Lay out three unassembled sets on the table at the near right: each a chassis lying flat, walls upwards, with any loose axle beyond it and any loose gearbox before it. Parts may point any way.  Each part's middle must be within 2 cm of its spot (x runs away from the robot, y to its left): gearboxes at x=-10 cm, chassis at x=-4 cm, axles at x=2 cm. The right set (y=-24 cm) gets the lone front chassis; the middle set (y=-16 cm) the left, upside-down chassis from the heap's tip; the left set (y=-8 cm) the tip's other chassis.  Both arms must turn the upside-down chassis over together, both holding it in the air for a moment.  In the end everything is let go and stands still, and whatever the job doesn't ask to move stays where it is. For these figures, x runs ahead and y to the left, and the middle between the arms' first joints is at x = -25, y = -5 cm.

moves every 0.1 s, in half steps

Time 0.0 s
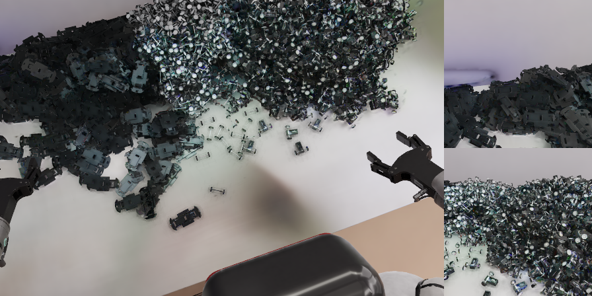C576 R574721306456560567584500555064e594661202 L405720299495558581599496510065e449680198

R489506501492504498471
R479512502487506496471
R478508504490504493481
R480510504488506492500
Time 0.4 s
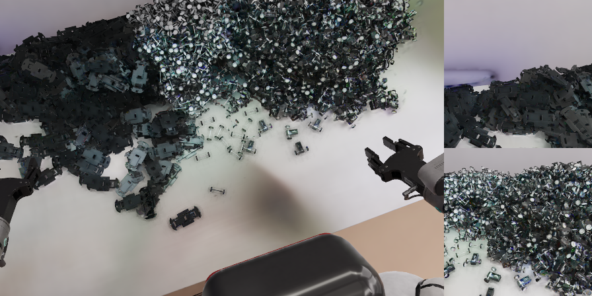C576 R571723306461567563586503550037e594662203 L405720299495558581599496510065e449680198

R478512504485506494500e508508515
R474512505486504492500e510514522
R475512505486504490500
R482506503491502495500
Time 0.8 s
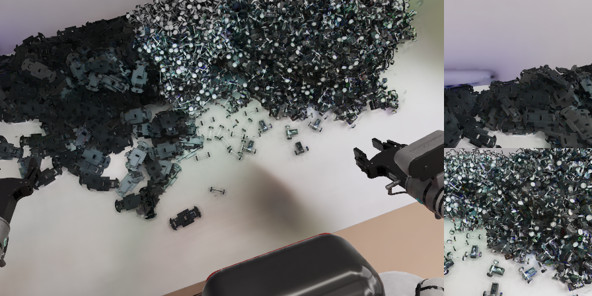C576 R566726307467575557589504546037e594665207 L405720299495558581599496510065e449680198

R482508505492504498500
R481516507487506494500e507518533
R472516508487506494500e512524545
R478514510488504492500
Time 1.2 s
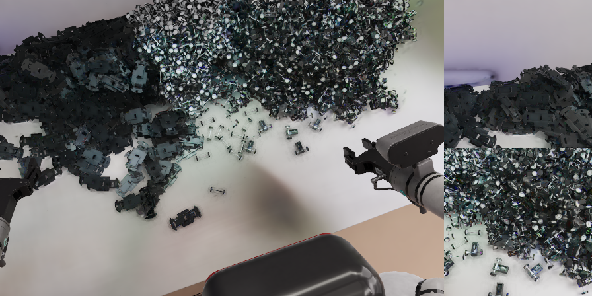C576 R563729307472581551591506540037e594670214 L405720299495558581599496510065e449680198

R484512506489504495500
R475506507489502495500e507520548
R472508504487506494500e511520560
R471506506486504492500
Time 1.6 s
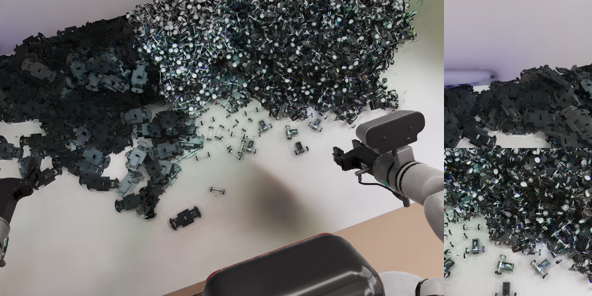C576 R558732308478587544593506535037e594674224 L405720299495558581599496510065e449680198

R474506505485504494500
R477502506490502497500e507510552
R479506502489506497500e512506558
R480510498486506492500
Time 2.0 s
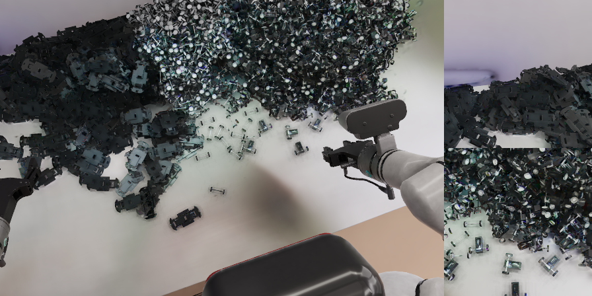C576 R554733308483591537595506530037e593677237 L405720299495558581599496510065e449680198

R471506500483506493500
R469506499485506495500e487504578
R470508502485506495500e496496578
R478510504486504492500
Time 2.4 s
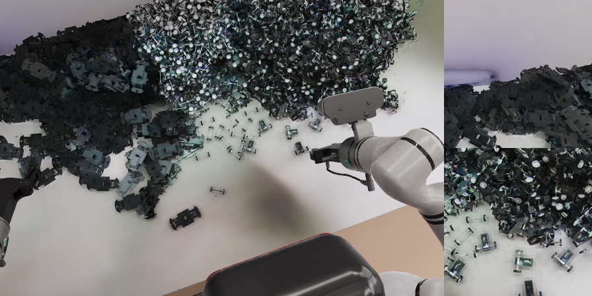C576 R549735308488596526597505524037e590678251 L405720299495558581599496510065e449680198

R475508505485504494500
R474508503487504496500e486490561
R479506502489504497500e498486556
R486506504491502495500
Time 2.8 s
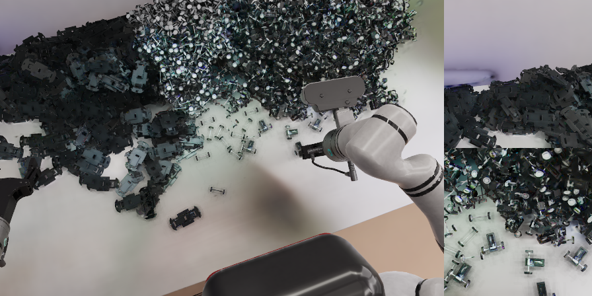C576 R545737308492598518598504520037e587677262 L405720299495558581599496510065e449680198

R487506502491504495500
R485506500490504497500e494486540
R484506499492504498500e500484542
R490504505495502496500
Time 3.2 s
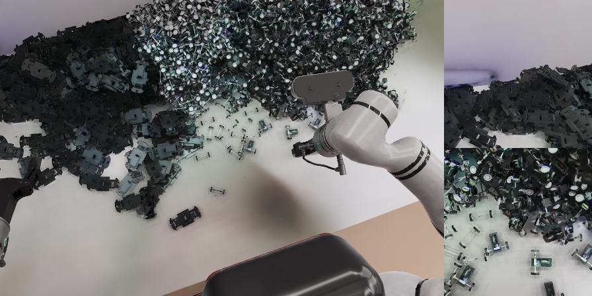C576 R542738308495599512599503517037e585675269 L405720299495558581599496510065e449680198

R491504503495502496500
R491504502494502498500
R488504498494502498500
R489504501494502498500e494488525
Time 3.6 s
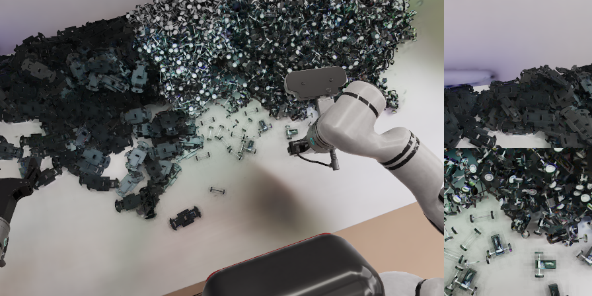C576 R540739308497600508599502515037e582674272 L405720299495558581599496510065e449680198

R489502501494502498500e498486527
R494502505494502498500
R491502502
R491504502496502499500
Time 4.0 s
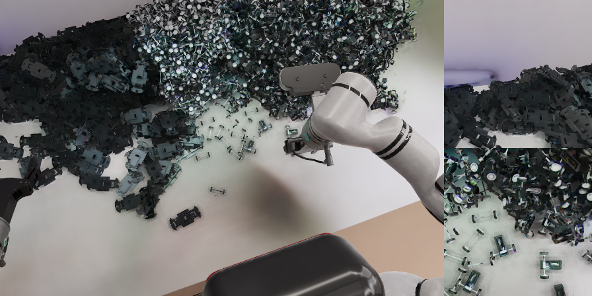C576 R539740308498600505599501513037e581672276 L405720299495558581599496510065e449680198

R489504501494502498500
R487504500494504498500e491488522
R488502498494504498500e493486523
R495502503
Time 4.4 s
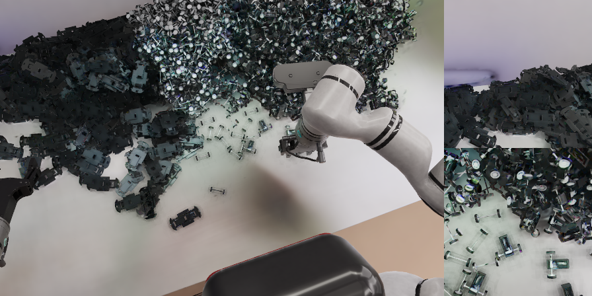C576 R537740308500600501599500511037e579670279 L405720299495558581599496510065e449680198

hold
hold
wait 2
R498502512
R497504524
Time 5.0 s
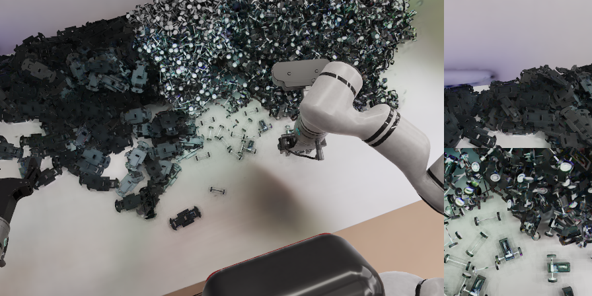C576 R537741310500600500599500511037e578669280 L405720299495558581599496510065e449680198

R495504530
R494504527
R494508527
R496510528
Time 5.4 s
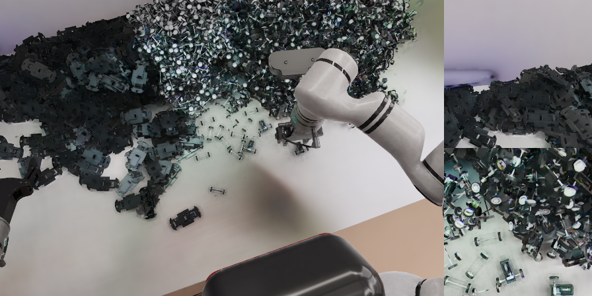C576 R536742315500600500599500511037e576667283 L405720299495558581599496510065e449680198

R496510528
R496510528
R495508524
R497514511e498490512
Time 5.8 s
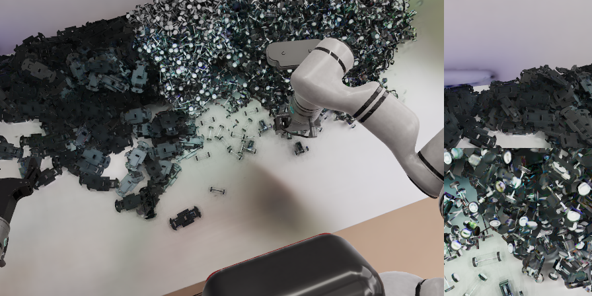C576 R535745320500600500599500511037e574666285 L405720299495558581599496510065e449680198

R499518504e502494507
R501518502
R501514502
R501512498
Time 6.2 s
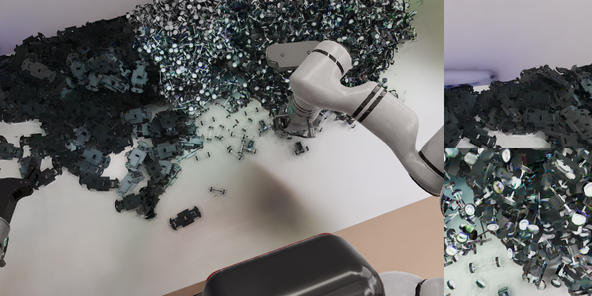C576 R535748321500600501599500511037e575665286 L405720299495558581599496510065e449680198

R499506498500498500481
R501504498498498499481
R501502498500498500487
R498500499500500500495
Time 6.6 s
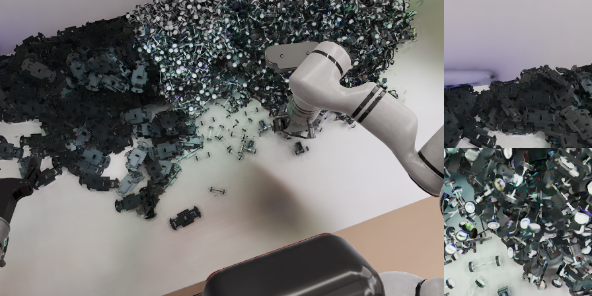C576 R535748320500600500599500512023e575665286 L405720299495558581599496510065e449680198

R498500499500500500495
R498500499500500500495
R499488498500500500505
R499476498
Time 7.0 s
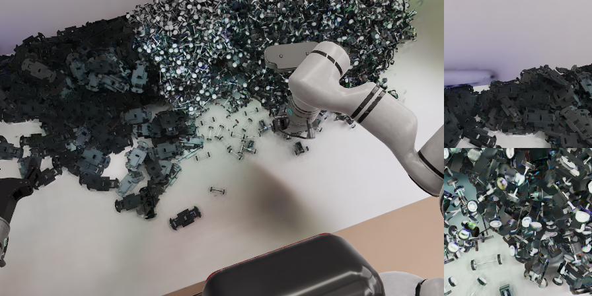C576 R535747320500600500599500512023e575665286 L405720299495558581599496510065e449680198

R502470501
R501470504
R501468504
R499476502
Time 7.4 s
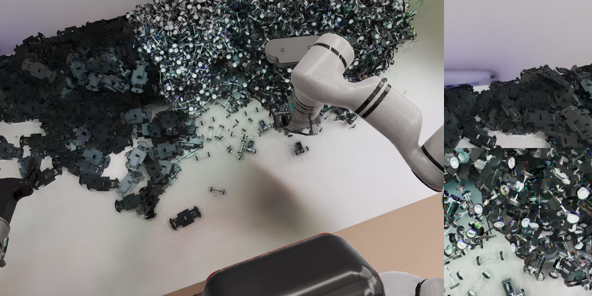C576 R535741320500600500599500512023e575664287 L405720299495558581599496510065e449680198

R501488502
hold
hold
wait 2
R503498489
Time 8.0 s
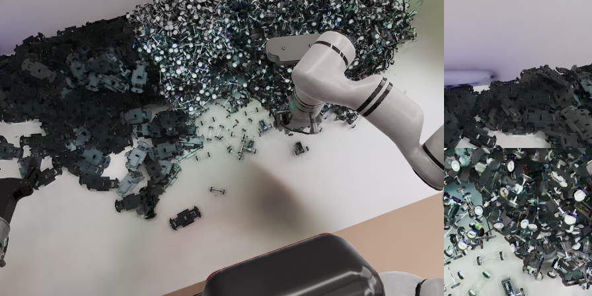C576 R535740320500600501599500512023e576664287 L405720299495558581599496510065e449680198

R507500477500498500500
R511504470
R511502470500496500500
R508502473
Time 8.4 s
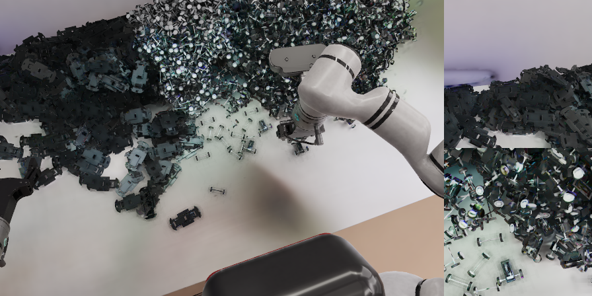C576 R536740315500600501599500514023e579666284 L405720299495558581599496510065e449680198

R510502474498498499500
R510502472498496499500
R509502469
R509504469500498500500
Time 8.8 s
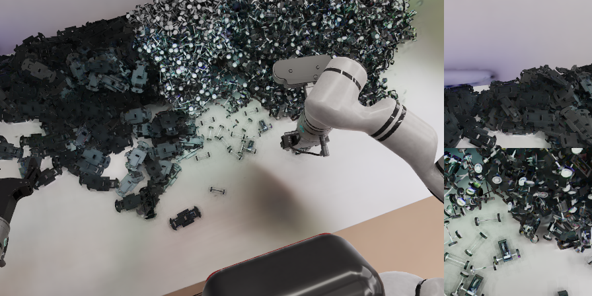C576 R538740310500600500599500516023e581668282 L405720299495558581599496510065e449680198

R509504469500496500500
R509502469
R509502469500496500500
R507502475
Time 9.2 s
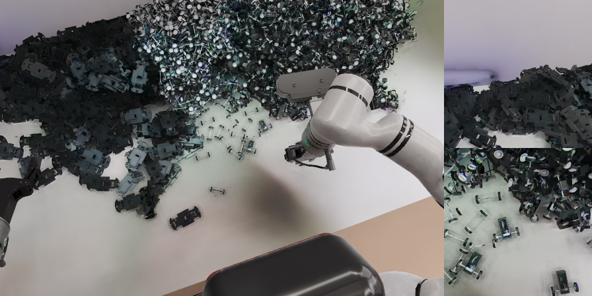C576 R540740304499600501598501519023e584669278 L405720299495558581599496510065e449680198

R510502474
R510502472499498498500
R510502467499496498500
R507502471
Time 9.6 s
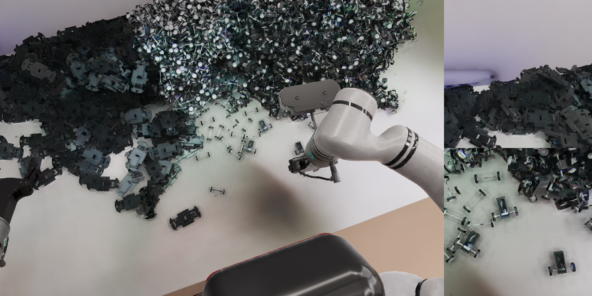C576 R541740299500600500598500520023e586671275 L405720299495558581599496510065e449680198

R509502469500496500500
R509502469
R509502469500496500500
R509502476
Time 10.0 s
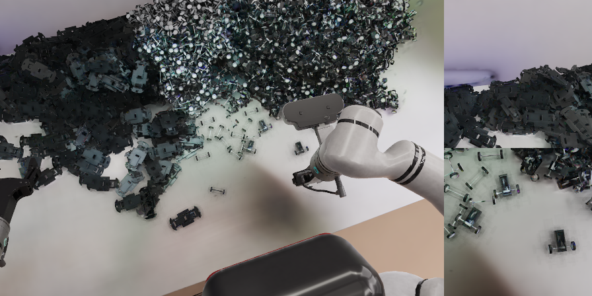C576 R543740293500600501597500523023e589672272 L405720299495558581599496510065e449680198

R509502476
R510502474500498500500
R510502472498496499500
R510502472e517498491
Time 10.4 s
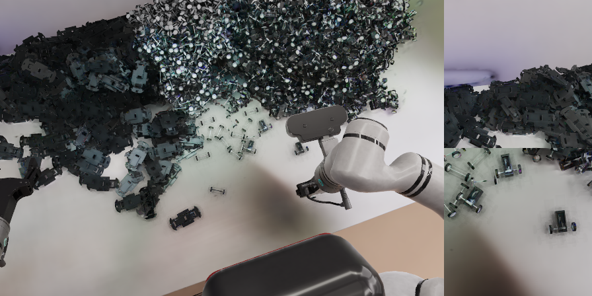C576 R544741288500600500597500525023e591673268 L405720299495558581599496510065e449680198

R510502472500496500500
R509502471
R510502472500496500500
R509502476
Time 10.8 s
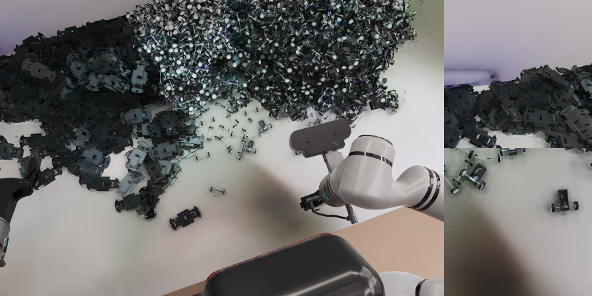C576 R546741282499600500596501528023e594673266 L405720299495558581599496510065e449680198

R509508478
R509514478501498498500
R507516475
R506514475500498500500
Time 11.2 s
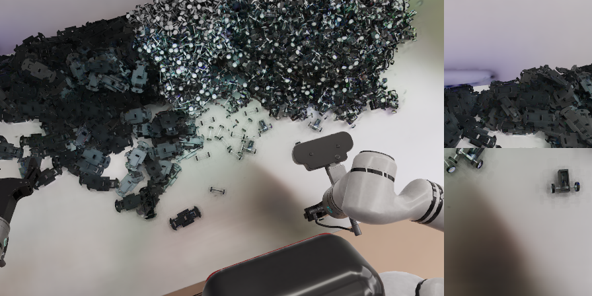C576 R548743277501600500596499529023e596673262 L405720299495558581599496510065e449680198

R506514475499496502500
R505510485
R504514495
R500518500
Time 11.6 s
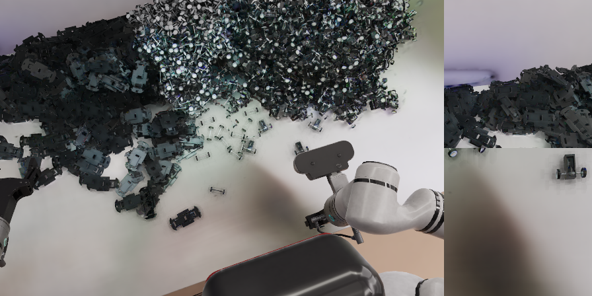C576 R548746275499600500595500531023e598673260 L405720299495558581599496510065e449680198

R502518499
R501512498
R501510498
R501506498500500500517
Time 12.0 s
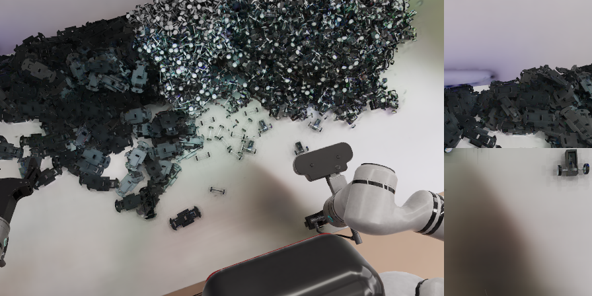C576 R549748275500600500595500531025e598673259 L405720299495558581599496510065e449680198

R501504498500500500517
R500502500500500500513
hold
hold
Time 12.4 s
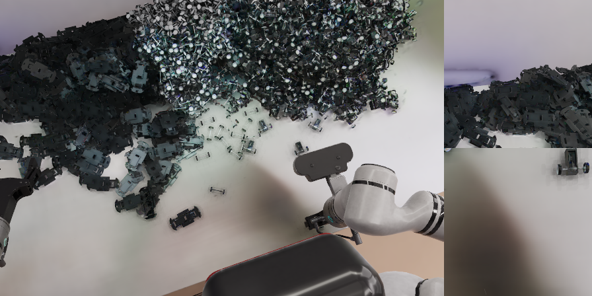C576 R549748275500600500595500531039e598673259 L405720299495558581599496510065e449680198

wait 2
R498488499
R498476499
R498470499
R498470499
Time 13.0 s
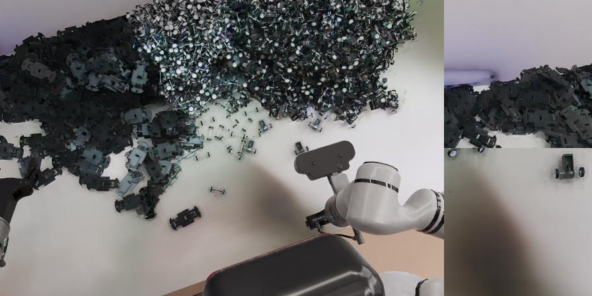C576 R549744275500600500595500531039e597673260 L405720299495558581599496510065e449680198

R500470500
R500476500
R500488500
R500496500
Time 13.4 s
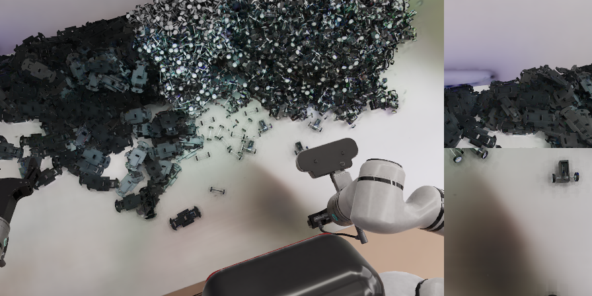C576 R549740275500600500595500531039e597673261 L405720299495558581599496510065e449680198

hold
hold
R497498511
R493498523
R493500529
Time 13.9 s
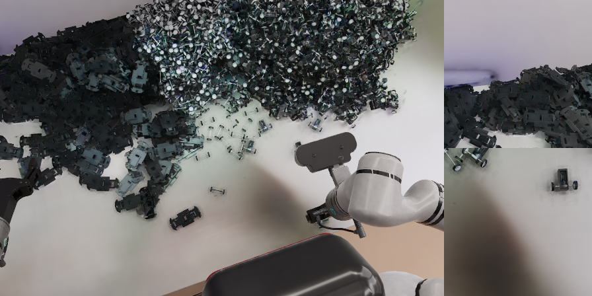C576 R548740278500600500595500530039e596673263 L405720299495558581599496510065e449680198

R494500525
R494500525500498500500
R494502527
R493502529
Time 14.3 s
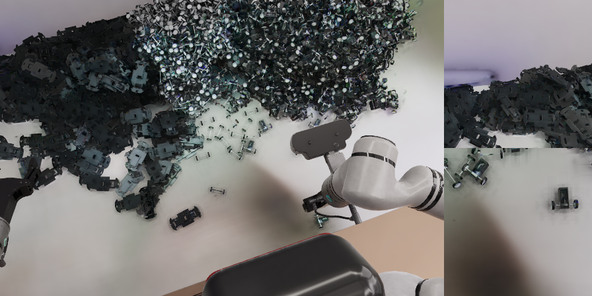C576 R547740283500600500595500531039e594672267 L405720299495558581599496510065e449680198

R493500529
R495500530500498500500
R495500530
R495500524
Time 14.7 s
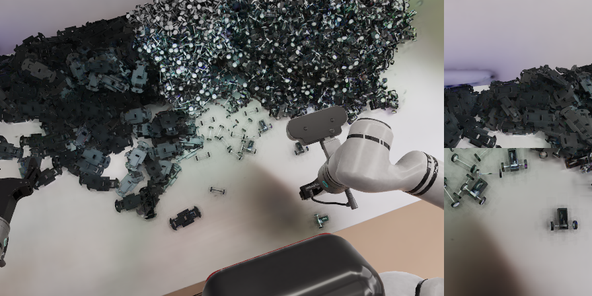C576 R545740288500600500595500532039e593671270 L405720299495558581599496510065e449680198

R495500524
R495500524500498500500
R495500524
R496500522
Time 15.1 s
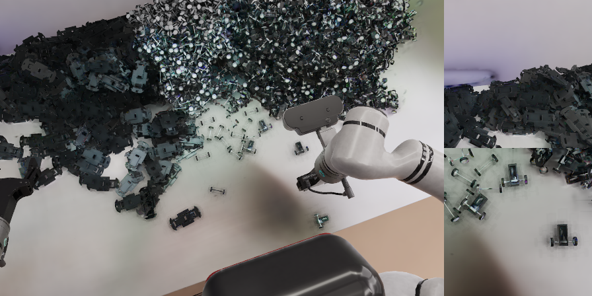C576 R544740293500600500595500533039e591670273 L405720299495558581599496510065e449680198

R496500520
R497500518
R497502518
R497502516501498498500
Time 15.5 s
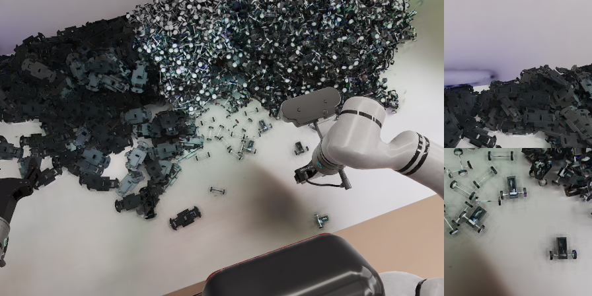C576 R544740296500600500595500533039e590669275 L405720299495558581599496510065e449680198

R498500514
R498500512
R499500510
R500500506
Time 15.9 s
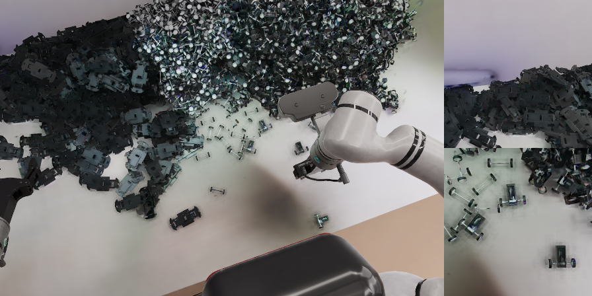C576 R543740298500600500594500533039e589669277 L405720299495558581599496510065e449680198

R498500506
R498500508
R497500511
R498500512
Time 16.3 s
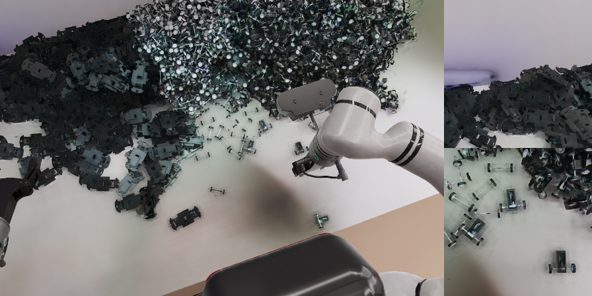C576 R543740300500600500594500533039e588668278 L405720299495558581599496510065e449680198

R499500510
R499500510
R499500510
R498500512500498500500
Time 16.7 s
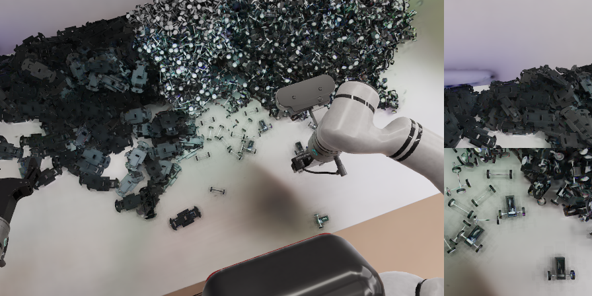C576 R542740302500600500594500534039e588668279 L405720299495558581599496510065e449680198

R499500510
R498500506
hold
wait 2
R496504513
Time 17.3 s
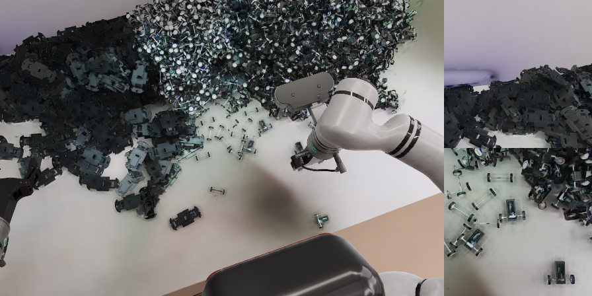C576 R542740303500600500594500534039e587667280 L405720299495558581599496510065e449680198

R493508523
R490508526
R489510524
R489512524
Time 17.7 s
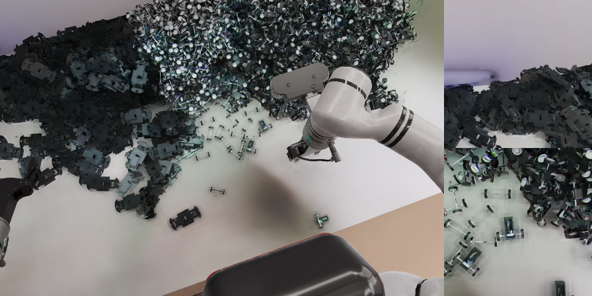C576 R541742308501600500594499534039e585666282 L405720299495558581599496510065e449680198

R489514522
R491512516
R493516508
R497520503
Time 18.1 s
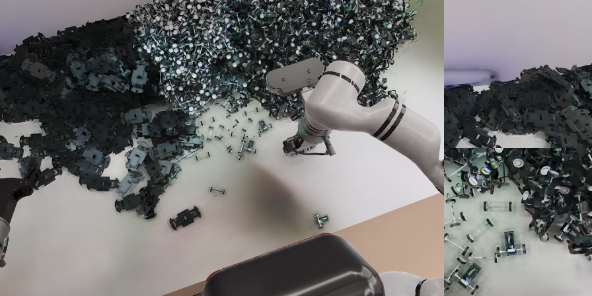C576 R539745311500600500594500534039e583666283 L405720299495558581599496510065e449680198

R499520498
R501514498
R501512498
R501508498500500500484
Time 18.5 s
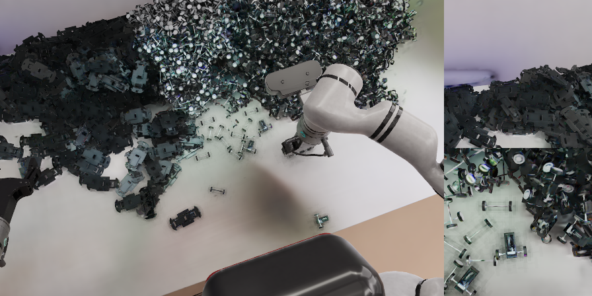C576 R539748311500600500594500534037e583667282 L405720299495558581599496510065e449680198

R501504498500500500484
R501502498500500500489
R501500498500500500495
R501500498500500500495
R501500498500500500495
R500488500500500500505
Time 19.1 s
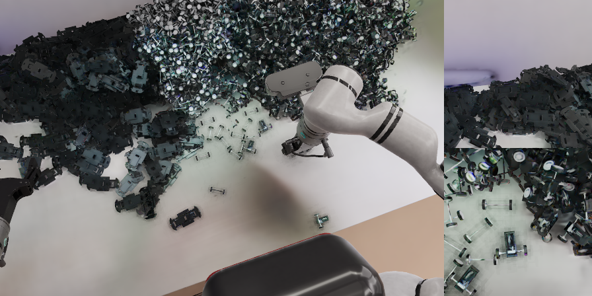C576 R539748311500600500594500534029e583667282 L405720299495558581599496510065e449680198

R500476500
R501470502
R501468502
R501468502
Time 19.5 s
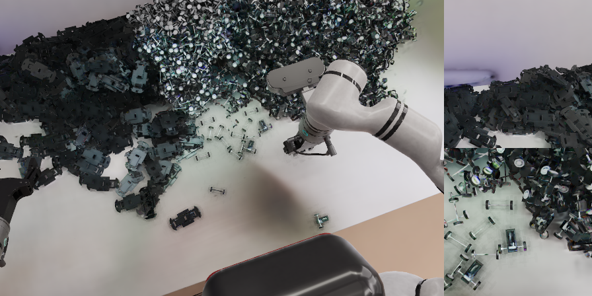C576 R539742310500600500594500534029e583666283 L405720299495558581599496510065e449680198

R499476504
R501488502
R499496502
hold
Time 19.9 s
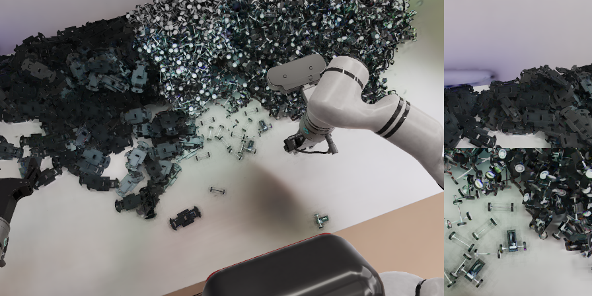C576 R539740311500600500594500534028e584665284 L405720299495558581599496510065e449680198

hold
R498498491
R496498478
R495500469
R493502469
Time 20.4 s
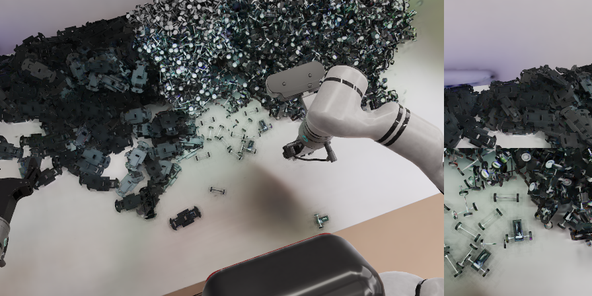C576 R538740307500600500594500534028e584666282 L405720299495558581599496510065e449680198

R496502480
R496500480
R495500475
R493500469
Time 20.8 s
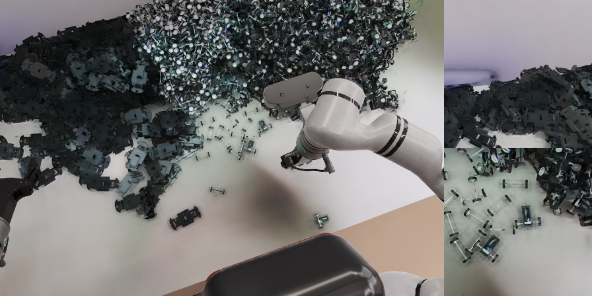C576 R537740302500600500594500534028e584668280 L405720299495558581599496510065e449680198

R495500469
R495500469500502500500
R495500469
R492500471
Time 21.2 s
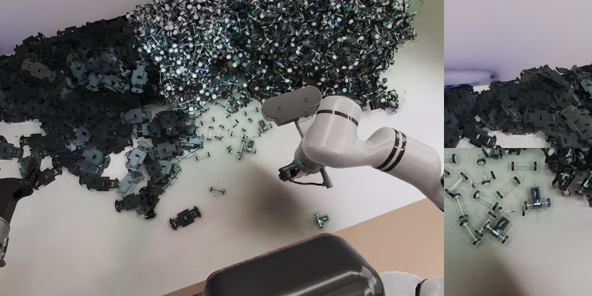C576 R536740296500600500594500533028e583670278 L405720299495558581599496510065e449680198

R496502480
R496500480
R495500475
R492500471
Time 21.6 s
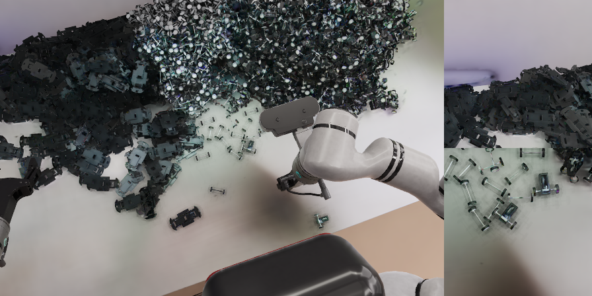C576 R535740291500600500594500533028e583671276 L405720299495558581599496510065e449680198

R493500469
R493500469
R493500469500502500500e504498501
R494500471e505496506
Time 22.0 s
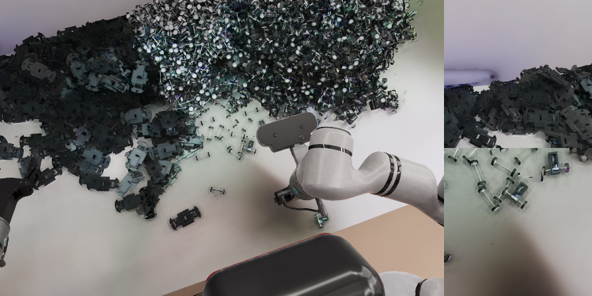C576 R534740285500600500595500531028e582672274 L405720299495558581599496510065e449680198

R496498484
R496500484
R494502477
R493502469
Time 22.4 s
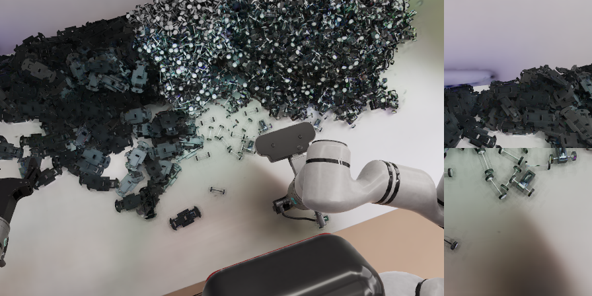C576 R533740281500600501595499532028e582673274 L405720299495558581599496510065e449680198

R492500471e499498504
R492500471e500496508
R493500475
R493502473499502502500
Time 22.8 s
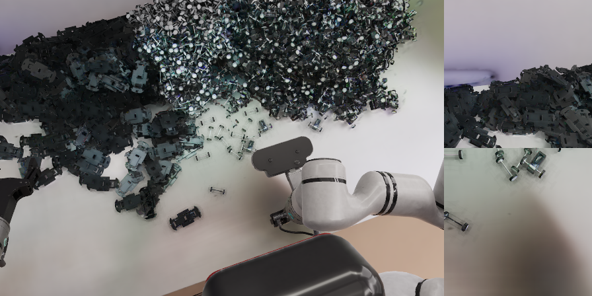C576 R531741275500600500595500531028e581673274 L405720299495558581599496510065e449680198

R496502480
R496506480e498496508
R496512478e497496510
R494514479
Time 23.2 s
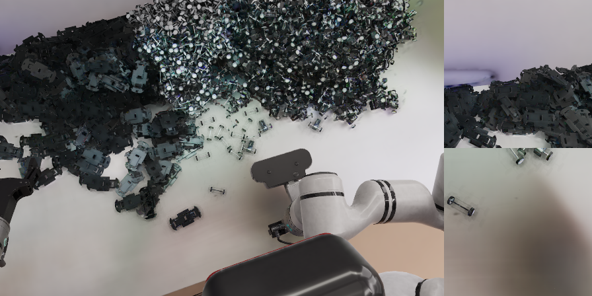C576 R531743271500600500595500531028e581673273 L405720299495558581599496510065e449680198

R494514479
R494514477
R496516486
R499520498e502496509
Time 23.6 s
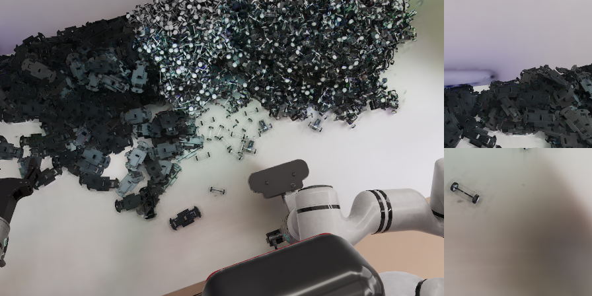C576 R530746267499600500595501531028e581674272 L405720299495558581599496510065e449680198

R500518500e502492513
R503512503
R501508502
R502504501501500498514
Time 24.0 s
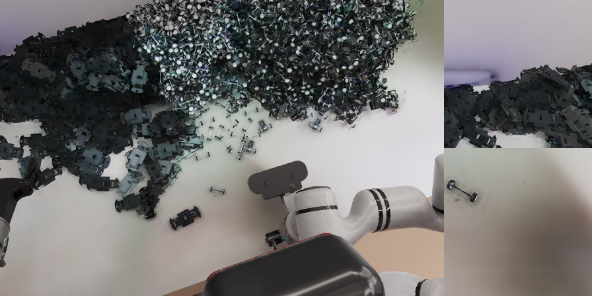C576 R530748267500600500595500530030e581673273 L405720299495558581599496510065e449680198

R502502501501500498512
R500500500500500500508
hold
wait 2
R500488500
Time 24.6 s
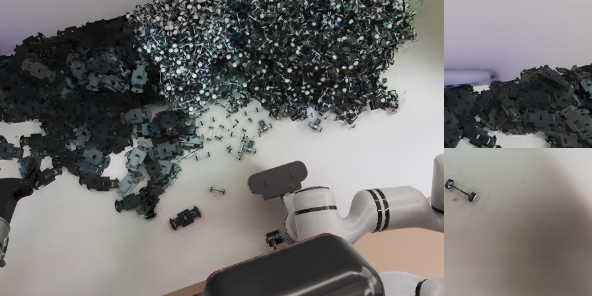C576 R530748267500600500595500531039e581673274 L405720299495558581599496510065e449680198

R500476500
R499470502
R499470502e491488522
R500470500e491488524
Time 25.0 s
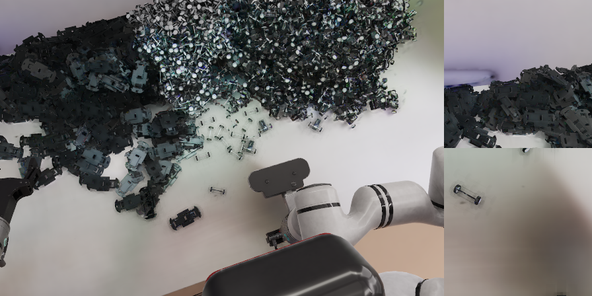C576 R530742267500600500595500530039e580672276 L405720299495558581599496510065e449680198

R501476502
R501488502
hold
hold
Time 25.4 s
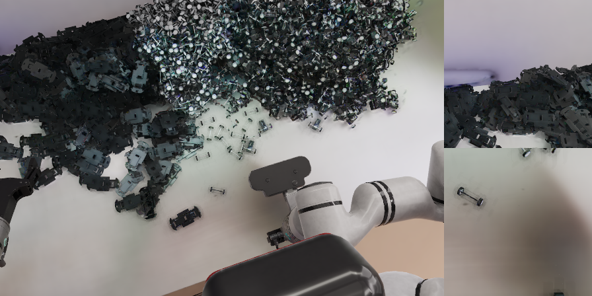C576 R530740267500600500595500531039e579671277 L405720299495558581599496510065e449680198

hold
R498500512
R497500524500498500500
R497502530
R497502530
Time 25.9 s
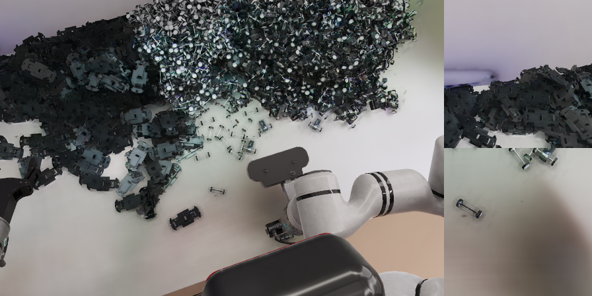C576 R529740272500600500595500531039e580670279 L405720299495558581599496510065e449680198

R498500529500498500500
R498500529
R498502529500498500500
R497502530
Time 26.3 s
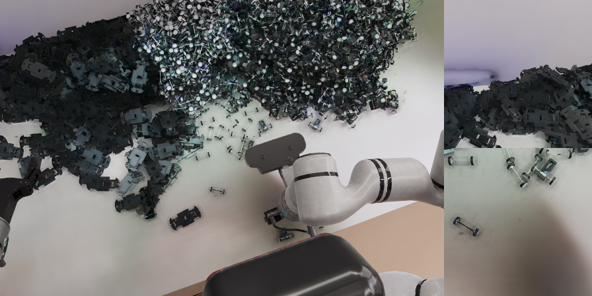C576 R529740277500600500594500533039e580668282 L405720299495558581599496510065e449680198

R497500530501498498500
R497500530501496498500
R497500530
R499502531
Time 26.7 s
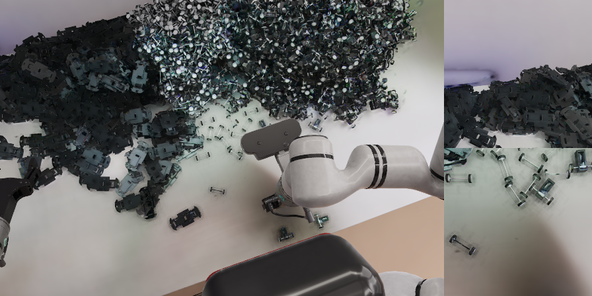C576 R528740283500600500594500535039e579666284 L405720299495558581599496510065e449680198

R498502529500498500500
R496500528
R497500530
R497500530502498501500
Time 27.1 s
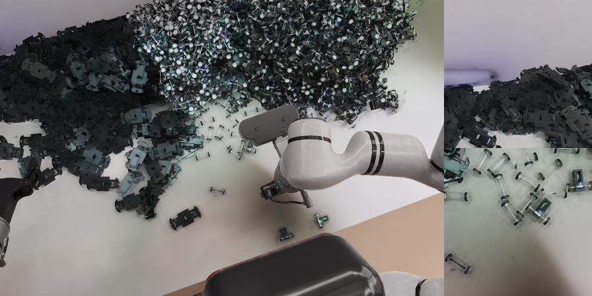C576 R527740289500600500593500536039e579664286 L405720299495558581599496510065e449680198

R497500530
R497500530500498500500
R497502530
R497502530500498500500
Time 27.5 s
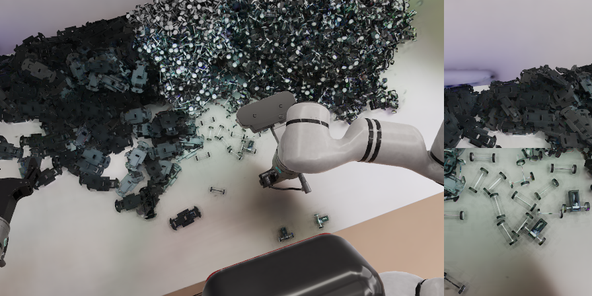C576 R527740295500600500593500537039e578662288 L405720299495558581599496510065e449680198

R496500528
R498500529500498500500
R495500530
R497500530500498500500
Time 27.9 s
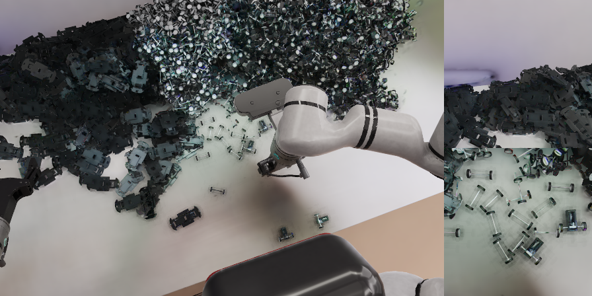C576 R526740301500600500592500539039e577660290 L405720299495558581599496510065e449680198

R496500528
R498500527
R497500524500498500500
R498500520
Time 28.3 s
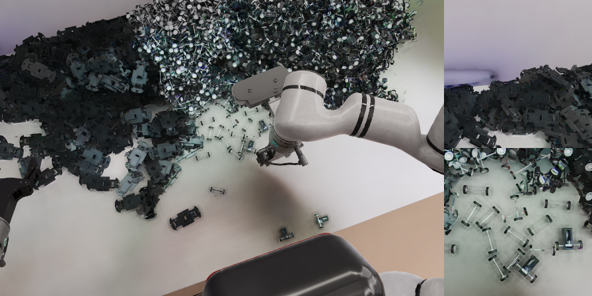C576 R526740306500600500592500540039e576658292 L405720299495558581599496510065e449680198

R497500518
R497500518500498500500
R497500516
R498500514
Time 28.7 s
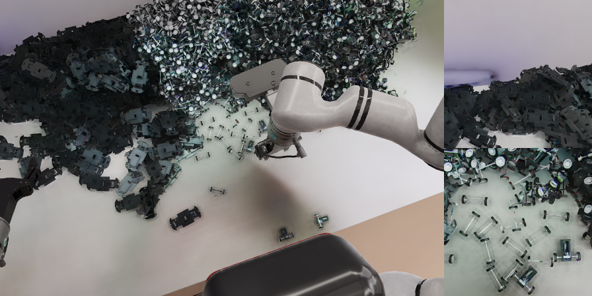C576 R525740309500600500591500541039e575657293 L405720299495558581599496510065e449680198

R498500512
R498500512
R499500510
R499500510500498500500
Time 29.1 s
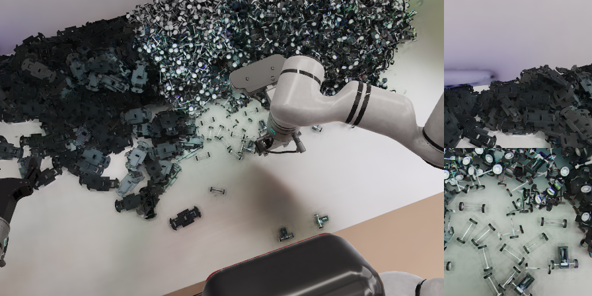C576 R525740311500600500591500541039e574657294 L405720299495558581599496510065e449680198

R499500510
R498500512
R499502510
R499500510
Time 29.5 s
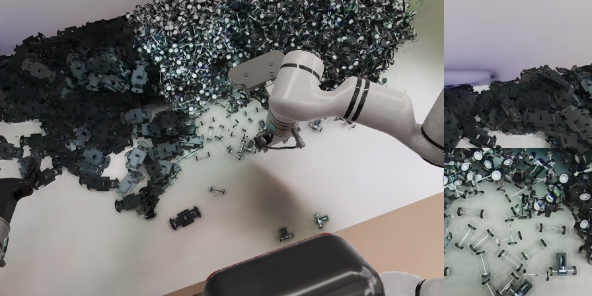C576 R525740313500600500591500542039e574656294 L405720299495558581599496510065e449680198

R499500510
R497500511
R499500510500498500500
R497500510
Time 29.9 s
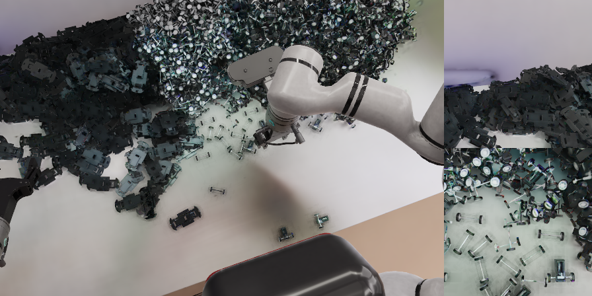C576 R525740315501600500590500543039e573655295 L405720299495558581599496510065e449680198

R498500506
hold
hold
hold
R495504511
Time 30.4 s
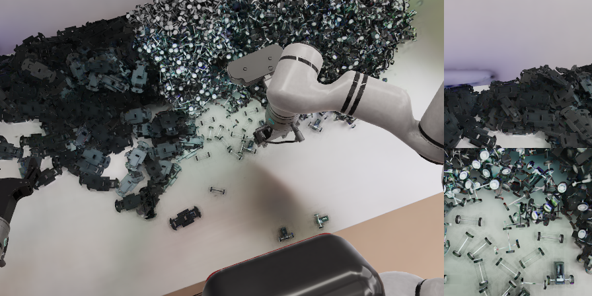C576 R525740316501600500590500543039e572655295 L405720299495558581599496510065e449680198

R489506522
R487504523
R485508521
R485512521
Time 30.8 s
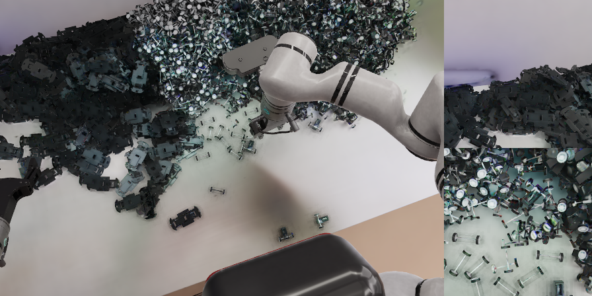C576 R523742321501600500590499543039e568654296 L405720299495558581599496510065e449680198

R485514521
R487510515
R494514505
R496520499
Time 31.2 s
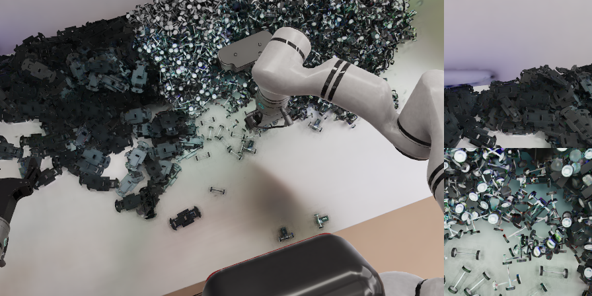C576 R521744323500600500590500543039e565653296 L405720299495558581599496510065e449680198

R501518498
R501516498
R501516498
R502514499
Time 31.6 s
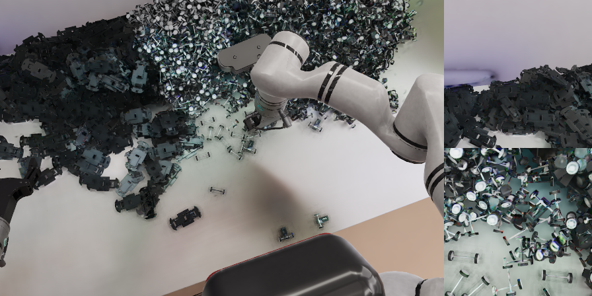C576 R520747324500600500590500543039e564654295 L405720299495558581599496510065e449680198

R503512497
R506510493500498500484
R504506493500498500484
R506504493499500498489
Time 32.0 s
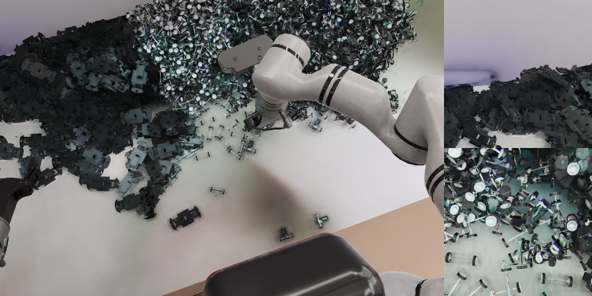C576 R521748324499600502590500543028e564655295 L405720299495558581599496510065e449680198

R503502490496500499495
R503502490496500499495
R503502490498500499495
R502490492498500499505
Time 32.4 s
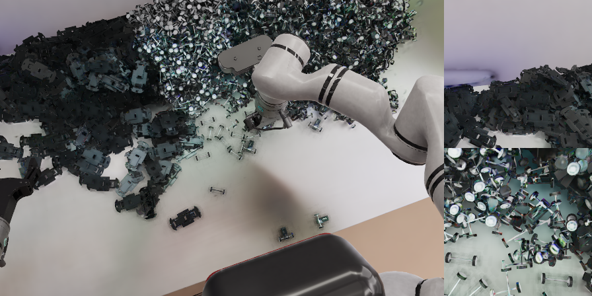C576 R521748324499600502590500543028e564655295 L405720299495558581599496510065e449680198

R502478492
R502472492
R502470501
R501468504
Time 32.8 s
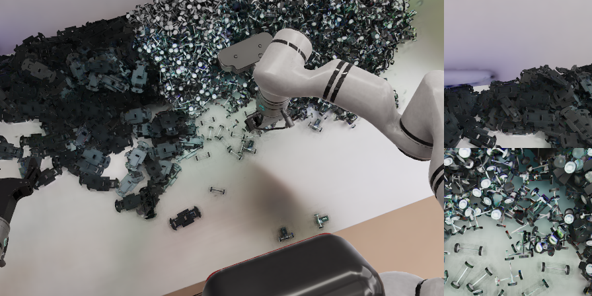C576 R521742322500600500590500544028e566653296 L405720299495558581599496510065e449680198

R501476504
R500490506
R501498504
R499498504
R499498504
R499498504
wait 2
R499500489
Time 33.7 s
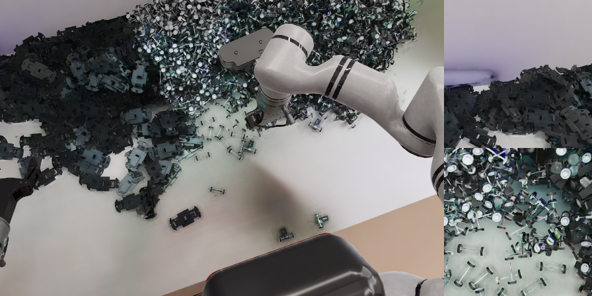C576 R521740323500600500590500543028e567652296 L405720299495558581599496510065e449680198

R496500478
R496502470498502499500
R497502468
R498502466
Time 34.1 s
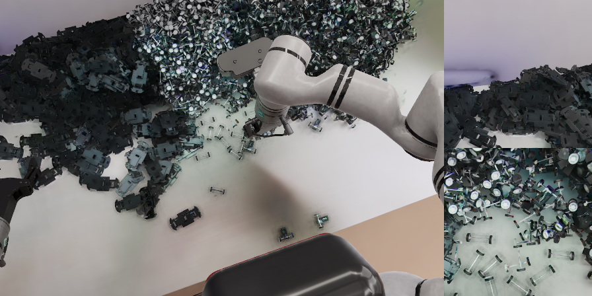C576 R520740318499600500591500542028e568654296 L405720299495558581599496510065e449680198

R496502465500500500500
R495502467
R495502467500502500500
R497502468
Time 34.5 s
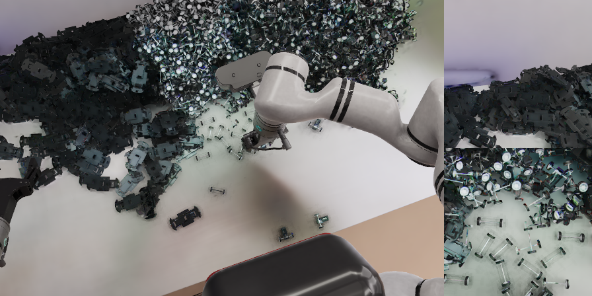C576 R519740312499600501591500541028e569656294 L405720299495558581599496510065e449680198

R497504468
R495502467499500498500
R496502465
R493502467500500500500
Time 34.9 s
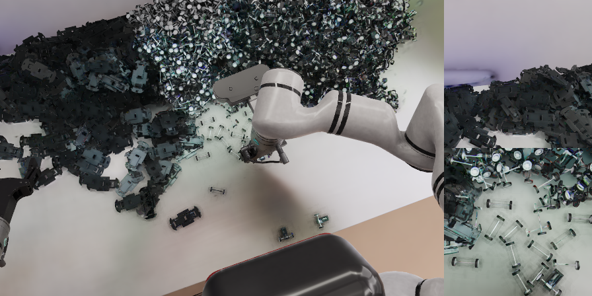C576 R518740306500600500592500540028e569658293 L405720299495558581599496510065e449680198

R495502467
R495502467500502500500
R495502467
R495502467
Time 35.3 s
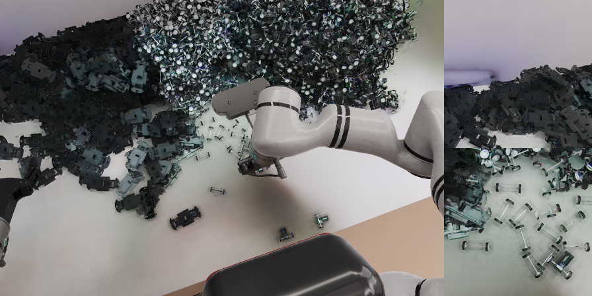C576 R517740300500600501592500538028e569660291 L405720299495558581599496510065e449680198

R495500467498502499500
R496500465
R496502465
R495502467
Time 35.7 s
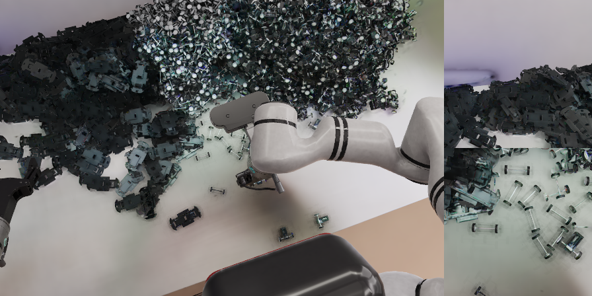C576 R516740294500600500593500537028e568662289 L405720299495558581599496510065e449680198

R495500467500502500500
R495500467
R493502467
R493502467
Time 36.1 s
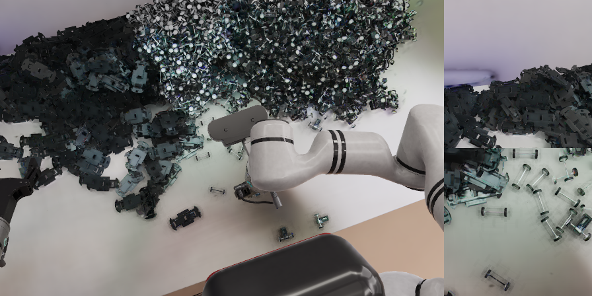C576 R515740288500600501593500536028e567663288 L405720299495558581599496510065e449680198

R494500465500502500500e496498501
R495500467e495496503
R494498471
R494500471
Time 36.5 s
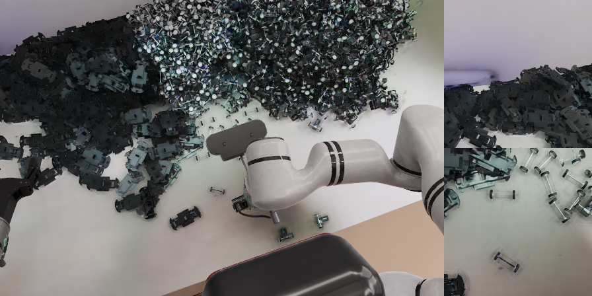C576 R514740282500600501594499535028e566664287 L405720299495558581599496510065e449680198

R493502467498502501500
R495502467
R496502465e491496503
R494500465e486494504
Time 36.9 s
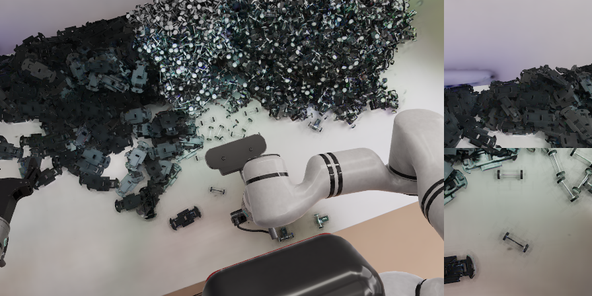C576 R513741276500600500594500533028e564664286 L405720299495558581599496510065e449680198

R492498471500500500500
R495500469
R493502467
R493502467500500500500e485496502
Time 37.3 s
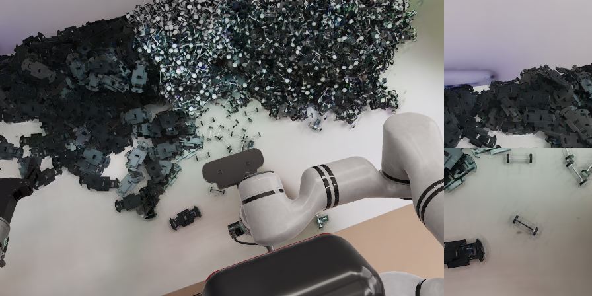C576 R512741270500600500595500532028e562665285 L405720299495558581599496510065e449680198

R495506467e486492504
R494510471499500502500
R493512473
R493512469
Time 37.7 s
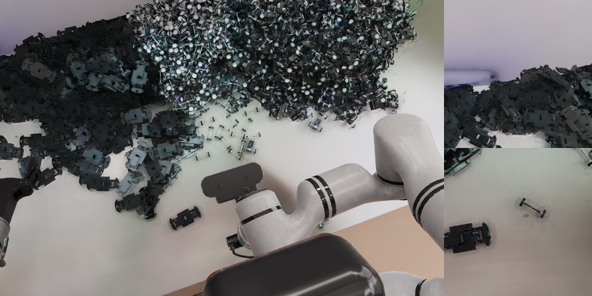C576 R511743265500600500595500531028e560665285 L405720299495558581599496510065e449680198

R495514469e483496501
R495512475500502500500e483490508
R497514491
R499520496
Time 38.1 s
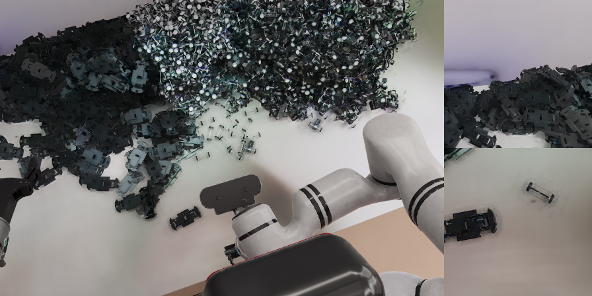C576 R511746262500600501595500530028e557664285 L405720299495558581599496510065e449680198

R501518498
R499512496e493490508
R499508498e492486514
R499504502500498500514
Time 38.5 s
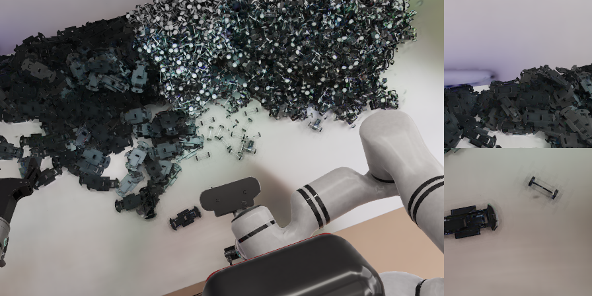C576 R511748261500600500595500531030e557663286 L405720299495558581599496510065e449680198

R501502502500500500511
R502500501500500500508
hold
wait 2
R501488498
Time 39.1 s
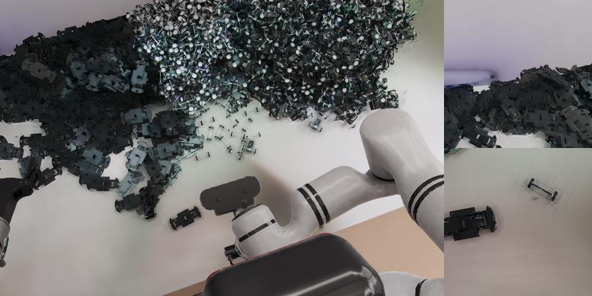C576 R511748261500600500595500531038e557663287 L405720299495558581599496510065e449680198

R501476498
R499470502
R499470502
R499470502e486474519
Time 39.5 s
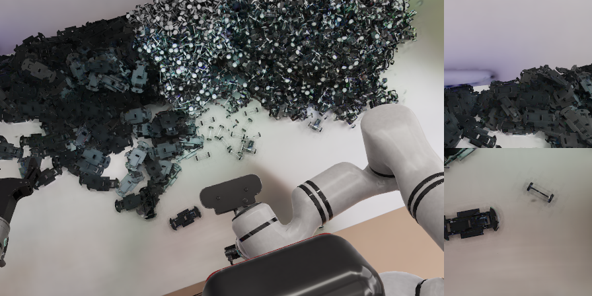C576 R511742261500600500595500530038e556661288 L405720299495558581599496510065e449680198

R499476502e486474519
R501488504
R499496502
hold
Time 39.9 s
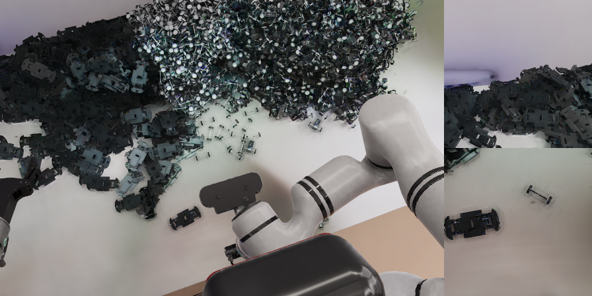C576 R511740261500600500595500531038e555658290 L405720299495558581599496510065e449680198

hold
R493500510500508500500
R485500521500514500500
R485500521501514498500
R484500518500514500500
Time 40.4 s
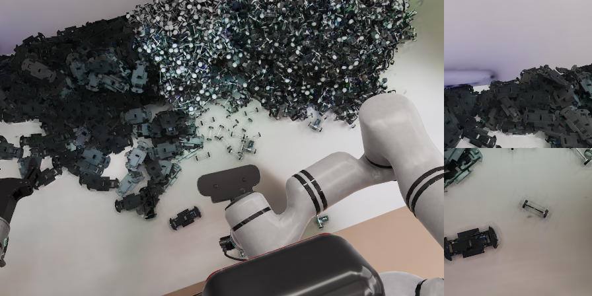C576 R508740265500600500597500522038e554658290 L405720299495558581599496510065e449680198

R482500520500514500500e489484509
R481502521500516500500e486480511
R482500526502516501500
R485500521500512500500
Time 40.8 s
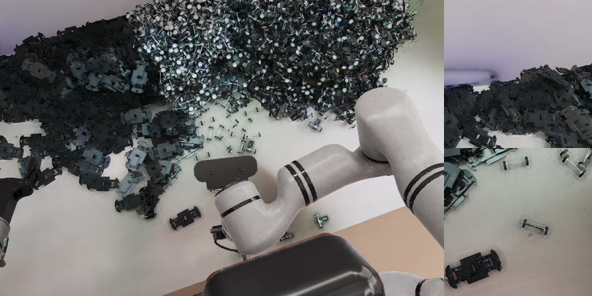C576 R505740269500600500599500512038e552655291 L405720299495558581599496510065e449680198

R484500520500512500500
R484500520500516500500
R482500520500516500500
R482502518500514500500e487482509
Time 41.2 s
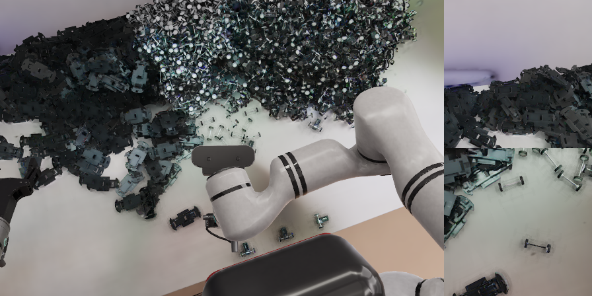C576 R502740273500600500600500501038e551654291 L405720299495558581599496510065e449680198

R483502516499512502500e487480509
R492500514500506500500
R494500513500508500500
R490498512500508500500
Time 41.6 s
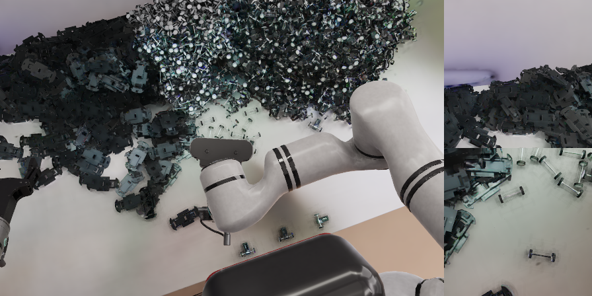C576 R500740276500600500600500495038e549652293 L405720299495558581599496510065e449680198

R488500513500510500500
R488500511500508500500
R489500507500508500500e489484507
R489500507500506500500e489480507
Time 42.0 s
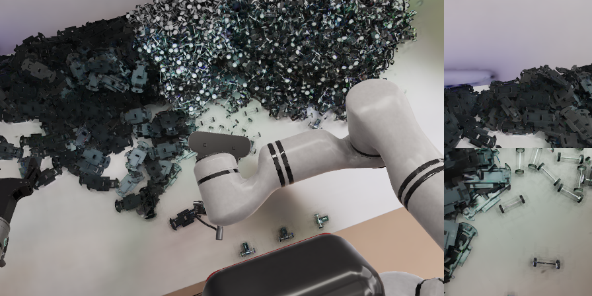C576 R498740278500600500599500489038e548651293 L405720299495558581599496510065e449680198

R492500512500504500500
R495500511500506500500
R493500508500506500500
R491500508500506500500
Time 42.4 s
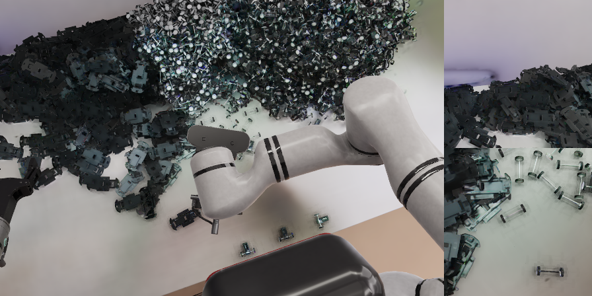C576 R497741280501600500599499485038e547649293 L405720299495558581599496510065e449680198

R493500502
R493500502499502502500e494486507
R493500504499504502500e494484507
R495498511502506501500
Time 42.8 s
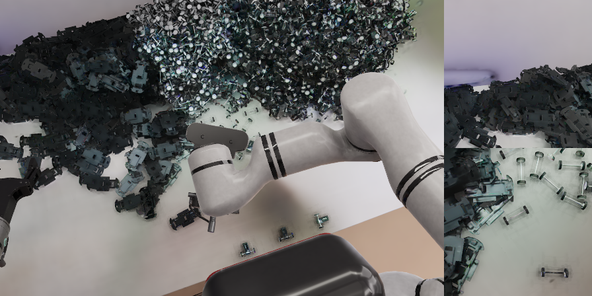C576 R496741281500600500598500482038e546647294 L405720299495558581599496510065e449680198

R495500509500506500500
R495500509500504500500
R491500508500504500500
R493500504500504500500
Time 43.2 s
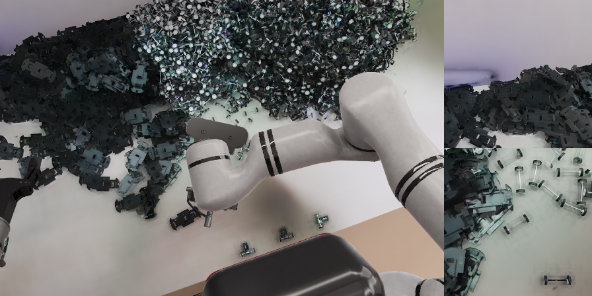C576 R495741283500600500598500479038e545647294 L405720299495558581599496510065e449680198

R496500501
Re495490503
Re497490503
hold
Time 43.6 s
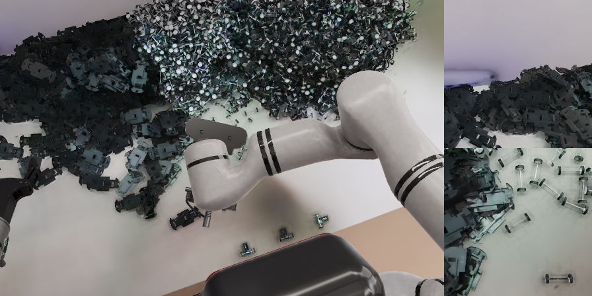C576 R495741283500600500598500478038e544646294 L405720299495558581599496510065e449680198

hold
hold
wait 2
R501504511
R504508522
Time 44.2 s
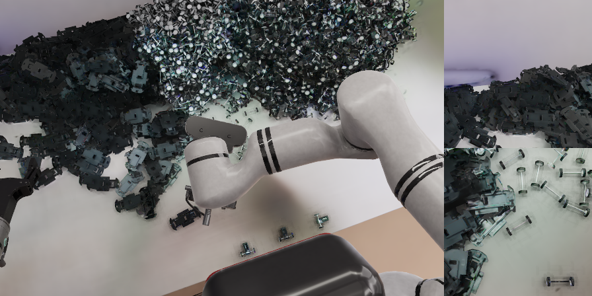C576 R495741284500600500598500479038e545646294 L405720299495558581599496510065e449680198

R507508525
R508512523
R507514525
R507516525
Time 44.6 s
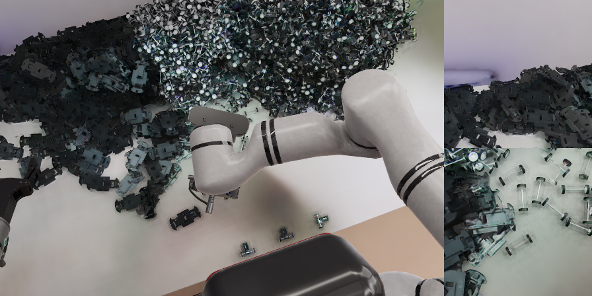C576 R496743289500600500598500479038e546647294 L405720299495558581599496510065e449680198

R505512518
R502516507
R500520500
R501520496e494500498
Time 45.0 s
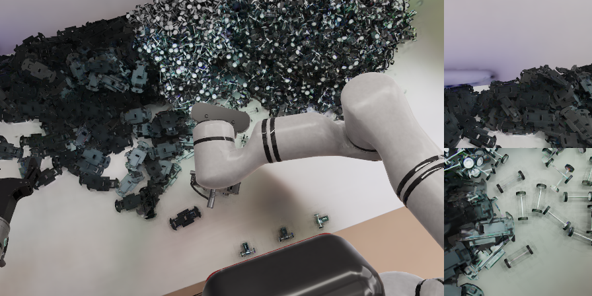C576 R496747291500600500598500478038e546648294 L405720299495558581599496510065e449680198

R501516498e494496500
R498508499
R498504501500500500485
R499502498500500500485
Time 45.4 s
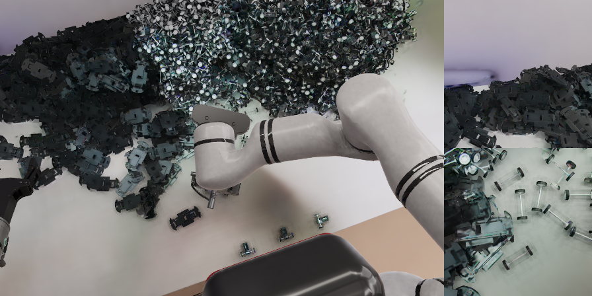C576 R496749291500600500598500478031e545647294 L405720299495558581599496510065e449680198

R499500498500500500490
hold
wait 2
R501488498500500500506
R500476500
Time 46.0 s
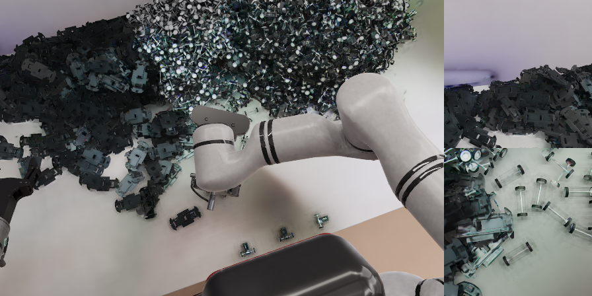C576 R496747290500600500598500478028e545647294 L405720299495558581599496510065e449680198

R501470504
R501470504
R501468502
R501476504
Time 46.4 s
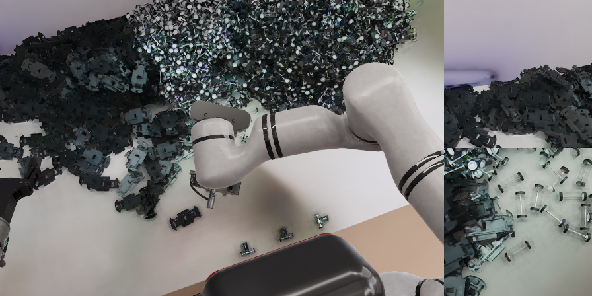C576 R496741290500600500598500478028e546644296 L405720299495558581599496510065e449680198

R501490504
hold
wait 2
R511500503
R524504505500498500500
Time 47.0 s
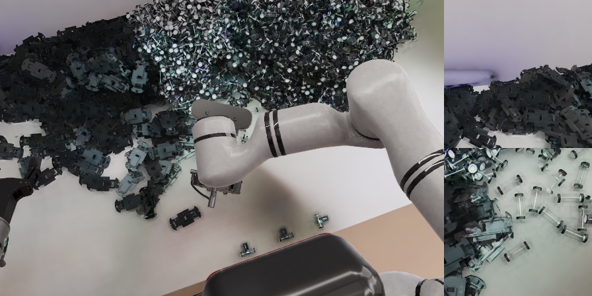C576 R498741290500600500598500478028e547643297 L405720299495558581599496510065e449680198

R521506506
R513514504
R511522503
R514524502
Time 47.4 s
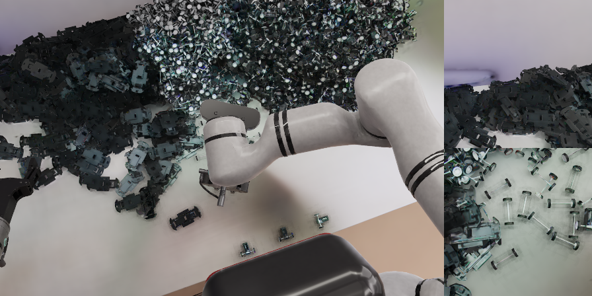C576 R501744291500600500598500479028e550645297 L405720299495558581599496510065e449680198

R506524500
R502522501
R500518500
R500514500
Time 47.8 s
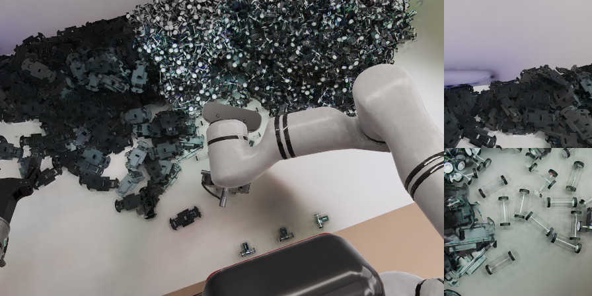C576 R501747291500600500598500479028e550646296 L405720299495558581599496510065e449680198

R501510498
R500506500500500500514
R500504500500500500511
R500502500500500500508
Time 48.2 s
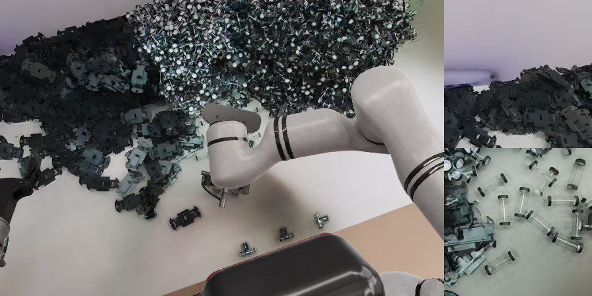C576 R501748291500600500598500479038e550647296 L405720299495558581599496510065e449680198

hold
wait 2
R502490501
R502476501
R499468502
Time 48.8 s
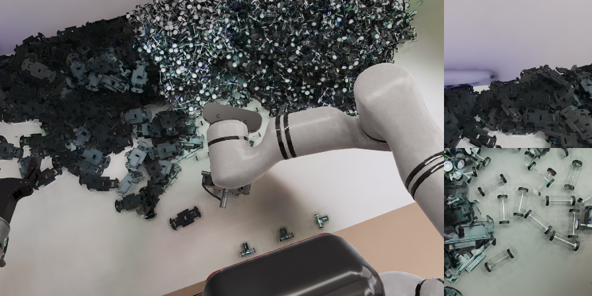C576 R501746291500600500598500479038e550646297 L405720299495558581599496510065e449680198

R499468504
R499468502
R499474502
R499486502
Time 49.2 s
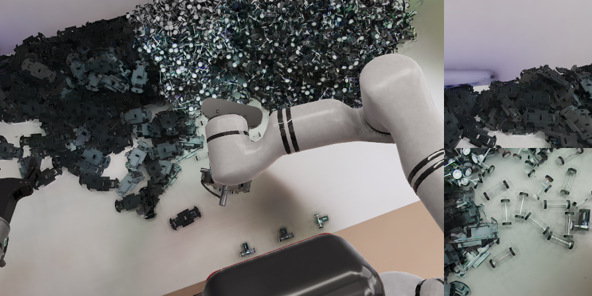C576 R501741291500600500598500479038e551643298 L405720299495558581599496510065e449680198

R499494502
hold
hold
R494498507500492500500
R488498511500482500500
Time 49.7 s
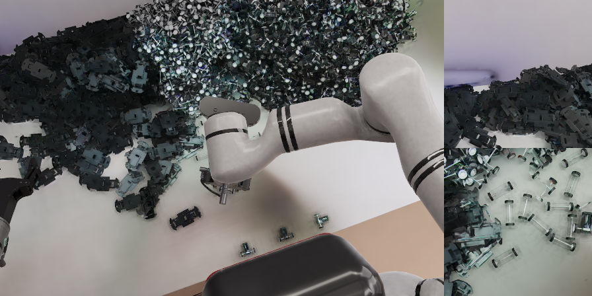C576 R501740292500600500599500484038e550642298 L405720299495558581599496510065e449680198

R483500516500478500500
R481500513499478502500
R482500511499480502500
R489500507500488500500
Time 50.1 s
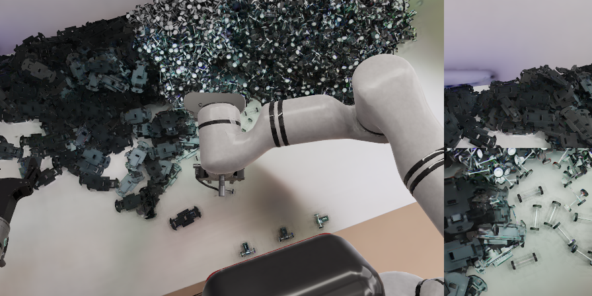C576 R498740295500600500600500498038e548642298 L405720299495558581599496510065e449680198

R488500507500490500500
R488500507500486500500
R487500509500486500500
R488500507500486500500
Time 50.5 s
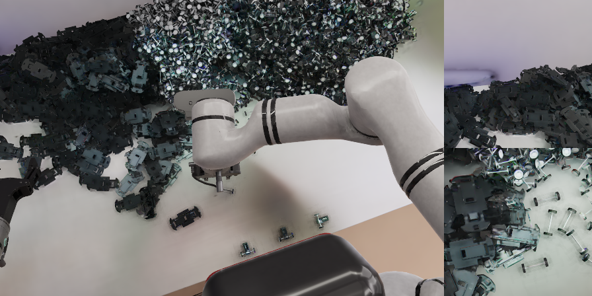C576 R496741297501600501600499508038e546641297 L405720299495558581599496510065e449680198

R488500507499488502500
R491500502498494501500
R495500503498494499500
R493498504500492500500
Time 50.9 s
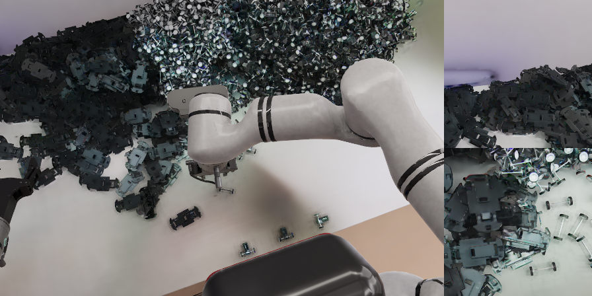C576 R495741298500600500599500514038e544641296 L405720299495558581599496510065e449680198

R493498504500490500500
R493500504500490500500
R491500503500492500500
R490500505499490502500
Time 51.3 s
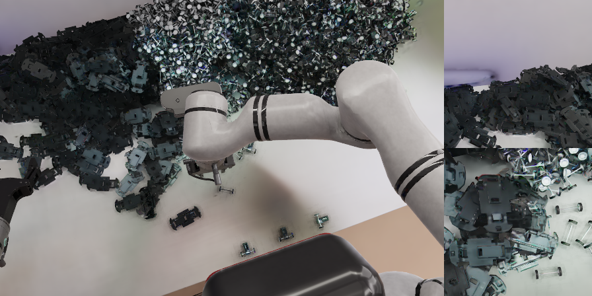C576 R493741299500600500598500522038e543641296 L405720299495558581599496510065e449680198

R490500505499490502500
R493500502
R493500502500494500500
R493500504500492500500
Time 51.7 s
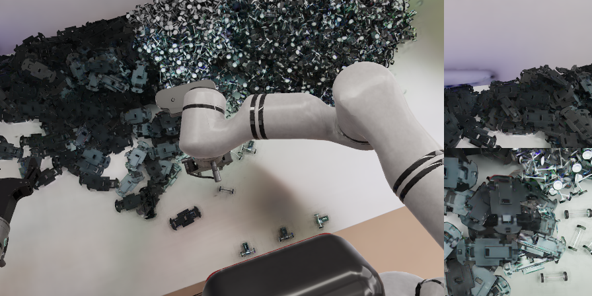C576 R492741300500600500596500527038e542641295 L405720299495558581599496510065e449680198

R490500505500492500500
R491500502500492500500
R494498498
hold
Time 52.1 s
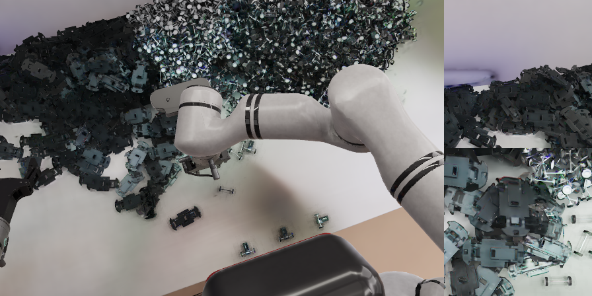C576 R491741301500600501595500531038e540641294 L405720299495558581599496510065e449680198

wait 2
R495502509
R492506521
R493506517
R492508512
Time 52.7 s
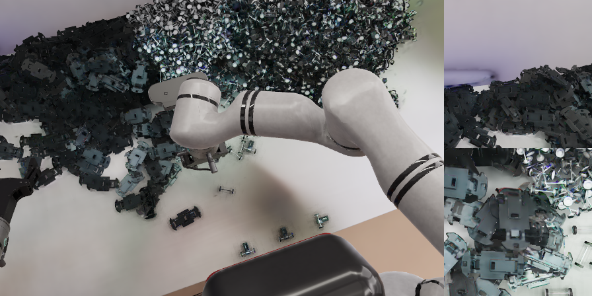C576 R490742304500600501595500531038e538641293 L405720299495558581599496510065e449680198

R493514517
R492514519
R494518507
R496522499
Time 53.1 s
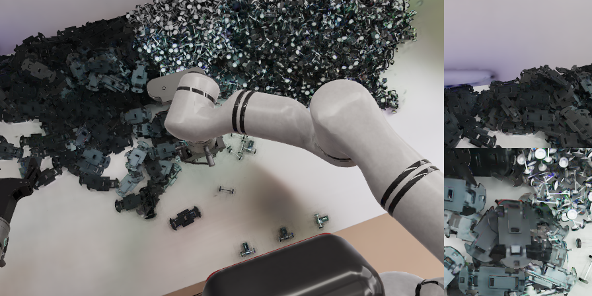C576 R489745307500600501595500531038e535643290 L405720299495558581599496510065e449680198

R499516496
R499514498
R500516500
R501514498
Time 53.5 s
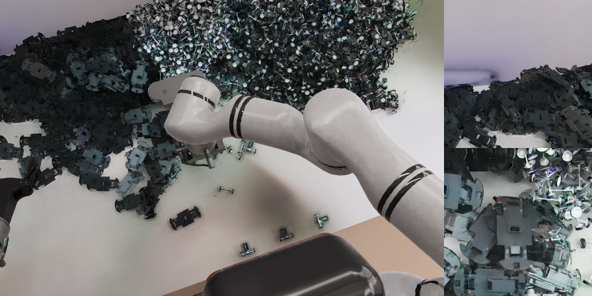C576 R489748307500600501595500531038e534644288 L405720299495558581599496510065e449680198

R499510498
R500506500500500500485
R498502499500500500485
R498500499499500502490
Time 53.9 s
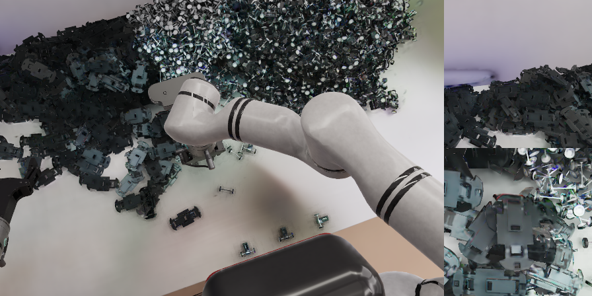C576 R489749307500600500595500531028e533645288 L405720299495558581599496510065e449680198

hold
hold
R503500503
R501488502501502498506
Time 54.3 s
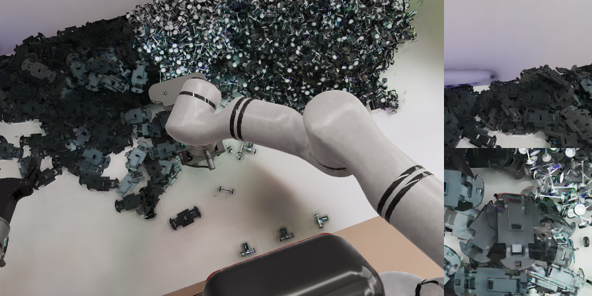C576 R489748307500600500595500531028e534644288 L405720299495558581599496510065e449680198

R499476502e504478516
R498470499
R498468499
R501468502
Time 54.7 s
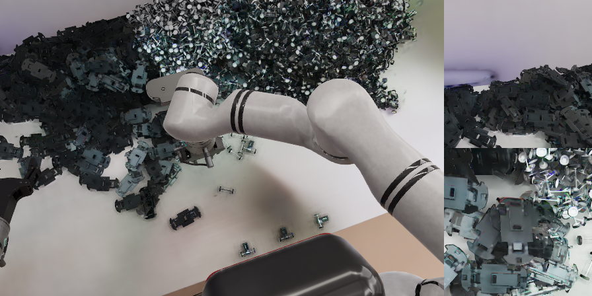C576 R489743307500600500595500530028e535641291 L405720299495558581599496510065e449680198

R501476502
R502488501
hold
hold
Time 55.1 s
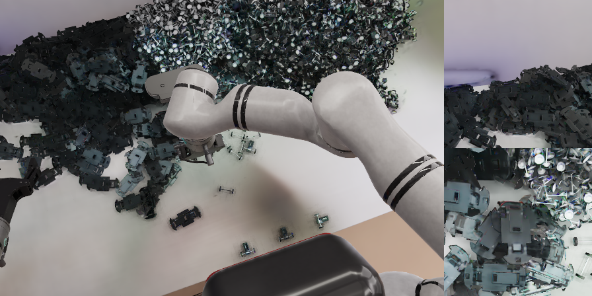C576 R489741307500600501595500530028e536639292 L405720299495558581599496510065e449680198

hold
hold
hold
hold
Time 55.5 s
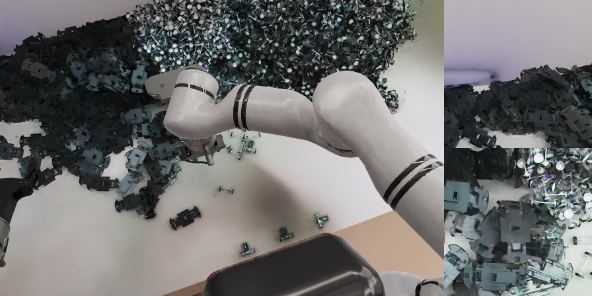C576 R489741307500600500595500530028e537639293 L405720299495558581599496510065e449680198

hold
R511500499499494502500
R523500499499490502500
R532502503500490500500
R530500503501492498500
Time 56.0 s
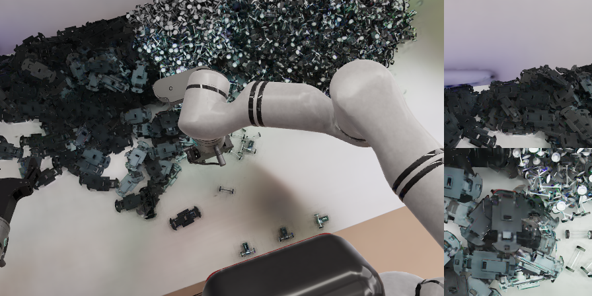C576 R494741306500600500593500536028e542639296 L405720299495558581599496510065e449680198

R529500502500490500500
R529500500502490501500
R532500503502490501500
R531500501500490500500
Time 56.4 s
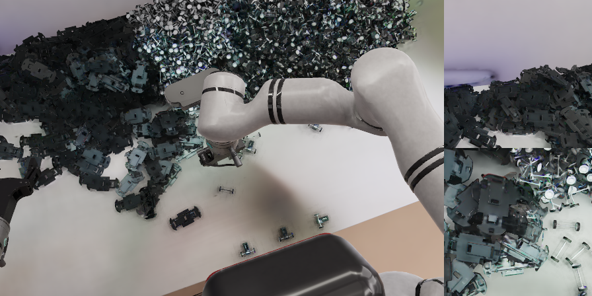C576 R500741305500600500590500543028e548638299 L405720299495558581599496510065e449680198

R530500503500490500500
R529500500500490500500
R527500502502490501500
R529500502502490501500
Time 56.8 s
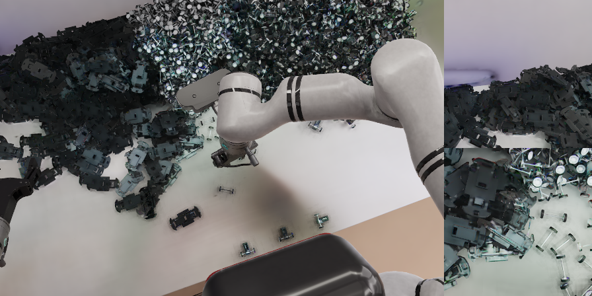C576 R505741305500600500587500549028e554638301 L405720299495558581599496510065e449680198

R529500502500490500500
R530502503500490500500
R529502500502490501500
R530500498502490501500
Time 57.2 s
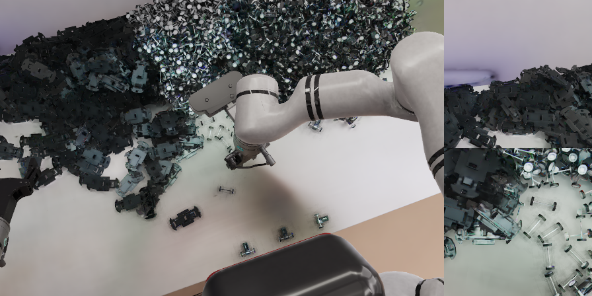C576 R511741304500600500583500555028e560637303 L405720299495558581599496510065e449680198

R529500500500490500500
R529500502500490500500
R529500500500490500500
R529500500500490500500
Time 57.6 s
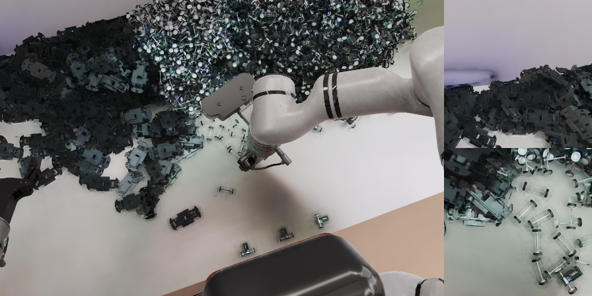C576 R517741304500600500579500561028e565636304 L405720299495558581599496510065e449680198

R531500501500490500500
R531500501502490501500
R531500501502490501500
R529500500500490500500e532506497
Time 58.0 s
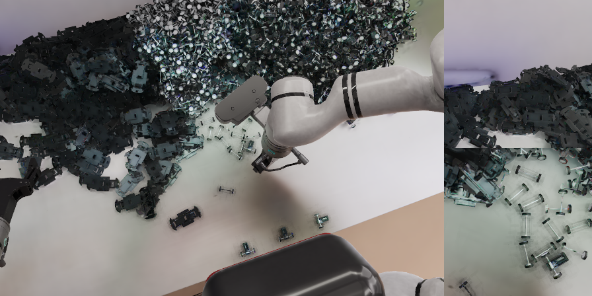C576 R523740304500600500574500567028e571635304 L405720299495558581599496510065e449680198

R529500500500490500500e532508497
R530502498500490500500
R530504498500490500500
R529504500500490500500
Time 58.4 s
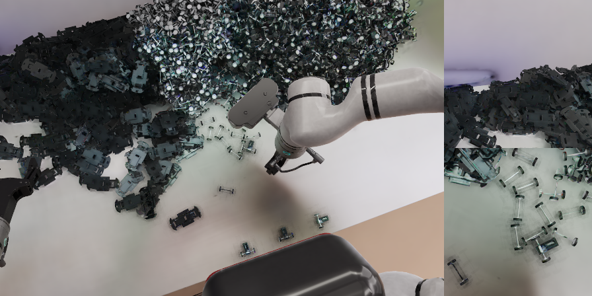C576 R529741303500600500569500572028e577636304 L405720299495558581599496510065e449680198

R529502500500490500500
R529502500502490501500
R532504499502488501500
R523502499500490500500
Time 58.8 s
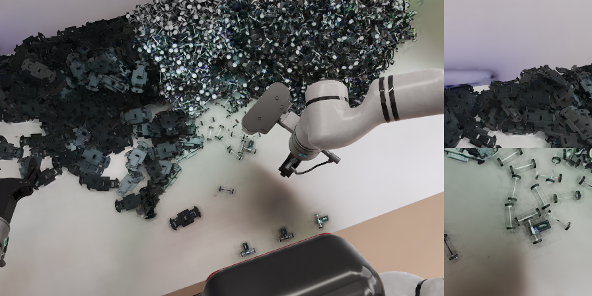C576 R535741303500600500564500577028e582635303 L405720299495558581599496510065e449680198

R521508500500494500500e523512492
R521514500500494500500e524520488
R526518497500494500500
R520518496500494500500
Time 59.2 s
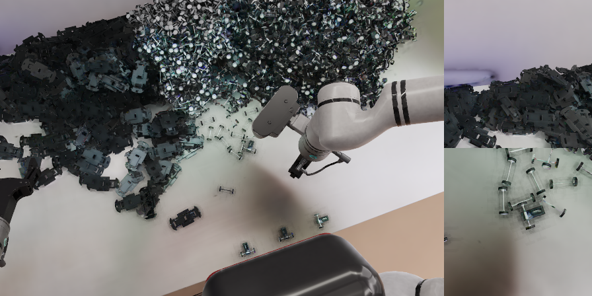C576 R539744302500600500560500580028e586637302 L405720299495558581599496510065e449680198

R513512498
R504514499
R499518502
R500518500
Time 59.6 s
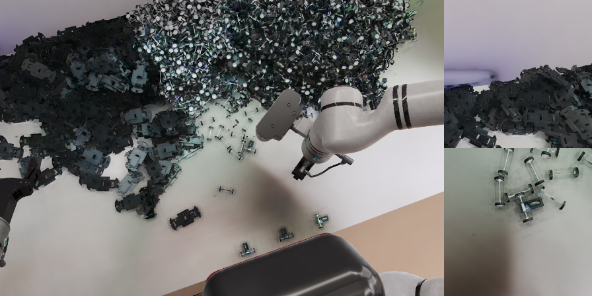C576 R541747302500600500560500580028e587639301 L405720299495558581599496510065e449680198

R498512499e502518492
R498510499e505518491
R498506499500500500514
R498502499500498500511
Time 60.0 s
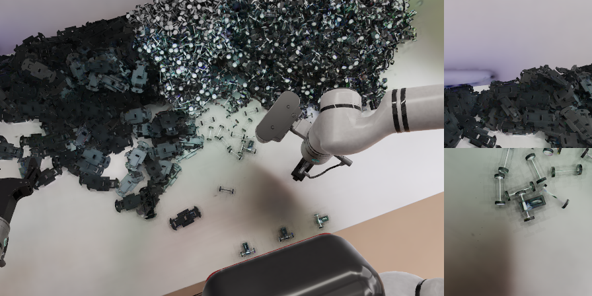C576 R541748302500600500559500580034e587641300 L405720299495558581599496510065e449680198

R498500501500498500508
hold
hold
hold
R500488500
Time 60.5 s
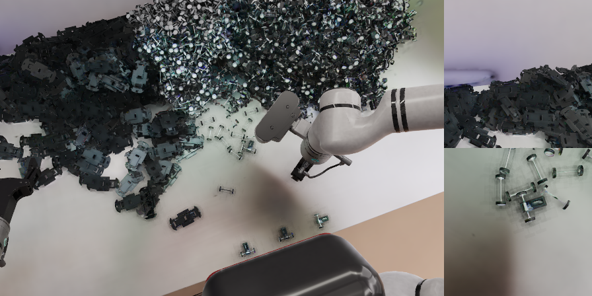C576 R541748302500600500559500581038e587641300 L405720299495558581599496510065e449680198

R500476500
R499470502
R501470502
R502470501
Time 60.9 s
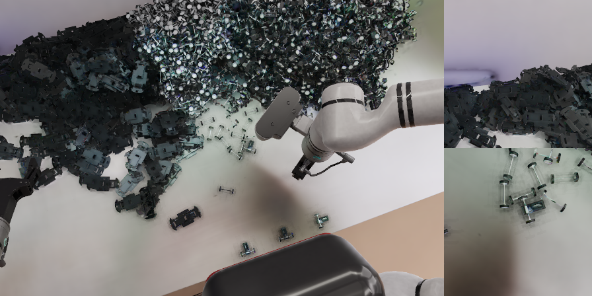C576 R540743302500600500559500581038e588638301 L405720299495558581599496510065e449680198

R502476501
R501488502
R501496502
hold
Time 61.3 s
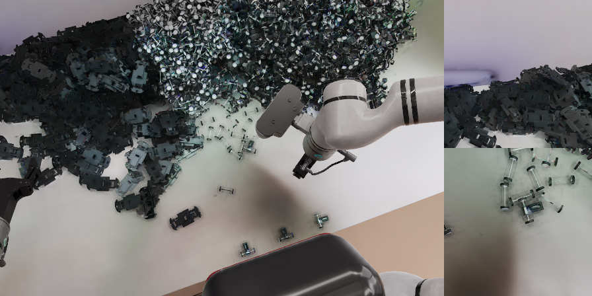C576 R540740302500600500559500581038e588636301 L405720299495558581599496510065e449680198

hold
R490498505500496500500
R478498510501494502500
R469500512501492502500
R470502510502490501500
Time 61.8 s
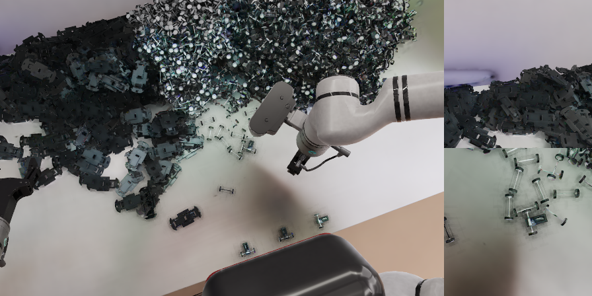C576 R537740304500600501555499583038e585636302 L405720299495558581599496510065e449680198

R479500506500494500500
R480500504500494500500
R477500508502492501500
R470500510501490502500
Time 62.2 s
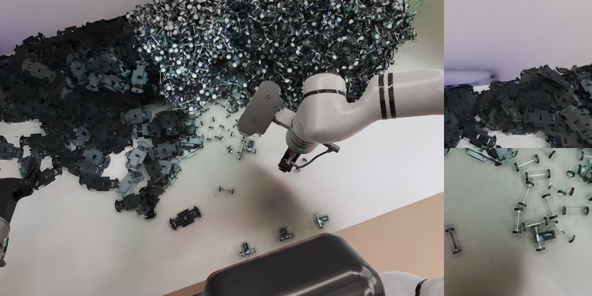C576 R532740306499600502550499586038e581637303 L405720299495558581599496510065e449680198

R472502510501490502500
R470502510501492502500
R468500509501492502500
R468500509502490501500
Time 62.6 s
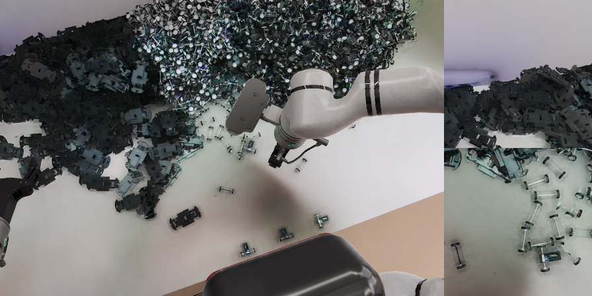C576 R527740309498600503545498589038e577637303 L405720299495558581599496510065e449680198

R480500504500494500500
R480500504500494500500
R476502510500492500500
R470500510501490502500
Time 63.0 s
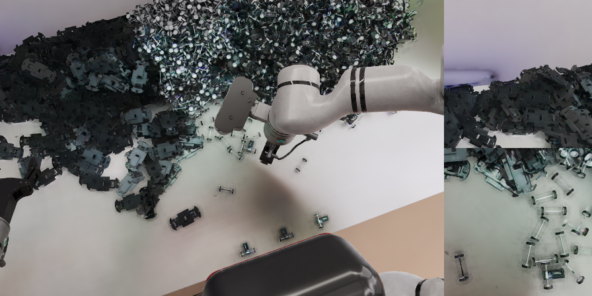C576 R522740310498600503540498592038e572637304 L405720299495558581599496510065e449680198

R471500508501492502500
R470500510501492502500
R468502509501492502500
R468502509502490501500
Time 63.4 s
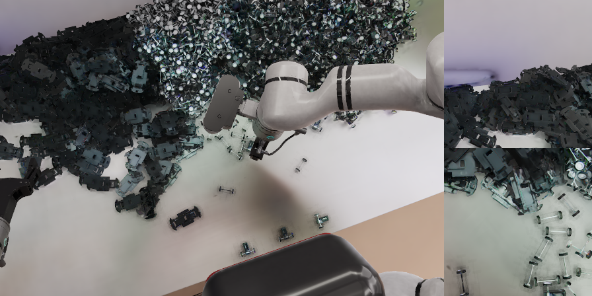C576 R517740313497600505534497594038e568638303 L405720299495558581599496510065e449680198

R478500504500494500500
R478500504499494502500
R479502508500492500500
R474500509502492501500
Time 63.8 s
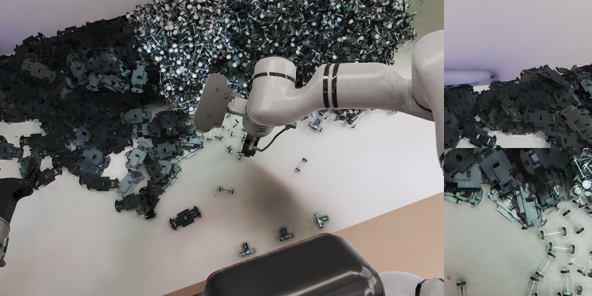C576 R513740315496600505529496596038e564638303 L405720299495558581599496510065e449680198

R474500505501494502500
R477500506499494502500
R479500506500494500500
R482500505502494501500
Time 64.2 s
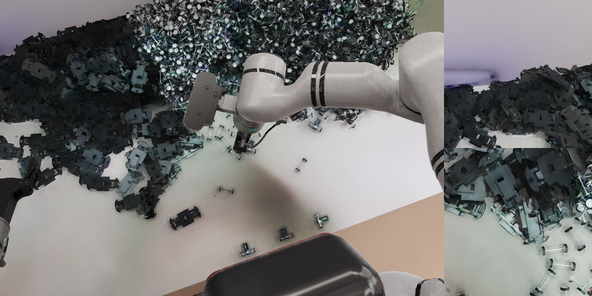C576 R509740316495600505525496597038e560638303 L405720299495558581599496510065e449680198

R483502501e489510495
R486502504499496502500
R489504503500496500500
R491502502
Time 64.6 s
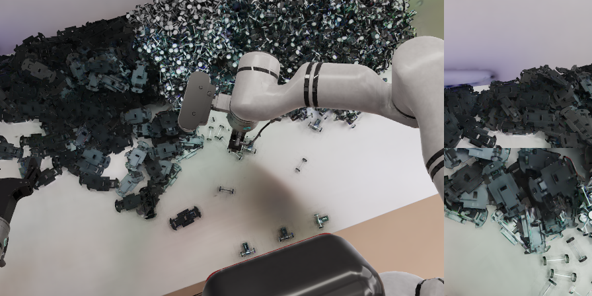C576 R506740317495600506523496597038e558639302 L405720299495558581599496510065e449680198

R489500501500496500500
R491500503
R491500502500496500500
R489502501
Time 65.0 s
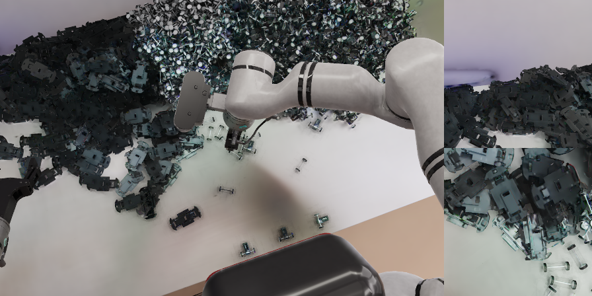C576 R504740318495600506520495598038e557639301 L405720299495558581599496510065e449680198

R491502502
R489500501499498502500
R489500501501496502500
R489500503
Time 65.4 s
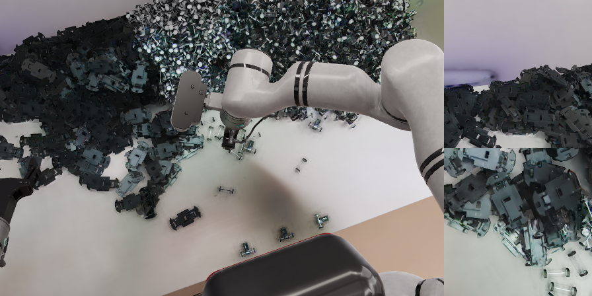C576 R503740318494600506519495598038e555640301 L405720299495558581599496510065e449680198

R491502503500496500500
R491502503
R491500502
R494500498
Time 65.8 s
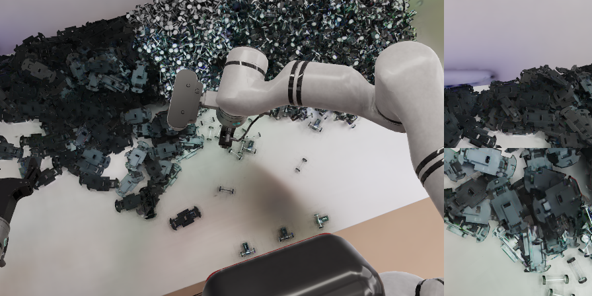C576 R501740319494600506517495598038e553640300 L405720299495558581599496510065e449680198

hold
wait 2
R487504500
R477506501499498498500
R478506498
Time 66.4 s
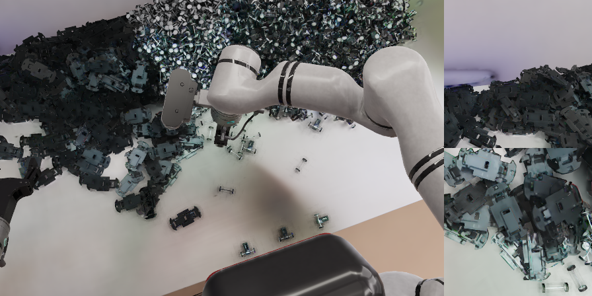C576 R499741320495600506517495599038e549640299 L405720299495558581599496510065e449680198

R478510496
R477514501
R475514501
R484518497
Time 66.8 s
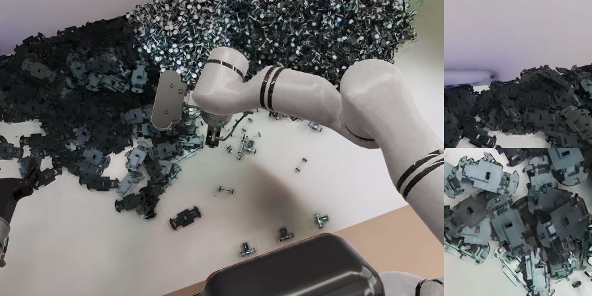C576 R495743320495600505516496599038e544642296 L405720299495558581599496510065e449680198

R492522498
R496516499
R496514499
R496514499
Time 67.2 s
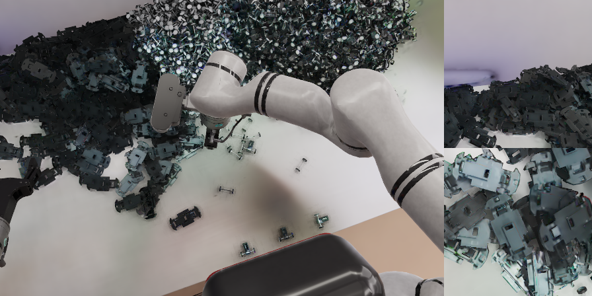C576 R494747320495600505516496599038e541644294 L405720299495558581599496510065e449680198

R496514499
R496510499
R498504499500500500485
R498502499500500500485
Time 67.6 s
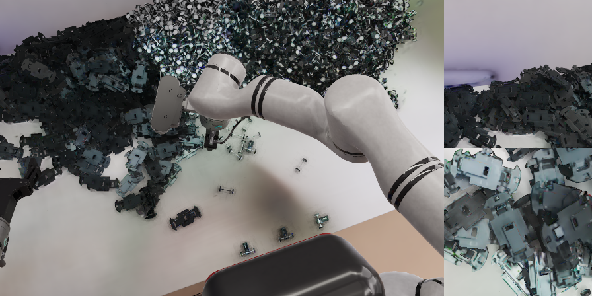C576 R494748320495600505516496599031e540644292 L405720299495558581599496510065e449680198

R498500499500500500490
hold
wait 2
R500488500500500500506
R500476500
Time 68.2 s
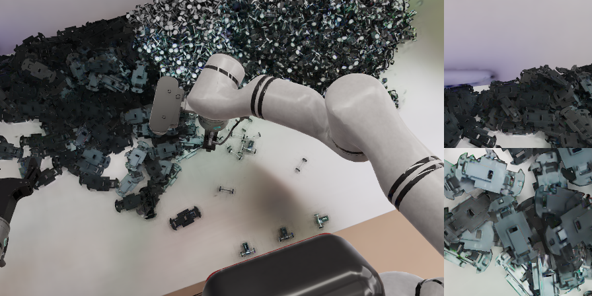C576 R493747319495600505516496599028e541644293 L405720299495558581599496510065e449680198

R503470505
R506470508
R504470507
R504476507
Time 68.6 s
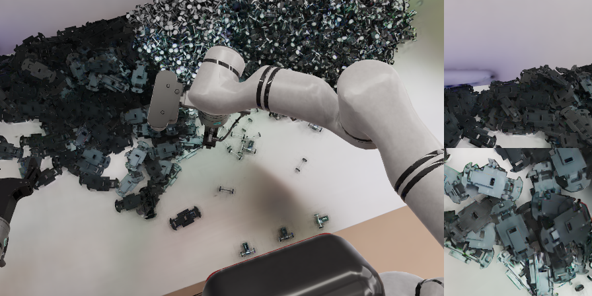C576 R494741320495600505516496599028e543641296 L405720299495558581599496510065e449680198

R503488505
R501496502
hold
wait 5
R510500495
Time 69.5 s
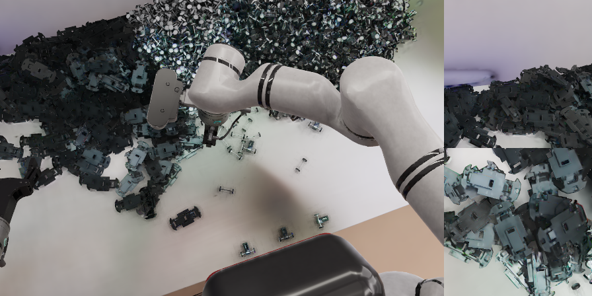C576 R494740320495600505516496599028e544640297 L405720299495558581599496510065e449680198

R519500487500498500500
R528502483500496500500
R527502485500496500500
R522502488
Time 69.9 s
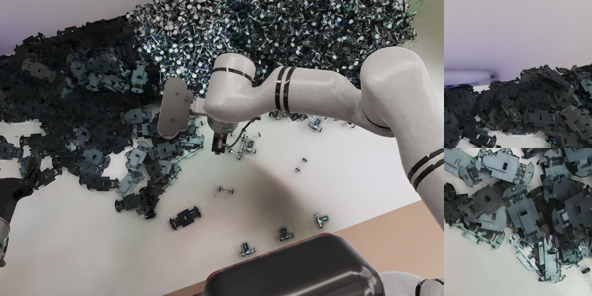C576 R498740316495600505514496599028e550640299 L405720299495558581599496510065e449680198

R520500487500498500500
R521500485500496500500
R525502485
R525502485500496500500
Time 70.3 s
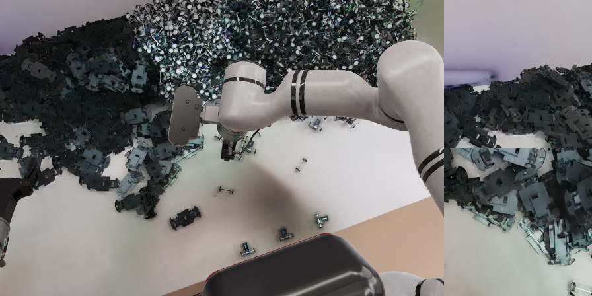C576 R502740312495600505512496599028e555640301 L405720299495558581599496510065e449680198

R524500484
R524500484500496500500
R526502483
R520502487
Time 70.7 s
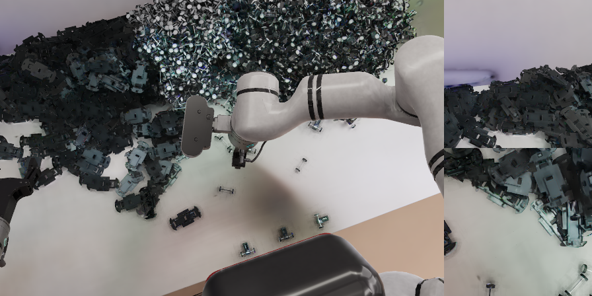C576 R507740309495600505509496599028e560639302 L405720299495558581599496510065e449680198

R519502487500496500500
R521502485
R524502482500496500500
R524502484
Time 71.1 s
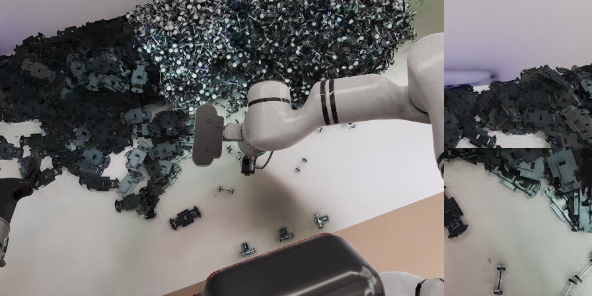C576 R511740305495600505506496600028e564639303 L405720299495558581599496510065e449680198

R524502482500496500500
R524502482
R524502482500496500500
R519502487
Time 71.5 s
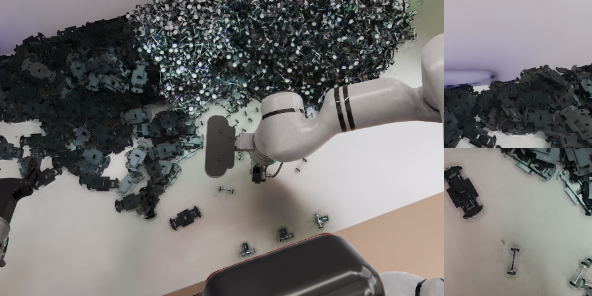C576 R516741302495600505504496600028e569639303 L405720299495558581599496510065e449680198

R519508487499498502500e522514496
R519514485499498502500e523518494
R522518482498498499500
R520516483
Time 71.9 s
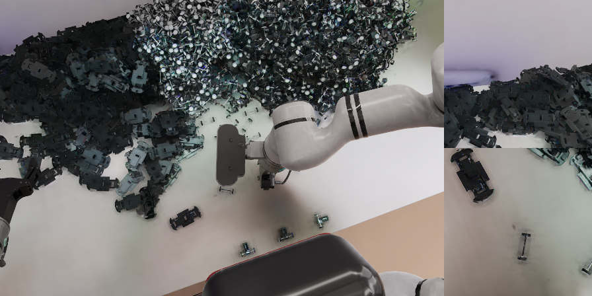C576 R519743299494600504502496600028e572641302 L405720299495558581599496510065e449680198

R517514484500496500500
R512510489
R506514495
R500520500
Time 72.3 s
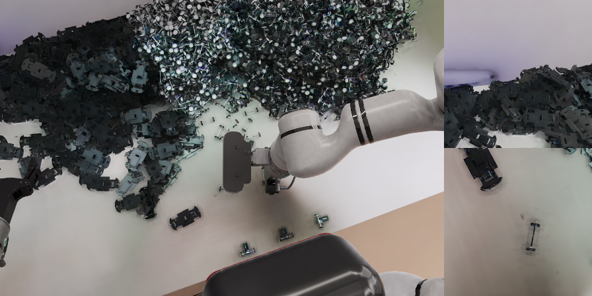C576 R521746297494600504500496600028e574643302 L405720299495558581599496510065e449680198

R501520498
R499512498
R499510498
R499506498500500500514e504514493
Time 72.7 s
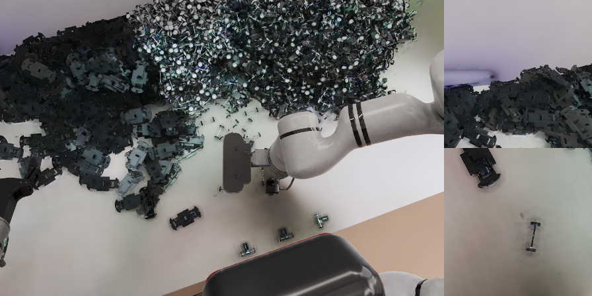C576 R521748298494600505500495600029e574644301 L405720299495558581599496510065e449680198

R499504498500500500511e504512493
R501502498498500499508
hold
hold
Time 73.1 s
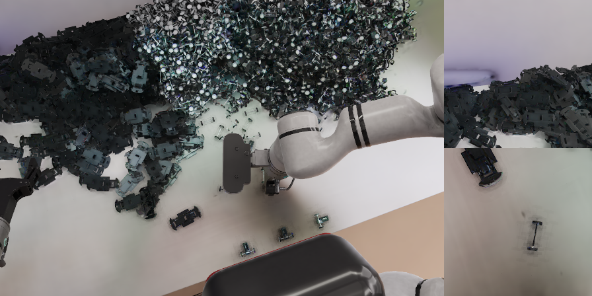C576 R522748297495600504500496600038e574645300 L405720299495558581599496510065e449680198

hold
R498488499
R498476499
R500470500
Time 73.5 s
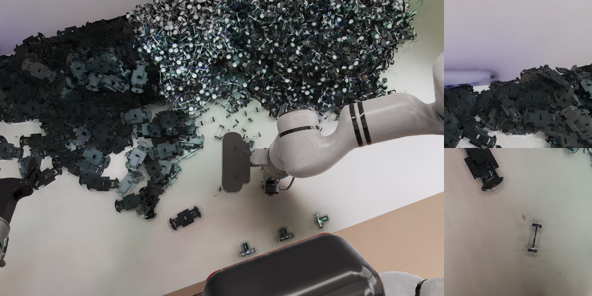C576 R521745297494600504500496600038e574644301 L405720299495558581599496510065e449680198

R502470501
R502470501
R502476501
R502488501
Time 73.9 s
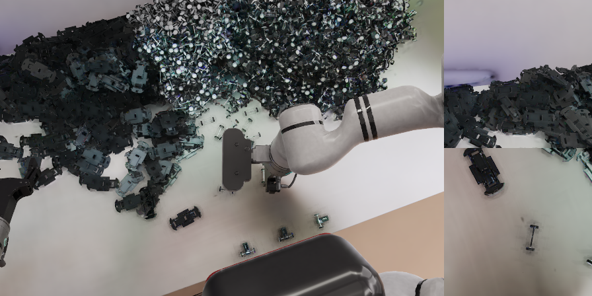C576 R521740297494600504500496600038e575641302 L405720299495558581599496510065e449680198

R502496501
hold
hold
R489500495500496500487
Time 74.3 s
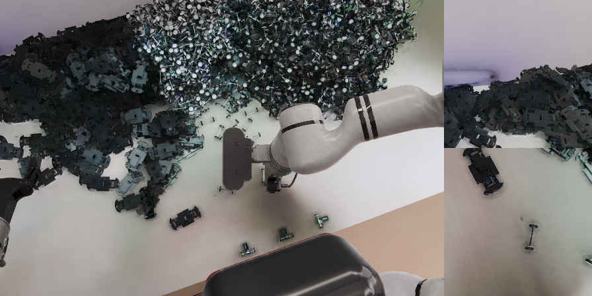C576 R521740297495600504500496600036e574641302 L405720299495558581599496510065e449680198

R478500489500490500487
R473502486498486499491
R475502484499488498500
R474502484499488498500
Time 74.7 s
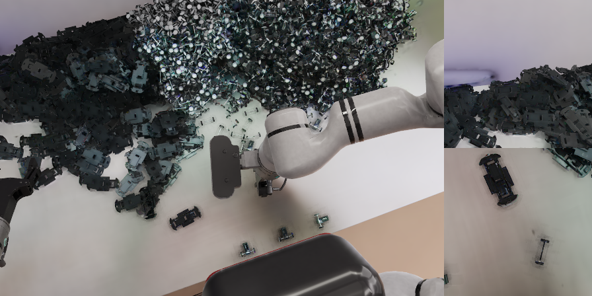C576 R516740295495600503492496600026e569641302 L405720299495558581599496510065e449680198

R472504483499486498500
R474504484499486498500
R475502484499488498500
R483502489499492498500
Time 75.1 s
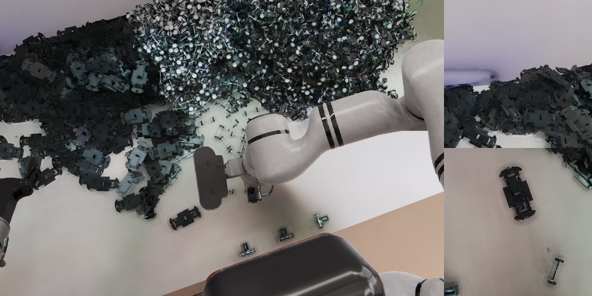C576 R511740292496600502483497599026e563642302 L405720299495558581599496510065e449680198

R483502489501490498500
R477502487501488498500
R474502484499486498500
R474502484499488498500
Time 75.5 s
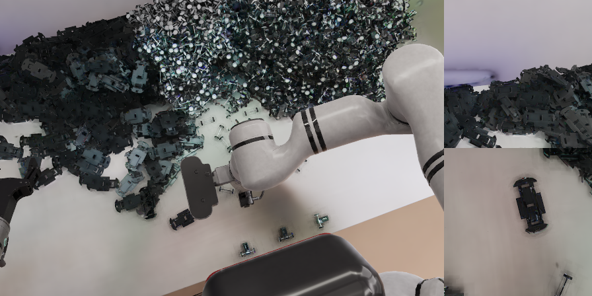C576 R506741290497600502475497597026e557642301 L405720299495558581599496510065e449680198

R473502486498488499500
R481502488498490499500
R483502489498492499500
R481502488498492499500
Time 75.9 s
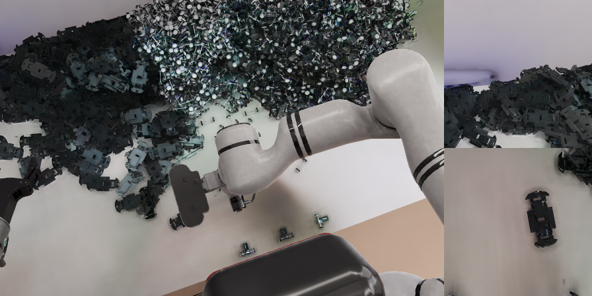C576 R503741288498600501469498595026e553642299 L405720299495558581599496510065e449680198

R480502490501492498500
R484502491501492498500
R486500490498492499500e486508492
R488500492
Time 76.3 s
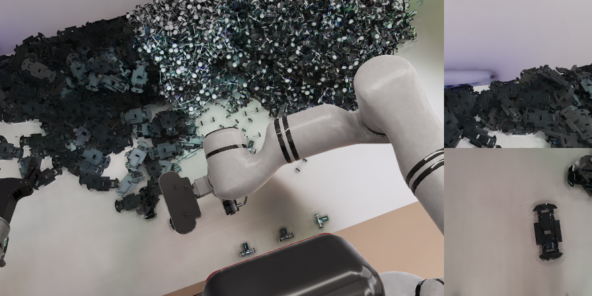C576 R499741286498600501464499593026e549643298 L405720299495558581599496510065e449680198

R490502493500496500500
R490502493501494498500
R489502495
R492502493498496499500
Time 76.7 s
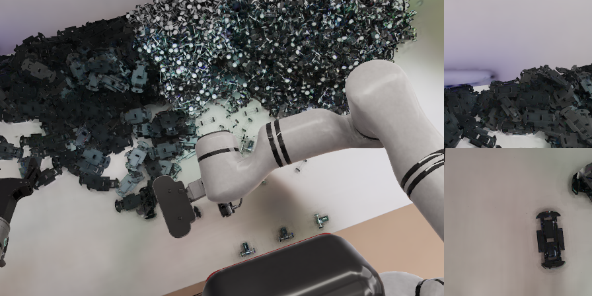C576 R497741285499600501461499592026e547643297 L405720299495558581599496510065e449680198

R493500494
R491500495500496500500
R491500495
R492502493500494500500
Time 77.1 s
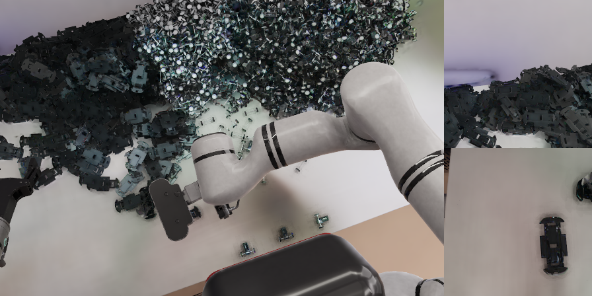C576 R496741285499600500459499591026e545643296 L405720299495558581599496510065e449680198

R491502495
R489502495499496498500
R490500493
R492500493498496499500
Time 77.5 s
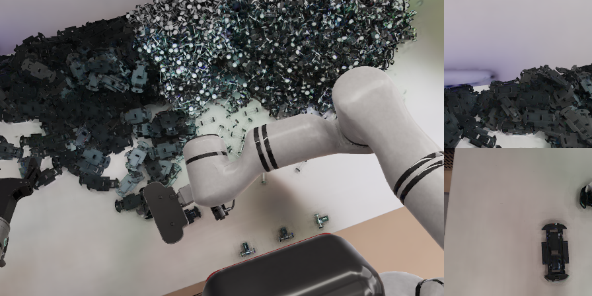C576 R494741284500600500456500590026e543643295 L405720299495558581599496510065e449680198

R495500494
R497500497e491488502
R497500497e493490502
hold
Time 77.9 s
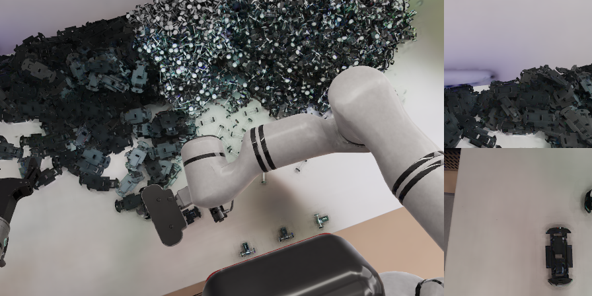C576 R493741283500600499455501589026e542642295 L405720299495558581599496510065e449680198

hold
hold
hold
hold
R491502495
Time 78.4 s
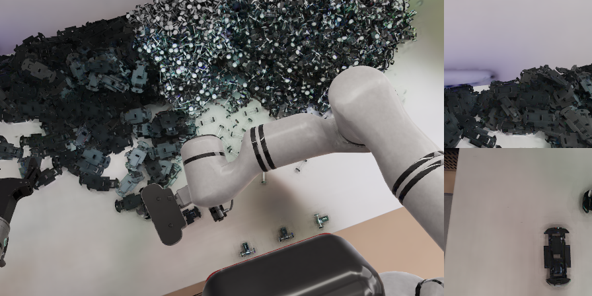C576 R493741283500600500456500590026e541642294 L405720299495558581599496510065e449680198

R480504490
R472504483
R470504481
R474502482
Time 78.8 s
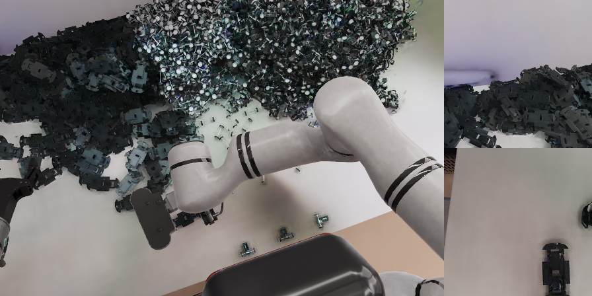C576 R489742281500600500456500590026e537642291 L405720299495558581599496510065e449680198

R474504482
R474508484
R472510481e469494478
R472510481e468492476
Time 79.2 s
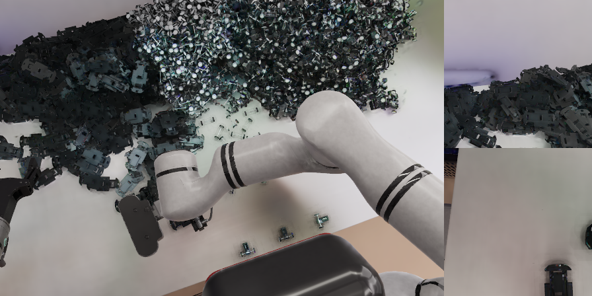C576 R484744279500600500456500590026e532642288 L405720299495558581599496510065e449680198

R472508483
R477508485
R487514488
R496520493
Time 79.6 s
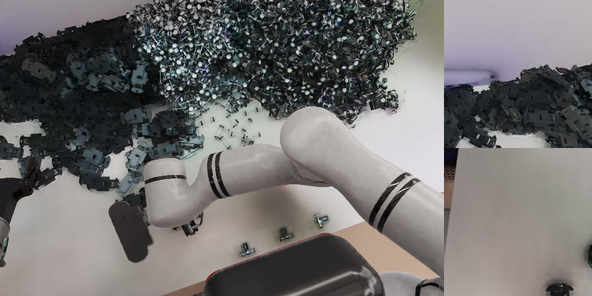C576 R480746277500600500456500590026e528643284 L405720299495558581599496510065e449680198

R499518496
R501514496
R501512498e491494495
R501510498e491492495
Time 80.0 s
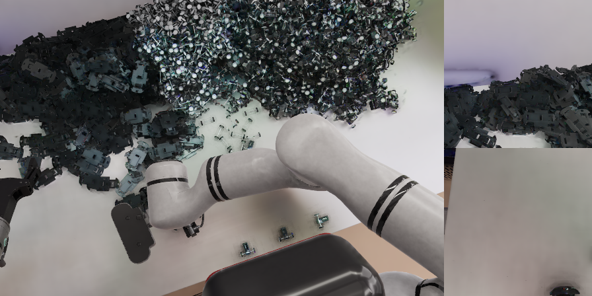C576 R481749277500600499456501590026e527643283 L405720299495558581599496510065e449680198

R496506499
R496506499502498501483
R498506499502498501483
R500502500502498501488
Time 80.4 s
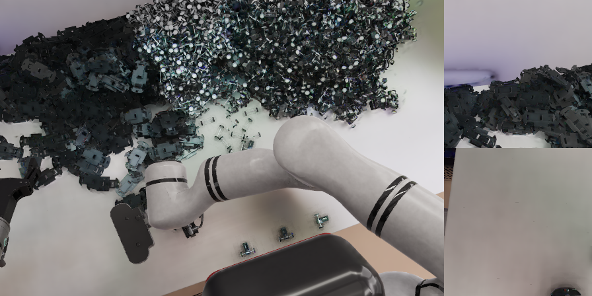C576 R480749277500600499456501590017e527643282 L405720299495558581599496510065e449680198

R500502500502498501492
R500502500500498500492
R500502500500500500492
R500490500
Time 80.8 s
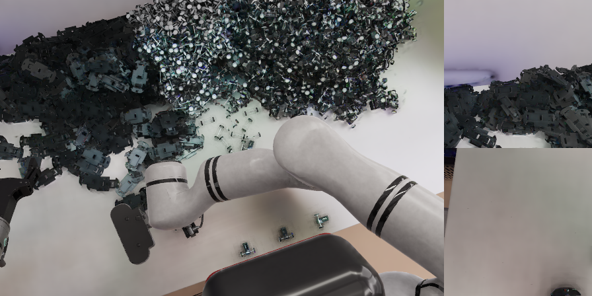C576 R480749277500600499455500589017e527642283 L405720299495558581599496510065e449680198

R500478500
R499470502
R499468502
R500468500
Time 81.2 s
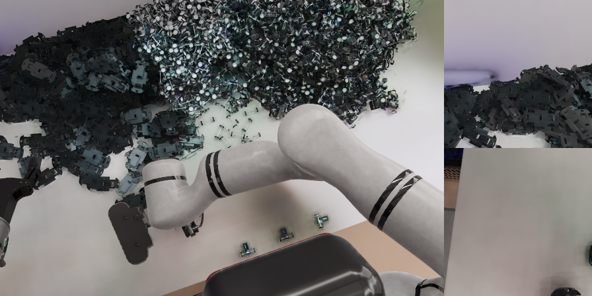C576 R480743277500600500455500589017e527639285 L405720299495558581599496510065e449680198

R498476499
R498488499e495482503
Re496486501
hold
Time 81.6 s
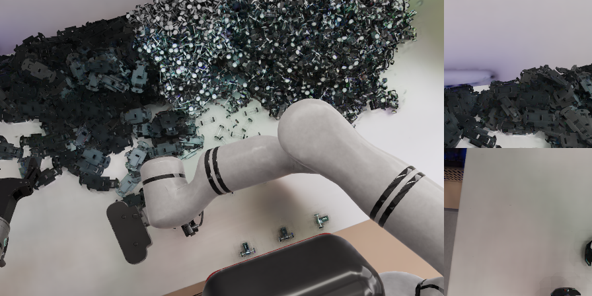C576 R480741277500600500455500589017e527637286 L405720299495558581599496510065e449680198

hold
hold
hold
R512500502500504500490 L507504496495506503473
R524500505500510500490 L517508492492514506473
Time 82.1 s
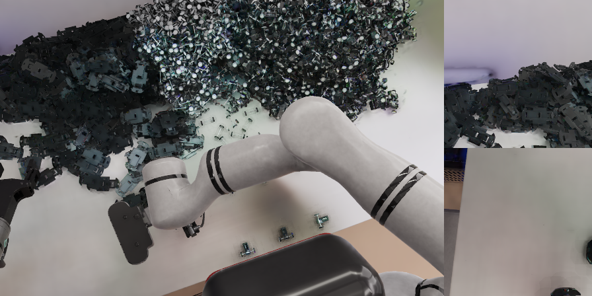C576 R482741276500600500457500590017e528636287 L406721298496560580600497507048e448680198

R521500508500508500490 L514506496494512507482
R521500508500508500490 L514506496494510507500e470488474
R525500506500512500490 L519508493492514506500e463486470
R529500509500512500490 L512510487489514507500
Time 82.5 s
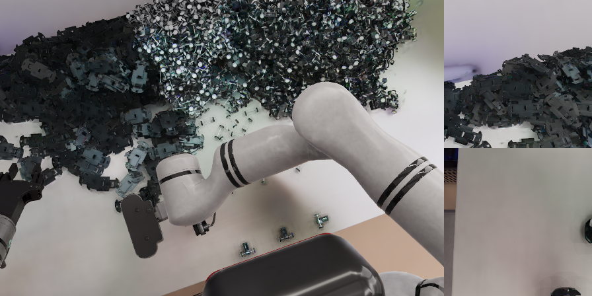C576 R487741277500600499464501593017e532635291 L409722297501564577600501498038e443678194

R529500509502512501490 L514510488489514507500
R521500508502508501490 L514506494494510505500
R519500506500508500490 L512506495494510507500e479490487
R523500507500512500490 L517510492492512506500e475488486
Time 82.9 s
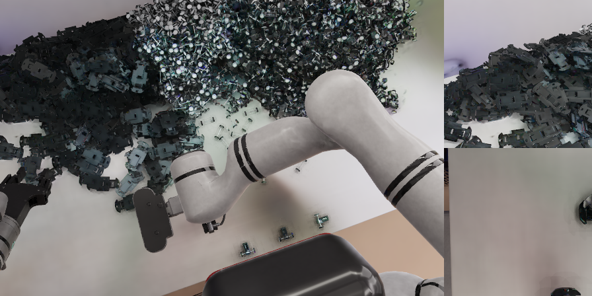C576 R491741278500600500471500596017e536635294 L413724296504568573599505490038e440677193

R529502507500512500490e535514517 L515508490491514508500
R529500509500512500490e537518517 L515508490491514508500
R525502506500510500490 L514508494494512507500
R523500507500510500490 L512506495494512507500
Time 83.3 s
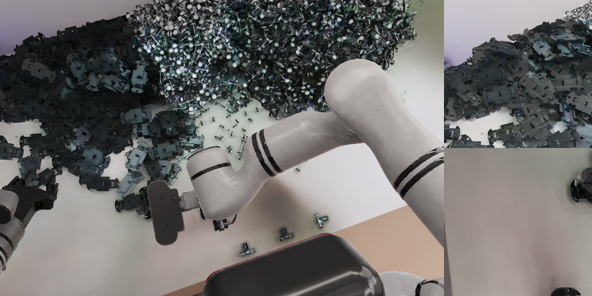C576 R497741279500600500479500598017e541637296 L415726294507572569598508481038e437675193

R527500506500512500490 L517508492492512506500
R529500509500512500490 L519508493492514506500
R529500509500512500490 L519510491492514506500
R523500507500510500490e531516507 L512508493492512506500
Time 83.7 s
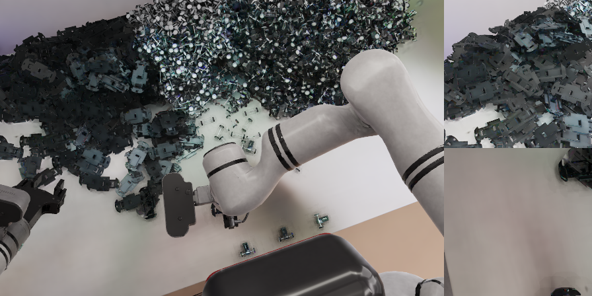C576 R502741281500600500488500599017e546637299 L419728292510576564595511472038e435674194

R523500507500510500490e534520506 L514508494492512506500
R528502504500512500490 L516506494491512508500
R531502507500512500490 L519508491491514508500
R531500509500512500490 L519508493492514506500
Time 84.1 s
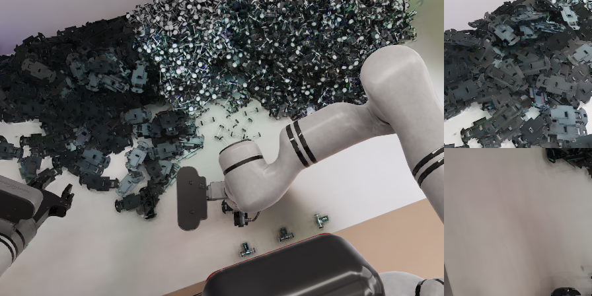C576 R507741282500600500496500600017e552639300 L422729291512580559592513463038e433674195

R523500507500510500490 L512508493494512505500
R524500505500510500490 L514508494494512507500
R527500506500512500490e535516502 L517510491492512506500
R531502509500512500490e539518501 L519508493492514506500
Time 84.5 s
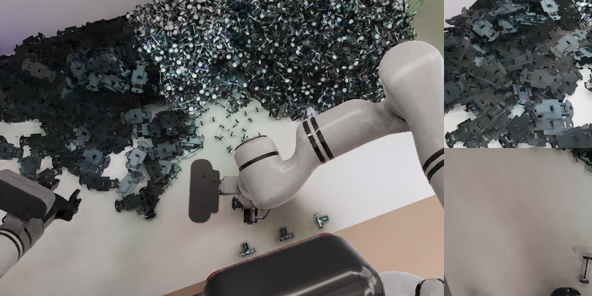C576 R512741283500600500503500600017e558640301 L426731289514583554588514455038e431673196

R531502507500514500490 L517508492491514508500
R524500505500510500490 L514506494492512506500
R525500507500510500490 L514506494492512506500
R527500508502512501490 L514508494492512506500
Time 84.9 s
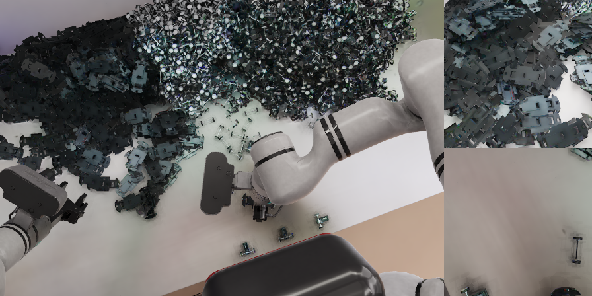C576 R517741284499600500512500599017e564641302 L429733288515587548583515447038e429673199

R531502507502512499490 L517510491492514506500
R531502507501512498490e534512498 L517510492492514506500
R525500506500510500490e533514495 L512508493492510506500
R525500506500512500490 L512506495492510506500
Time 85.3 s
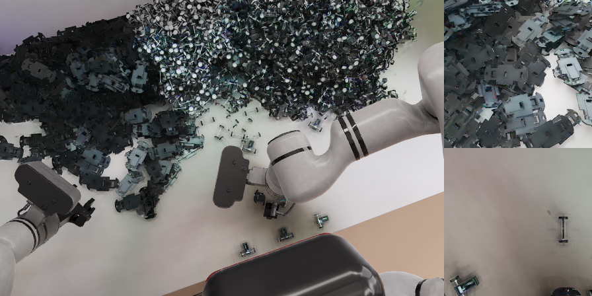C576 R523741285500600500520500598017e570642302 L432735286515590541578515439038e428672202

R527500506500512500490 L512506493492512506500
R531500509500512500490 L512506493491514508500
R529500507500514500490 L511508493491514508500
R523500507500510500490 L509506497494512507500
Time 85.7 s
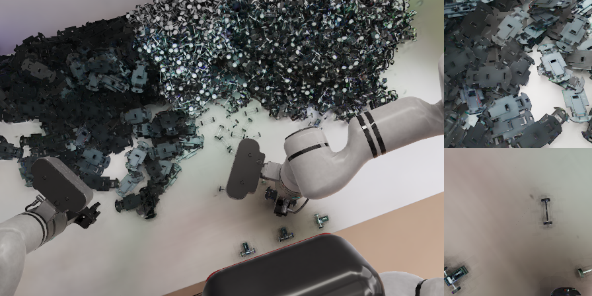C576 R528741286500600500528500596017e576642302 L435736285514592535571515432038e427671205

R523500507500510500490 L507506496492512506500
R525502506500512500490 L506506493492514506500
R529502507500514500490 L508504494491514508500
R529502507500514500490e536508490 L508506494489514507500
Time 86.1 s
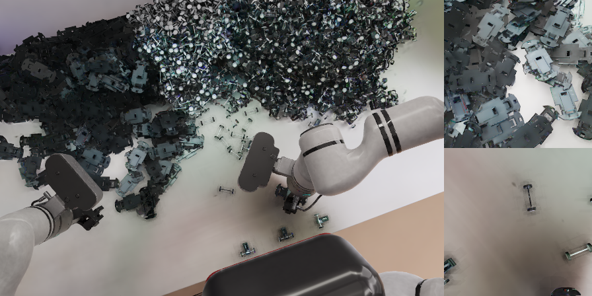C576 R533741287500600500536500593017e581642301 L436737284513595528564514424038e425670209

R521500506500510500490e528508492 L507504498493510504500
R522502504500510500490 L505502497494512505500
R525504506502512501490 L506504495491514508500
R529506507500516500490 L506504495489516507500
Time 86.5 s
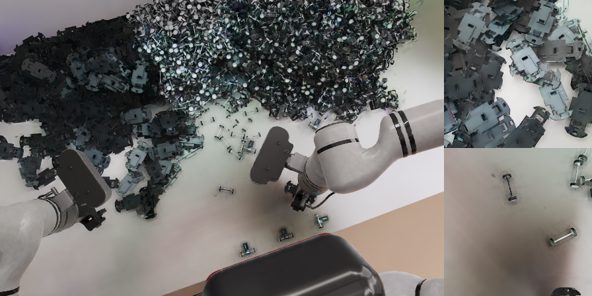C576 R538742288500600500544500590017e587643299 L438738283512597522557512418038e424669214

R528506504500514500490 L505502497489516507500
R525512506500510500490 L505502497489518509500
R522518504500506500490 L507502498488520511500
R521520506 L505502497489520509500
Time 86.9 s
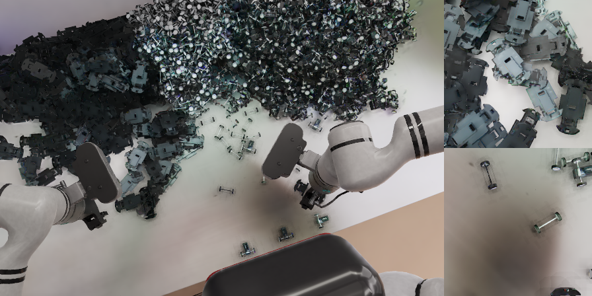C576 R543744288500600500549500587017e591644297 L439739283508599513545508411038e424667221

R511522503 L505504497486522511500
R506522502 L507504496484524512500
R500518500 L506502500489520509500
R498512499 L509502498492514506500
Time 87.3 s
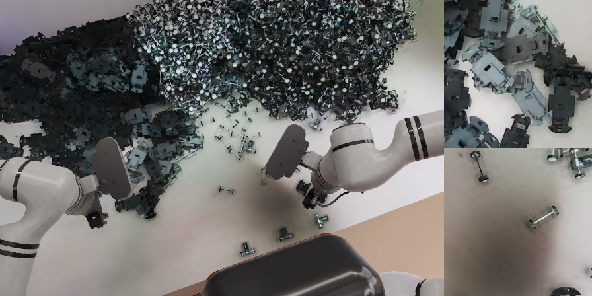C576 R544748289500600500550500587017e592645296 L440739282502600503532502405038e425664229

R498510499e503516490 L508504494490514505500
R501506498500502500514e505514491 L507502498494510505500
R501502498500502500510
R500500500500500500507
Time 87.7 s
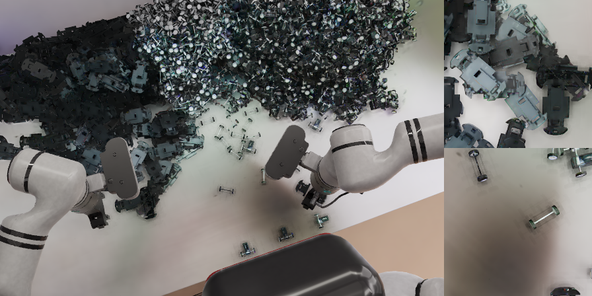C576 R544749289500600500550500586025e593647295 L441740282500600500527500404038e426664232

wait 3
R500494500
R500488500
R500484500
R499486502
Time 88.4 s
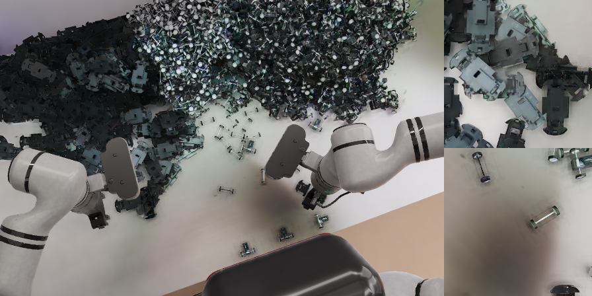C576 R544747289500600500550500587025e593646296 L441740281500600500527500404038e426664232

R499488502
R501488502
R501488502
R501488502
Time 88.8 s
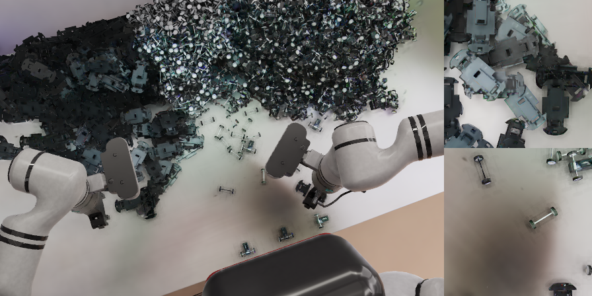C576 R544745289500600500550500587025e593645296 L441740281500600500527500404038e426664232

R499488502
R499488502
R499488502
R502488501
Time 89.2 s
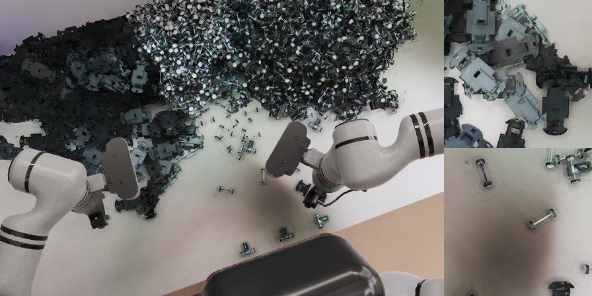C576 R544743289500600500550500587025e593644297 L441740281500600500527500404038e426664232

R502488501
R499490502
R499490502
R499492502
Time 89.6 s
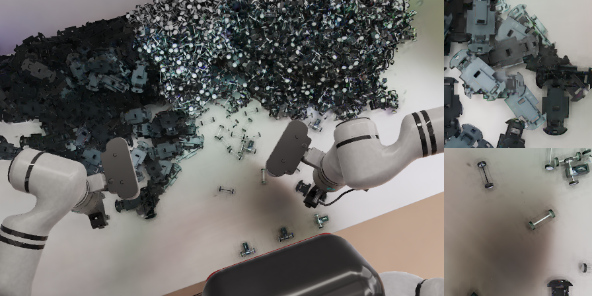C576 R544741289500600500550500587025e593643297 L441740281500600500527500404038e426664232

R502494501
hold
hold
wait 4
L513514504500498500500
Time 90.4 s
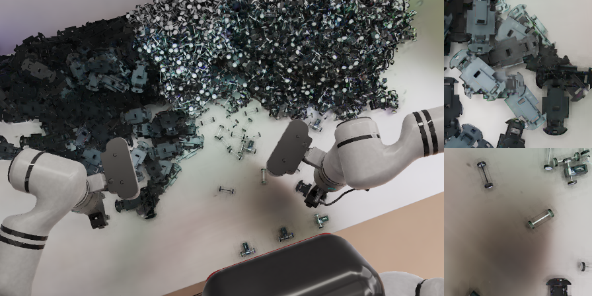C576 R544741289500600500550500587025e594642297 L441740282500600500527500404038e426664232

L522524509500496500500
L526526510501496498500
L517516507
L508516502
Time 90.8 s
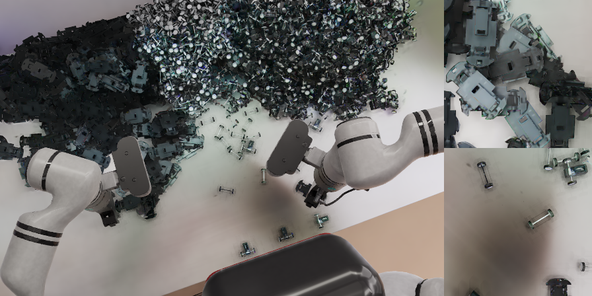C576 R544741289500600500550500587025e594642297 L445744283500600500529500404038e429666233

L501518502
L500516500
L500514500
L500516500
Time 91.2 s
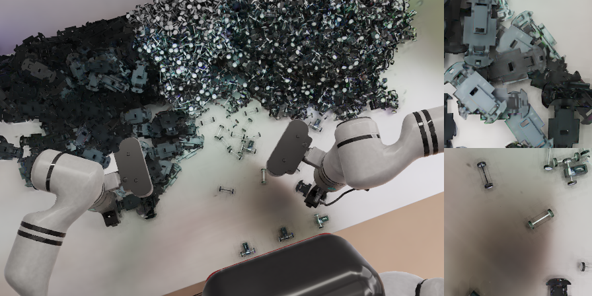C576 R544741289500600500550500587025e594642297 L445747283500600500529500404038e430666233

L500514500
L500512500
L500510500
L500508500
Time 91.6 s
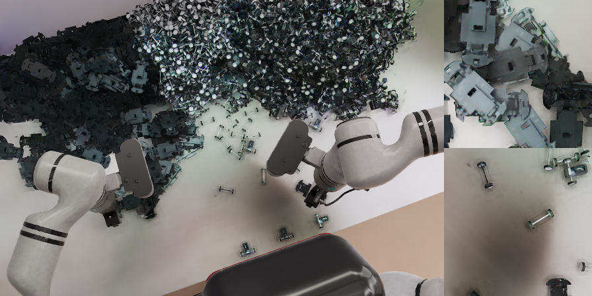C576 R544741289500600500550500587025e594642297 L445749283500600500529500404038e430667232

L500506500
L500506500
L500506500
L500506500
L500506500
L500506500
L500506500
L500506500
L500506500
L500506500
L500506500
L500506500
L500506500
L500506500
L502504499
L502502499
L502502499500498500483
L502502499500498500483
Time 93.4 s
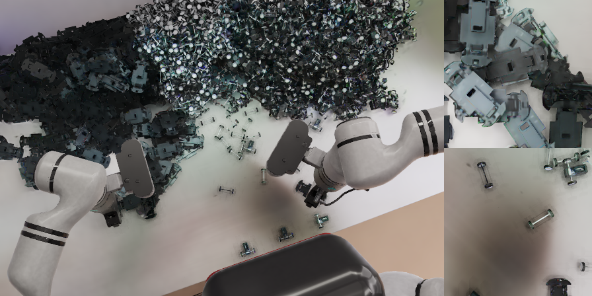C576 R544741289500600500550500587025e594642297 L445749283500600500530500405029e431667232

L502502501500500500489
L500502500500500500495
L500502500500500500495
L500502500500500500495
L501496498500500500505
L499492496
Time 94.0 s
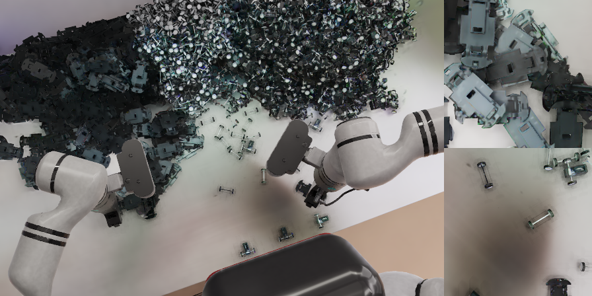C576 R544741289500600500550500587025e594642297 L446749283500600500529500404026e431667232

L499492489
L496494484
L497490482
L497482482
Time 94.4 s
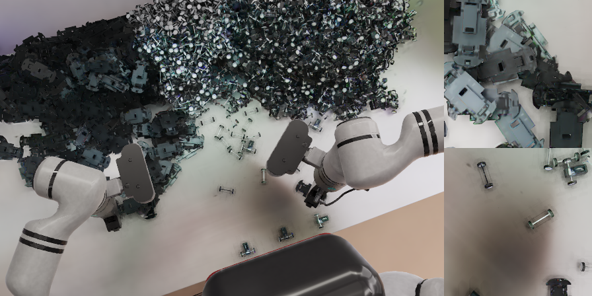C576 R544741289500600500550500587025e594642297 L446747280500600500529501404026e430667230

L502466480
L504454478
L502470488
L497490497
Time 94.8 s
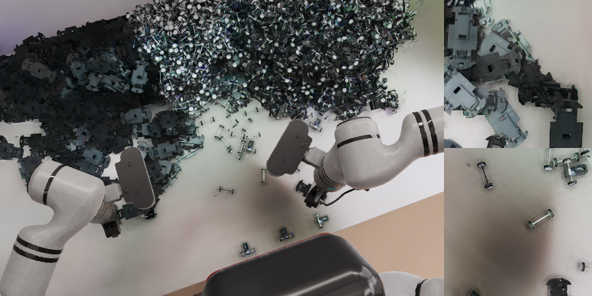C576 R544741289500600500550500587025e594642297 L447741278500600500529500404026e428667229

hold
hold
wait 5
R492494498497500510517 L511494499498496491500
R485490494494500519517 L522488496497492482500
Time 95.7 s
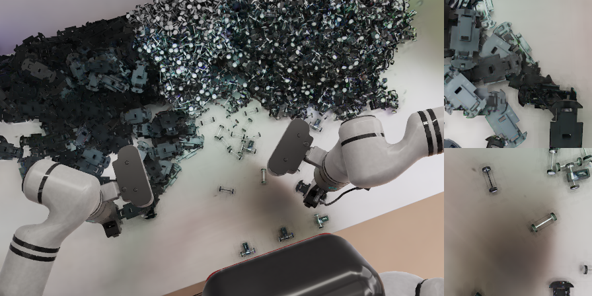C576 R543740288495600499549504587035e596641296 L448739278504600500532498405026e428666229

R493494496496502513512 L515490498498496487500
R493492496496502513500 L516490496498496487500
R483488493494500519500 L522488496497494482500
R484488491494500521500 L525486495496492478500
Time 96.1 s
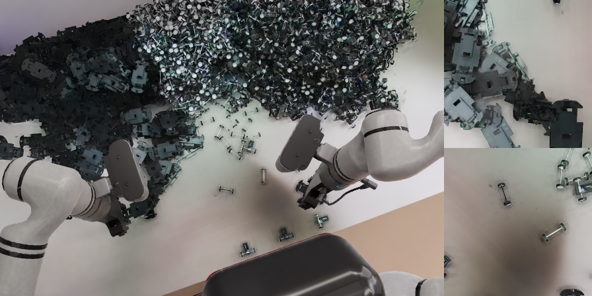C576 R540738287483598495548513587042e603639293 L452737277516599498535493407026e427666229

R490492493495500515500 L518490495496494484500
R490490493495502517500 L518490497498494485500
R485488494494500521500 L524486497497492480500
R486488492494502521500 L525486495496490478500
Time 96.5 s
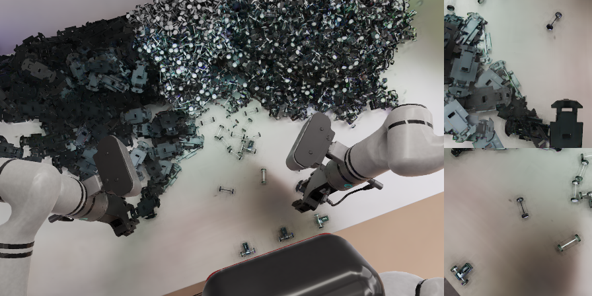C576 R536735285470595491545522586042e610637289 L457734277529596498539486409026e427666228

R490492497495502515500 L518490495496494484500
R491490495494502515500 L518490495498494485500
R487488496494502519500 L524486497497492480500
R485488495493502523500e529504467 L526486495496492478500
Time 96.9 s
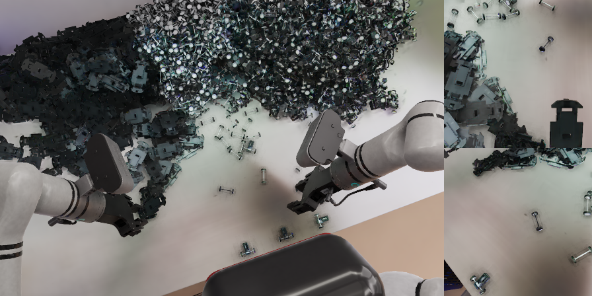C576 R533733284457590487540531586042e615636285 L461731276541591498542479412026e426667227

R491492495493502517500e521508473 L520490496498494485500
R491492495494504515500 L520488496498494485500
R485488494494502519500 L526486495497492480500
R485488494491504522500 L528484496496492478500
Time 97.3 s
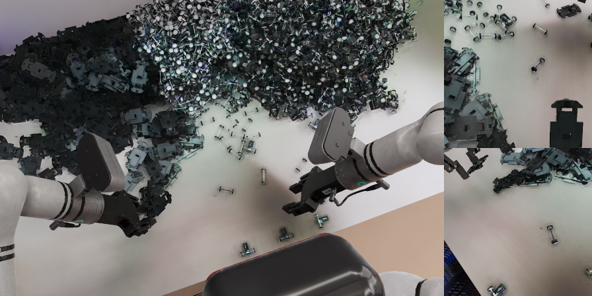C576 R531730283446583484535540585042e619638280 L466728276552585499543472414026e427667225

R489492495493504517500 L522490496497494482500
R487492494493504517500 L521490498499494483500
R483488493492500519500 L524486497497492480500
R484488489490502520500 L528484496496492478500
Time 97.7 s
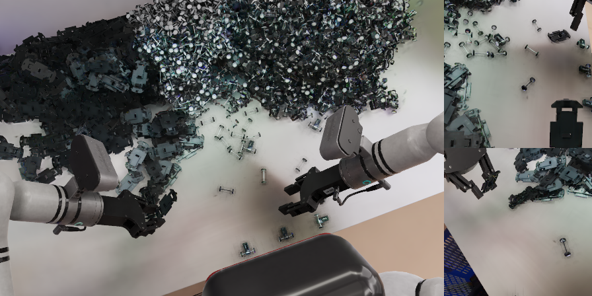C576 R528728282436574481530547583042e621642274 L470726276563578500544465417026e427668224

R484490489493502517500 L522488496498494485500
R486492490493502517500 L522488496498494485500
R484488491492500521500 L524486497497492480500
R482488490489502522500 L528486496496492478500
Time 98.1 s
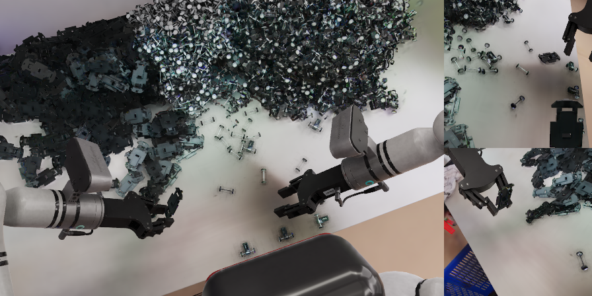C576 R525725280426564477522555581042e621647269 L475723275572569503543458420026e429670222

R484490491493502517500 L522488496497494482500
R484490491493502517500 L522488496499494483500
R484488491494500521500 L524486497497492480500
R482486490491500522500 L528484496496492478500
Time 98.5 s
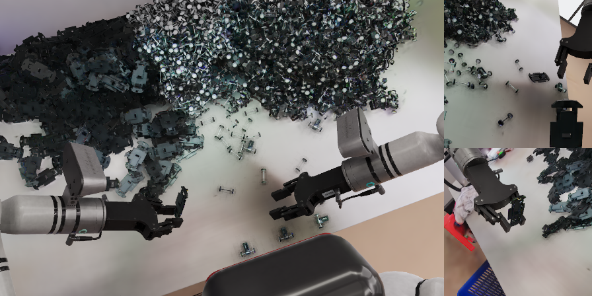C576 R522723279419552475515560578042e619653265 L479720275580559505541451423026e430671221

R484490491493500517500 L521488498499494483500
R483490493493502517500 L521488498499494483500
R484488491492500521500 L524486497497492480500
R482486490491500522500 L526484495496492478500
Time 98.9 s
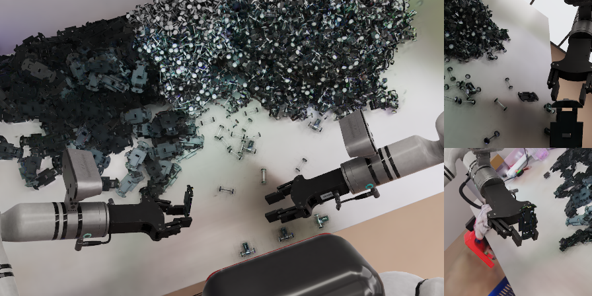C576 R519720277413540472506565576042e615658263 L484717274587549509538445426026e432673219

R483488493495500517500 L522488496499494483500
R483488493495500517500 L520488497498494485500
R485488494495500517500 L520488497498492485500
R483488493493500517500 L520488497498494485500
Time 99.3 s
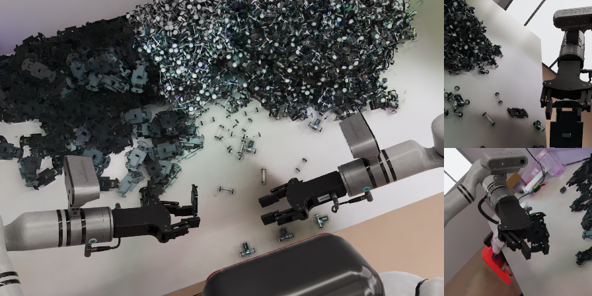C576 R517718276409528471498568573042e611663263 L487714274591539512535440429026e434674217

R485488495495500515500 L520488497498494485500e500502487
R487490496496500513500 L517490499498494487500e498500487
R489492495496500513500 L511494499497494489500
R489492495497500511500 L511494499499496489500
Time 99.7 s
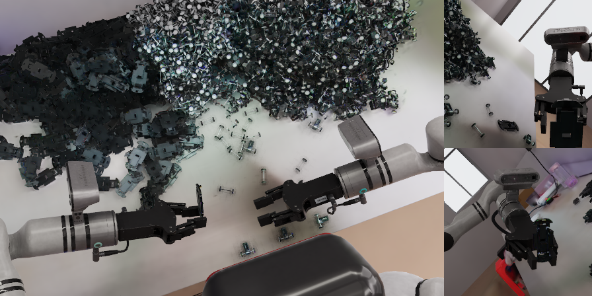C576 R514716275406519470491570571042e607666263 L490712274594531515532435431026e435675215

R489492495497500511500 L513494500499496489500
R490494497497500510500 L513494500498496491500
R492496498496500507500 L511494497500496492500
R492494498498500508500 L511494499500498492500
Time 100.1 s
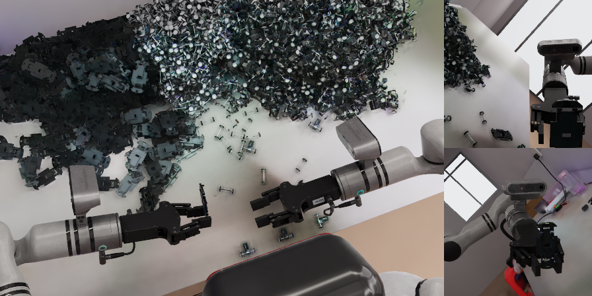C576 R513715274405512470487570570042e604668264 L492711274595525517530433432026e436676214

R492494498498500508500 L509494498500498494500e494498492
R492494498498500508500 L511494499500498494500e493498489
R492496498498500508500 L506496500500496494500
R494498498
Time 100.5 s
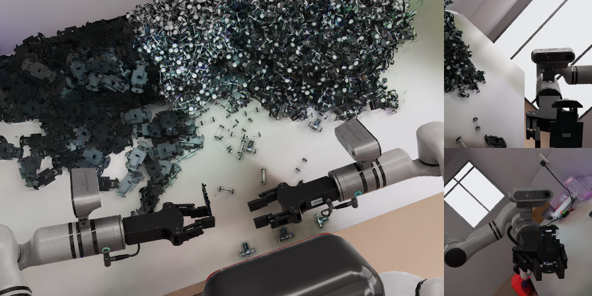C576 R512714274405508470484571569042e601670265 L494710273596521519528432433026e436676213

R494496498498500506500 L506498500499498496500
R494496498498500508500 L508498500500498494500
R493496496498500508500 L509496498498496493500
R491494495498500508500 L509494498498496493500
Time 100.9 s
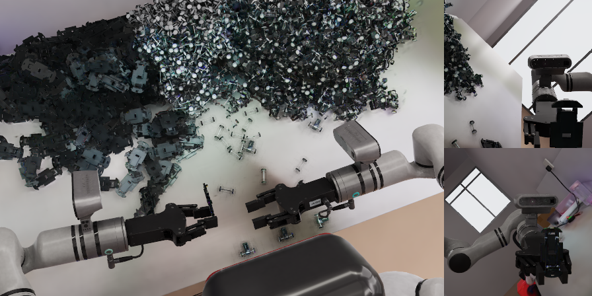C576 R511713274405503469480571568042e598671266 L495709273596517520526430434026e437676213

R492494498498500508500 L511494499500496494500e497500491
R494496498 L508496500e492496493
R496498499
hold
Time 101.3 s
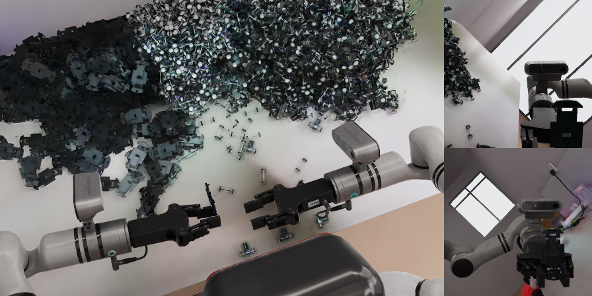C576 R511713273405500469478571567042e596672266 L496708273597515521526429435026e436676211

hold
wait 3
R491494503
R481486509
R478484510
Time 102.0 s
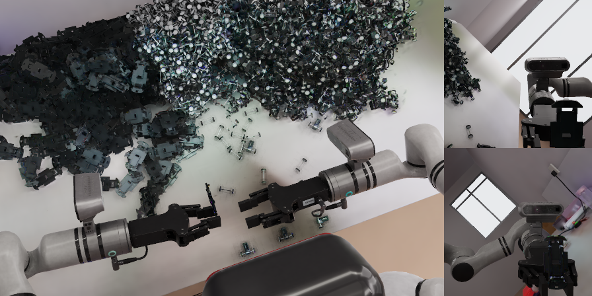C576 R508711274405500469478571567042e596672266 L496708273596515522526429434026e436676211

R480486511
R480486511
R480486513
R480486513
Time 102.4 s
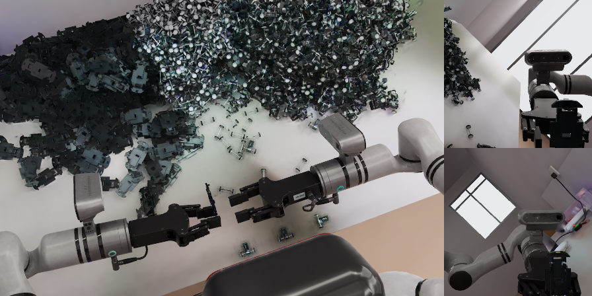C576 R503708276405500469478571567042e596672266 L496708273596515522526429434026e436676211

R478484510
R485488508
R485488508
R482486511
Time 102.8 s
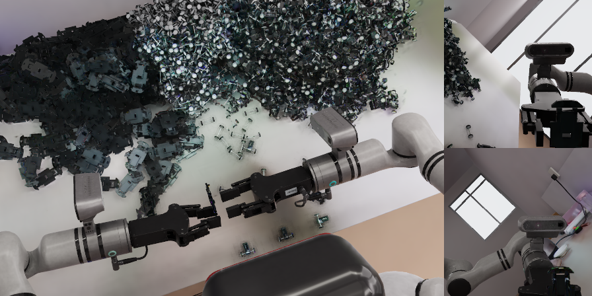C576 R500705278405500469478571567042e596671267 L496708273596515522526429434026e436676211

R478484512
R480488511
R486494504
R490498499
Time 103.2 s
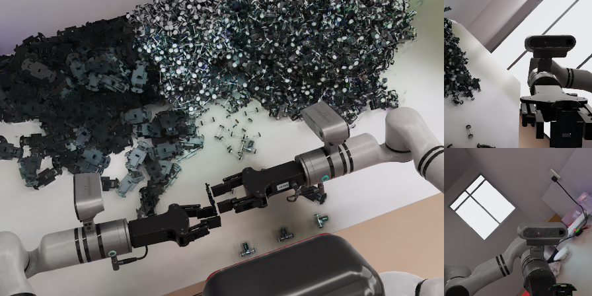C576 R496703279405500470478571567042e595671268 L496708273596515522526429434026e436676211

R490500497
R491500495
R491500495
R490502493
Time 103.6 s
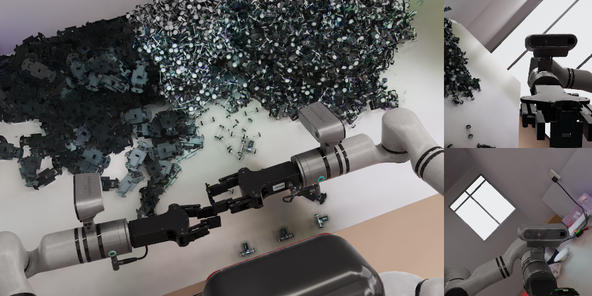C576 R495702279405500470478571568042e595671268 L496708273596515522526429434026e436676211

R492502493
R493502496
R493502496
R495502496498500499472
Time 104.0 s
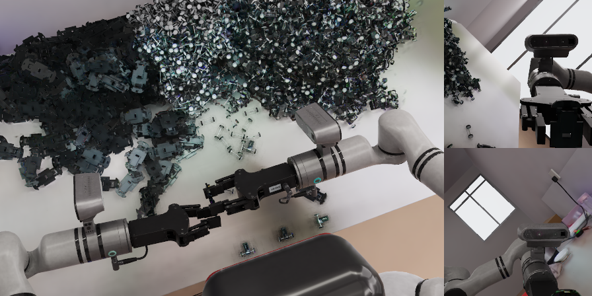C576 R493702278405500470478571567038e594672268 L496708273596515522526429434026e436676211

R497502497498500499472
R499502498498500499481
R501502498498500499487
R501502498498500499487
R501502498498500499487
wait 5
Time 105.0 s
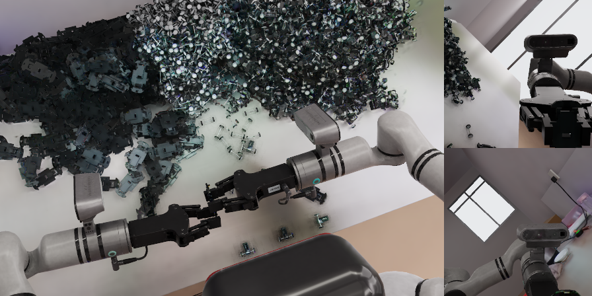C576 R493703278405499470479571567028e594672267 L496708273596515521526429434026e436676211

hold
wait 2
L500500500501500498514
L500500500501500498513
L500498500500500500510
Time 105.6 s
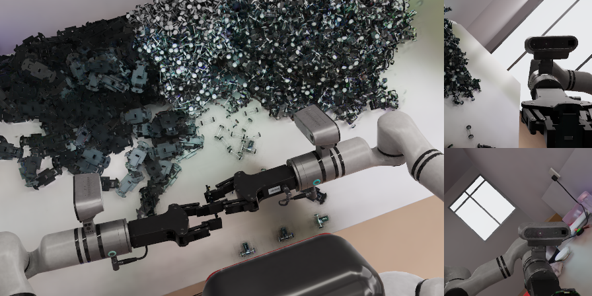C576 R493703278405500470478572566028e594672267 L496708273596515522526429434037e436676211

hold
hold
hold
hold
R509502505503500497490 L494500498
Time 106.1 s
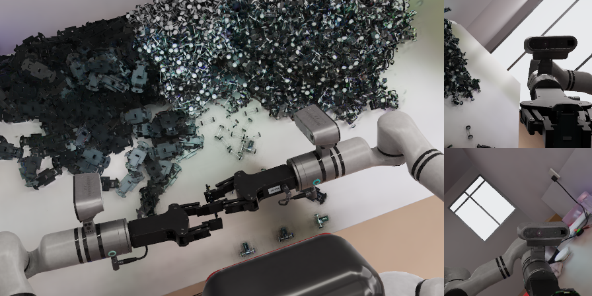C576 R493703278405500470479571567028e595672267 L496708273596515522526429434039e436676211

R521506506504500495490 L489498497
R529510509502500492490 L485498495
R527516506503500484490 L478500496494498505500
R524520503507500475490 L474504496490494512500
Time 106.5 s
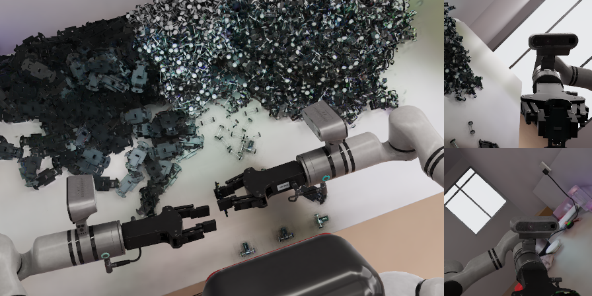C576 R497705279405508470485572568028e600669267 L493708273596518522528428437039e435676210

R520522502509500476490 L476506497492494512500
R520524504509500476490 L476514497492494514486
R520526502508502473490 L475520499489492516486e481492473
R520522502507502475490 L480520498490492514490
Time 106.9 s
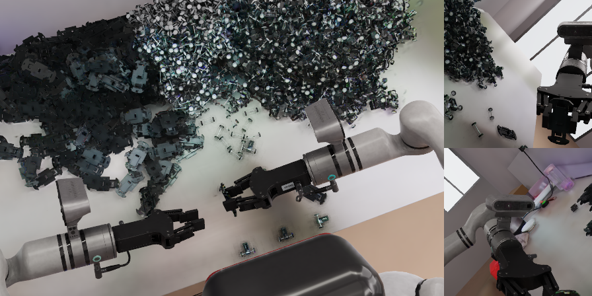C576 R501709280408526472498570571029e607664268 L489711272593528525538427443026e432675205

R520524502509500476490 L480520498489492516500
R520526504510500474490 L480522498489492517500
R518524503509500476490 L482520499490492514500
R520524504509500476490 L482522499490492514500
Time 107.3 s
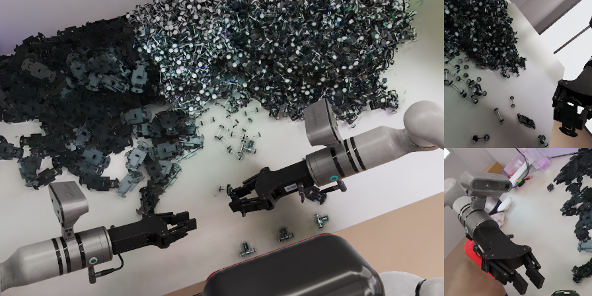C576 R504714280413543474510566575029e612657271 L485715272588539528548427452025e431674201

R520524502510500474490 L482524499489492517500
R518520503509498476490 L484522499489494516500
R517520505509498476490 L484522499490494514500
R519524506510500474490 L482524499489492516500
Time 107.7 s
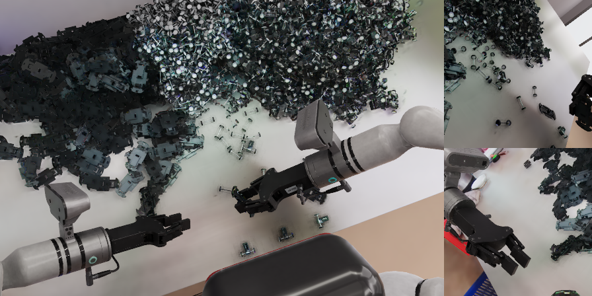C576 R507718280423559477523560577029e614649277 L481719273581551529558429461025e430673199

R517520505511498478490 L484520497489494516500
R519520506511498476490 L482520497489494516500
R519522506510500474490 L482522499489492516500
R517516507511496478490e481468536 L484520499492494514500
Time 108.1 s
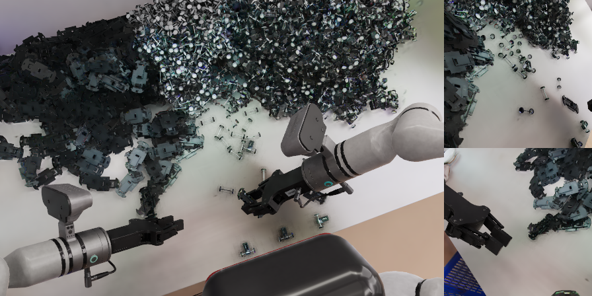C576 R511723281434573480533551579029e612641286 L478724272574561529568433470025e429672198

R517518507511496476490e476476532 L484522499490494514500
R518522503510498474490 L481522501489492516500
R513518504511496478490 L483518501491494516500
R513518504511496478490 L485520500491494516500
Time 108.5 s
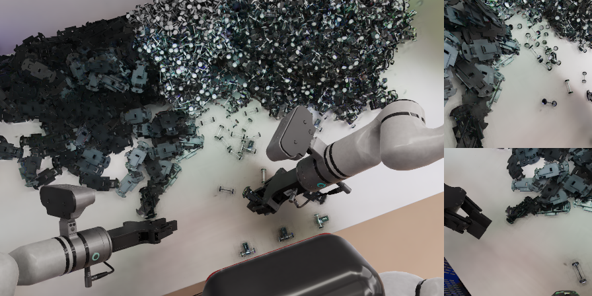C576 R514727282447584485542541581029e606638292 L474728272565571527576438480025e428672198

R517522499510496474490 L484522499489494516500
R515520500509496478490 L485518500490494514500
R513520500509496478490 L483518501489494516500
R517522499508498473490 L484522499489494517500
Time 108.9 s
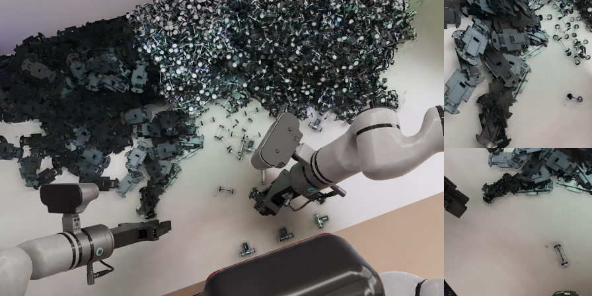C576 R518732282463593490548528583029e598639296 L471733272556579524583445489025e427671200

R511516499507496477490 L485518500492496514500
R511518499507498477490 L490514499490496514500
R516524503508500473490 L490514499487494515500
R512520502507498477490 L494510500492496514500
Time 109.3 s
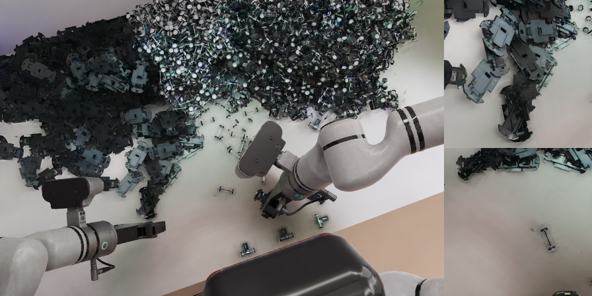C576 R521736282480598494552516584029e586641300 L468736272546586520588453498025e427671204

R510520501509498478490 L494508500492494514500
R512524502509500471490e428522504 L494508498489492516500
R509520498507498477490 L496506501490496514500
R503520497503498489490 L499504502492498512500
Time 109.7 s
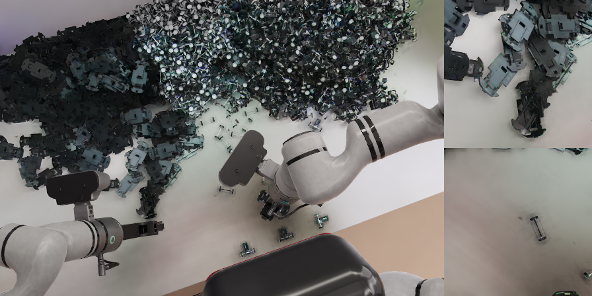C576 R523740283496600499554503584029e575644301 L466738272536592516592462506025e428672208

R508524500502498494490 L498504501493496510500
R510528503502500494490 L500504500493496510500
R508528500502500494490 L498504499493496510500
R504518499 L502500501496500507500
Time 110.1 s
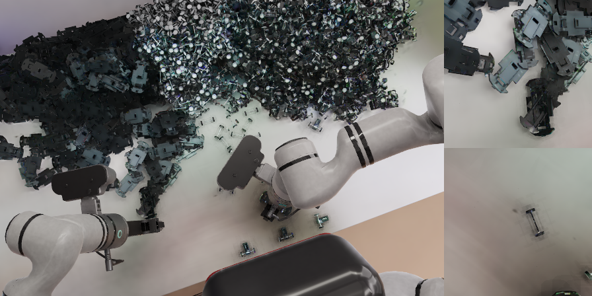C576 R525745283500600500554500584029e572647300 L465739272529595512595469511025e429672213

R501516498 L498502499493498508500
R500520500 L496506499490494514500
R500518500 L498504499490496512500
R500512500e507518490 L499504502493498508500
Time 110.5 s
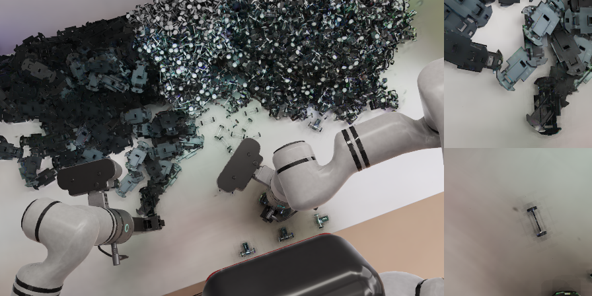C576 R525748283500600500553500585029e572649299 L464740272522597507596477516025e430672218

R502508501e509518490 L494508500493496508500
R502504499500500500514 L496506499496498505500
R502502501500500500510
R500500500500500500508
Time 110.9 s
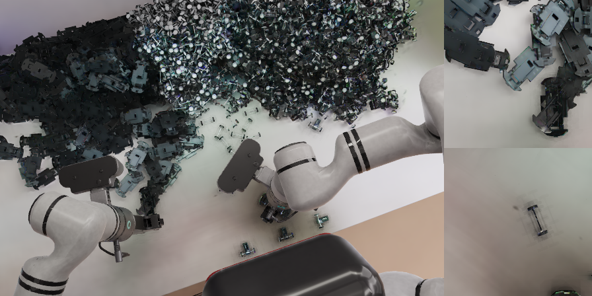C576 R525749283500600500553500584037e573651298 L463740272519598506596480518025e431672219

hold
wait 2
R500494500
R500488500
R499484502
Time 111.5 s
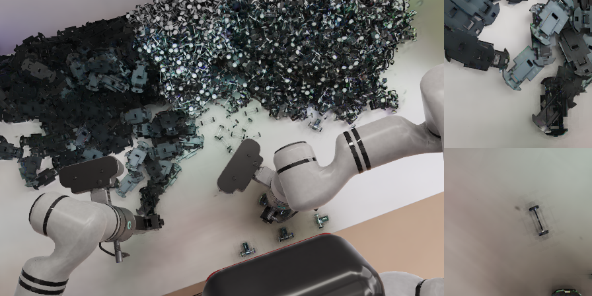C576 R525747282500600500553500585038e573650298 L463741272519598506596480518025e431672219

R501486502
R501488502
R502488501
R501488502
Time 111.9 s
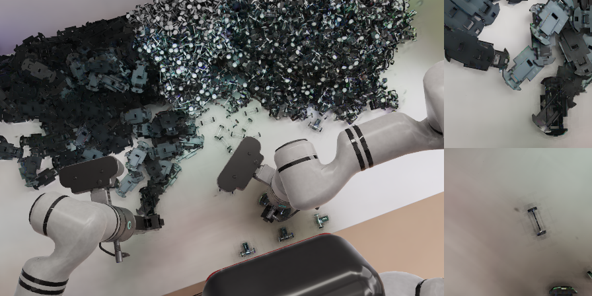C576 R525745283500600500553500585038e573649299 L463740272519598506596480518025e431672220

R502490501 Le491492503
R501490502 Le488492505
R500490500
R499490502
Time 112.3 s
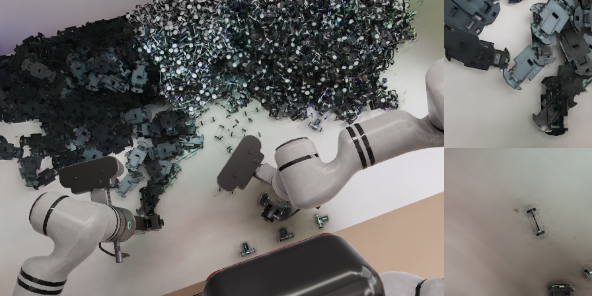C576 R525743283500600500553500585038e573648299 L463741271519598505596481518025e429671220

R502490501
R501490502
R502490501
R500488500
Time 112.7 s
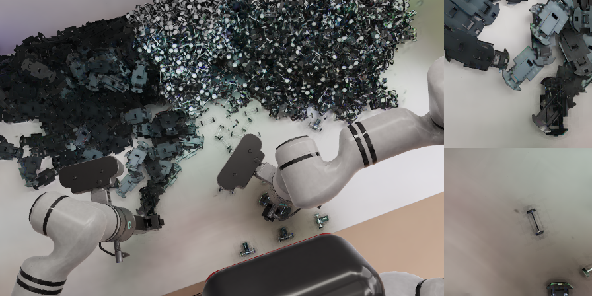C576 R525741283500600500553500585038e573647300 L463740272519598506596480518025e429671220

R502492501
R501496502
hold
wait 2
L493504529498498499500
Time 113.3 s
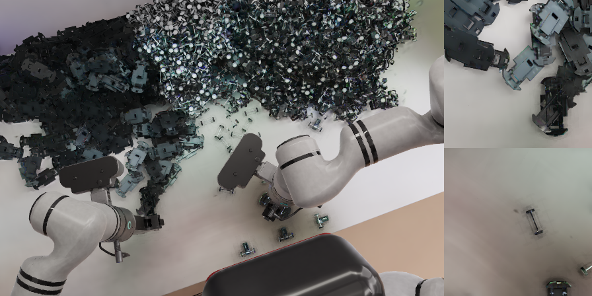C576 R525741283500600500553500585038e573647300 L463741272519598505596480518025e429671221

L487508557498494501500
L490502547
L495508544
L490520555498498499500
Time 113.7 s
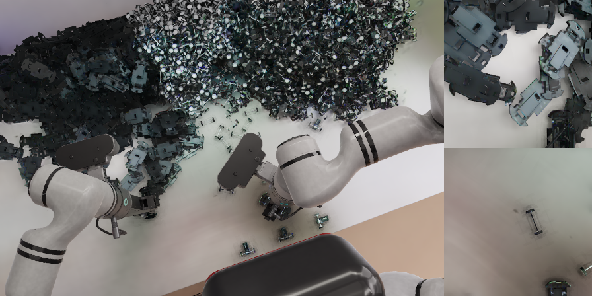C576 R525741283500600500553500585038e573647300 L460743282518598504596482521025e430669228

L492514554
L503514526
L507522506
L504522499
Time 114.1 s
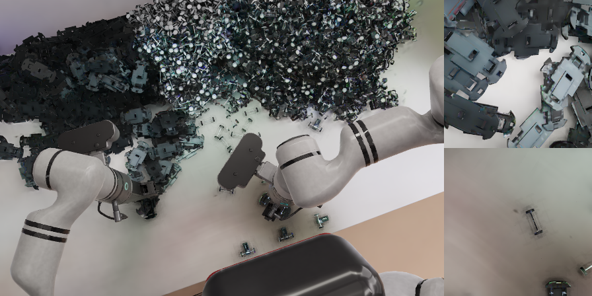C576 R525741283500600500553500585038e573647300 L460746288518598505596481522025e432667233

L502518499
L502512499
L501510496
L501508496498500499484e494496500
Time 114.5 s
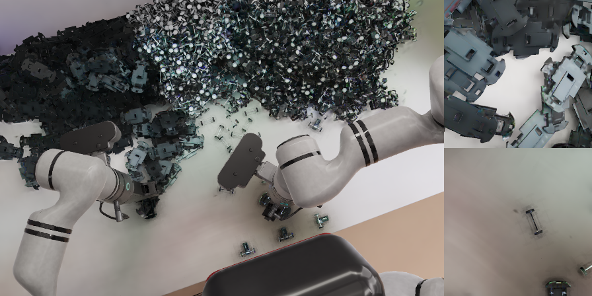C576 R525741283500600500553500585038e573647300 L461748288519598505596481521021e433668233

L501508496498498499485e494496500
L499508498500498500490
L499506496500500500492
L499506496500500500492
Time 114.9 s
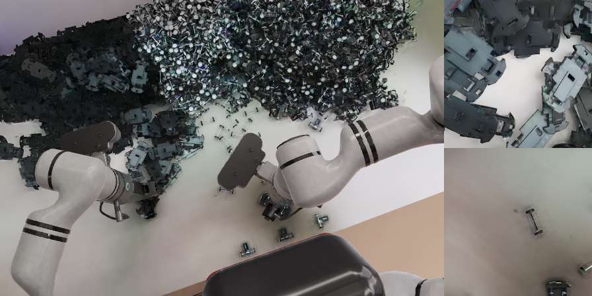C576 R525741283500600500553500585038e573647300 L461748288519598505596480522017e432667233

L499506496500500500492
L499472496
L499438496
L498452501
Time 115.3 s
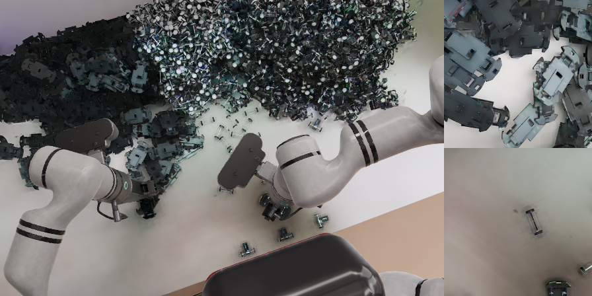C576 R525741283500600500553500585038e573647300 L461741287519598505596480522017e430666233

L496486501
hold
hold
R505492504 L510500495498500501490
R512484508 L523500492497500503490
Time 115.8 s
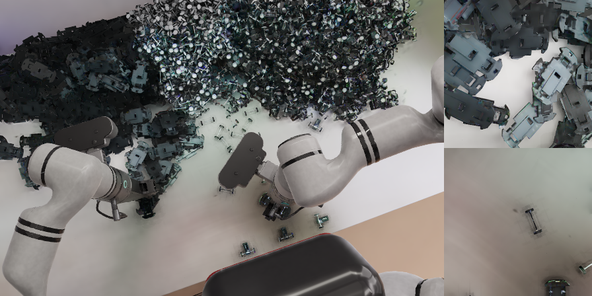C576 R525739283500600500553500584038e574646300 L462740287518598504596481523017e430665234

R517482511 L533500495
R517482511 L531500495499502504490
R514488508 L523500494
R514488508 L525498495
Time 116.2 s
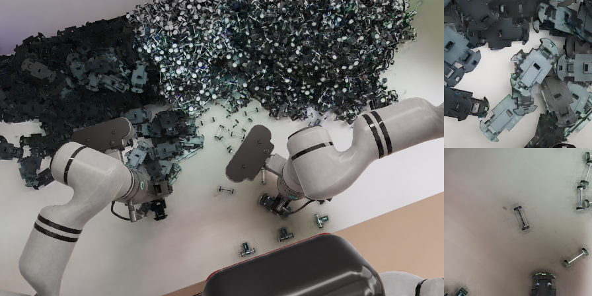C576 R528736285500600500553500584038e577643301 L467740286516599504596483522017e433666236

R517484507 L525500495499500504490
R518480510 L531500495
R518482510 L533500495501502504490e508496515
R517482511 L531500495e506492516
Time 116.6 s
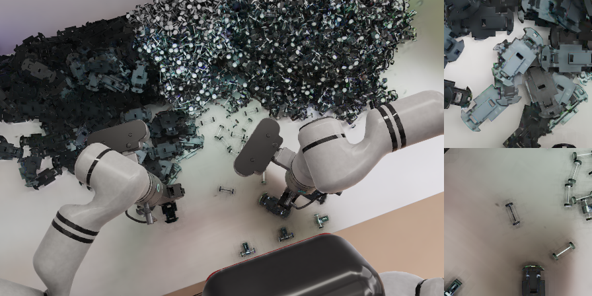C576 R531732287500600500553500585038e581640302 L473740285513599503596486523017e436666238

R520482510 L530498496499502504490
R519482512 L528498496
R514486508 L525500495
R514486508 L522500496499500504490
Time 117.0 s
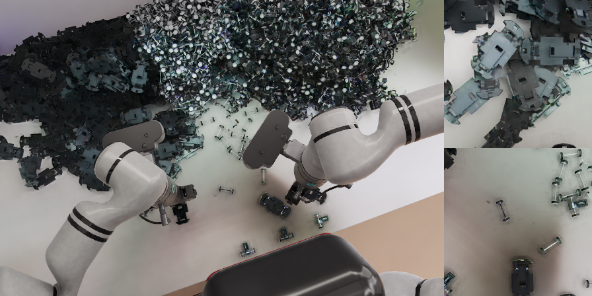C576 R534729289500600500554500584038e584637302 L478740284512599503597488523017e438666240

R517484507 L526500495e507490519
R518482510 L531500493499502504490e506488521
R518482510 L526498495
R519482512 L530498496501502504490
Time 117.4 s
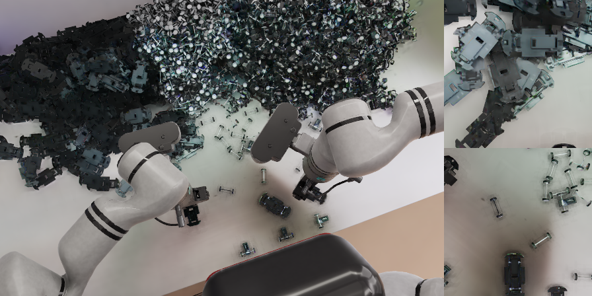C576 R537725290500600500553500585038e588633302 L484740283509600502597491523017e441664244

R519480512 L529500494
R520480510 L531500495499502504490e514486523
R515486506e516496494 L520500496e506482523
R514488508e516498494 L523498501
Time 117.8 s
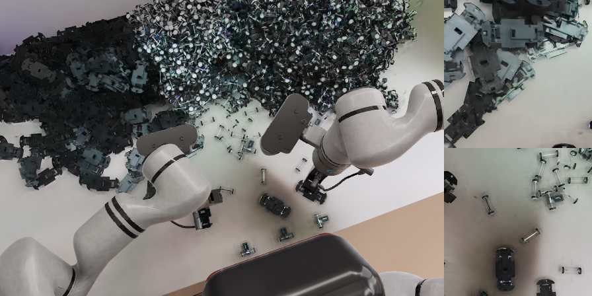C576 R540722292500600500553500585038e592630302 L489740282507600502597493522017e444663247

R515486506 L524502497501500504490
R518482510 L531504495
R518482510 L531502493499502504490e522482525
R520482510 L529502494498500506490e519476529
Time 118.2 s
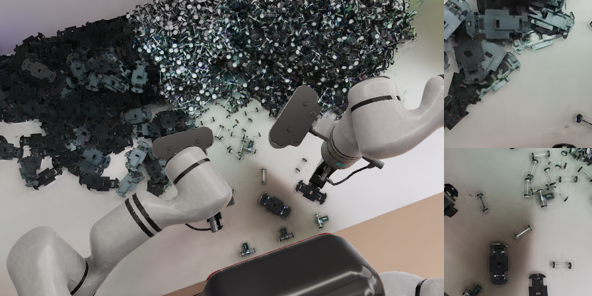C576 R543718294500600500553500585038e595627301 L494740281504600501597496523017e448661250

R518482510 L530500498
R518482510 L530502496499502504490
R515488506 L525502495
R513490506 L522508496e513482519
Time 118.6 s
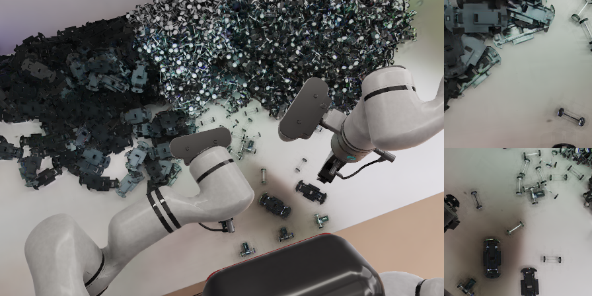C576 R546715296500600500553500585038e598624300 L500741280502600500597498522017e453659253

R511488505 L518516495e513480519
R513488506 L521516498501500502490
R513488506 L521516498
R513488506 L526518495499502502490
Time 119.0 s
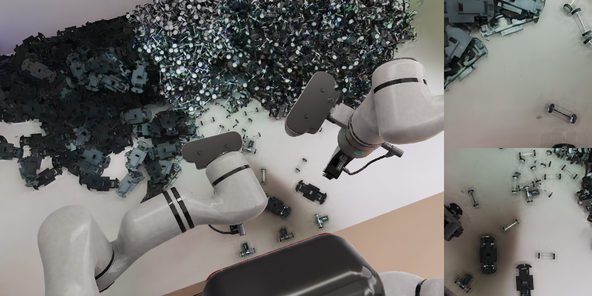C576 R548712297500600500553500585038e600622299 L503744279501600501597499523017e456657256

R507494504 L513512498e516480515
R504500501 L507512498e506478516
L498516506
L499516504
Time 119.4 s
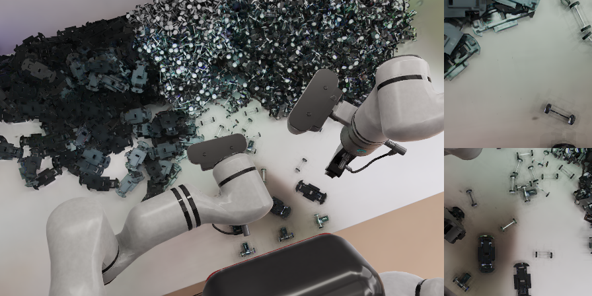C576 R549712297500600500554500584038e601621299 L505747279500600500597500523017e458655257

L502512499
L501510498e503486509
L500506500500500500514e501484511
L499500504500500500514
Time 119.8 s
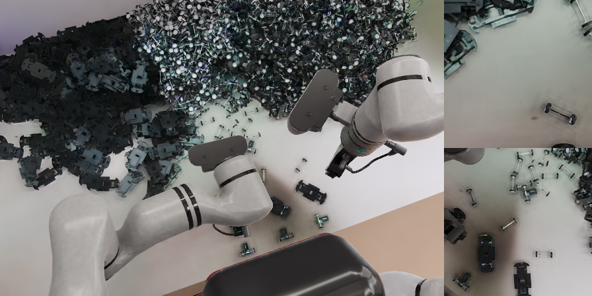C576 R549712297500600500553500585038e601621299 L505748279500600500597500522023e458653258

L499500502500500500511
hold
hold
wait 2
L500494500
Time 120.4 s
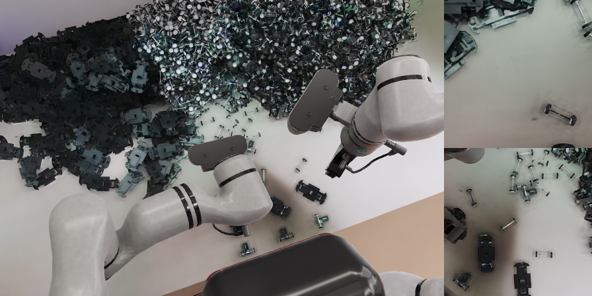C576 R549712297500600500553500585038e601621299 L505748279500600500597500522029e458653258

L500488500
L500484500
L500484500
L500486500e500476515
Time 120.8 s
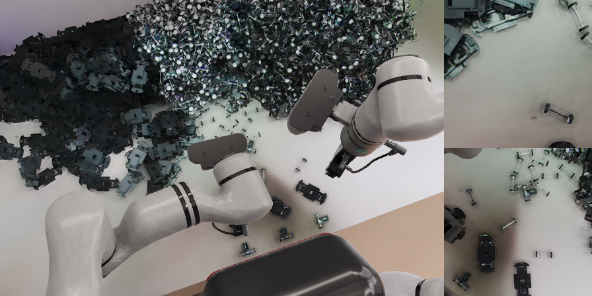C576 R549712297500600500553500585038e601621299 L505746279500600500597500522029e458652259

L501488498e499472516
L501488502
L501490502
L500490500
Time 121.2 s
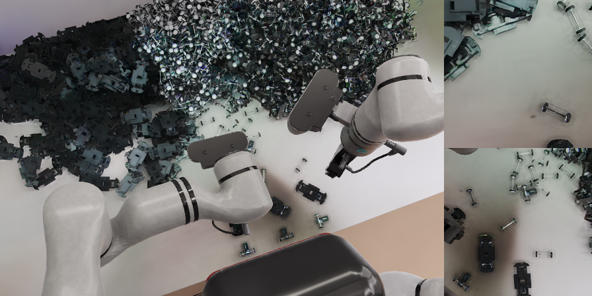C576 R549712297500600500553500585038e601621299 L505744279500600500598500522029e457648261

L501488498
L501488498e501478511
L502488499e502476513
L501488502
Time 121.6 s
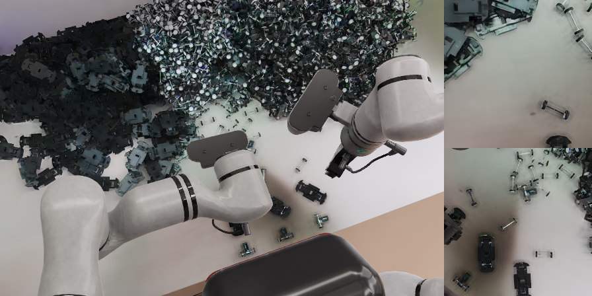C576 R549712297500600500553500585038e601621299 L505742279500600500597500522029e457645263

L500490500
L501490498
L501492498
L500496500
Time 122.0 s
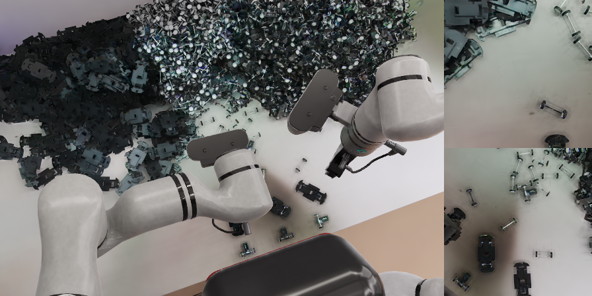C576 R549712297500600500553500585038e601621299 L505740279500600500598500522029e457644263

Le503490505
Le503490505
hold
hold
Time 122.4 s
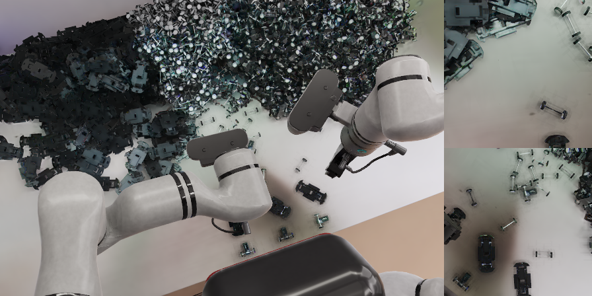C576 R549712297500600500553500585038e601621299 L505740279500600500598500522029e456643264

hold
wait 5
L483482493
L467462486
L441442480
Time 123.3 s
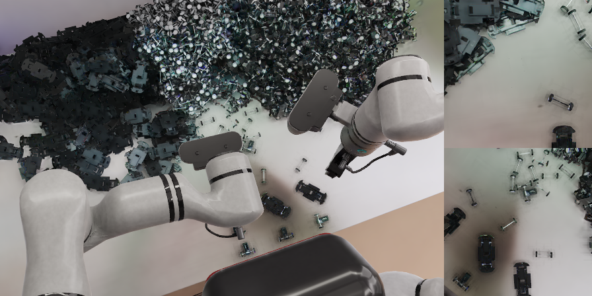C576 R549712297500600500553500585038e601621299 L501735276501600500598499522029e451640264

L430430477
L421426477
L423426479
L438442484
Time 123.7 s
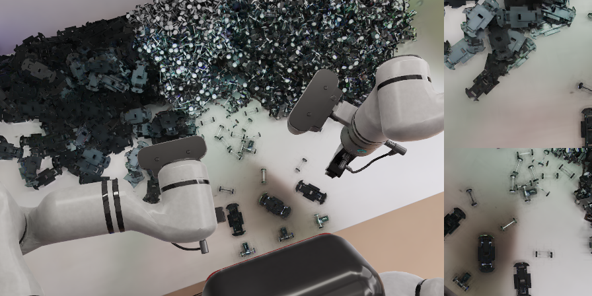C576 R549712297500600500553500585038e601621299 L487721271501600500598499522029e437632262

L453458488
L476480495
L489494501
hold
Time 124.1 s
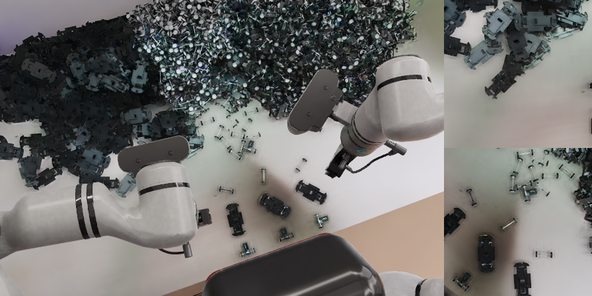C576 R549712297500600500553500585038e601621299 L483717270500600500597500522029e432628261

hold
hold
hold
hold
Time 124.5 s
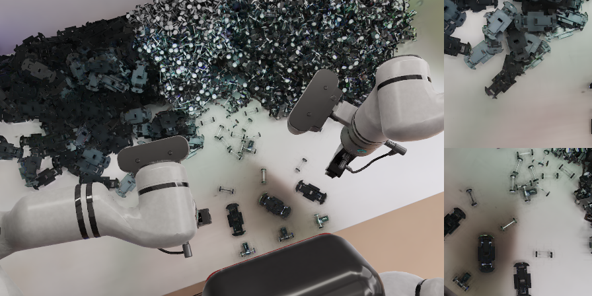C576 R549712297500600500553500585038e601621299 L483717270500600500597500522029e432628261

hold
hold
hold
hold
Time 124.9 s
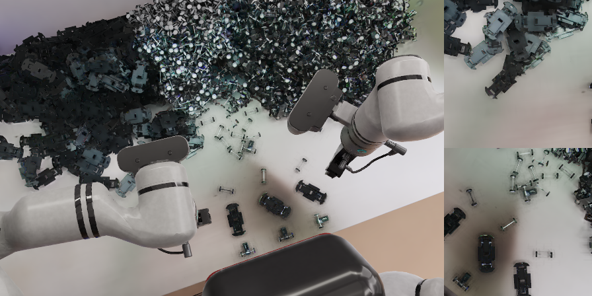C576 R549712297500600500553500585038e601621299 L483717270500600500597500522029e432628261

hold
hold
hold
hold
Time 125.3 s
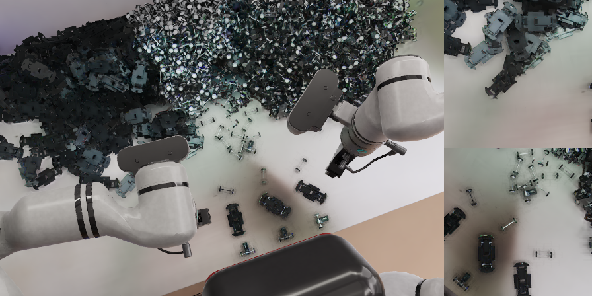C576 R549712297500600500553500585038e601621299 L483717270500600500597500522029e432628261

done
